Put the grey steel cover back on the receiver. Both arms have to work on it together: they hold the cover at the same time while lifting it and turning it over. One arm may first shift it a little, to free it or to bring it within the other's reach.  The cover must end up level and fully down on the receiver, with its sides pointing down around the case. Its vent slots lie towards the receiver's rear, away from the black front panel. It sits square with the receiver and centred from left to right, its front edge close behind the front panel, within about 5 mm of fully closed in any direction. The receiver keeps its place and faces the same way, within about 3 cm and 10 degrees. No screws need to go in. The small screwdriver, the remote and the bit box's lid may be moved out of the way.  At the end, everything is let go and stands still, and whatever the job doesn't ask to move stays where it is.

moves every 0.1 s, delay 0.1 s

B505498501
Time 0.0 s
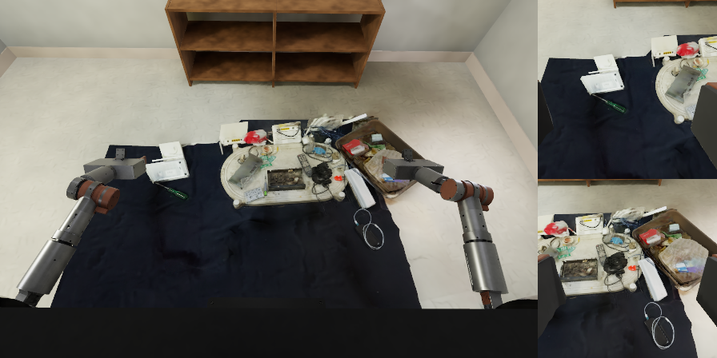C560 R612690381499565576600502500072e617646248 L380690381497566575600503501072e379645248 E500560

R499502497 L499503497 B509497504
R499501497 L499503497 B514496507
R498502498 L499503497 B517494508
R498502498 L499503497 B518494510
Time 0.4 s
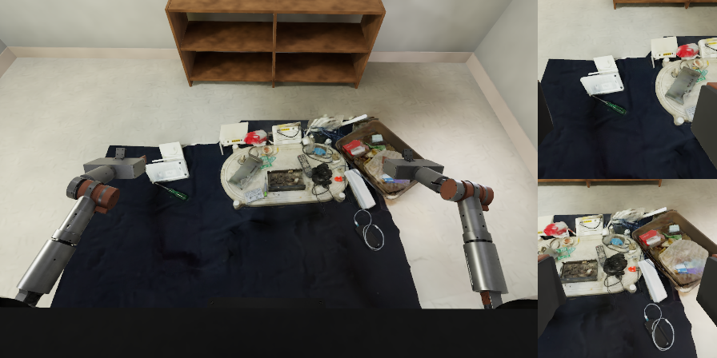C560 R612690381499565576600502500072e617646248 L380690381497566575600503501072e379645248 E500560

R499502497 L500503497 B519494511
L500502498 B519494511
B519494510
B519493511
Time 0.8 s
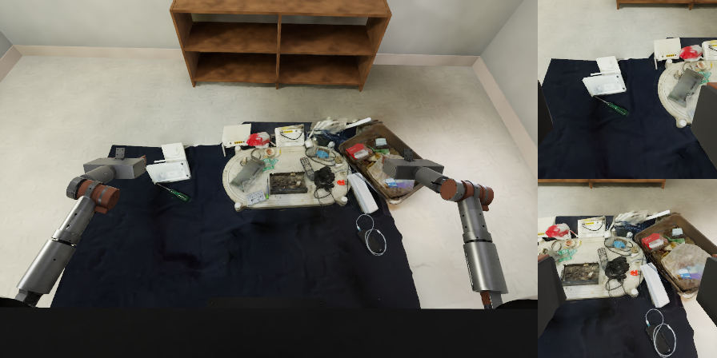C560 R612690381499565576600502500072e617646248 L380690381497566575600503501072e379645248 E500560

B518493511
B518493511
B518494510
B518494510
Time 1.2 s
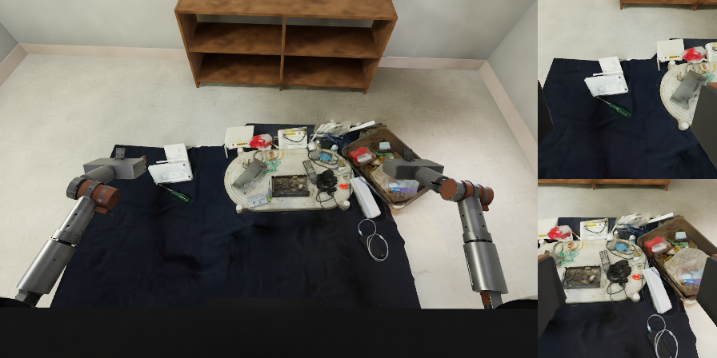C560 R612690381499565576600502500072e617646248 L380690381497566575600503501072e378645248 E500560

B519494510
B519494511
B519494511
B519493511
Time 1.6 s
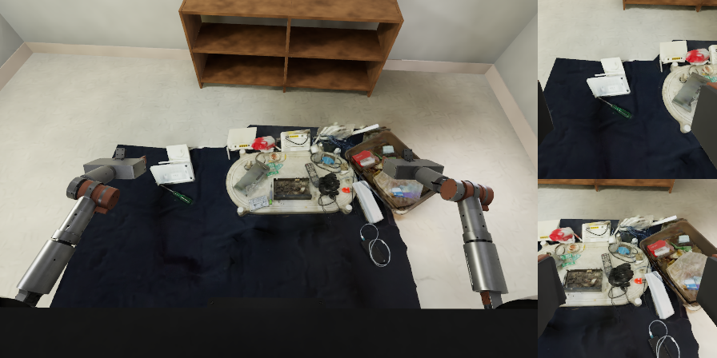C560 R612690381499565576600502500072e617646248 L380690381497566575600503501072e379645248 E500560

B518493511
B518493510
B518494511
B518494511
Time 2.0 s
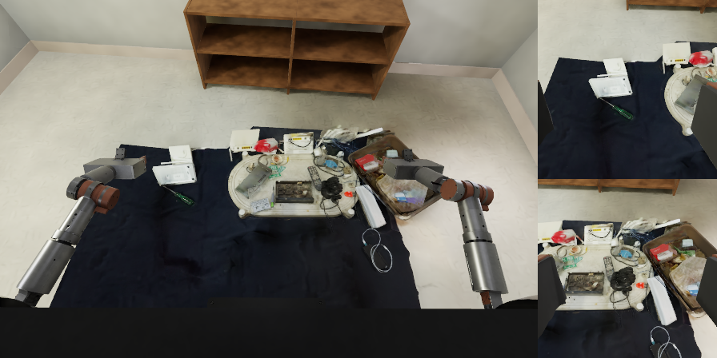C560 R612690381499565576600502500072e617646248 L380690381497566575600503501072e378645248 E500560

B519494511
B519494511
B519493510
B518493510
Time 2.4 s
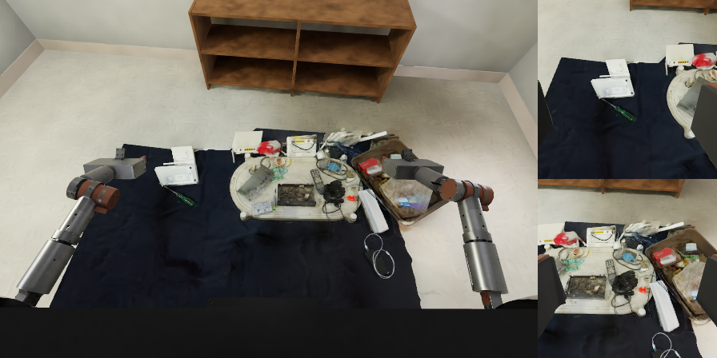C560 R612690381499565576600502500072e617646248 L380690381497566575600503501072e379645248 E500560

B518493510
B518494511
B518494511
B519494511
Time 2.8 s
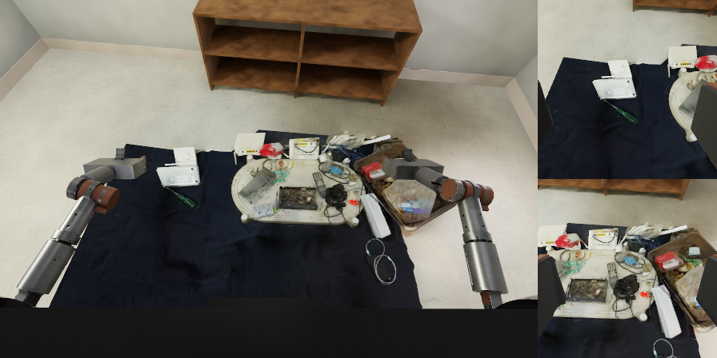C560 R612690381499565576600502500072e617646248 L380690381497566575600503501072e379645248 E500560

B519493511
B519493511
B518493510
B518494510
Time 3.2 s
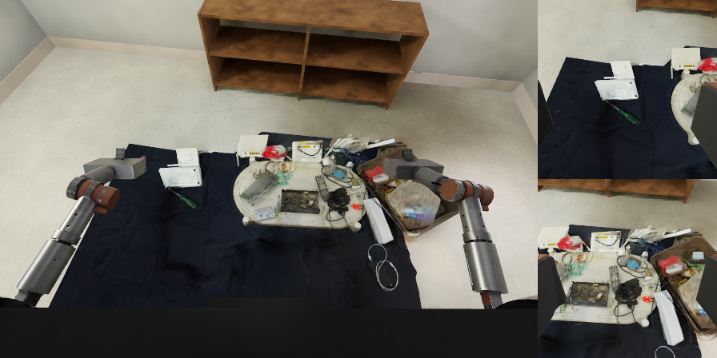C560 R612690381499565576600502500072e617646248 L380690381497566575600503501072e378645248 E500560

B518494510
B518494511
B519494511
B519493511
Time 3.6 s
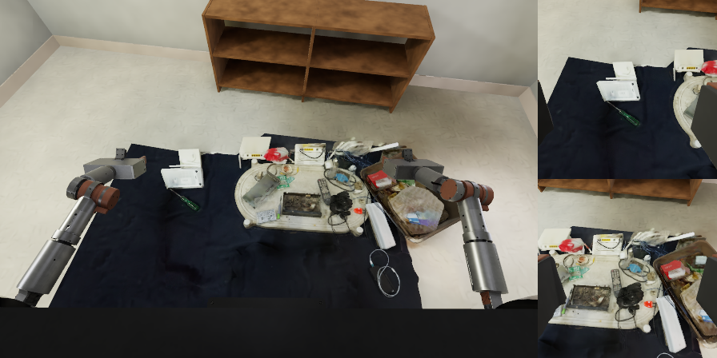C560 R612690381499565576600502500072e617646248 L380690381497566575600503501072e379645248 E500560

B519493511
B518493511
B518493511
B518494510
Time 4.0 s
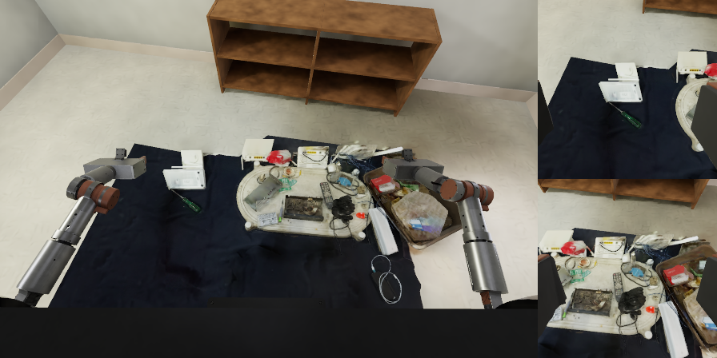C560 R612690381499565576600502500072e617646248 L380690381497566575600503501072e378645248 E500560

B518494510
B518494510
B518494511
B518493511
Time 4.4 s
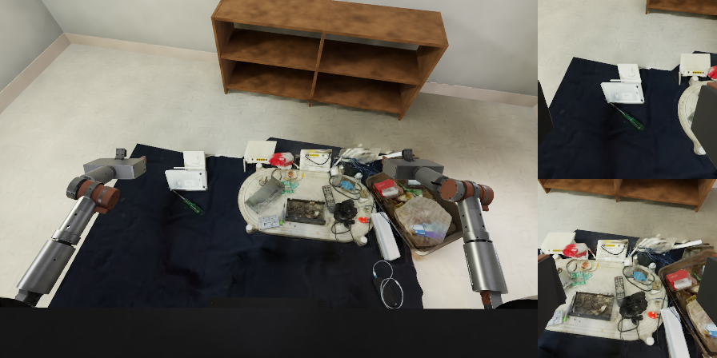C560 R612690381499565576600502500072e617646248 L380690381497566575600503501072e379645248 E500560

B518493511
B519493511
B519493511
B519494510
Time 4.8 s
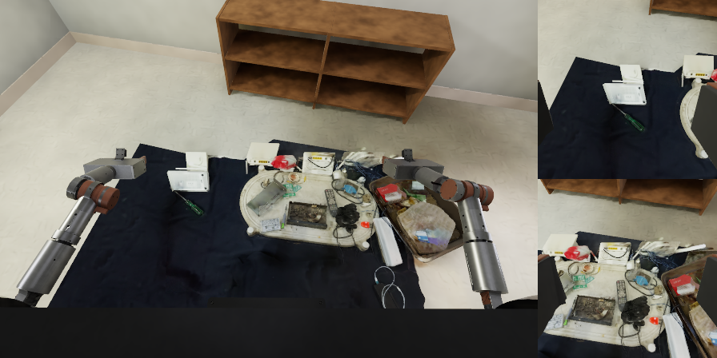C560 R612690381499565576600502500072e617646248 L380690381497566575600503501072e378645248 E500560

B518494510
B518494511
B518494511
B518493511
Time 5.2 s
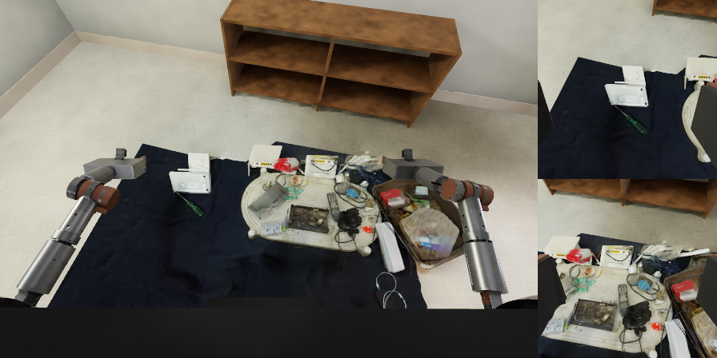C560 R612690381499565576600502500072e617646248 L380690381497566575600503501072e379645248 E500560

B518493511
B518493510
B518493510
B518494510
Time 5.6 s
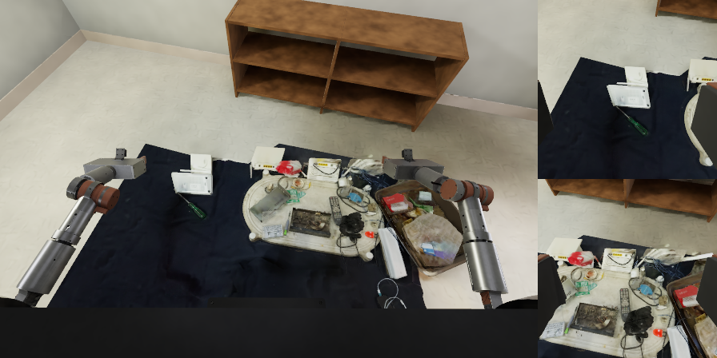C560 R612690381499565576600502500072e617646248 L380690381497566575600503501072e378645248 E500560

B519494511
B519494511
B519494511
B518494511
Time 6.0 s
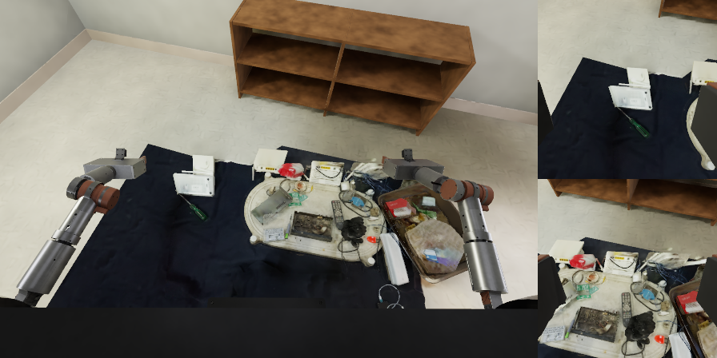C560 R612690381499565576600502500072e617646248 L380690381497566575600503501072e378645248 E500560

B518494511
B518494510
B518493510
B518493511
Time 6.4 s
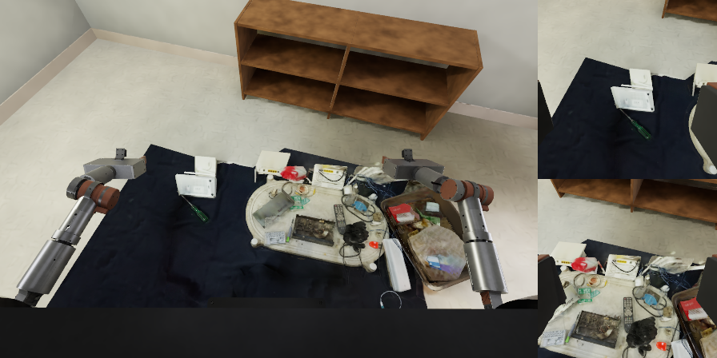C560 R612690381499565576600502500072e617646248 L380690381497566575600503501072e379645248 E500560

B518493511
B518494511
B518494511
B518494510
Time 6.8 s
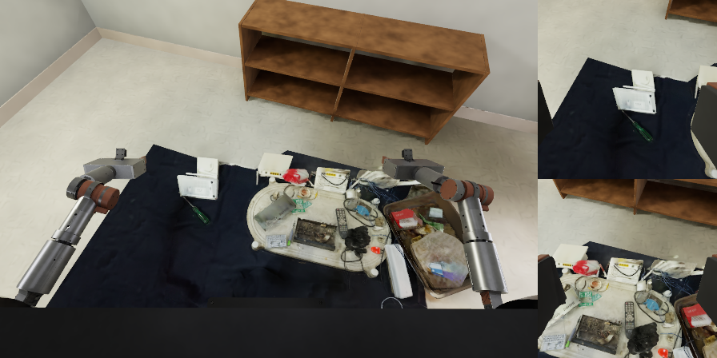C560 R612690381499565576600502500072e617646248 L380690381497566575600503501072e379645248 E500560

B519494510
B519494510
B519494511
B519494511
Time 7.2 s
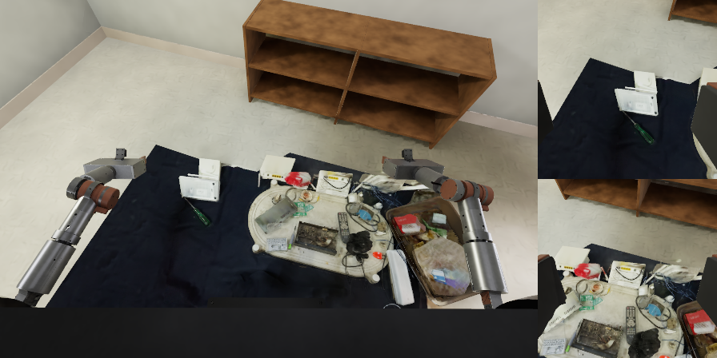C560 R612690381499565576600502500072e617646248 L380690381497566575600503501072e378645248 E500560

B519495511
B519495511
B519495511
B518495510
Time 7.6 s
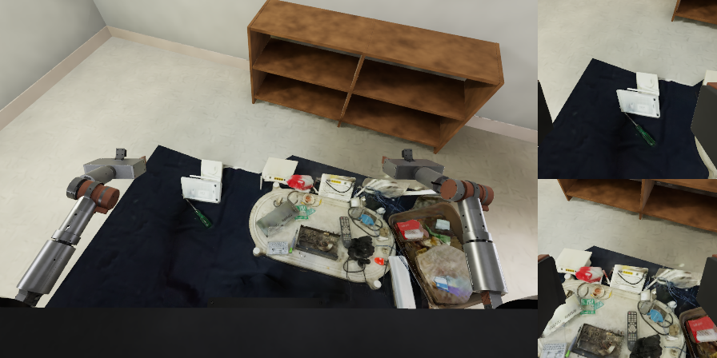C560 R612690381499565576600502500072e617646248 L380690381497566575600503501072e379645248 E500560

B518495511
B518495511
B519495511
B519495511
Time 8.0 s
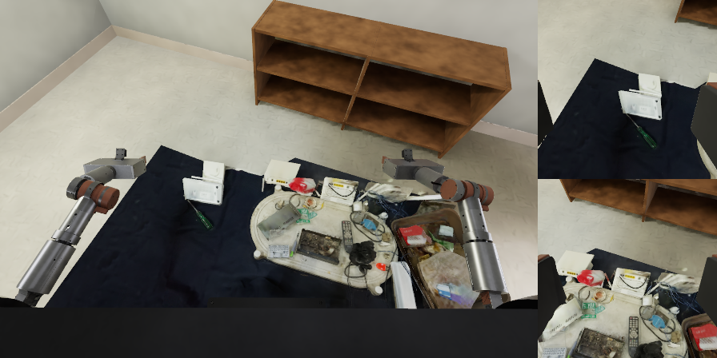C560 R612690381499565576600502500072e617646248 L380690381497566575600503501072e379645248 E500560

B519495510
B519495510
B519496510
B519496511
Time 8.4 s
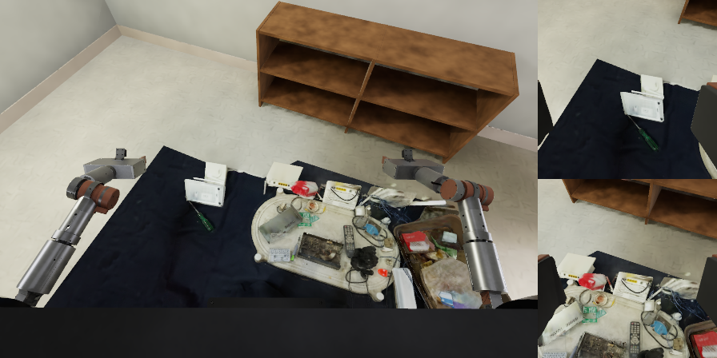C560 R612690381499565576600502500072e617646248 L380690381497566575600503501072e378645248 E500560

B519496511
B519495511
B519495511
B519495510
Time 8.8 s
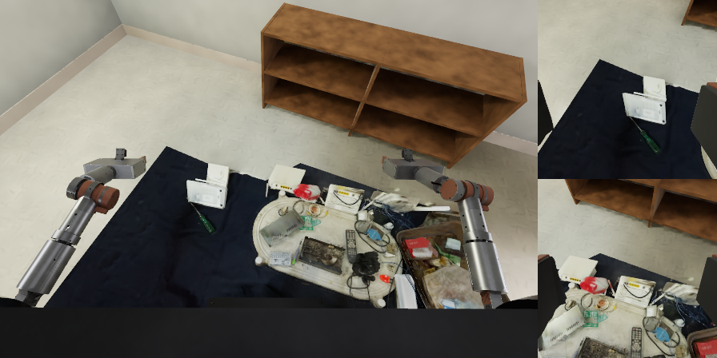C560 R612690381499565576600502500072e617646248 L380690381497566575600503501072e378645248 E500560

B519495510
B519495510
B519495511
B519495511
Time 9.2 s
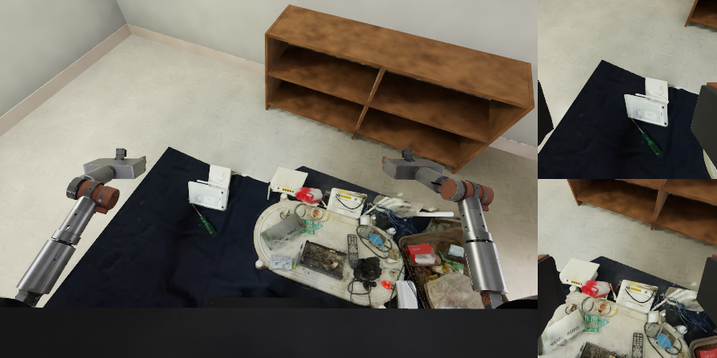C560 R612690381499565576600502500072e617646248 L380690381497566575600503501072e378645248 E500560

B519495511
B519495511
B519495511
B518496511
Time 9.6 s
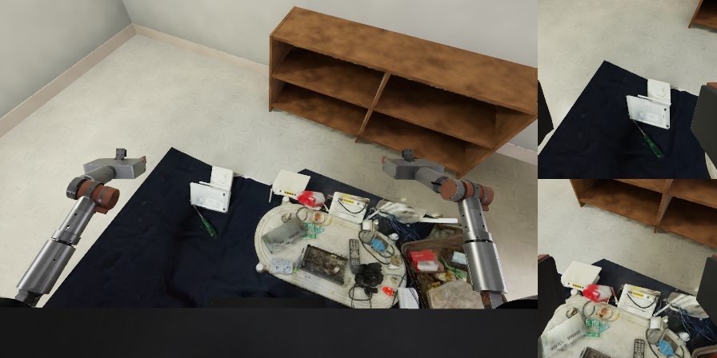C560 R612690381499565576600502500072e617646248 L380690381497566575600503501072e378645248 E500560

B518496510
B514497507
B509498505
B505499503
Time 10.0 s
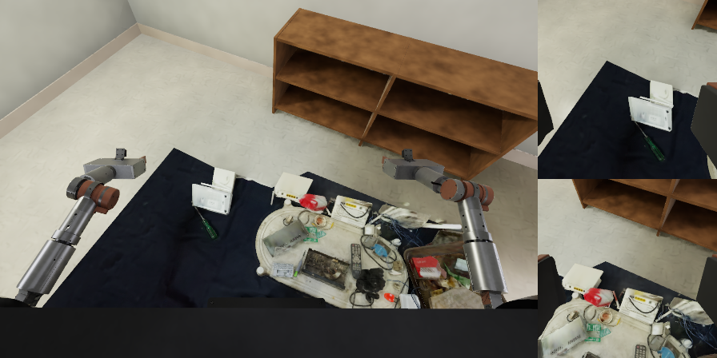C560 R612690381499565576600502500072e617646247 L380690381497566575600503501072e378645248 E500560

hold
hold
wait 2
R500506500e500507500 L500506500e500506500
R500513500e500514500 L500513500e500513500
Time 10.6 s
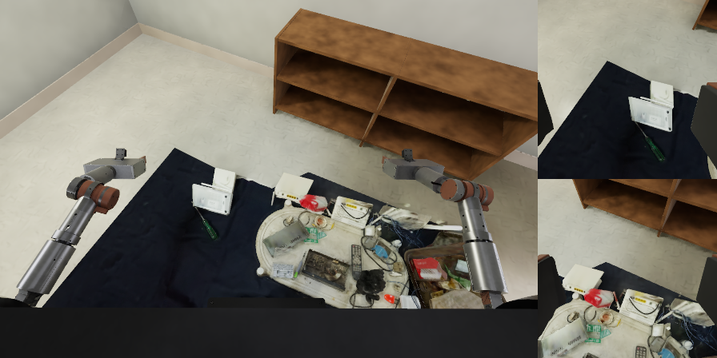C560 R612690381498566576600502500072e617647248 L380690381497566575600503501072e379646248 E500560

R500519500e499516500 L500518500e500516500
R499518500e500517500 L500518500e500517500
R500518500e500518500 L500518500e500518500
R500518500e500518500 L499518500e500518500
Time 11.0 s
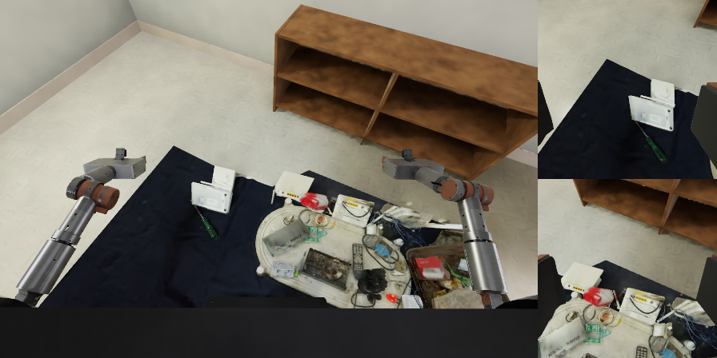C560 R612690381499565576600502500072e617646248 L380690381497566575600503501072e379645248 E500560

R500518500e500518500 L500518500e500518500
R500518500e500518500 L500518500e500518500
R500518500e500518500 L500518500e500518500
R500518500e500518500 L500518500e500518500
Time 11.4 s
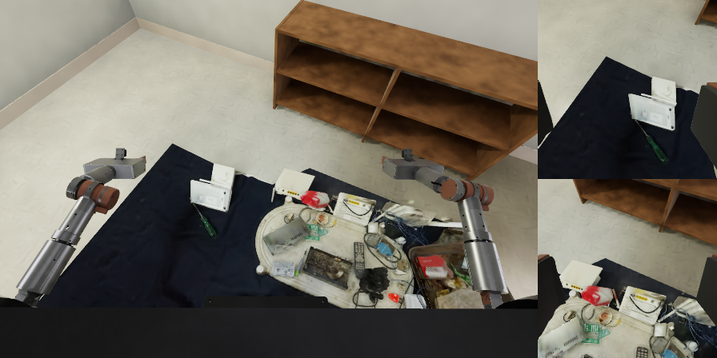C560 R612690381499565576600502500072e617646248 L380690381497566575600503501072e378645248 E500560

R500518500e500518500 L500518500e500518500
R500518500e500518500 L500518500e500518500
R500518500e500518500 L500518500e500518500
R500518500e500518500 L500518500e500518500
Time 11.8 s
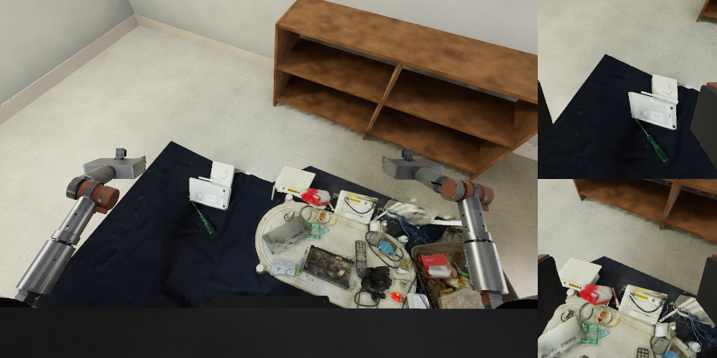C560 R612690381499565576600502500072e617646248 L380690381497566575600503501072e378645248 E500560

R500518500e500518500 L500518500e500518500
R500518500e500518500 L500518500e500518500
R500518500e500518500 L500518500e500518500
R501518500e500518500 L500518500e500518500
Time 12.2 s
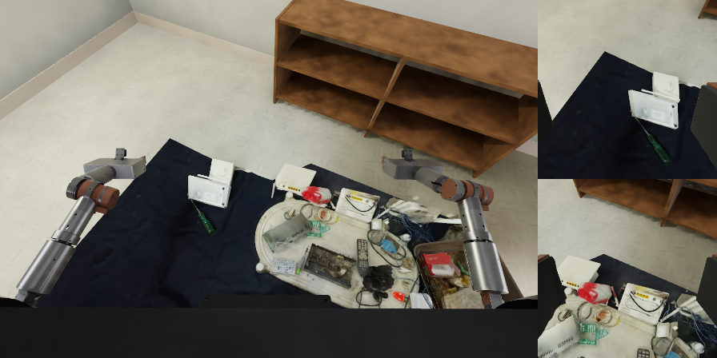C560 R612690381499565576600502500072e617646248 L380690381497566575600503501072e378645248 E500560

R500518500e500518500 L500518500e500518500
R500518500e500518500 L500518500e500518500
R500518500e500518500 L500518500e500518500
R500519500e500518500 L500518500e500518500
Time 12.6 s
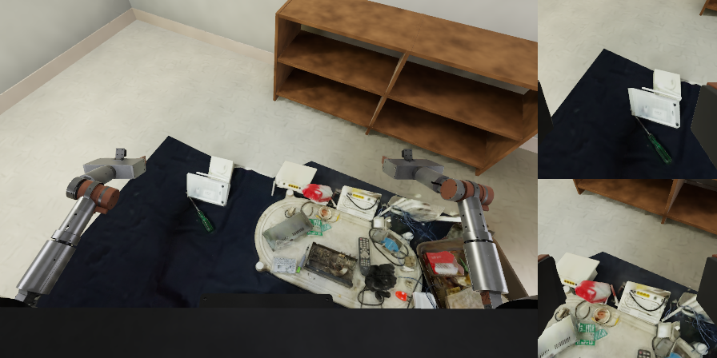C560 R612690381498565576600502500072e617646248 L380690381497566575600503501072e378645248 E500560

R500518500e500518500 L500518500e500518500
R500518500e500518500 L500518500e500518500
R500518500e500518500 L500518500e500518500
R500518500e500518500 L500518500e500518500
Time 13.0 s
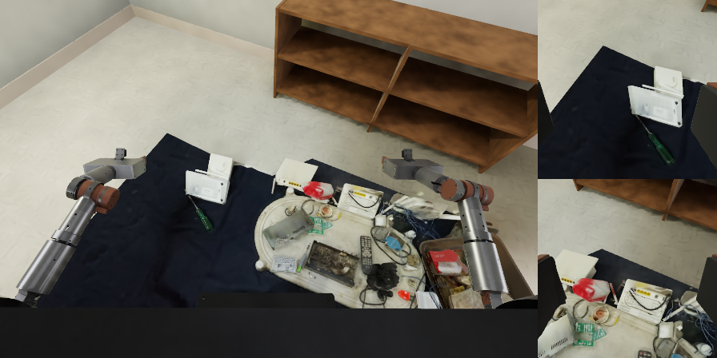C560 R612690381499565576600502500072e617646248 L380690381497566575600503501072e378645248 E500560

R500518500e500518500 L501518500e500518500
R500518500e500518500 L500518500e500518500
R500518500e500518500 L500518500e500518500
R500518500e500518500 L500518500e500518500
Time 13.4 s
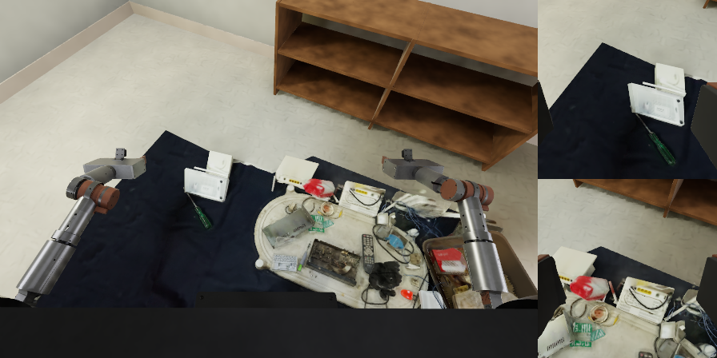C560 R612690381499565576600502500072e617646248 L380690381497566575600503501072e378645248 E500560

R500518500e500518500 L500518500e500518500
R500518500e500518500 L500518500e500518500
R500518500e500518500 L500518500e500518500
R500518500e500518500 L500518500e500518500
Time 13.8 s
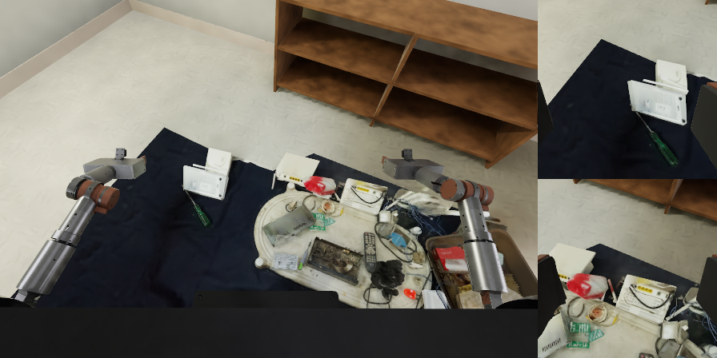C560 R612690381499565576600502500072e617646248 L380690381497566575600503501072e378645248 E500560

R500518500e500518500 L500519500e500518500
R500519500e500518500 L500518500e500518500
R500519500e500518500 L500518500e500518500
R500518500e500518500 L500518500e500518500
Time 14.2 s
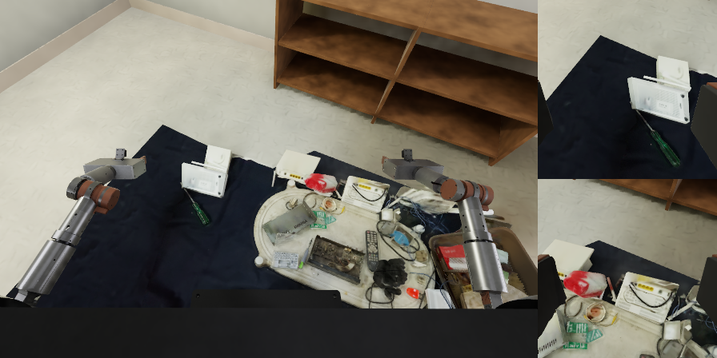C560 R612690381499565576600502500072e617646248 L380690381497566575600503501072e378646248 E500560

R500518500e500519500 L500518500e500519500
R500518500e500518500 L500518500e500519500
R500518500e500518500 L500518500e500518500
R500518500e500518500 L500518500e500518500
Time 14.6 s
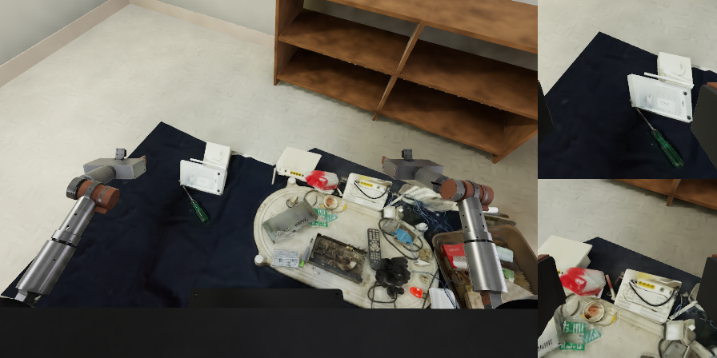C560 R612690381499565576600502500072e617646248 L380690381497566575600503501072e378646248 E500560

R500518500e500518500 L500518500e500518500
R500518500e500518500 L500518500e500518500
R500518500e500518500 L500518500e500518500
R500518500e500518500 L500518500e500518500
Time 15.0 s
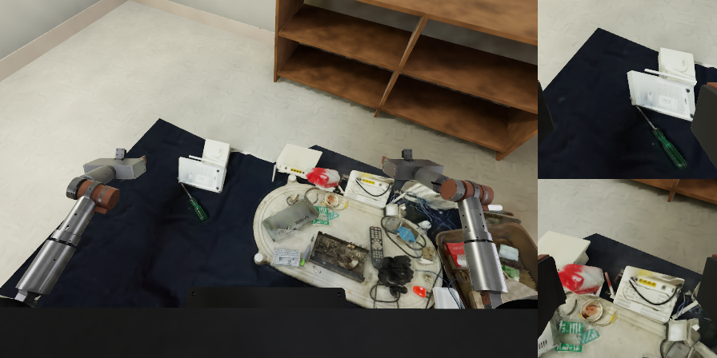C560 R612690381499565576600502500072e617646248 L380690381497566575600503501072e378645248 E500560

R500518500e500518500 L500518500e500518500
R500518500e500518500 L500518500e500518500
R500518500e500518500 L500518500e500518500
R500518500e500518500 L500518500e500518500
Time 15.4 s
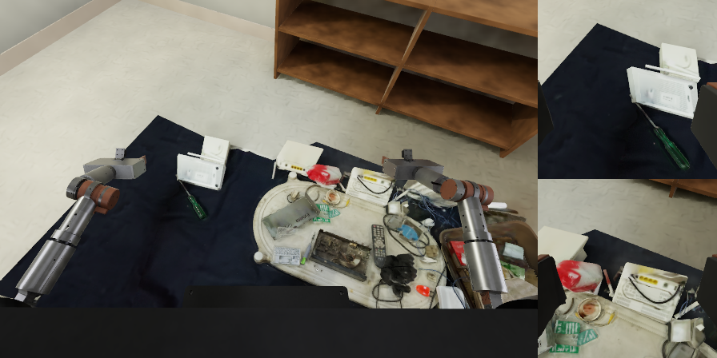C560 R612690381499565576600502500072e617646248 L380690381497566575600503501072e378645248 E500560

R500518500e500518500 L500519500e500518500
R500518500e500518500 L500518500e500518500
R500518500e500518500 L500518500e500518500
R500518500e500518500 L500518500e500518500
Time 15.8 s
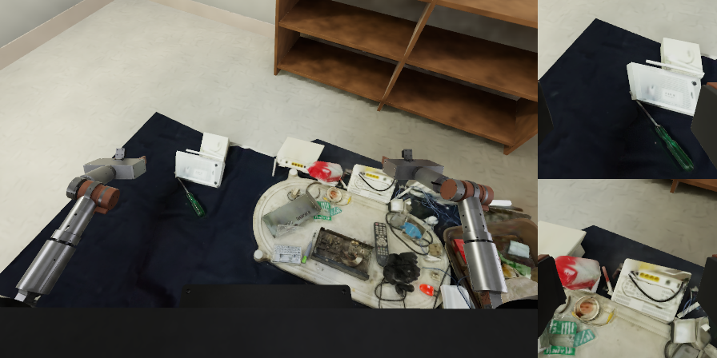C560 R612690381499565576600502500072e617646248 L380690381497566575600503501072e378645248 E500560

R500518500e500518500 L500518500e500518500
R500512500e500512500 L500512500e500512500
R500506500e500506500 L500506500e500506500
R500503500e500504500 L500503500e500504500
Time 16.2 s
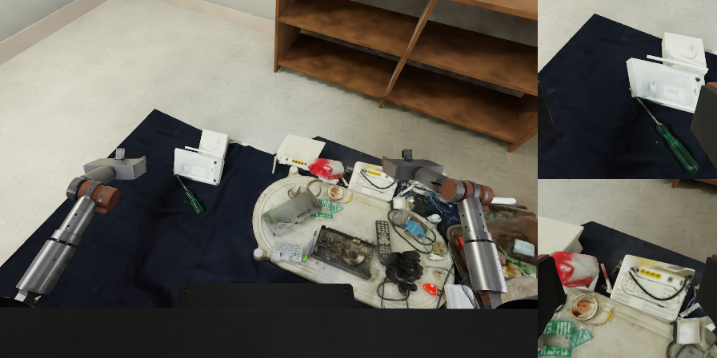C560 R612690381499565576600502500072e617647248 L380691381497566575600503501072e379646248 E500560

R500503500e500505500 L500503500e500505500
R500503500e501506500 L500503500e499506500
R500503500e501504500 L500503501e499504500
R500503500e500503500 L500502500e500503500
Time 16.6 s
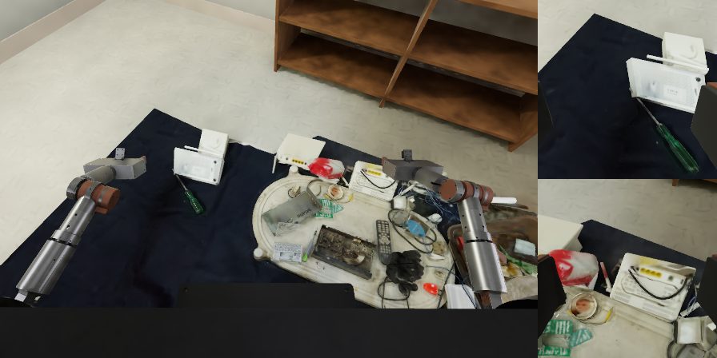C560 R612690381499566575600502500072e617646248 L380691381497566575600503501072e379646248 E500560

R500503500e500504500 L500503500e500504500
R500503500e500505500 L500503500e500505500
R500503500e500506500 L500503500e500506500
R500503500e500505500 L500503500e500505500
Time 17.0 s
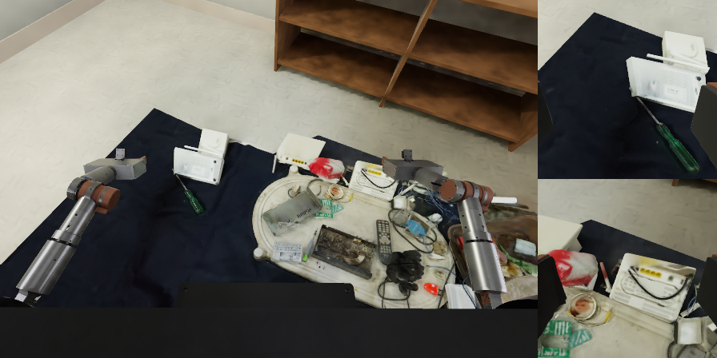C560 R612691381499566575600502500072e617646248 L380690381497566575600503501072e379645248 E500560

R500503500e500504500 L500503500e500504500
R499503500e500505500 L500503500e500505500
R500503500e501506500 L500503500e499506500
R500504500e500504500 L500503500e500504500
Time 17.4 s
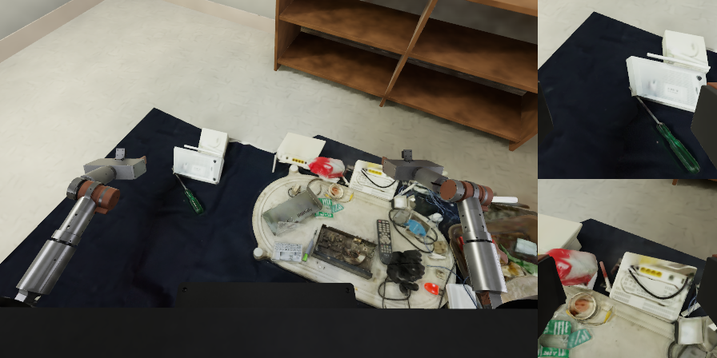C560 R612690381499566575600502500072e617646248 L380690381497566575600503501072e379645248 E500560

Re500502500 Le500502500
Re500502500 Le500502500
Re500502500 Le500502500
Re500502500 Le500502500
Re501502500 Le499502500
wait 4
R490503502499499503500e502500504
R464509508496497512500e505499517
R435514512491494521500e508496533
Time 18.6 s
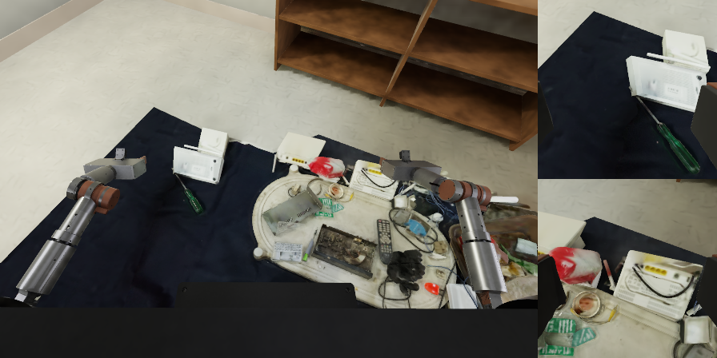C560 R605692382492567574599511502072e618645252 L380691381497566575600503501072e379645248 E500560

R417515510485492526500e511493546
R414513504481492527500e514488553
R425510498478493524500e515484555
R443507492476495520500e515480553
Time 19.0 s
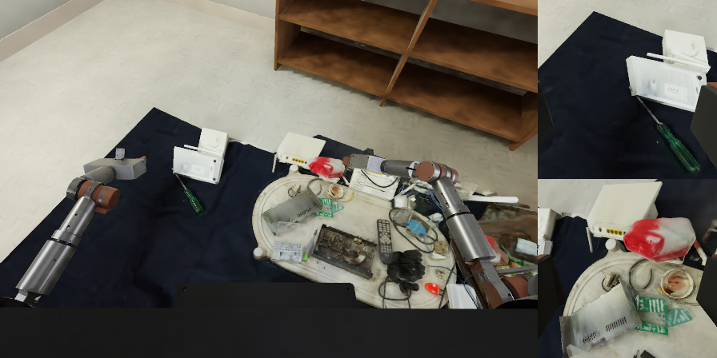C560 R570700382456575550587550503072e623641270 L380691381497566575600503501072e379645248 E500560

R464503492478497514500e515479546
R482502494483499509500e512482535
R494500497490500505500e508488520
R499500499496500501500e503496508
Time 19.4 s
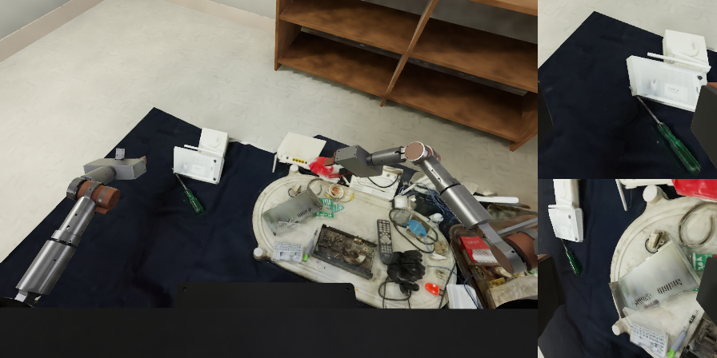C560 R559700379443576530578562490072e627635284 L380691381497566575600503501072e379645248 E500560

hold
hold
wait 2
L504501501500500499500e500500501
L514503503500500495500e500501504
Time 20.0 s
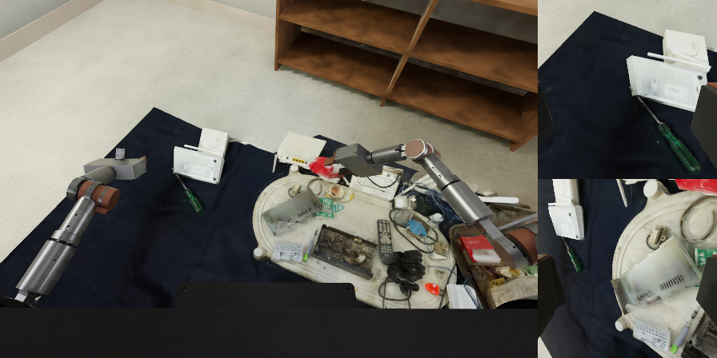C560 R559700379443577529578562489072e628634286 L381691381497566575600502502072e379645249 E500560

L530506504499500491500e501501507
L544507505498500487500e502501511
L557508504496500484500e503501514
L567508502495500481500e503501516
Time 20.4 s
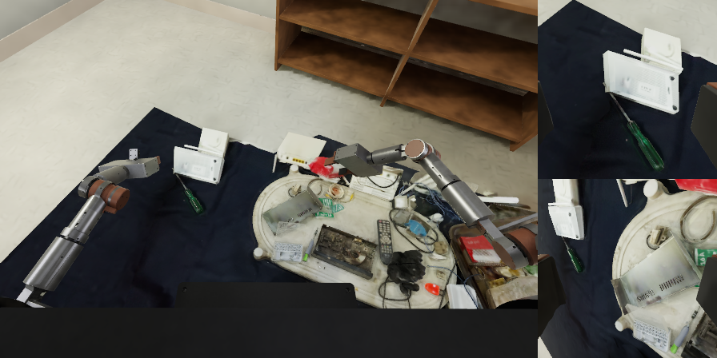C560 R559700379443577529578562489072e628634286 L398694382510568573599483502072e379646252 E500560

L575508499494500479500e504500518
L580509494491500479500e504500519
L583508488489499479500e505499521
L583507483488499480500e506499521
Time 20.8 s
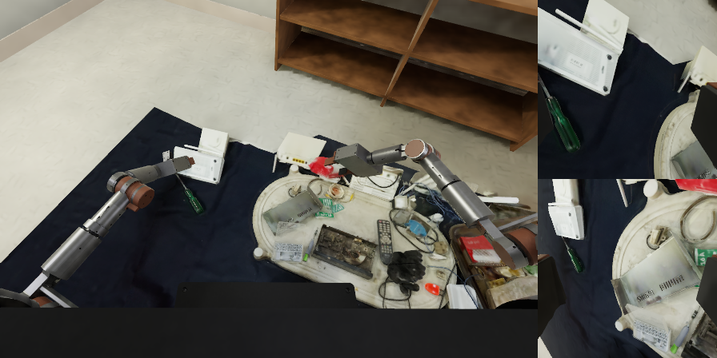C560 R559700379443577529578562489072e628634286 L432697379531570564588453509072e381645260 E500560

L581508477486500481500e506498521
L577508472484499482500e506498521
L571507468484499484500e506497521
L564507465484499487500e506497519
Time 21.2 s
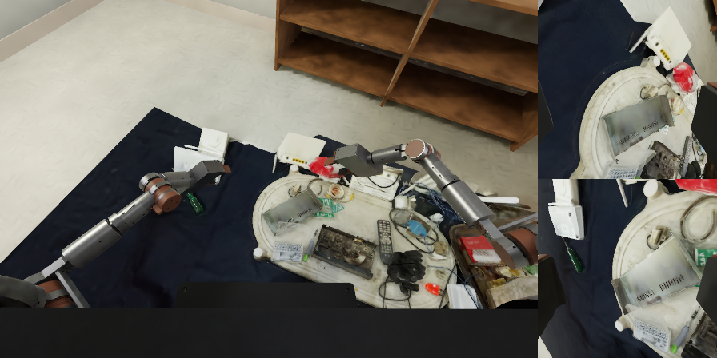C560 R559700379443577529578562489072e628634286 L465701367550572548572435524072e384644269 E500560

L556508464483499489500e507497519
L548508464484499492500e506496517
L539507467486498494500e506497515
L531507470488498496500e505497512
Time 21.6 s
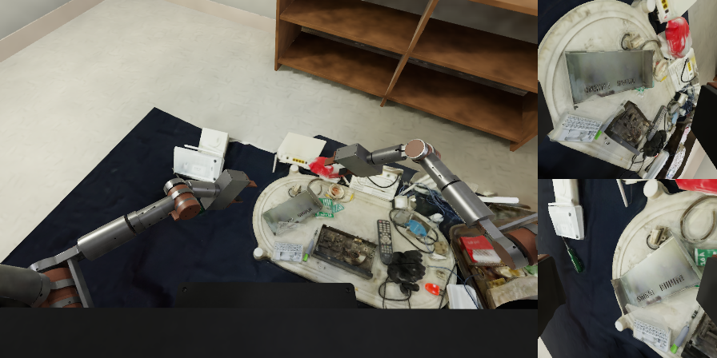C560 R559700379443577529578562489072e628634286 L486704352559575531562434542072e386643275 E500560

L523506475490499497500e504498510
L516504482492499498500e503498508
L508503490495499499500e502499505
L503502496e500500502
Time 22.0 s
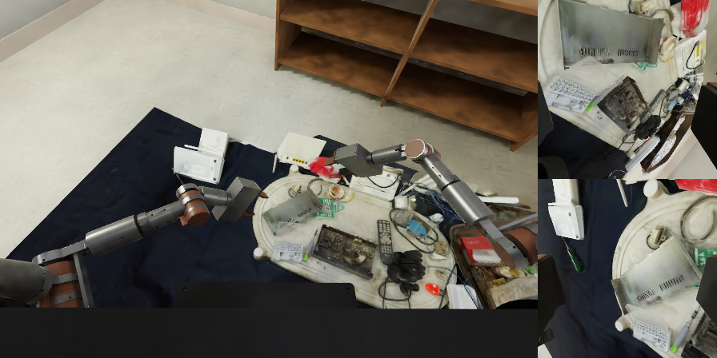C560 R559700379443577529578562489072e628634286 L493706344561576524559437551072e388642279 E500560

hold
hold
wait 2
R500508500e500508499 L500507500e500507501
R500515500e500515499 L500514500e500514500
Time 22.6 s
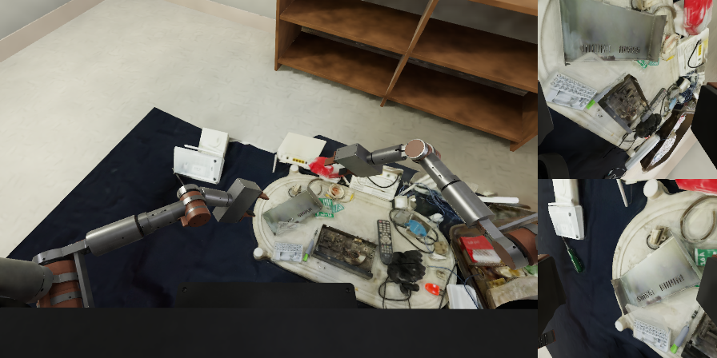C560 R559700379443577529578562490072e628634286 L493706344560576523559438552072e388642279 E500560

R500518500e500518499 L500518500e500518500
R500518500e500518500 L500518500e500518500
R500518500e501518499 L500518500e500518500
R500518500e500518500 L500518500e500518500
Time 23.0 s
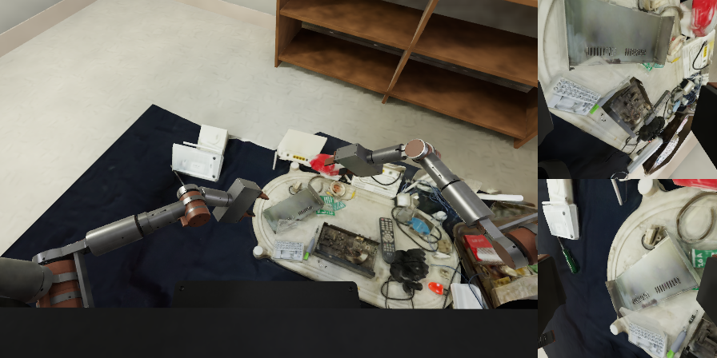C560 R559700379443577529578562489072e628634286 L493706344560576523559438552072e388642279 E500560

R500518500e500518499 L500518500e500518500
R500518500e500518500 L500518500e500518500
R500518500e500518500 L500518500e500518500
R500518501e500518500 L500518500e500518500
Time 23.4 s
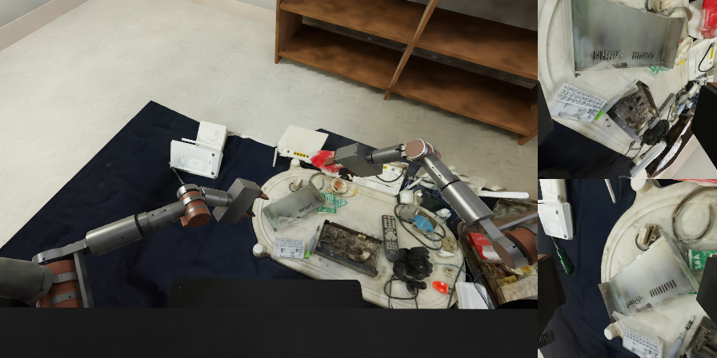C560 R559700379443577529578562489072e628634286 L493706344560576523559438552072e388642279 E500560

R500518500e500518500 L500518500e500518500
R500518500e501518499 L500518500e500518500
R500518500e500518499 L500519500e500518500
R500518500e500518499 L500518500e500518500
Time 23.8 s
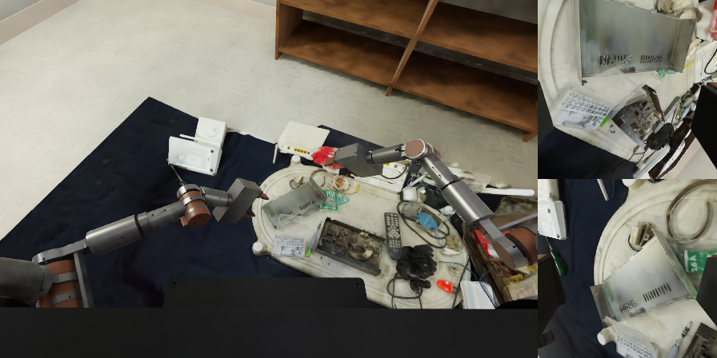C560 R559700379443577529578562489072e628634286 L493706344560576523559438552072e388642279 E500560

R500518500e500518499 L500518500e500518500
R500518500e501518500 L500518500e500518500
R500518500e501518500 L500518500e500518500
R500518500e500518500 L500518500e500518500
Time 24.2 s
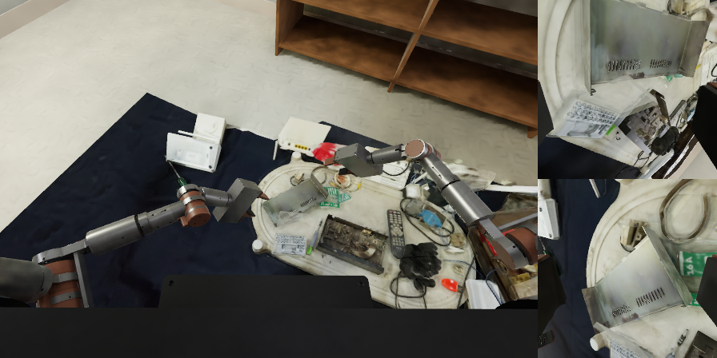C560 R559700379443577529578562489072e628634286 L493707344560576523559438552072e388642279 E500560

R500518500e500518499 L500518500e500518500
R500518500e500518499 L500518500e500518500
R500518500e500518500 L500518500e500518500
R500512500e500512500 L500512500e500512500
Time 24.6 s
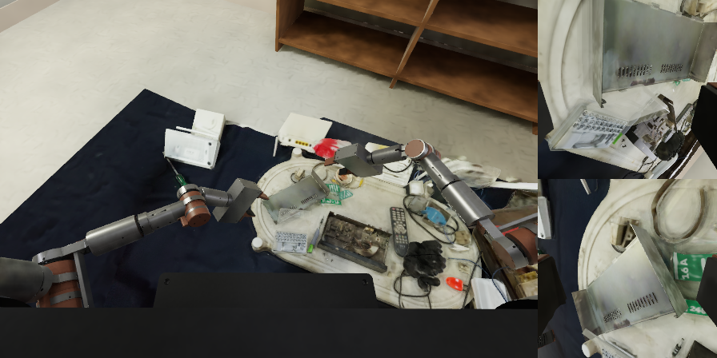C560 R559700379443577529578562489072e628633286 L493707344560576523559438552072e388641279 E500560

R500506501e500506500 L500506500e500506500
R500503500e500504500 L500503500e500504500
R500503500e501505499 L500503500e500504500
R500503500e502505499 L500503500e499505501
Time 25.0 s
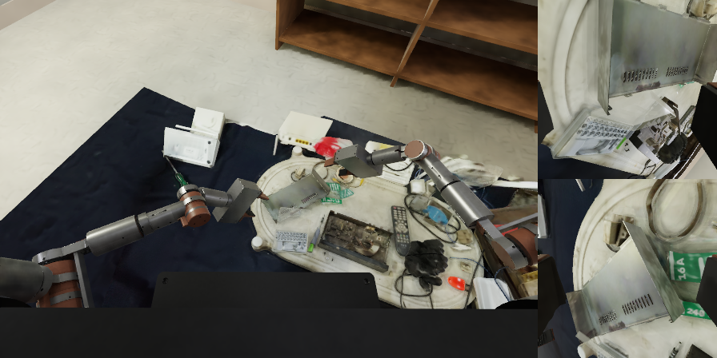C560 R559701379443577528578562489072e628634286 L492707344560576523559438551072e388642279 E500560

R500503500e502506499 L500503500e499506501
R499504500e501505499 L500503501e500505500
R500503500e501504499 L500503500e500504500
R500502500e501505499 L500503500e499504500
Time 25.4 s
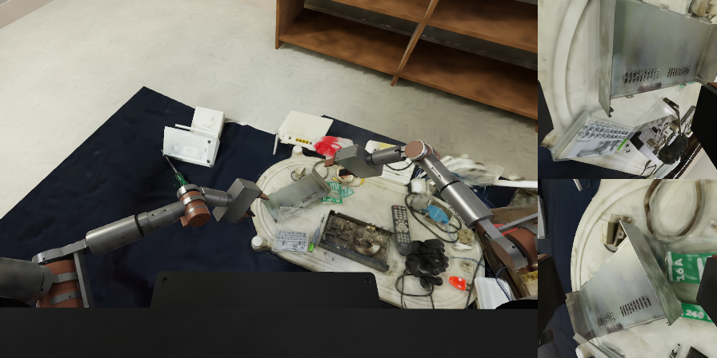C560 R560701379443577528578561489072e628634286 L492707344560576523559438552072e388642279 E500560

R500503500e502505499 L500503500e499505501
R499503500e502506499 L500503500e499506501
R499504500e501505499 L500504500e500505500
R500503500e501504499 L500503500e500504500
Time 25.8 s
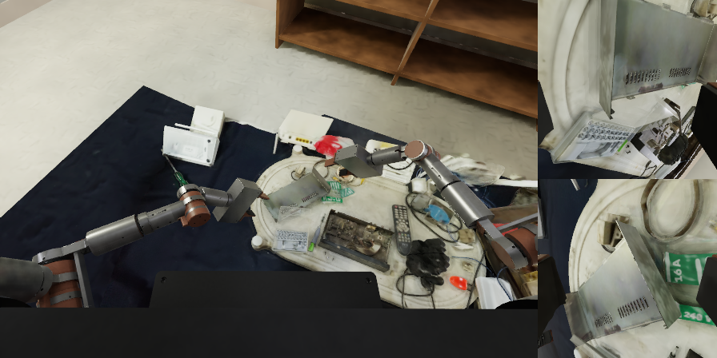C560 R560701379443577529578562489072e628634286 L493707344560576523559438552072e388642279 E500560

R500503499e501505499 L500503500e499504500
R500503499e502505499 L500503500e499505500
R500503500e502506500 L500503500e499506500
R500503500e501505500 L500503500e499505500
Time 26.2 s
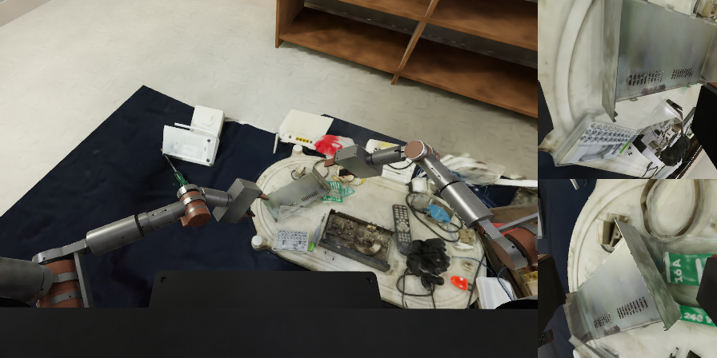C560 R559701379443577529578562489072e628633286 L493707344560576523559438551072e388641279 E500560

R500503500e501504499 L499503500e499504500
R500502500e501504499 L500502500e499503500
Re501504499 Le499503500
Re502503499 Le499503500
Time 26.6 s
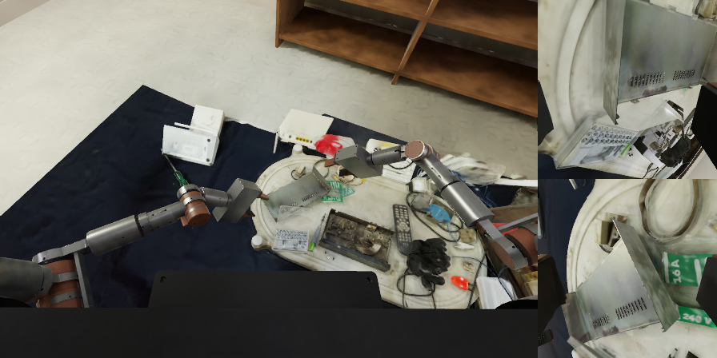C560 R560701379443577529578562489072e628634286 L492707344560576523559438552072e388642279 E500560

Re502503500 Le499503500
Re502503500 Le499503500
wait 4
R500504500500500500460 L500504500500501500460
R501507501500500500460 L500507501500501500460
R502512502499501500460 L500511502500500500460
R502515503499501501463 L500514502500500500464
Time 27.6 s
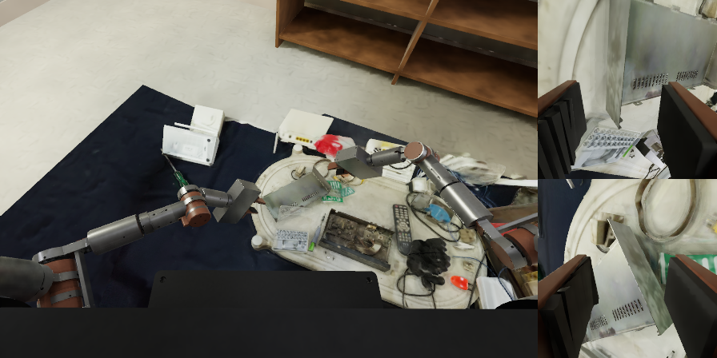C560 R560705379444578528578561488021e626634286 L492710344560576523559438551022e388641280 E500560

R501516502500500501478 L501516501499501500478
R500518501 L501517501
R497517499 L503516503
R494515497 L506515503
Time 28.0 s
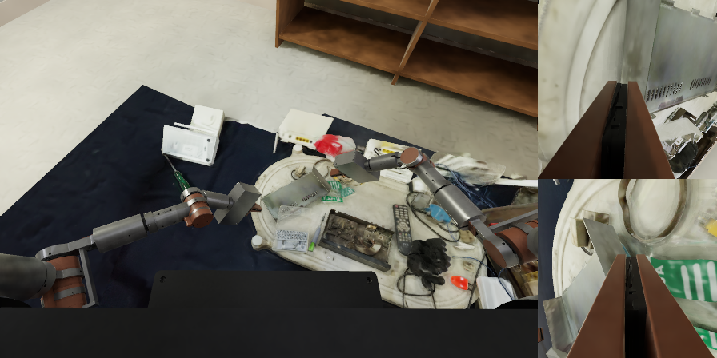C560 R560712379443577528578562488000e623635287 L493717345560577522560438551000e390641282 E500560

R495511497 L505511503
R496509498 L503508502
R498505500 L502504501
hold
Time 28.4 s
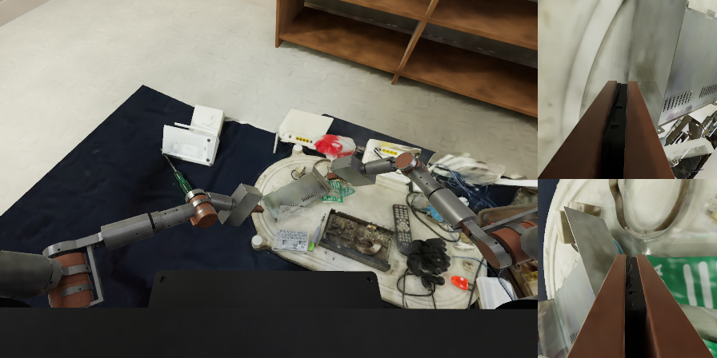C560 R559715378443577528578562488000e621635287 L494721346560577522560438551000e393640283 E500560

hold
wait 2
R498499498500501499500 L503500500
R496497497500501498500 L505499500501499500500
R495498497 L506499500
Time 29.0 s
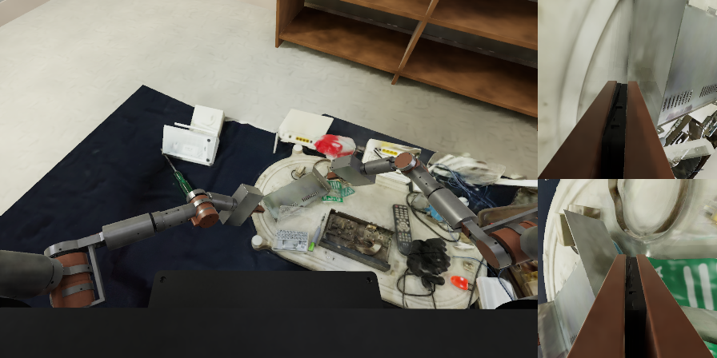C560 R558714379444578529578561487000e621635287 L495720346560576523560438551000e394640283 E500560

R495499497 L506499501
R496500497 L505499502
R497500498 L504500502
R498501498 L503500501
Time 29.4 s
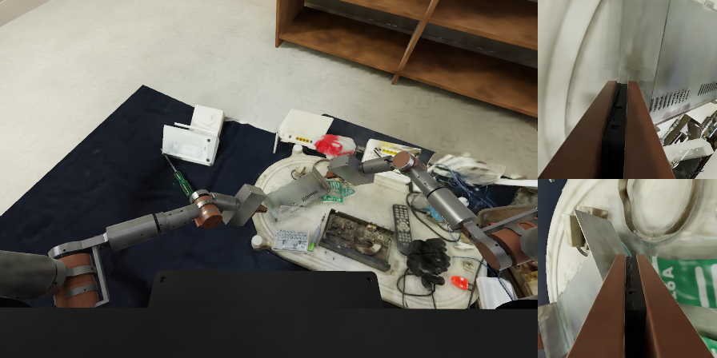C560 R557713379445578530579560488000e621635286 L497721346560577523560438551000e396640282 E500560

R498501498 L502500501
R498501498
R499501498
hold
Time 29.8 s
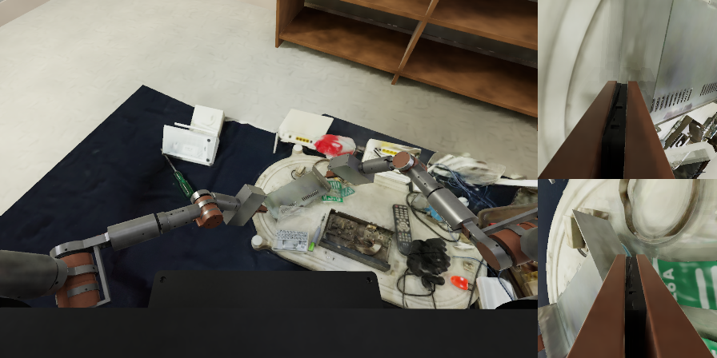C560 R557713379445578531579560488000e621636286 L497721346560577523560439551000e396640284 E500560

R499501499
R499501499
R499501499
R499501499
R498501498
R498499498499501500500 L500498503500501499500
R499497498499502500500 L498496506500502499500
R499495498500504501500 L496493509500504500500
R499494498500505501500 L496491512500505500500
R498492497499506501500 L495488516501506499500
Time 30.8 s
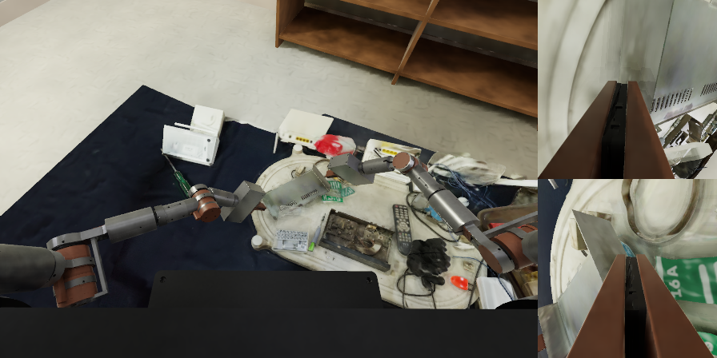C560 R557711379446578533578561483000e622636283 L495719349561577519563439548000e393637289 E500560

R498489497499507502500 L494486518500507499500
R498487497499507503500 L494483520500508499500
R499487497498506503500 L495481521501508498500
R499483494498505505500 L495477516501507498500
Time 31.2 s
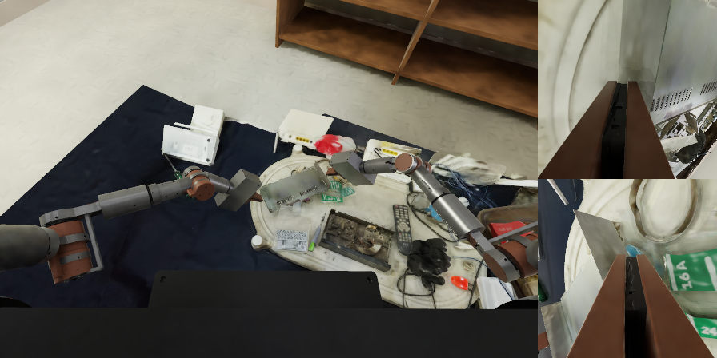C560 R557706378448576538574563475000e624638279 L492713356564576511567437539000e390631300 E500560

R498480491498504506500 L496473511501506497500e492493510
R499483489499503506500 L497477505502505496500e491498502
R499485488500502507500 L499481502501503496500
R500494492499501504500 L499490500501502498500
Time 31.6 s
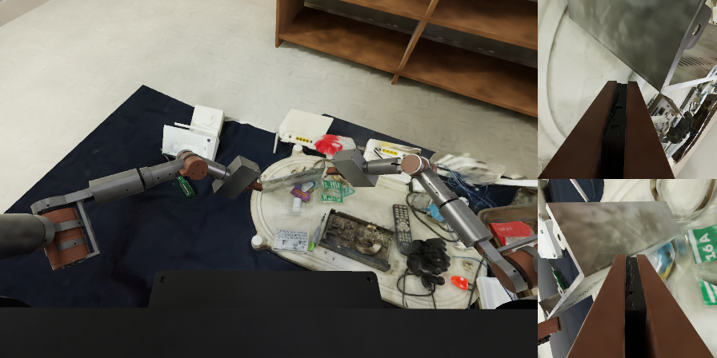C560 R554698373441571538565570471000e627639275 L493702359569572508566432533000e387628304 E500560

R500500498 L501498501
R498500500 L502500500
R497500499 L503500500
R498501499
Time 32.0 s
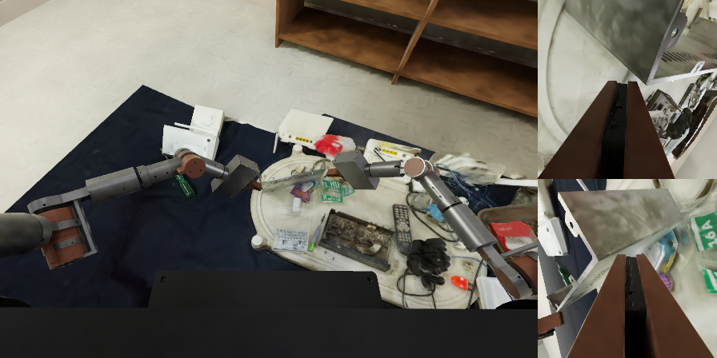C560 R554698372441571538565570470000e628639273 L493701359570571508566432532000e386628304 E500560

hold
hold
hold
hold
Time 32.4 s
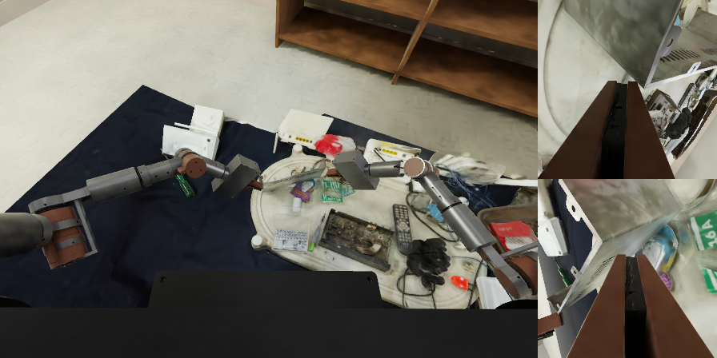C560 R554698372441571538565570470000e628639273 L493701359570571508566432532000e386628304 E500560

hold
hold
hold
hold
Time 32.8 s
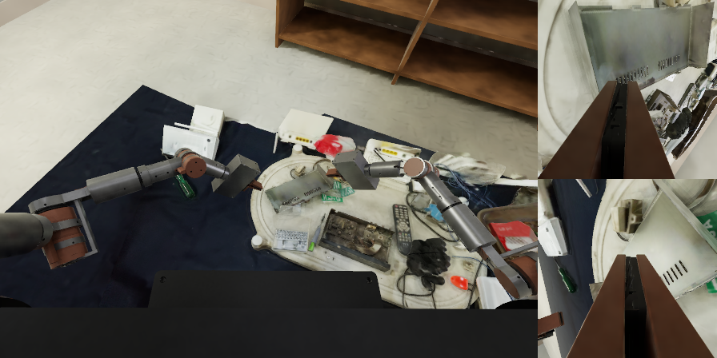C560 R554698372441571538565570470000e628639273 L493701359570571508566432532000e386628304 E500560

hold
hold
hold
hold
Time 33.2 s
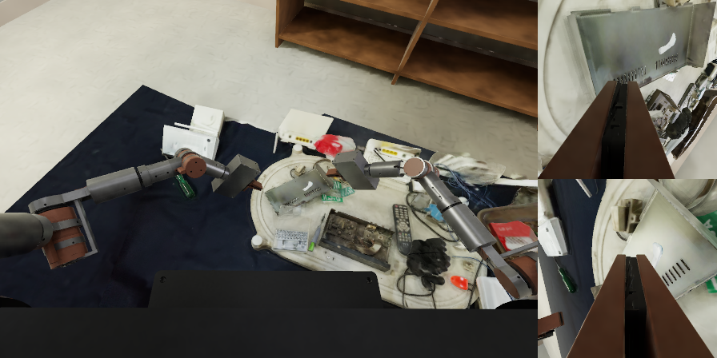C560 R554698372441571538565570470000e628639274 L493701359570571508566432532000e386628303 E500560

R503502504501498499500 L500503498499498500500
R506503509501496497500 L501505495499496501500
R511505515501494495500 L501510491498493502500
R514506519501493494500 L502512489497491502500
R515506521501493493500 L503513487497490502500
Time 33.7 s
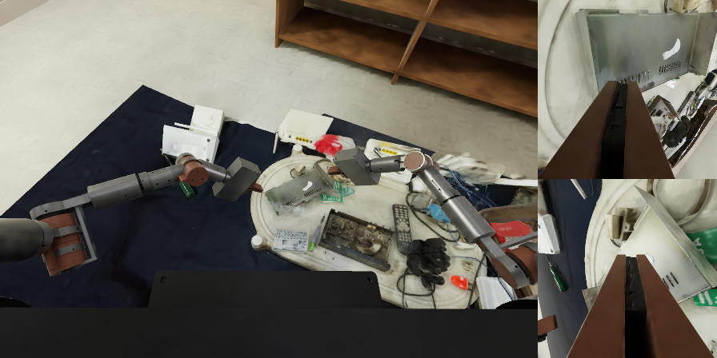C560 R558700377442574534571566476000e627637280 L494704357567573513564435541000e387631299 E500560

R515505521501492493500 L503512487497490502500
R512503517501494495500 L502510489498493502500
R509502514501496497500 L501508492499495502500
R504502507 L501504496
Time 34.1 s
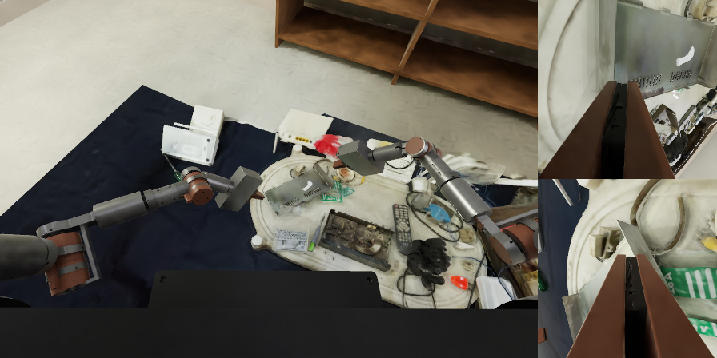C560 R563702384446579530578560484000e627633289 L495708353563576518560438550000e389636292 E500560

R501500502 L501501498
hold
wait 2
R500504500 L500504500
R501507499499500500500 L500506500
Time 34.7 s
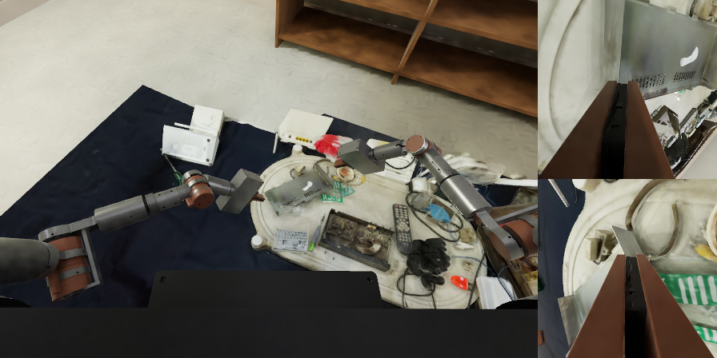C560 R563703384446579529578560484000e626632290 L495709352562576518560438551000e390637291 E500560

R501510499498501500500 L499510499499500500500
R501514498 L499513498
R501516498 L499514498499501500500
R501516498499500500500 L500515499
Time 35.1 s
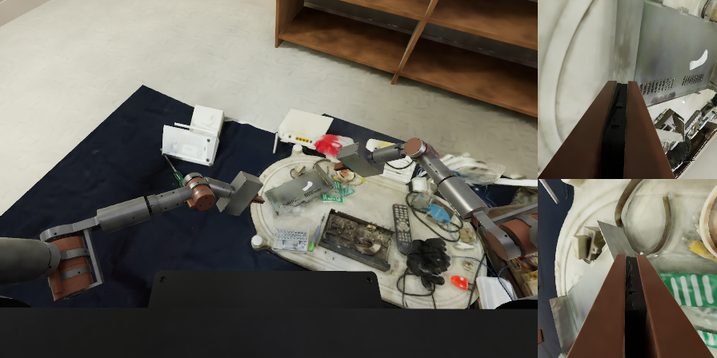C560 R564708383446579528579559483000e624632290 L494714351563576517560439551000e392636291 E500560

R497515498 L503514502
R493513498 L506512502
R494510498 L505509502
R497508498 L503507501
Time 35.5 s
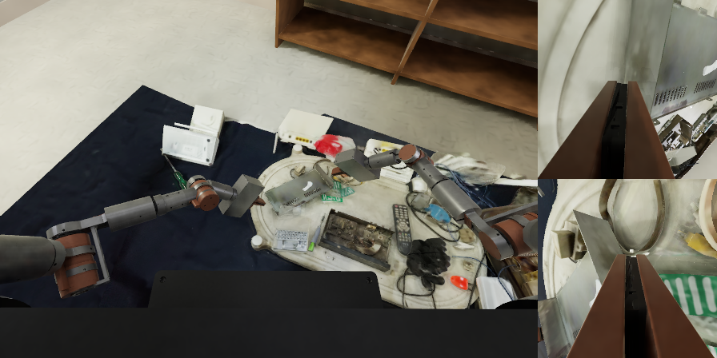C560 R563714382446580527579559482000e622633291 L496719352563576517560439551000e394636292 E500560

R499504499 L502504501
hold
hold
hold
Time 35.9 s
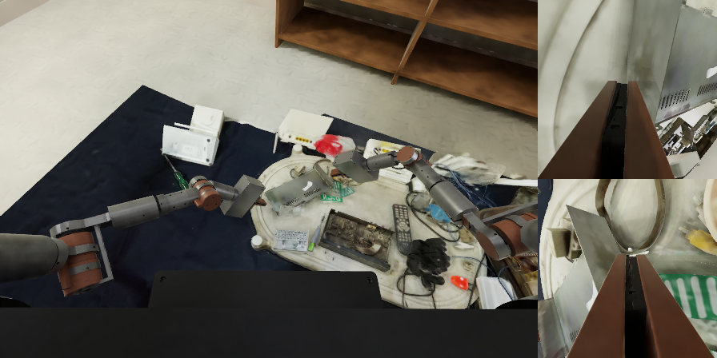C560 R562715382446580527579559482000e621633291 L496720352563576517560439551000e396635293 E500560

hold
R497500500 L503500500499500500500
R495500499499501499500 L505500501
R494500498 L506500502
R494500498 L506500502
R495500498 L505500502
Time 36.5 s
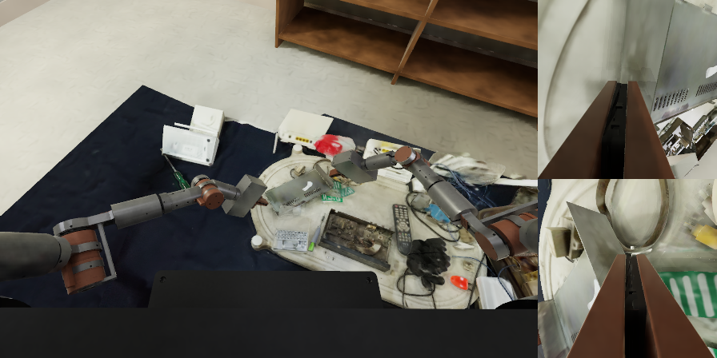C560 R561715382447580527579558481000e620633291 L498720353563576516560440552000e398634294 E500560

R497500498 L504500502
R497501499 L503500502
R497501499 L503500501
L502499501
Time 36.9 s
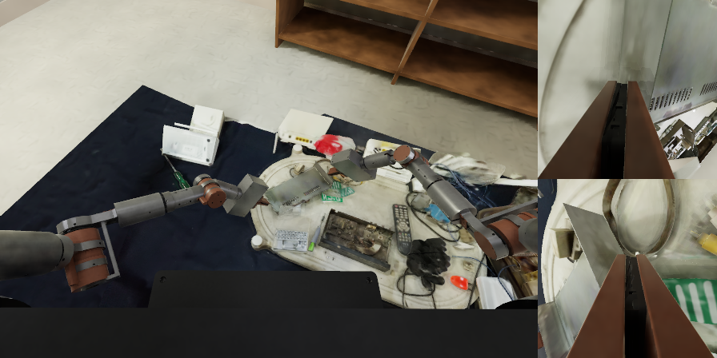C560 R560714383448580529579558482000e620633291 L499721353562577516561440552000e399634295 E500560

hold
R499501498
R499501498
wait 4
R499499497500502501500 L499498503500502499500
R498498495501504501500 L497497505501504500500
R498498491502506502500 L495495509503506501500
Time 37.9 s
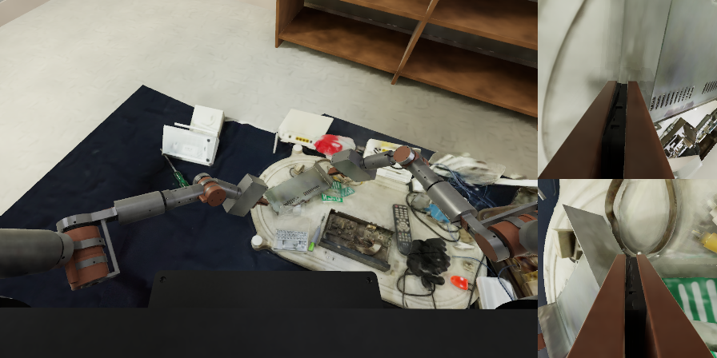C560 R560713383448580531578559480000e621634288 L498721354562577514563440549000e399633297 E500560

R498497489503508502500 L494494511504508501500
R499499491502505501500 L496496509503504500500
R498498492503504502500 L496495509504504500500
R497496493504506502500 L496494510505506501500
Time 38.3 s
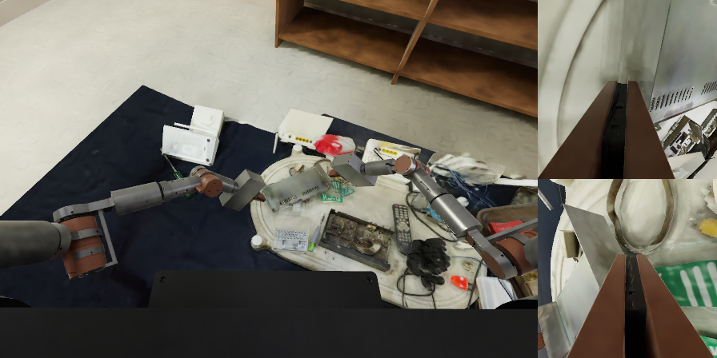C560 R560711380449576540575562477000e623638280 L495719357562577512568438539000e397630301 E500560

R497496491504507502500 L495493512505506501500
R497498493503504502500 L497494509504504500500
R495494499504502503500 L496489512504503500500
R494486507505501505500 L495483516506502500500
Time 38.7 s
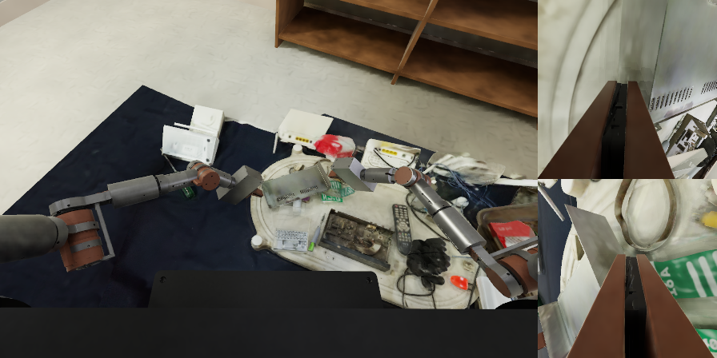C560 R559709379450572549571566476000e624640273 L493716362562577513572437530000e395628303 E500560

R495480502502501506500 L496476513504503498500e488500500
R497477495499500506500 L497472506501504496500e486500501
R498480490499500507500 L499474502501503495500
R499483488499500507500 L499478499501503495500
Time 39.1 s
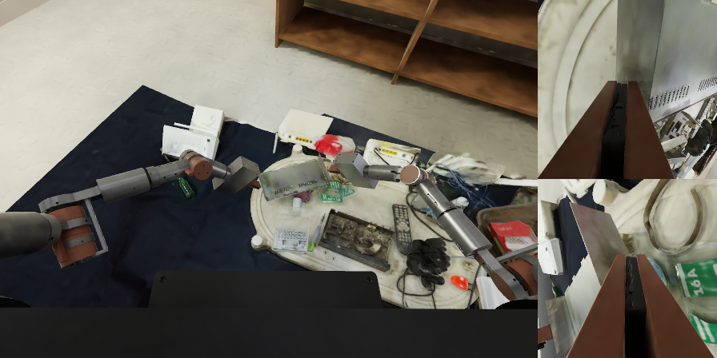C560 R558700379444566550565572477000e626640271 L491706365566574513571433523000e390627305 E500560

R499492492499500504500 L499488499500502496500
R499498497 L500496501
L502499501
L502499500
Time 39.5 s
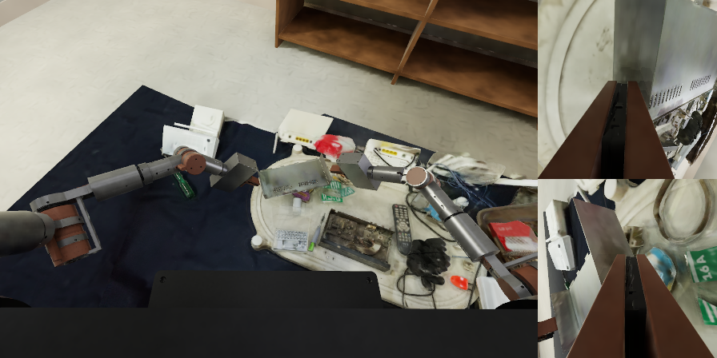C560 R558698376442565550563574476000e628640268 L491703365568572512569431521000e387627305 E500560

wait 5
L502499500
L501499500
L501498501
R498490491499498505500 L501487496501502496500
R498481482499497510500 L500476491502504491500
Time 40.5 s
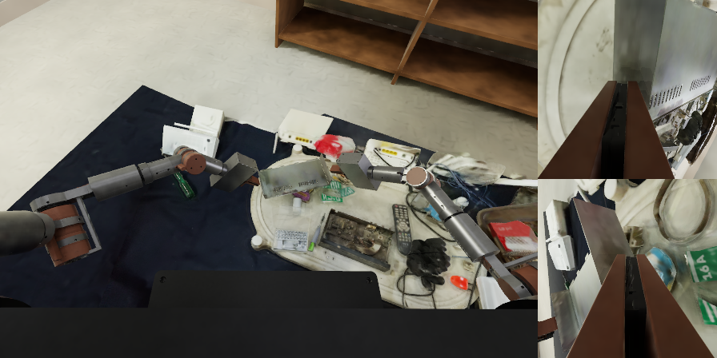C560 R558696375440563549561576477000e630640266 L490701364570571511568430521000e385628304 E500560

R498476472500496514500 L498470485504505487500
R498474465501494516500 L498468480505506484500
R499483473502495513500 L498478483504504488500
R500492482502496508500 L498488489503502492500
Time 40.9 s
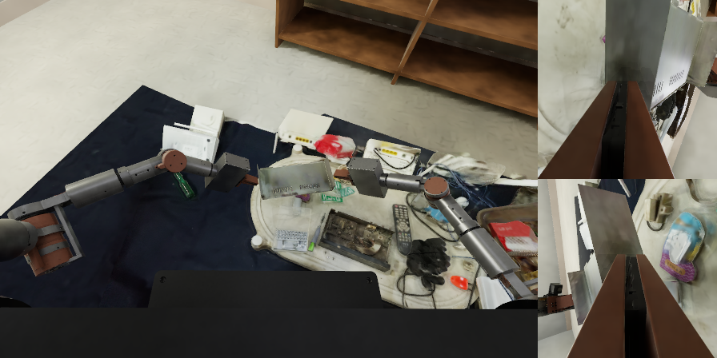C560 R557687363425549545546587483000e635641258 L490689358583555510554417512000e376630299 E500560

R499494486502497506500 L499492490504502494500
R499493487503497506500 L500492490504502494500
R499493487503497507500 L500492490503502494500
R499497492501498504500 L501495494501501496500
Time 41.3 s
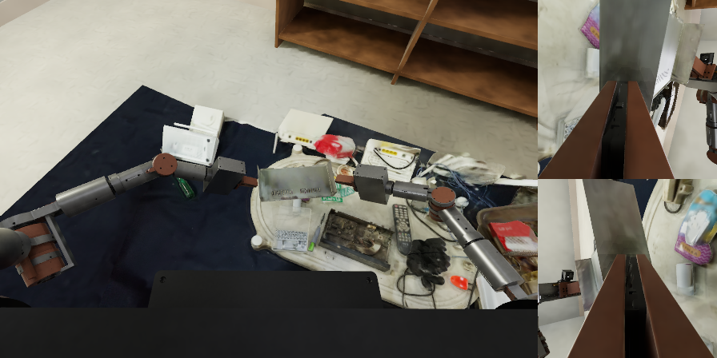C560 R557684357419540543539591489000e634641252 L490685354588547510546412505000e372632294 E500560

R498498492503498504500 L501495494504501496500
R498495488506497505500 L501493491507502494500
R498495486506496506500 L500493489507502494500
R498495487506496506500 L500494490506502495500
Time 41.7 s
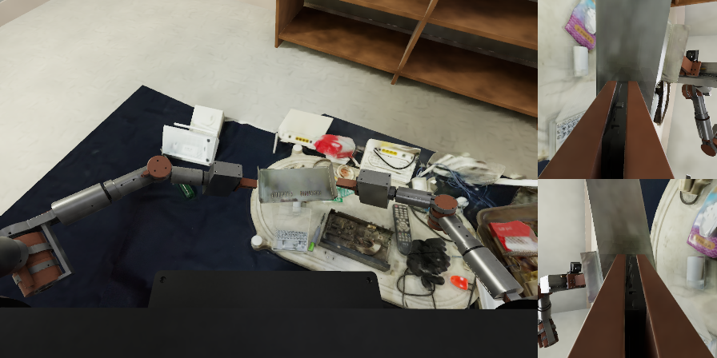C560 R556683353414531541534594498000e632642249 L490683351591539511540408496000e371634289 E500560

R498495488507497505500 L500494490507503494500
R498495487508496505500 L500493489508503493500
R498495486508495506500 L500493489508502494500
R498496491505497504500 L501495492505502496500
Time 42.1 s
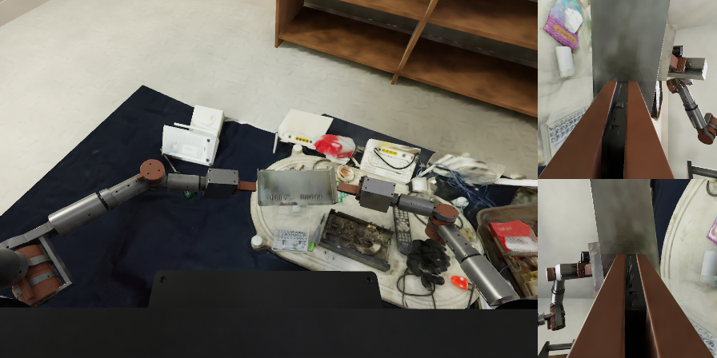C560 R556680347410520539526596512000e630643246 L490680347595530512532407483000e371637283 E500560

R498496491506497503500 L501495492506502495500
R498494487510495504500 L500493491509503494500
R498494486510495505500 L500493489510503494500
R499497493505497503500 L500496493506502496500
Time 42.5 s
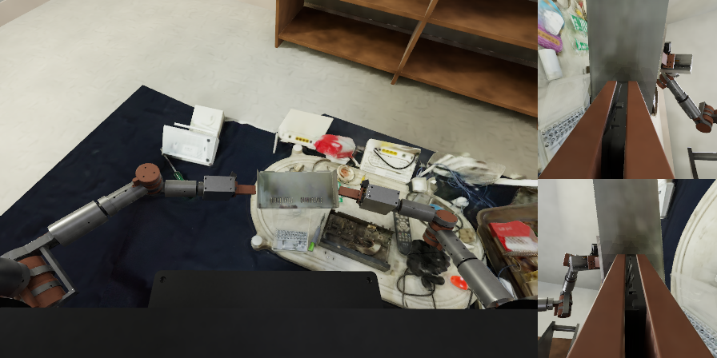C560 R555678343407510535519595525000e628644245 L490677343597522511524408470000e373640277 E500560

R498497493506497502500 L500497493506502496500
R497494489511495502500 L500494491510504494500
R498495488511495503500 L500494491509504494500
R498495489512495502500 L500494491511503495500
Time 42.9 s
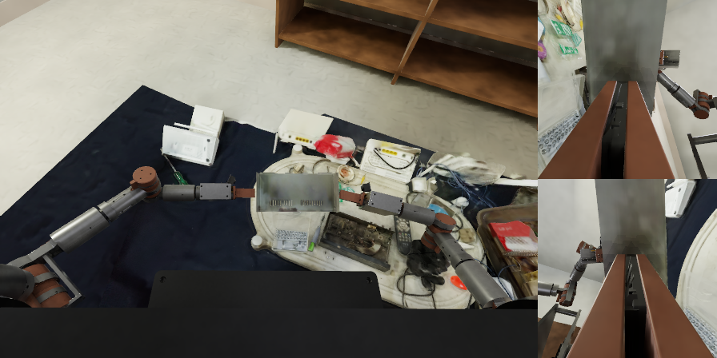C560 R554676338405502530514591538000e626644246 L489676340599514508516410458000e375642274 E500560

R497494488513494502500 L500494490513504495500
R498495491510495502500 L500495492509503496500
R498495491512496501500 L500495492511504495500
R497493489516494500500 L499493490515505495500
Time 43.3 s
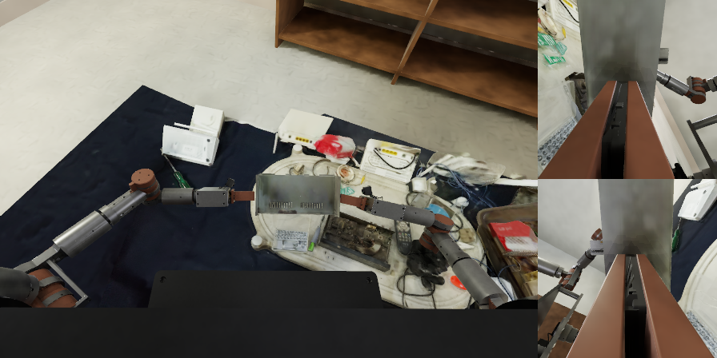C560 R554673334403496522509582556000e626644248 L489673335600506503507419442000e378642271 E500560

R498496493509496500500 L500495495509503497500
R498496494510496500500 L500496495510503497500
R498495490516494500500 L500495493515504496500
R498495491518494499500 L499494493516505496500
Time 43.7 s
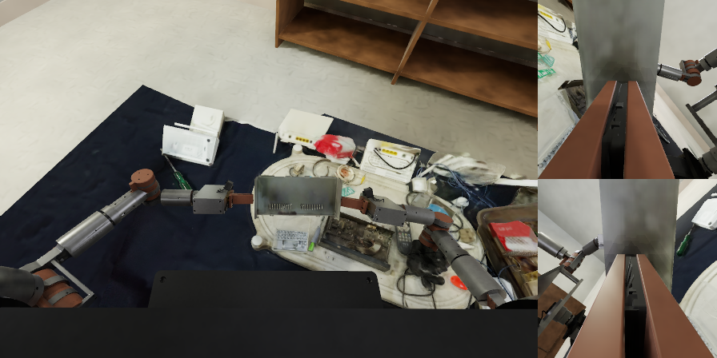C560 R553671330401492513504569572000e626644251 L489671332600501498499432427000e380643272 E500560

R497495492518494498500 L499494494517505496500
R497495494517494498500 L500495496517505496500
R498496495517494497500 L500496497517505497500
R498497497518495497500 L500496499517504497500
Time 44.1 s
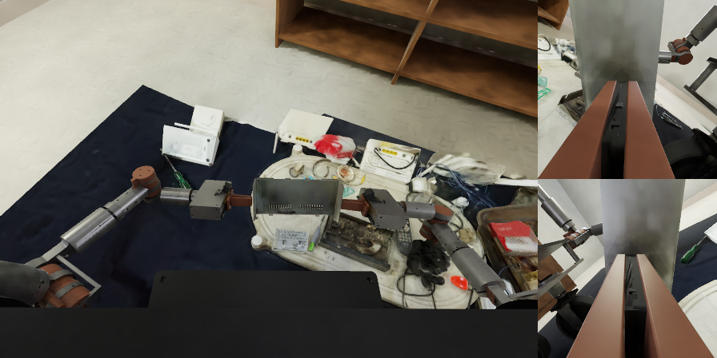C560 R552669327400494502499548588000e627643255 L488669330599497489489453412000e382642275 E500560

R498497498518495497500 L500496500517504497500
R498497499518494497500 L500497500517505498500
R499498500518494496500 L500497501517505498500
R499499501517494496500 L499497502517505498500
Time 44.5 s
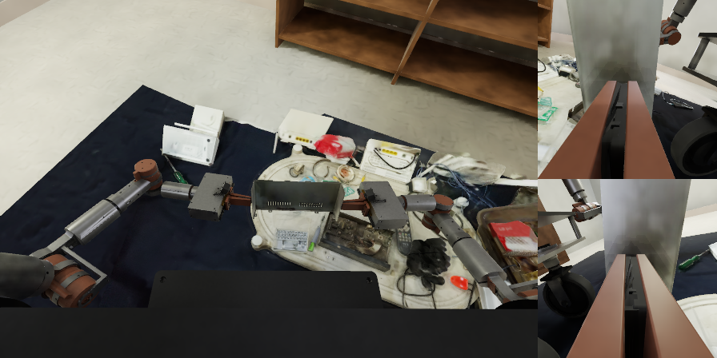C560 R552667327400499493493522597000e629642259 L487668330598498481481478404000e384641279 E500560

R499499500517494497500 L499498502518505499500
R499498501518494497500 L499498501518504499500
R500498501518494497500 L499498501517504499500
R500498501517493497500 L500498501517505500500
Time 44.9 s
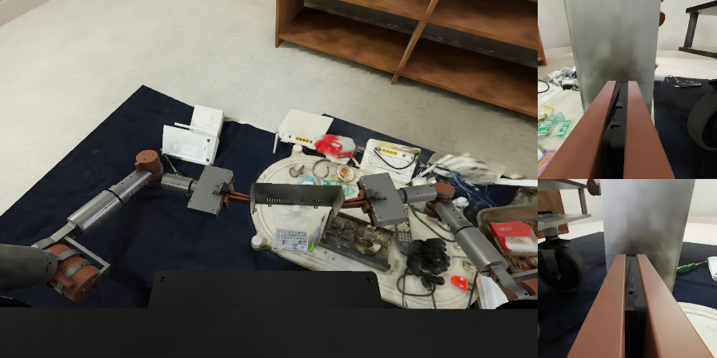C560 R552667326401507485484496599000e631641264 L487667330597502475474505403000e385639284 E500560

R499498501517493497500 L500498501518506501500
R499498501517494496500 L500498500518506501500
R499498501517494496500 L500498500518505501500e502498505
R499498501517493495500 L500498501517505501500
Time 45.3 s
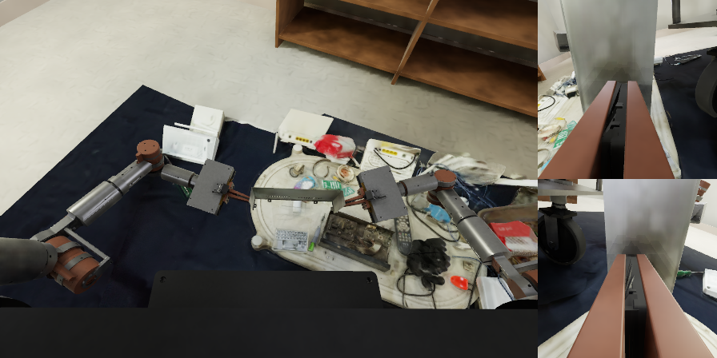C560 R551667326404518478473472592000e633639268 L486667330594512468466530411000e384637287 E500560

R499498501517493495500 L500497501517506502500
R500498501517494494500 L500497501517506503500
R500498501517495494500 L500498502518506503500
R500498500517495493500 L500499502518507503500
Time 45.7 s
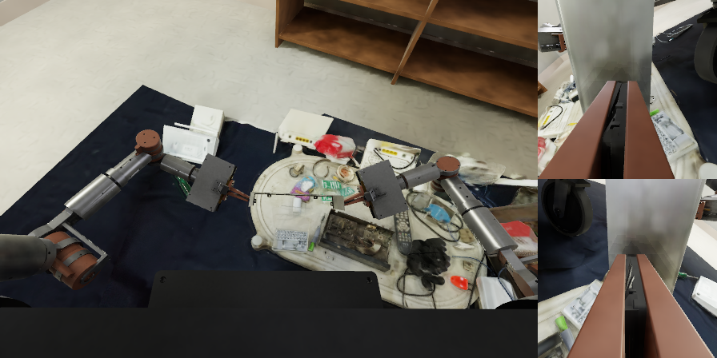C560 R551666327409533476462452579000e636638270 L486666331590524464457551425000e384636290 E500560

R500499500517496492500 L501499502517507504500
R500500500517496492500 L501499503517506505500
R500501500516496491500 L501500503517506505500
R500501501515497490500 L501502503516506506500
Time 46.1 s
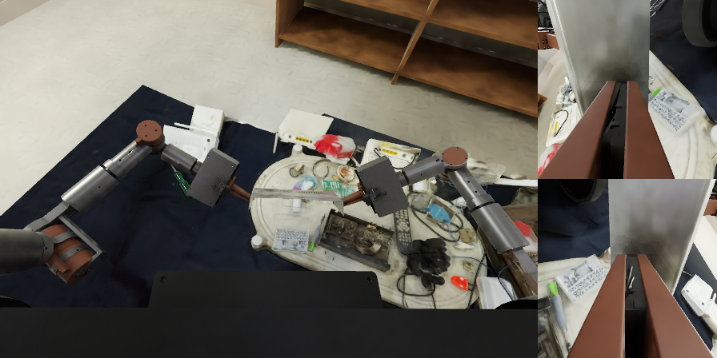C560 R552666327416550480450440562000e640636270 L486666332584540464446564445000e382634294 E500560

R500502501515497490500 L501502503516507507500
R499503501514497490500 L501502504515506507500
R499503500512498490500 L501503504514505507500
R499501500508499493500 L501502502510504505500
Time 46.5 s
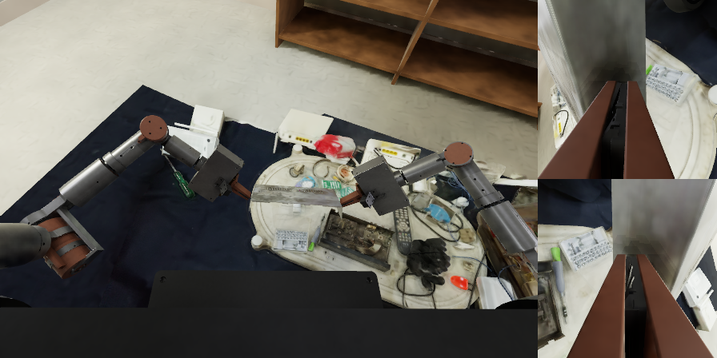C560 R552667328425566489438437547000e643635270 L486668334576557468435568466000e382632297 E500560

R500501500508500494500 L502502502509503505500
R500502500510500493500 L502503503510503506500
R499503499509500493500 L502502502510503505500
R499502500508500493500 L501501502510503505500
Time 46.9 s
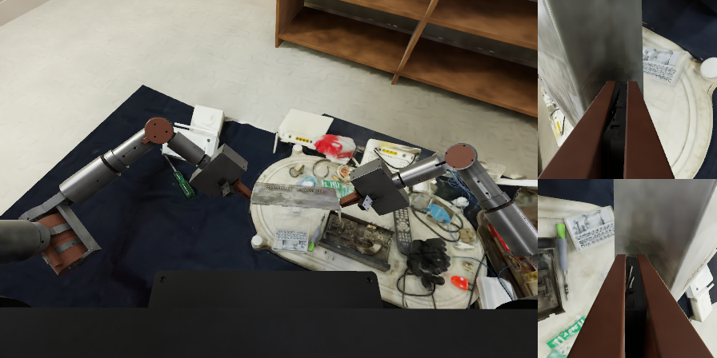C560 R552668328433574498431439539000e645634270 L486669335570567473428566479000e382630299 E500560

R499501500507500493500 L501501501509502505500
R499501500507500494500 L502502501508502505500
R499501500507501495500 L501502501507502505500
R499502500506501494500 L501501501507502505500
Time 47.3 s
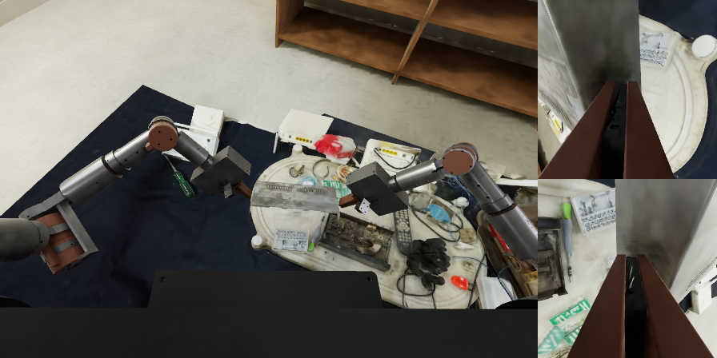C560 R552669328440580507426442533000e645634270 L486670336563575480423562490000e383630301 E500560

R498502499506501492500 L502501501508502506500
R497501500507501492500 L502502501508501507500
R497500500505501494500 L502501501506501505500
R498500500503501493500e495498512 L503500501505501507500
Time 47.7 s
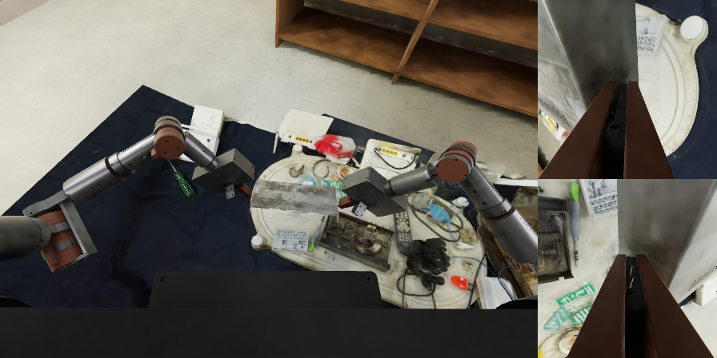C560 R552670328450586515420448529000e643634271 L486671336556582487417556498000e385628303 E500560

R498500500503502490500e491498518 L502500501506501511500
R498499501504502490500 L503499501506502510500
R497497501502501491500 L503499501503501510500
R497497501499501491500 L503498500502500511500
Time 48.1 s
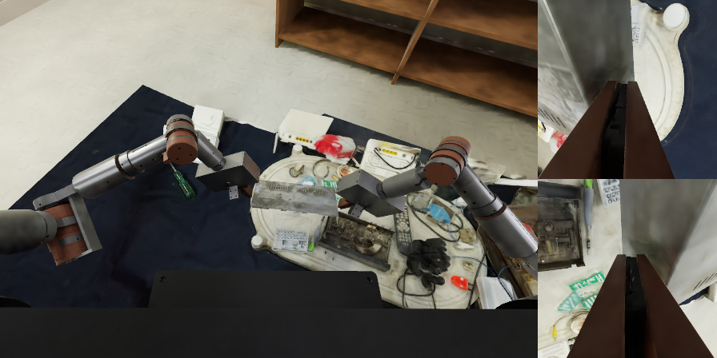C560 R552670328464592518413460530000e639634277 L486671337541591492409541502000e390626306 E500560

R496497502500501495500 L503497501501500506500
R496498501e500497506 L503498500
Re504497503
L502500499
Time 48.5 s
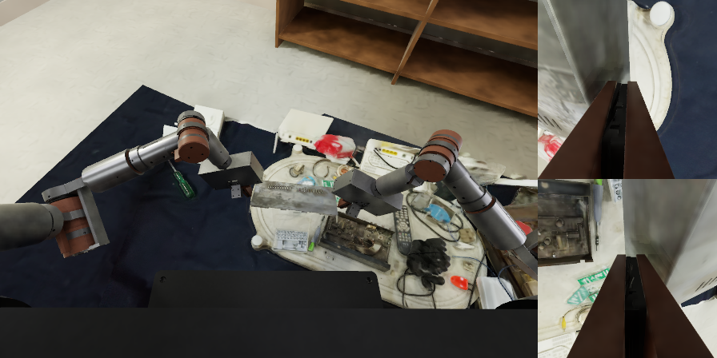C560 R552670328469593519411465530000e636634280 L486671337535593493407536503000e394624309 E500560

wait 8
B501499494
B502497488
B502496483
B502494481
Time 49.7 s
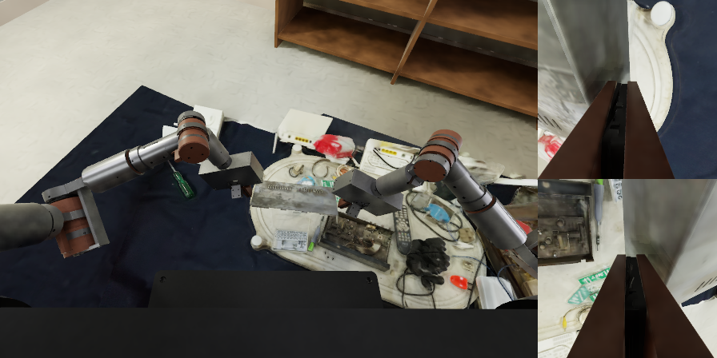C560 R552670328469593519411465530000e636633280 L486671337535593493407536503000e394624309 E500560

B502493479
B502493479
B502493479
B502493478
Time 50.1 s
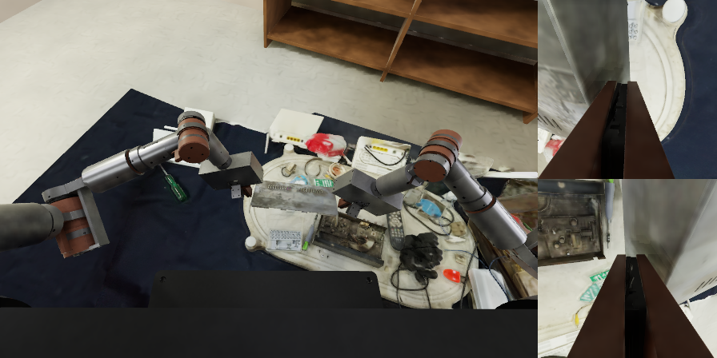C560 R552670328469593519411465530000e636633281 L486671337535593493407536503000e394624309 E500560

B502493478
B503492478
B503492478
B503492479
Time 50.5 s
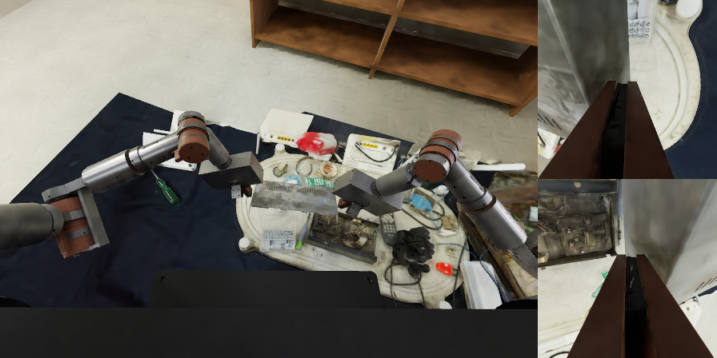C560 R552670328469593519411465530000e636633281 L486671337535593493407536503000e394624309 E500560

B502493479
B502493479
B502493479
B502493478
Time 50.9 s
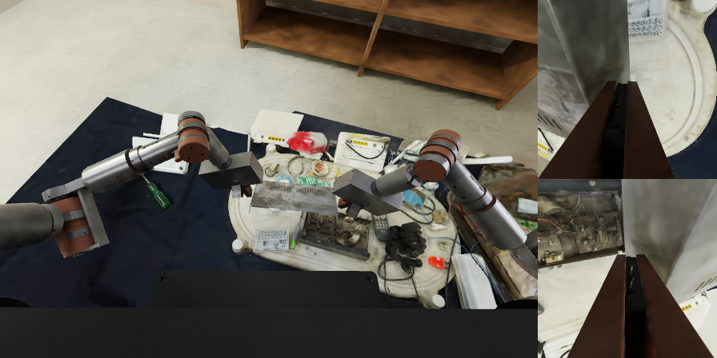C560 R552670328469593519411465530000e636633281 L486671337535593493407536503000e394624309 E500560

B502493478
B502493478
B502493478
B502493478
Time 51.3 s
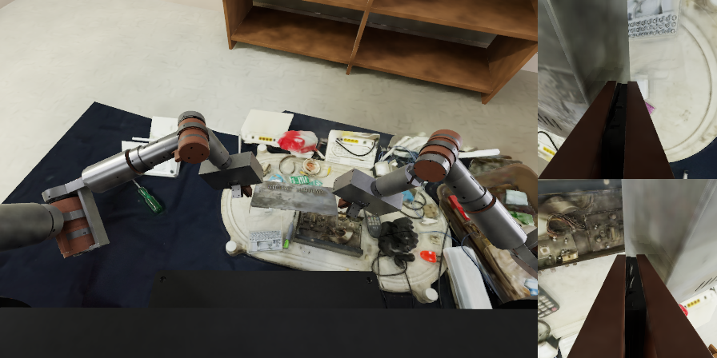C560 R552670328469593519411465530000e636633281 L486671337535593493407536503000e394624309 E500560

B503493479
B503493479
B503492479
B502492479
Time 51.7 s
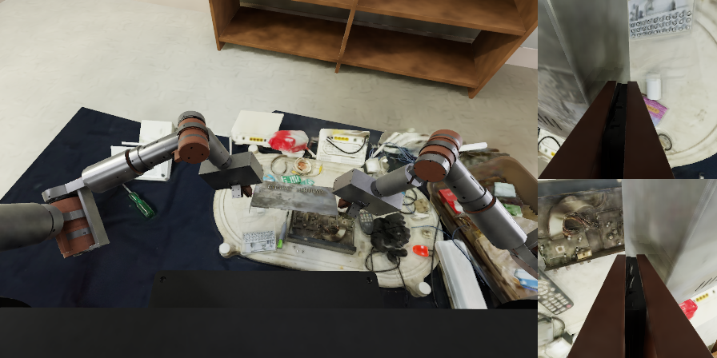C560 R552670328469593519411465530000e636633281 L486671337535593493407536503000e394624309 E500560

B502492478
B502493478
B502493478
B502493478
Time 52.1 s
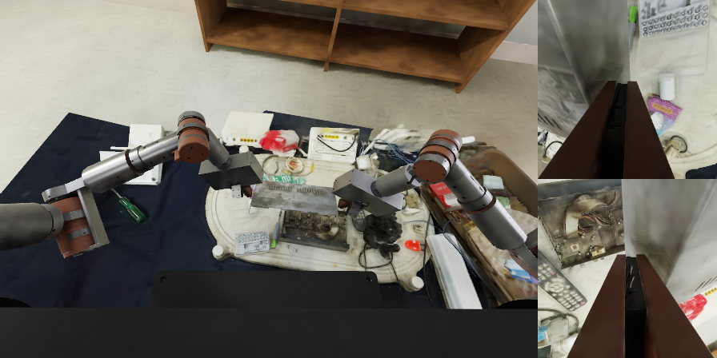C560 R552670328469593519411465530000e636633281 L486671337535593493407536503000e394624309 E500560

B503493479
B503493479
B503493479
B502493478
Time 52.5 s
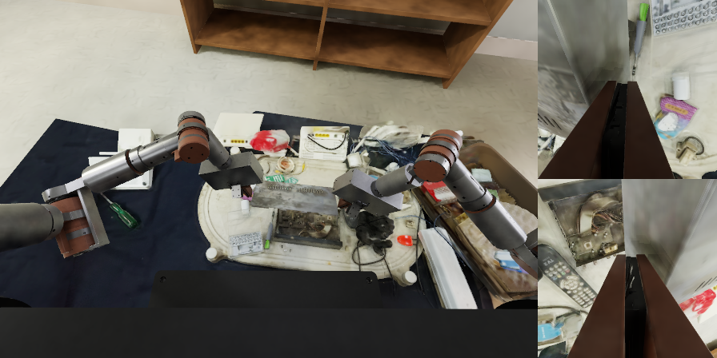C560 R552670328469593519411465530000e636633281 L486671337535593493407536503000e394624309 E500560

B502493478
B502493478
B503493478
B503493479
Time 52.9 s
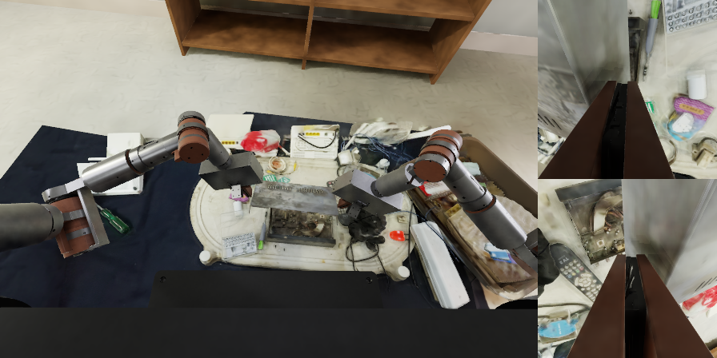C560 R552670328469593519411465530000e636633281 L486671337535593493407536503000e394624309 E500560

B503493479
B502493479
B502493478
B502493478
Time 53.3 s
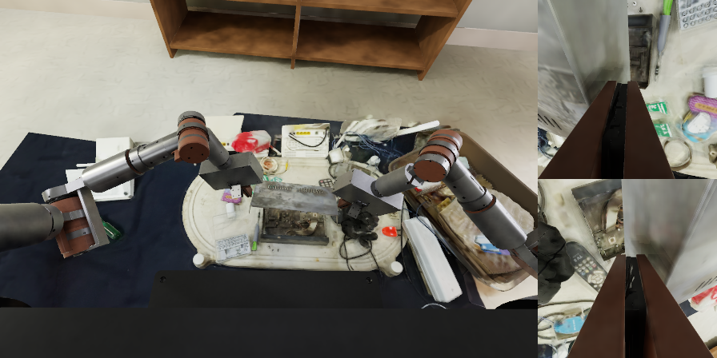C560 R552670328469593519411465530000e636633281 L486671337535593493407536503000e394624309 E500560

B503493478
B503493478
B503492479
B503492479
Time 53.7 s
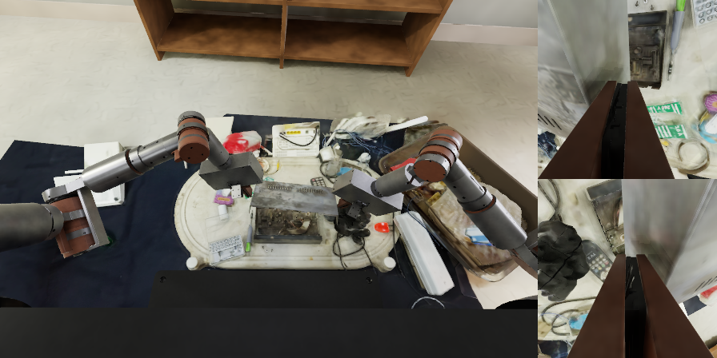C560 R552670328469593519411465530000e636633281 L486671337535593493407536503000e394624309 E500560

B503493479
B502493479
B502493478
B502493478
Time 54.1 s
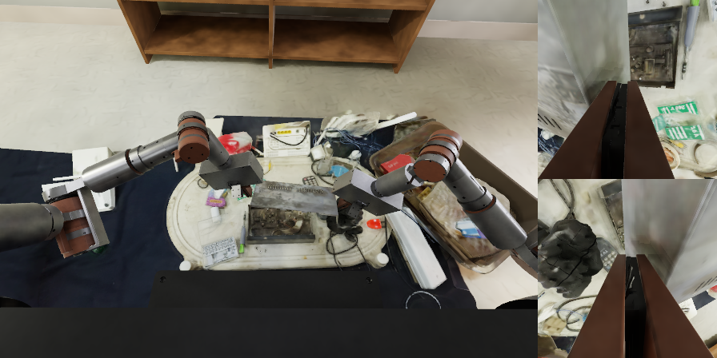C560 R552670328469593519411465530000e636633281 L486671337535593493407536503000e394624309 E500560

B502495484
B502496490
B502498494
hold
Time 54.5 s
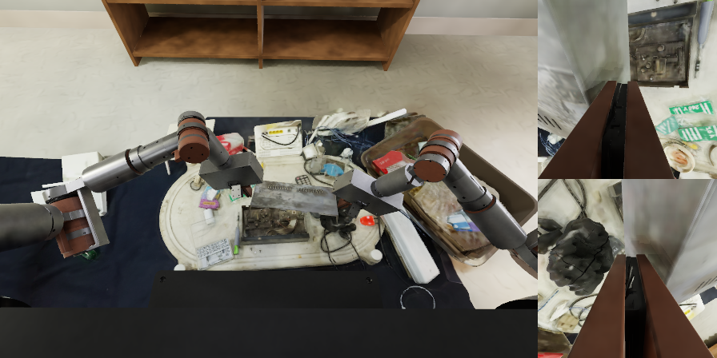C560 R552670328469593519411465530000e636633281 L486671337535593493407536503000e394624308 E500560

hold
hold
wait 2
R496504503502499501500 L498503500502499499500
R494509505505498501500 L495507500505498499500
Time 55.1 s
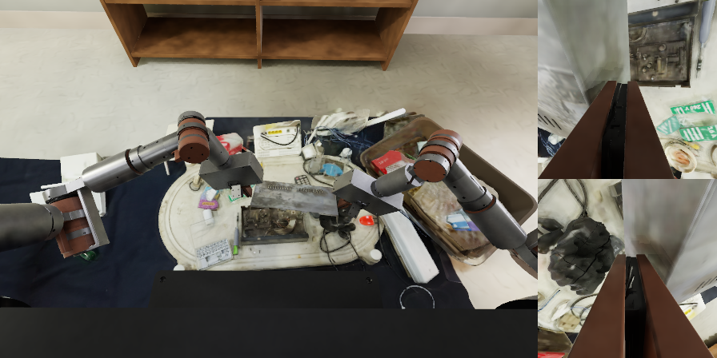C560 R551670329469593520411464529000e636633280 L486671338536593495407536504000e393625308 E500560

R495507503503499501500 L497506499504498500500
R495508503503499500500 L497507498503498500500e500512486
R493510505505498500500e504498501 L496509499504497500500e499515482
R492511504505497500500e505497502 L496510498505497500500
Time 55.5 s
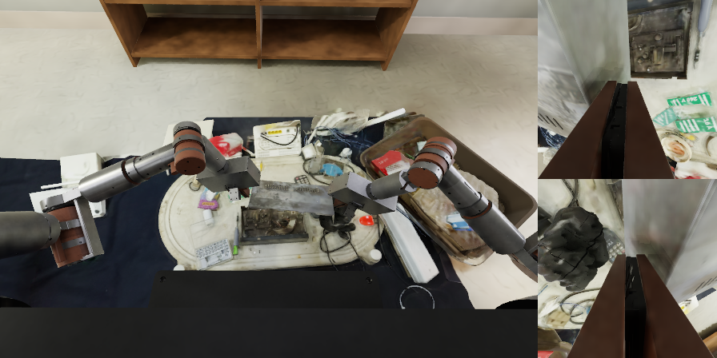C560 R549674331468592525410463524000e636634279 L483675338535594503406535503000e391628304 E500560

R493511505505497499500 L495510499505497500500
R494509504504498500500 L496508499504498500500
R494509503504498500500 L496509498504498500500e501512482
R493511504504497498500 L496511499504498500500e502514478
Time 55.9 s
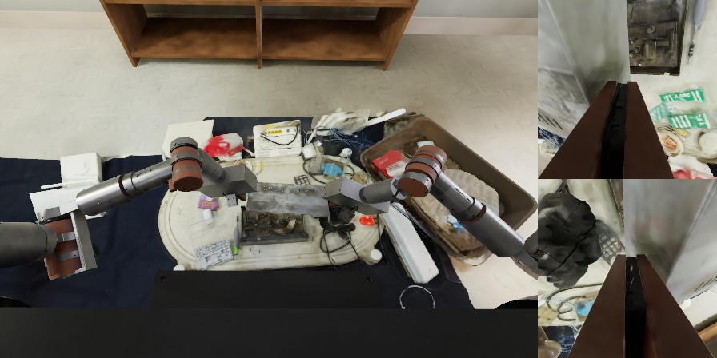C560 R547679334469590531409462518000e637634278 L481678339535593512406534503000e389632298 E500560

R492512504504497498500e497499504 L497512498504497501500
R492511505505498498500e498499504 L496511498505497501500
R493511505505497498500 L497511498505498500500
R492510504504497499500 L497510498504498501500
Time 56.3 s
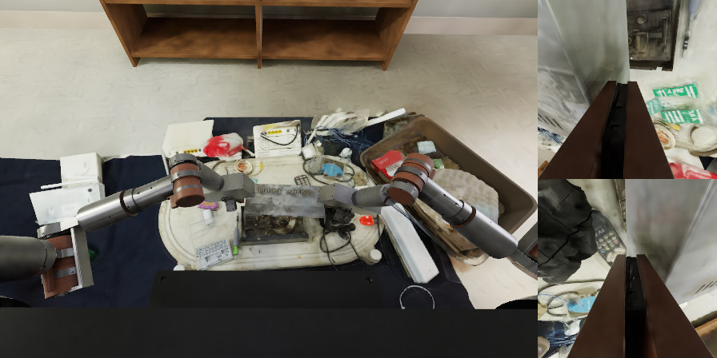C560 R545684336471589535407465511000e635634279 L479683338532593519406533503000e389637290 E500560

R493510503503498498500 L497511498503498501500e505510480
R493511503503498497500 L497512499503498501500e506512477
R492511503504498497500 L498513499503497501500
R492512503504498497500 L498513498504498501500
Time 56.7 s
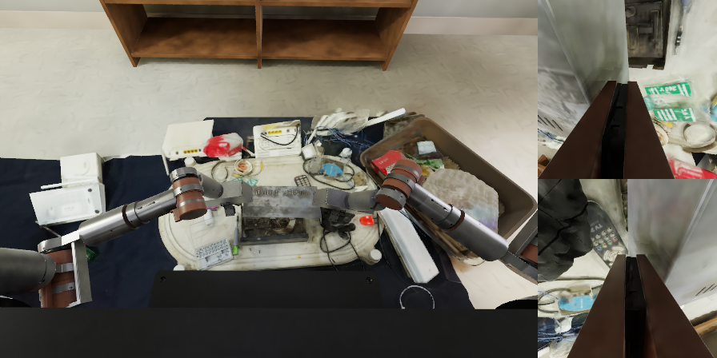C560 R543689338474588540405470506000e632635278 L477688338529592525405530502000e389640284 E500560

R492512503504498497500e493501504 L497512498504498501500
R493511503503498497500e494500505 L497511498503498501500e504507482
R494511503503498497500 L498512499503499501500e506507481
R494512502503499497500 L499513498502499501500
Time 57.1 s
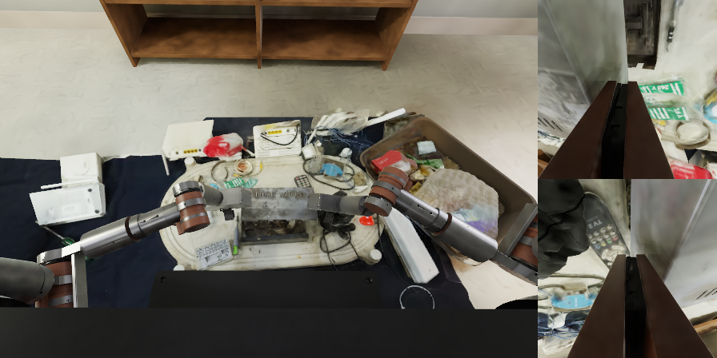C560 R541694340478587544403475501000e629636279 L475693338527591531404528502000e389642278 E500560

R494512502503499497500 L499514499502498501500
R493512502502498497500 L499513499502498501500
R493512502502498498500 L499512499502499501500e505505485
R494511502502499498500 L500511499502499501500e507505484
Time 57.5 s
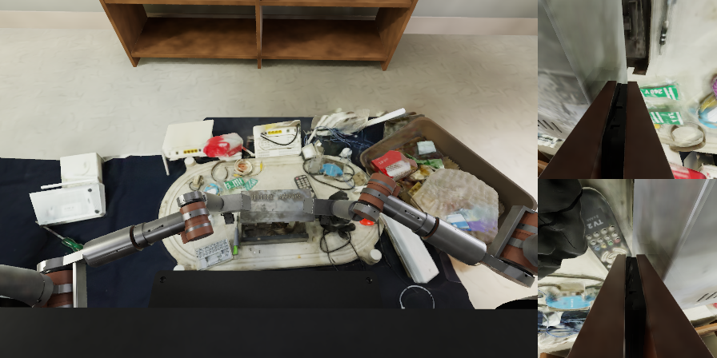C560 R540699341482587546402480498000e625637278 L474699338524591535403525501000e390643274 E500560

R496507500 L501507498
R496506500501500500500 L501507499501499500500
R497507500 L501508500
R496508499501500500500 L501508499
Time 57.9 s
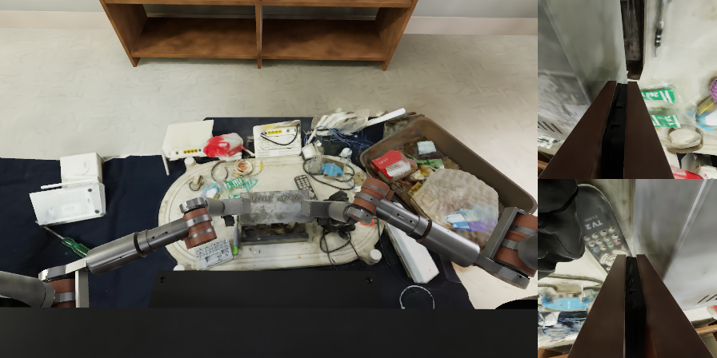C560 R539702341483586548402483497000e623638277 L473702338522590537403524501000e392645270 E500560

R496507500 L501507499501499500500e504502491
R496506500500500500500 L501507500e505503491
R497506500 L502506499
R497505500501500500500 L501505499
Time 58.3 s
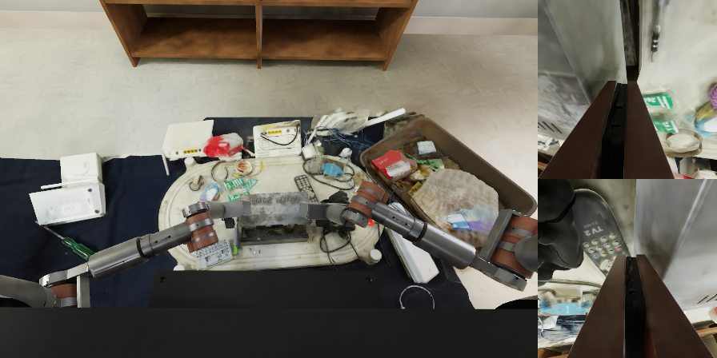C560 R539705342484586549401484496000e622638276 L473705338521590538403523500000e392645268 E500560

R497504500 L501504499
R497504499 L502504500
R497504499500500500500 L502504500501499500500
R497503499 L501503500
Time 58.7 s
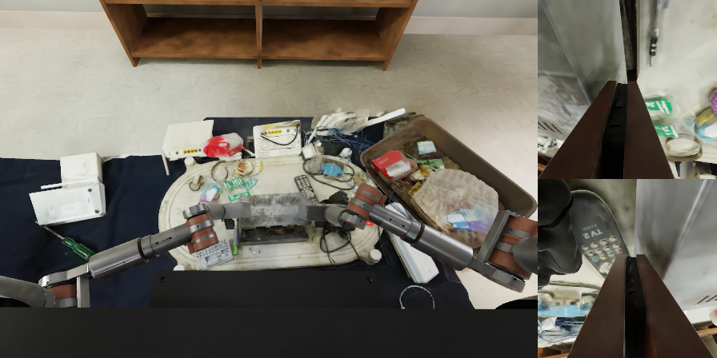C560 R538707342485586549401485496000e621639276 L473707338521590539403522500000e392645268 E500560

R497502500 L502502499
R497502500 L502502500
R497502499 L502502500
R498502499 L502502500
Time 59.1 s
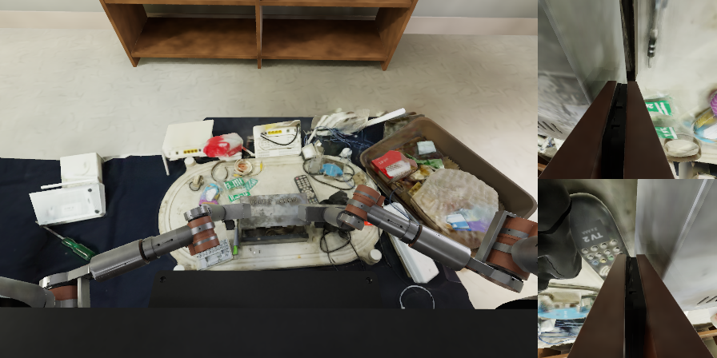C560 R538708342485586549401486495000e621639276 L473708338521590539402522500000e393645267 E500560

R498502500 L502502499
R497502500 L502502499
R497502499 L502502500
R497502499 L502502500
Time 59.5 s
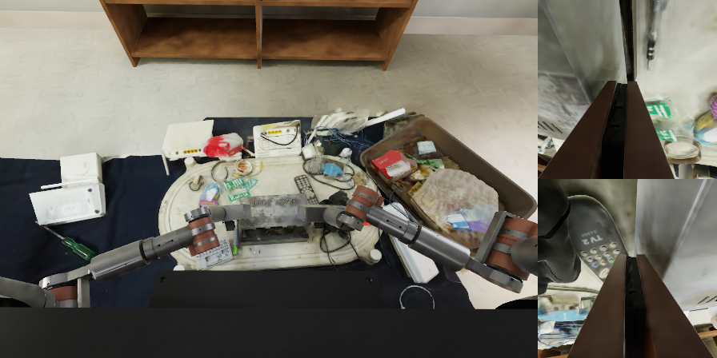C560 R538710342485586549401486495000e620639276 L473710338521590539402522500000e393645267 E500560

R498502499 L502502500
R497502499 L502502500
R497502500 L502501500
R498502500 L502501500
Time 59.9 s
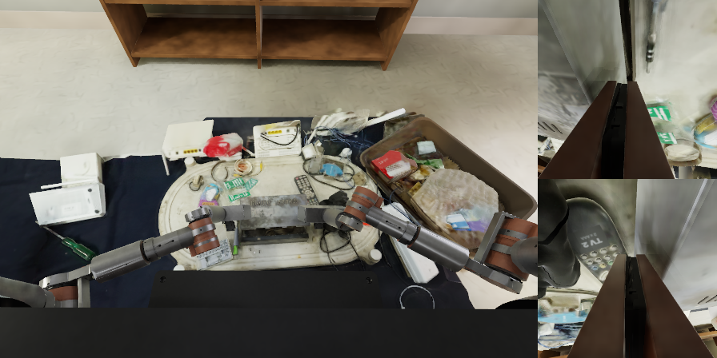C560 R538711342485586549401486495000e620639275 L473711338520590539402522500000e393645267 E500560

R498502499 L502502500
R497501499 L502501500
R497500499
R497499499 L502499500
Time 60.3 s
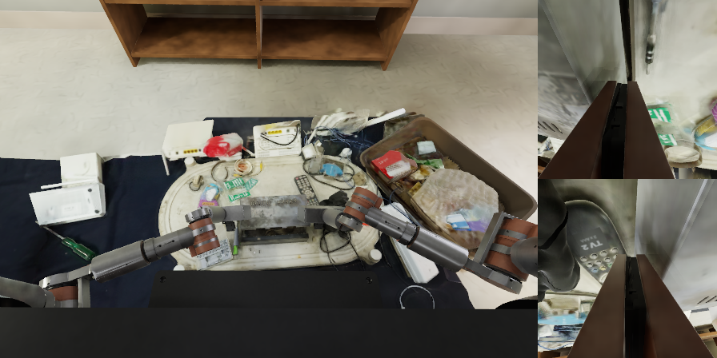C560 R538711342485586549401486495000e620639275 L473711338521590539403522500000e393645267 E500560

R498499500 L502499500
R498499500 L502500499
R498500499 L502500499
R498500499 L502499500
R498499500 L502499500
R497499500 L502500500
R497500499 L502499500
R498500499 L502499500
R498499499 L502499500
R497499500 L502500500
R497500500 L503500500
R498500500 L502500499
R498499499 L502499499
R497499499 L502499500
R497499500 L502499500
R498499500 L502499500
R497502499501500501500 L502502500501499499500
R496504499502500501500 L501504499502499499500
R496508498502500501500 L500507498502500499500
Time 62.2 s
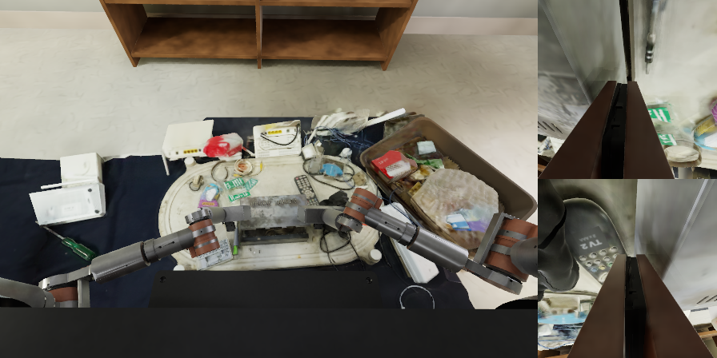C560 R538712342485585551401486495000e620639274 L472712338520589540403522500000e392646266 E500560

R496510498503500501500 L501509499502500499500
R497511498 L501511499
R497512498 L501512499
R499512499 L500512499
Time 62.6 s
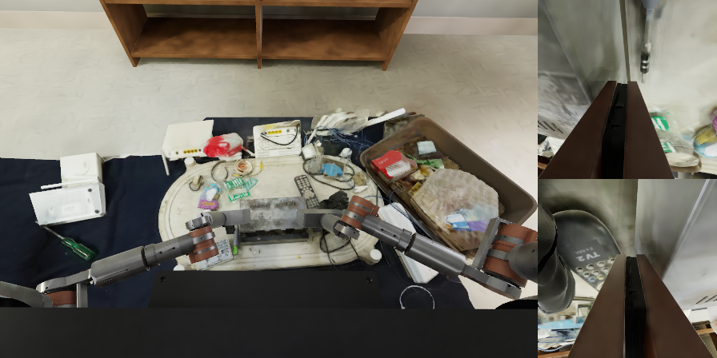C560 R538717341485583553401486494000e619640272 L472717337521588542403523501000e392646265 E500560

R500511499 L499511499
R500508499 L500509500
R500507500 L500507500
R499506500 L501505500
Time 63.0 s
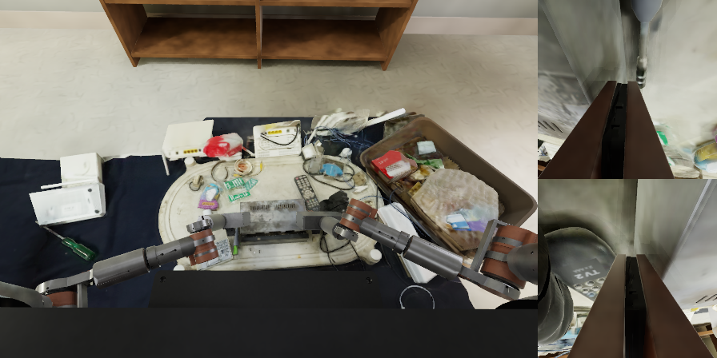C560 R538720341484583553401485494000e618641272 L472720337522588542403523501000e392646265 E500560

R499505499 L501504500
R499503499 L501503500
R499503500 L501503500
R498502500
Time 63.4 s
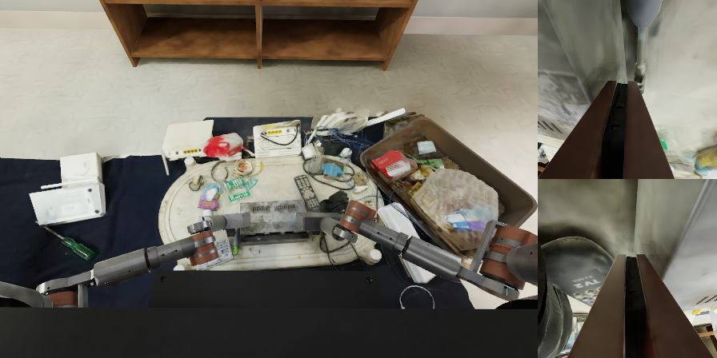C560 R538722341484583553401485494000e618641271 L472722337522588542403523501000e392646265 E500560

hold
hold
hold
R504500500 L496500499
R510500500 L490500499
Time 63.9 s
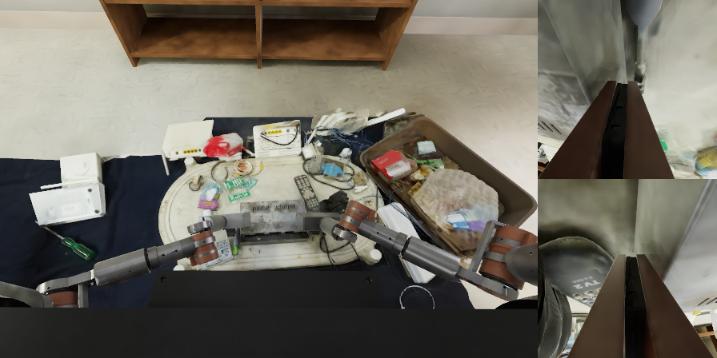C560 R538722341483583553401484494000e619641272 L472722337522588542403524501000e391646264 E500560

R509490500 L491490500
R507481500 L494481500
R494477495497499501500 L503477504499501498500
R484477490494498502500 L510477508498502497500
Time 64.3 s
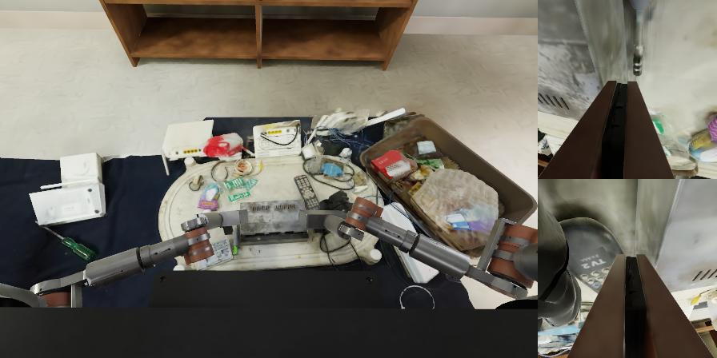C560 R539715340483584551402483494000e621640273 L471715337524588541403526501000e389646266 E500560

R472486484491498504500 L516486515497502495500
R466496478488497505500 L521496518496503493500
R463499476487496506500e483498513 L521499520496503492500
R463499477487497506500 L521499520496503492500
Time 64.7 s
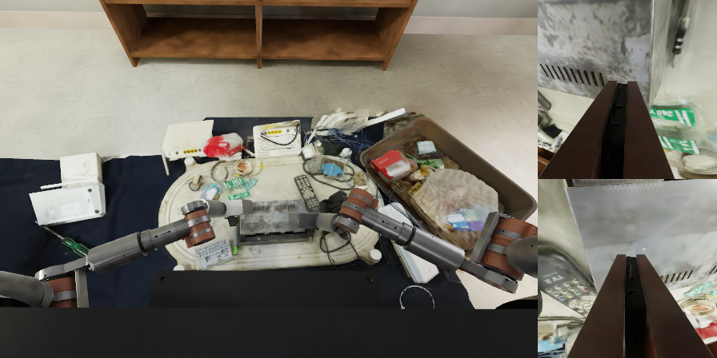C560 R525711331473590536404474493000e616639276 L479712344534587535406535504000e391643274 E500560

R464499478488497505500 L521499520496503493500
R463499477488497505500 L521499520496503493500
R463499476487496505500 L521499520495503493500
R463498476487496505500 L521499520495503493500e507485533
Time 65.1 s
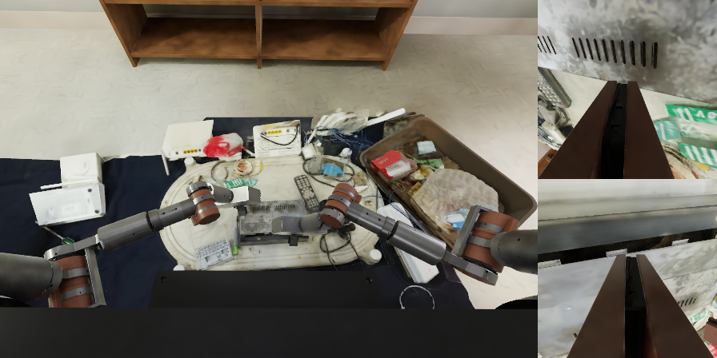C560 R510712320466592516406466493000e607639279 L488712351545585526411545505000e394639284 E500560

R464500477488497505500 L522500521496503492500e508484533
R463502477488497505500 L521502520496504493500
R475513484491498504500 L513512514497502496500
R487522492496499502500e488498501 L507521508499501497500
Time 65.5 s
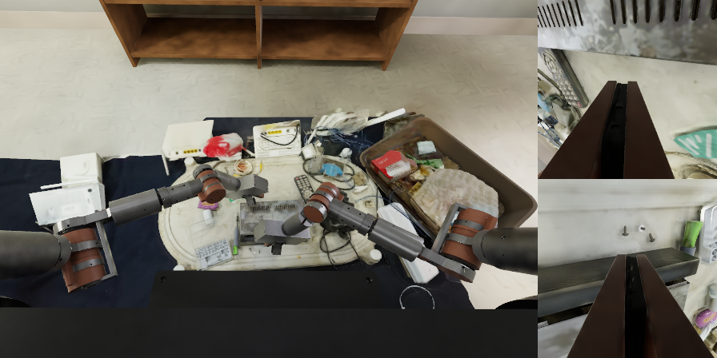C560 R495713312458591499409458495000e597638280 L496713360554581520416554506000e399634295 E500560

R496521497e493499502 L502522502
R499516498 L501517501
R500509500 L501508500
R501503500
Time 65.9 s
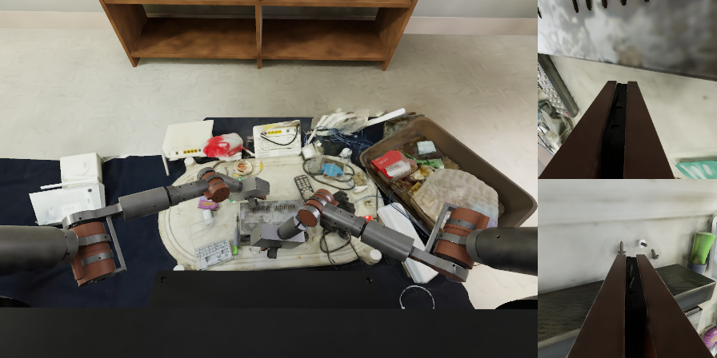C560 R495721311459591498409459495000e594638281 L496721360555581519417555507000e403632297 E500560

hold
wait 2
L500500499
R500500501 L500500496
R499500502 L500500495
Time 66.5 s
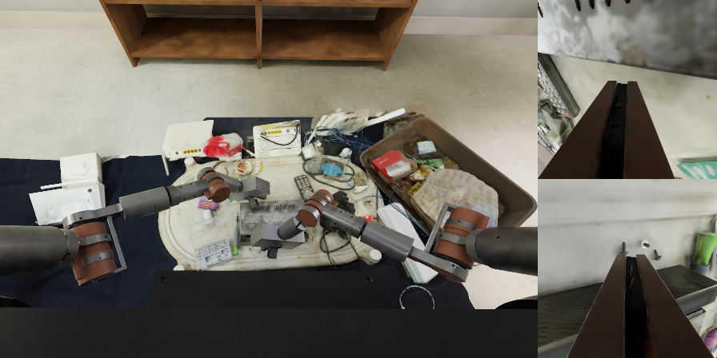C560 R495721311459591498409459495000e594638281 L497720359556581519417556507000e403632297 E500560

R500501502 L500501494
R500501502 L500501495
R500500502 L500501495
R500500503 L500500495
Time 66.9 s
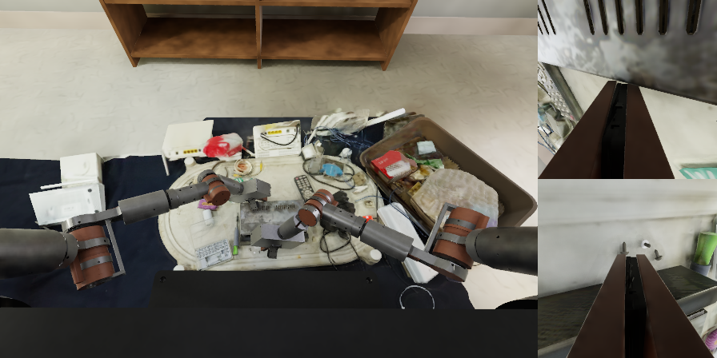C560 R495721311459591498409459496000e594637281 L498720357556581519417556507000e402633295 E500560

R500500502 L500501495
R500500501 L500501496
R500500501 L500501496
R500500502 L500500496
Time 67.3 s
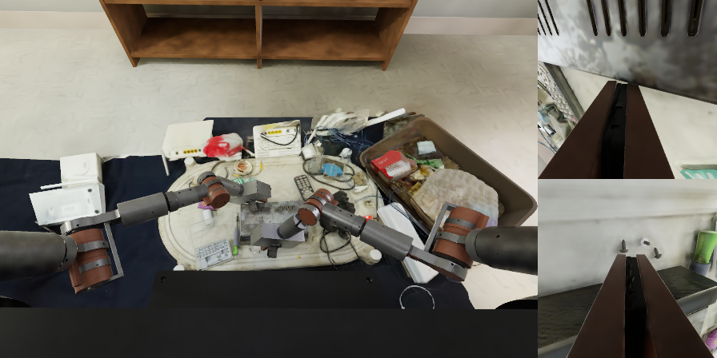C560 R495721311459591498409459496000e594637281 L498719356556580520417556507000e401634294 E500560

R500500502 L499501496
R500500502 L499501496
R500500502 L500501496
L500501496
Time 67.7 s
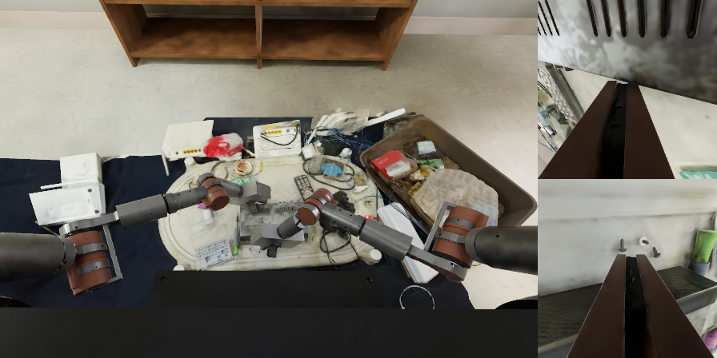C560 R495721312459591497409459496000e594637281 L498719355556580520417556507000e401635293 E500560

L500501498e497499503
hold
L499501498
L499501498
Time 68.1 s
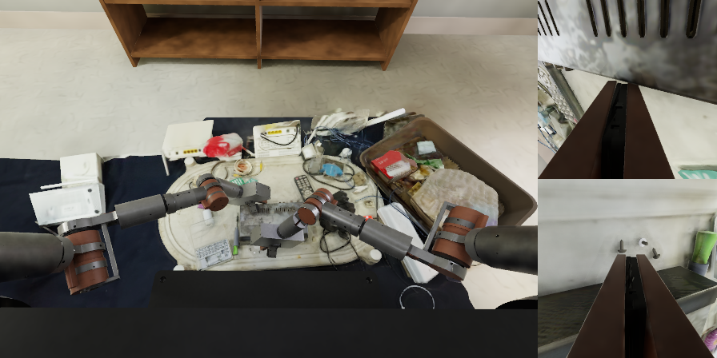C560 R495721311459591497409459495000e593637281 L497719355556580520417556507000e400635294 E500560

L500501498
hold
L500502499
L499502499
L499501498
L500501498
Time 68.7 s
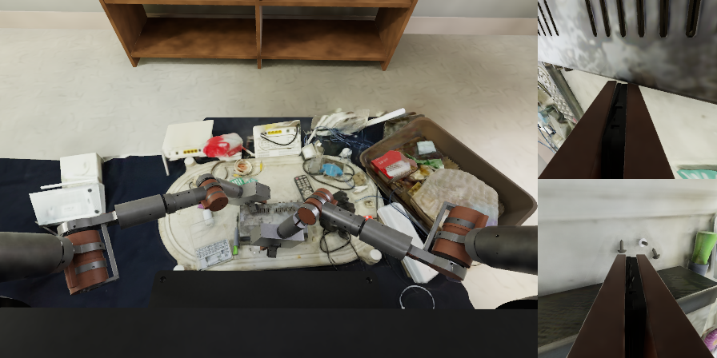C560 R495721311459591497409459495000e593637281 L497719355556580520417556507000e400635293 E500560

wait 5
L499501499
hold
L500501498
R500500500 L500501500
R500499498 L499501503
R500496496 L499497504
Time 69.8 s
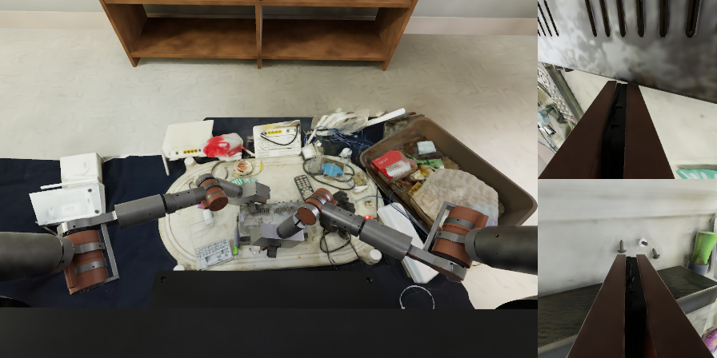C560 R495721311459591498409459495000e594637281 L497720355556581520417556506000e399634294 E500560

R501494496 L500494504
R504483497 L496482503
R508473497 L492472502
R519467500500500500540 L481467501500500500540
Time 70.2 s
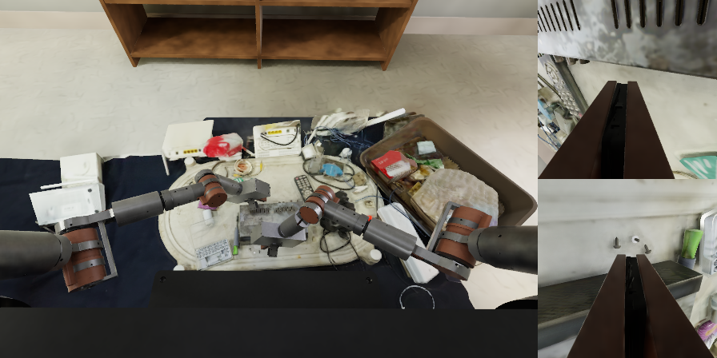C560 R496713311459591498409459496000e599637282 L496712356556581519417556507000e395634294 E500560

R528465502500500500540 L472465499500500500540
R537469503500500500540 L463468499501500500540
R542472503500500500532 L459472499501500500532
R536481503500501500520 L464481498500499501520
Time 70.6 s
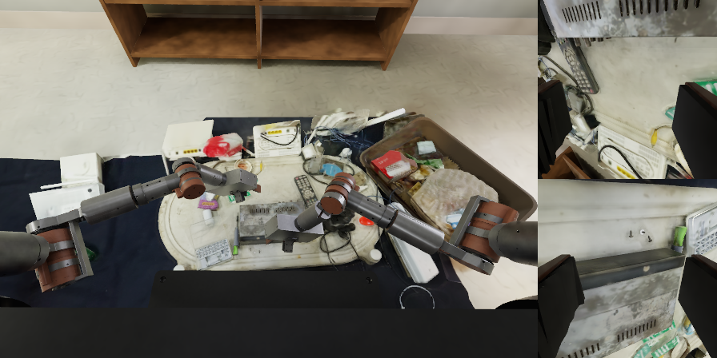C560 R510699312458591498409458495067e611636284 L482698355556581519417556507068e381634294 E500560

R528488502 L472487498
R515495501e516495506 L486494499e483495503
R505499501e506496506 L496499500e493496504
L499501500
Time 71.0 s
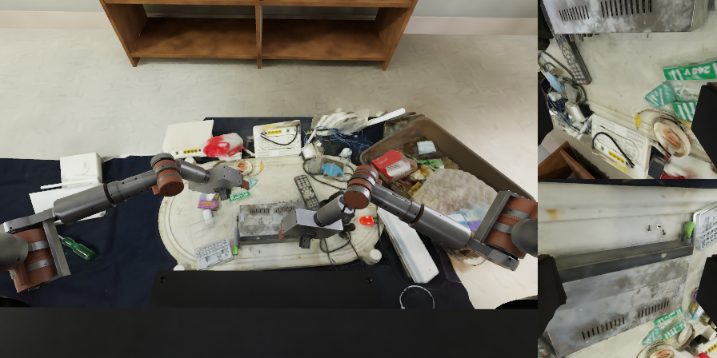C560 R518696311459591498409458496071e620635286 L475695354555581519417555506072e372632294 E500560

hold
hold
hold
hold
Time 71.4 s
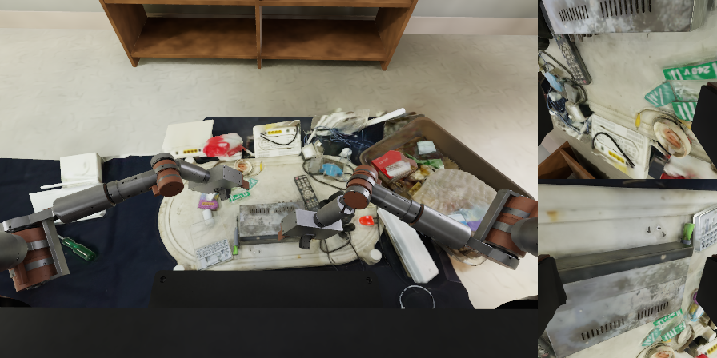C560 R517696311458591498409458496071e620634286 L475695354555581519417555506072e372632294 E500560

hold
hold
hold
hold
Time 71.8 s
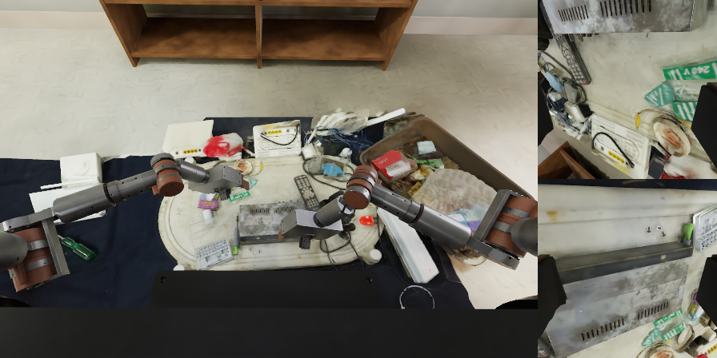C560 R517696311458591498409458496071e620634286 L475695354555581519417555506072e372632294 E500560

hold
hold
hold
hold
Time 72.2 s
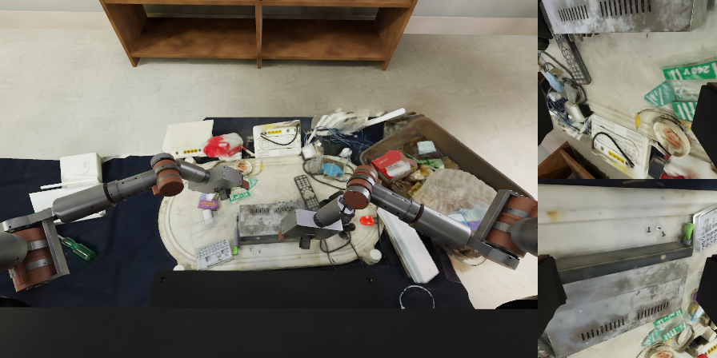C560 R517696311458591498409458496071e620634286 L475695354555581519417555506072e372632294 E500560

done
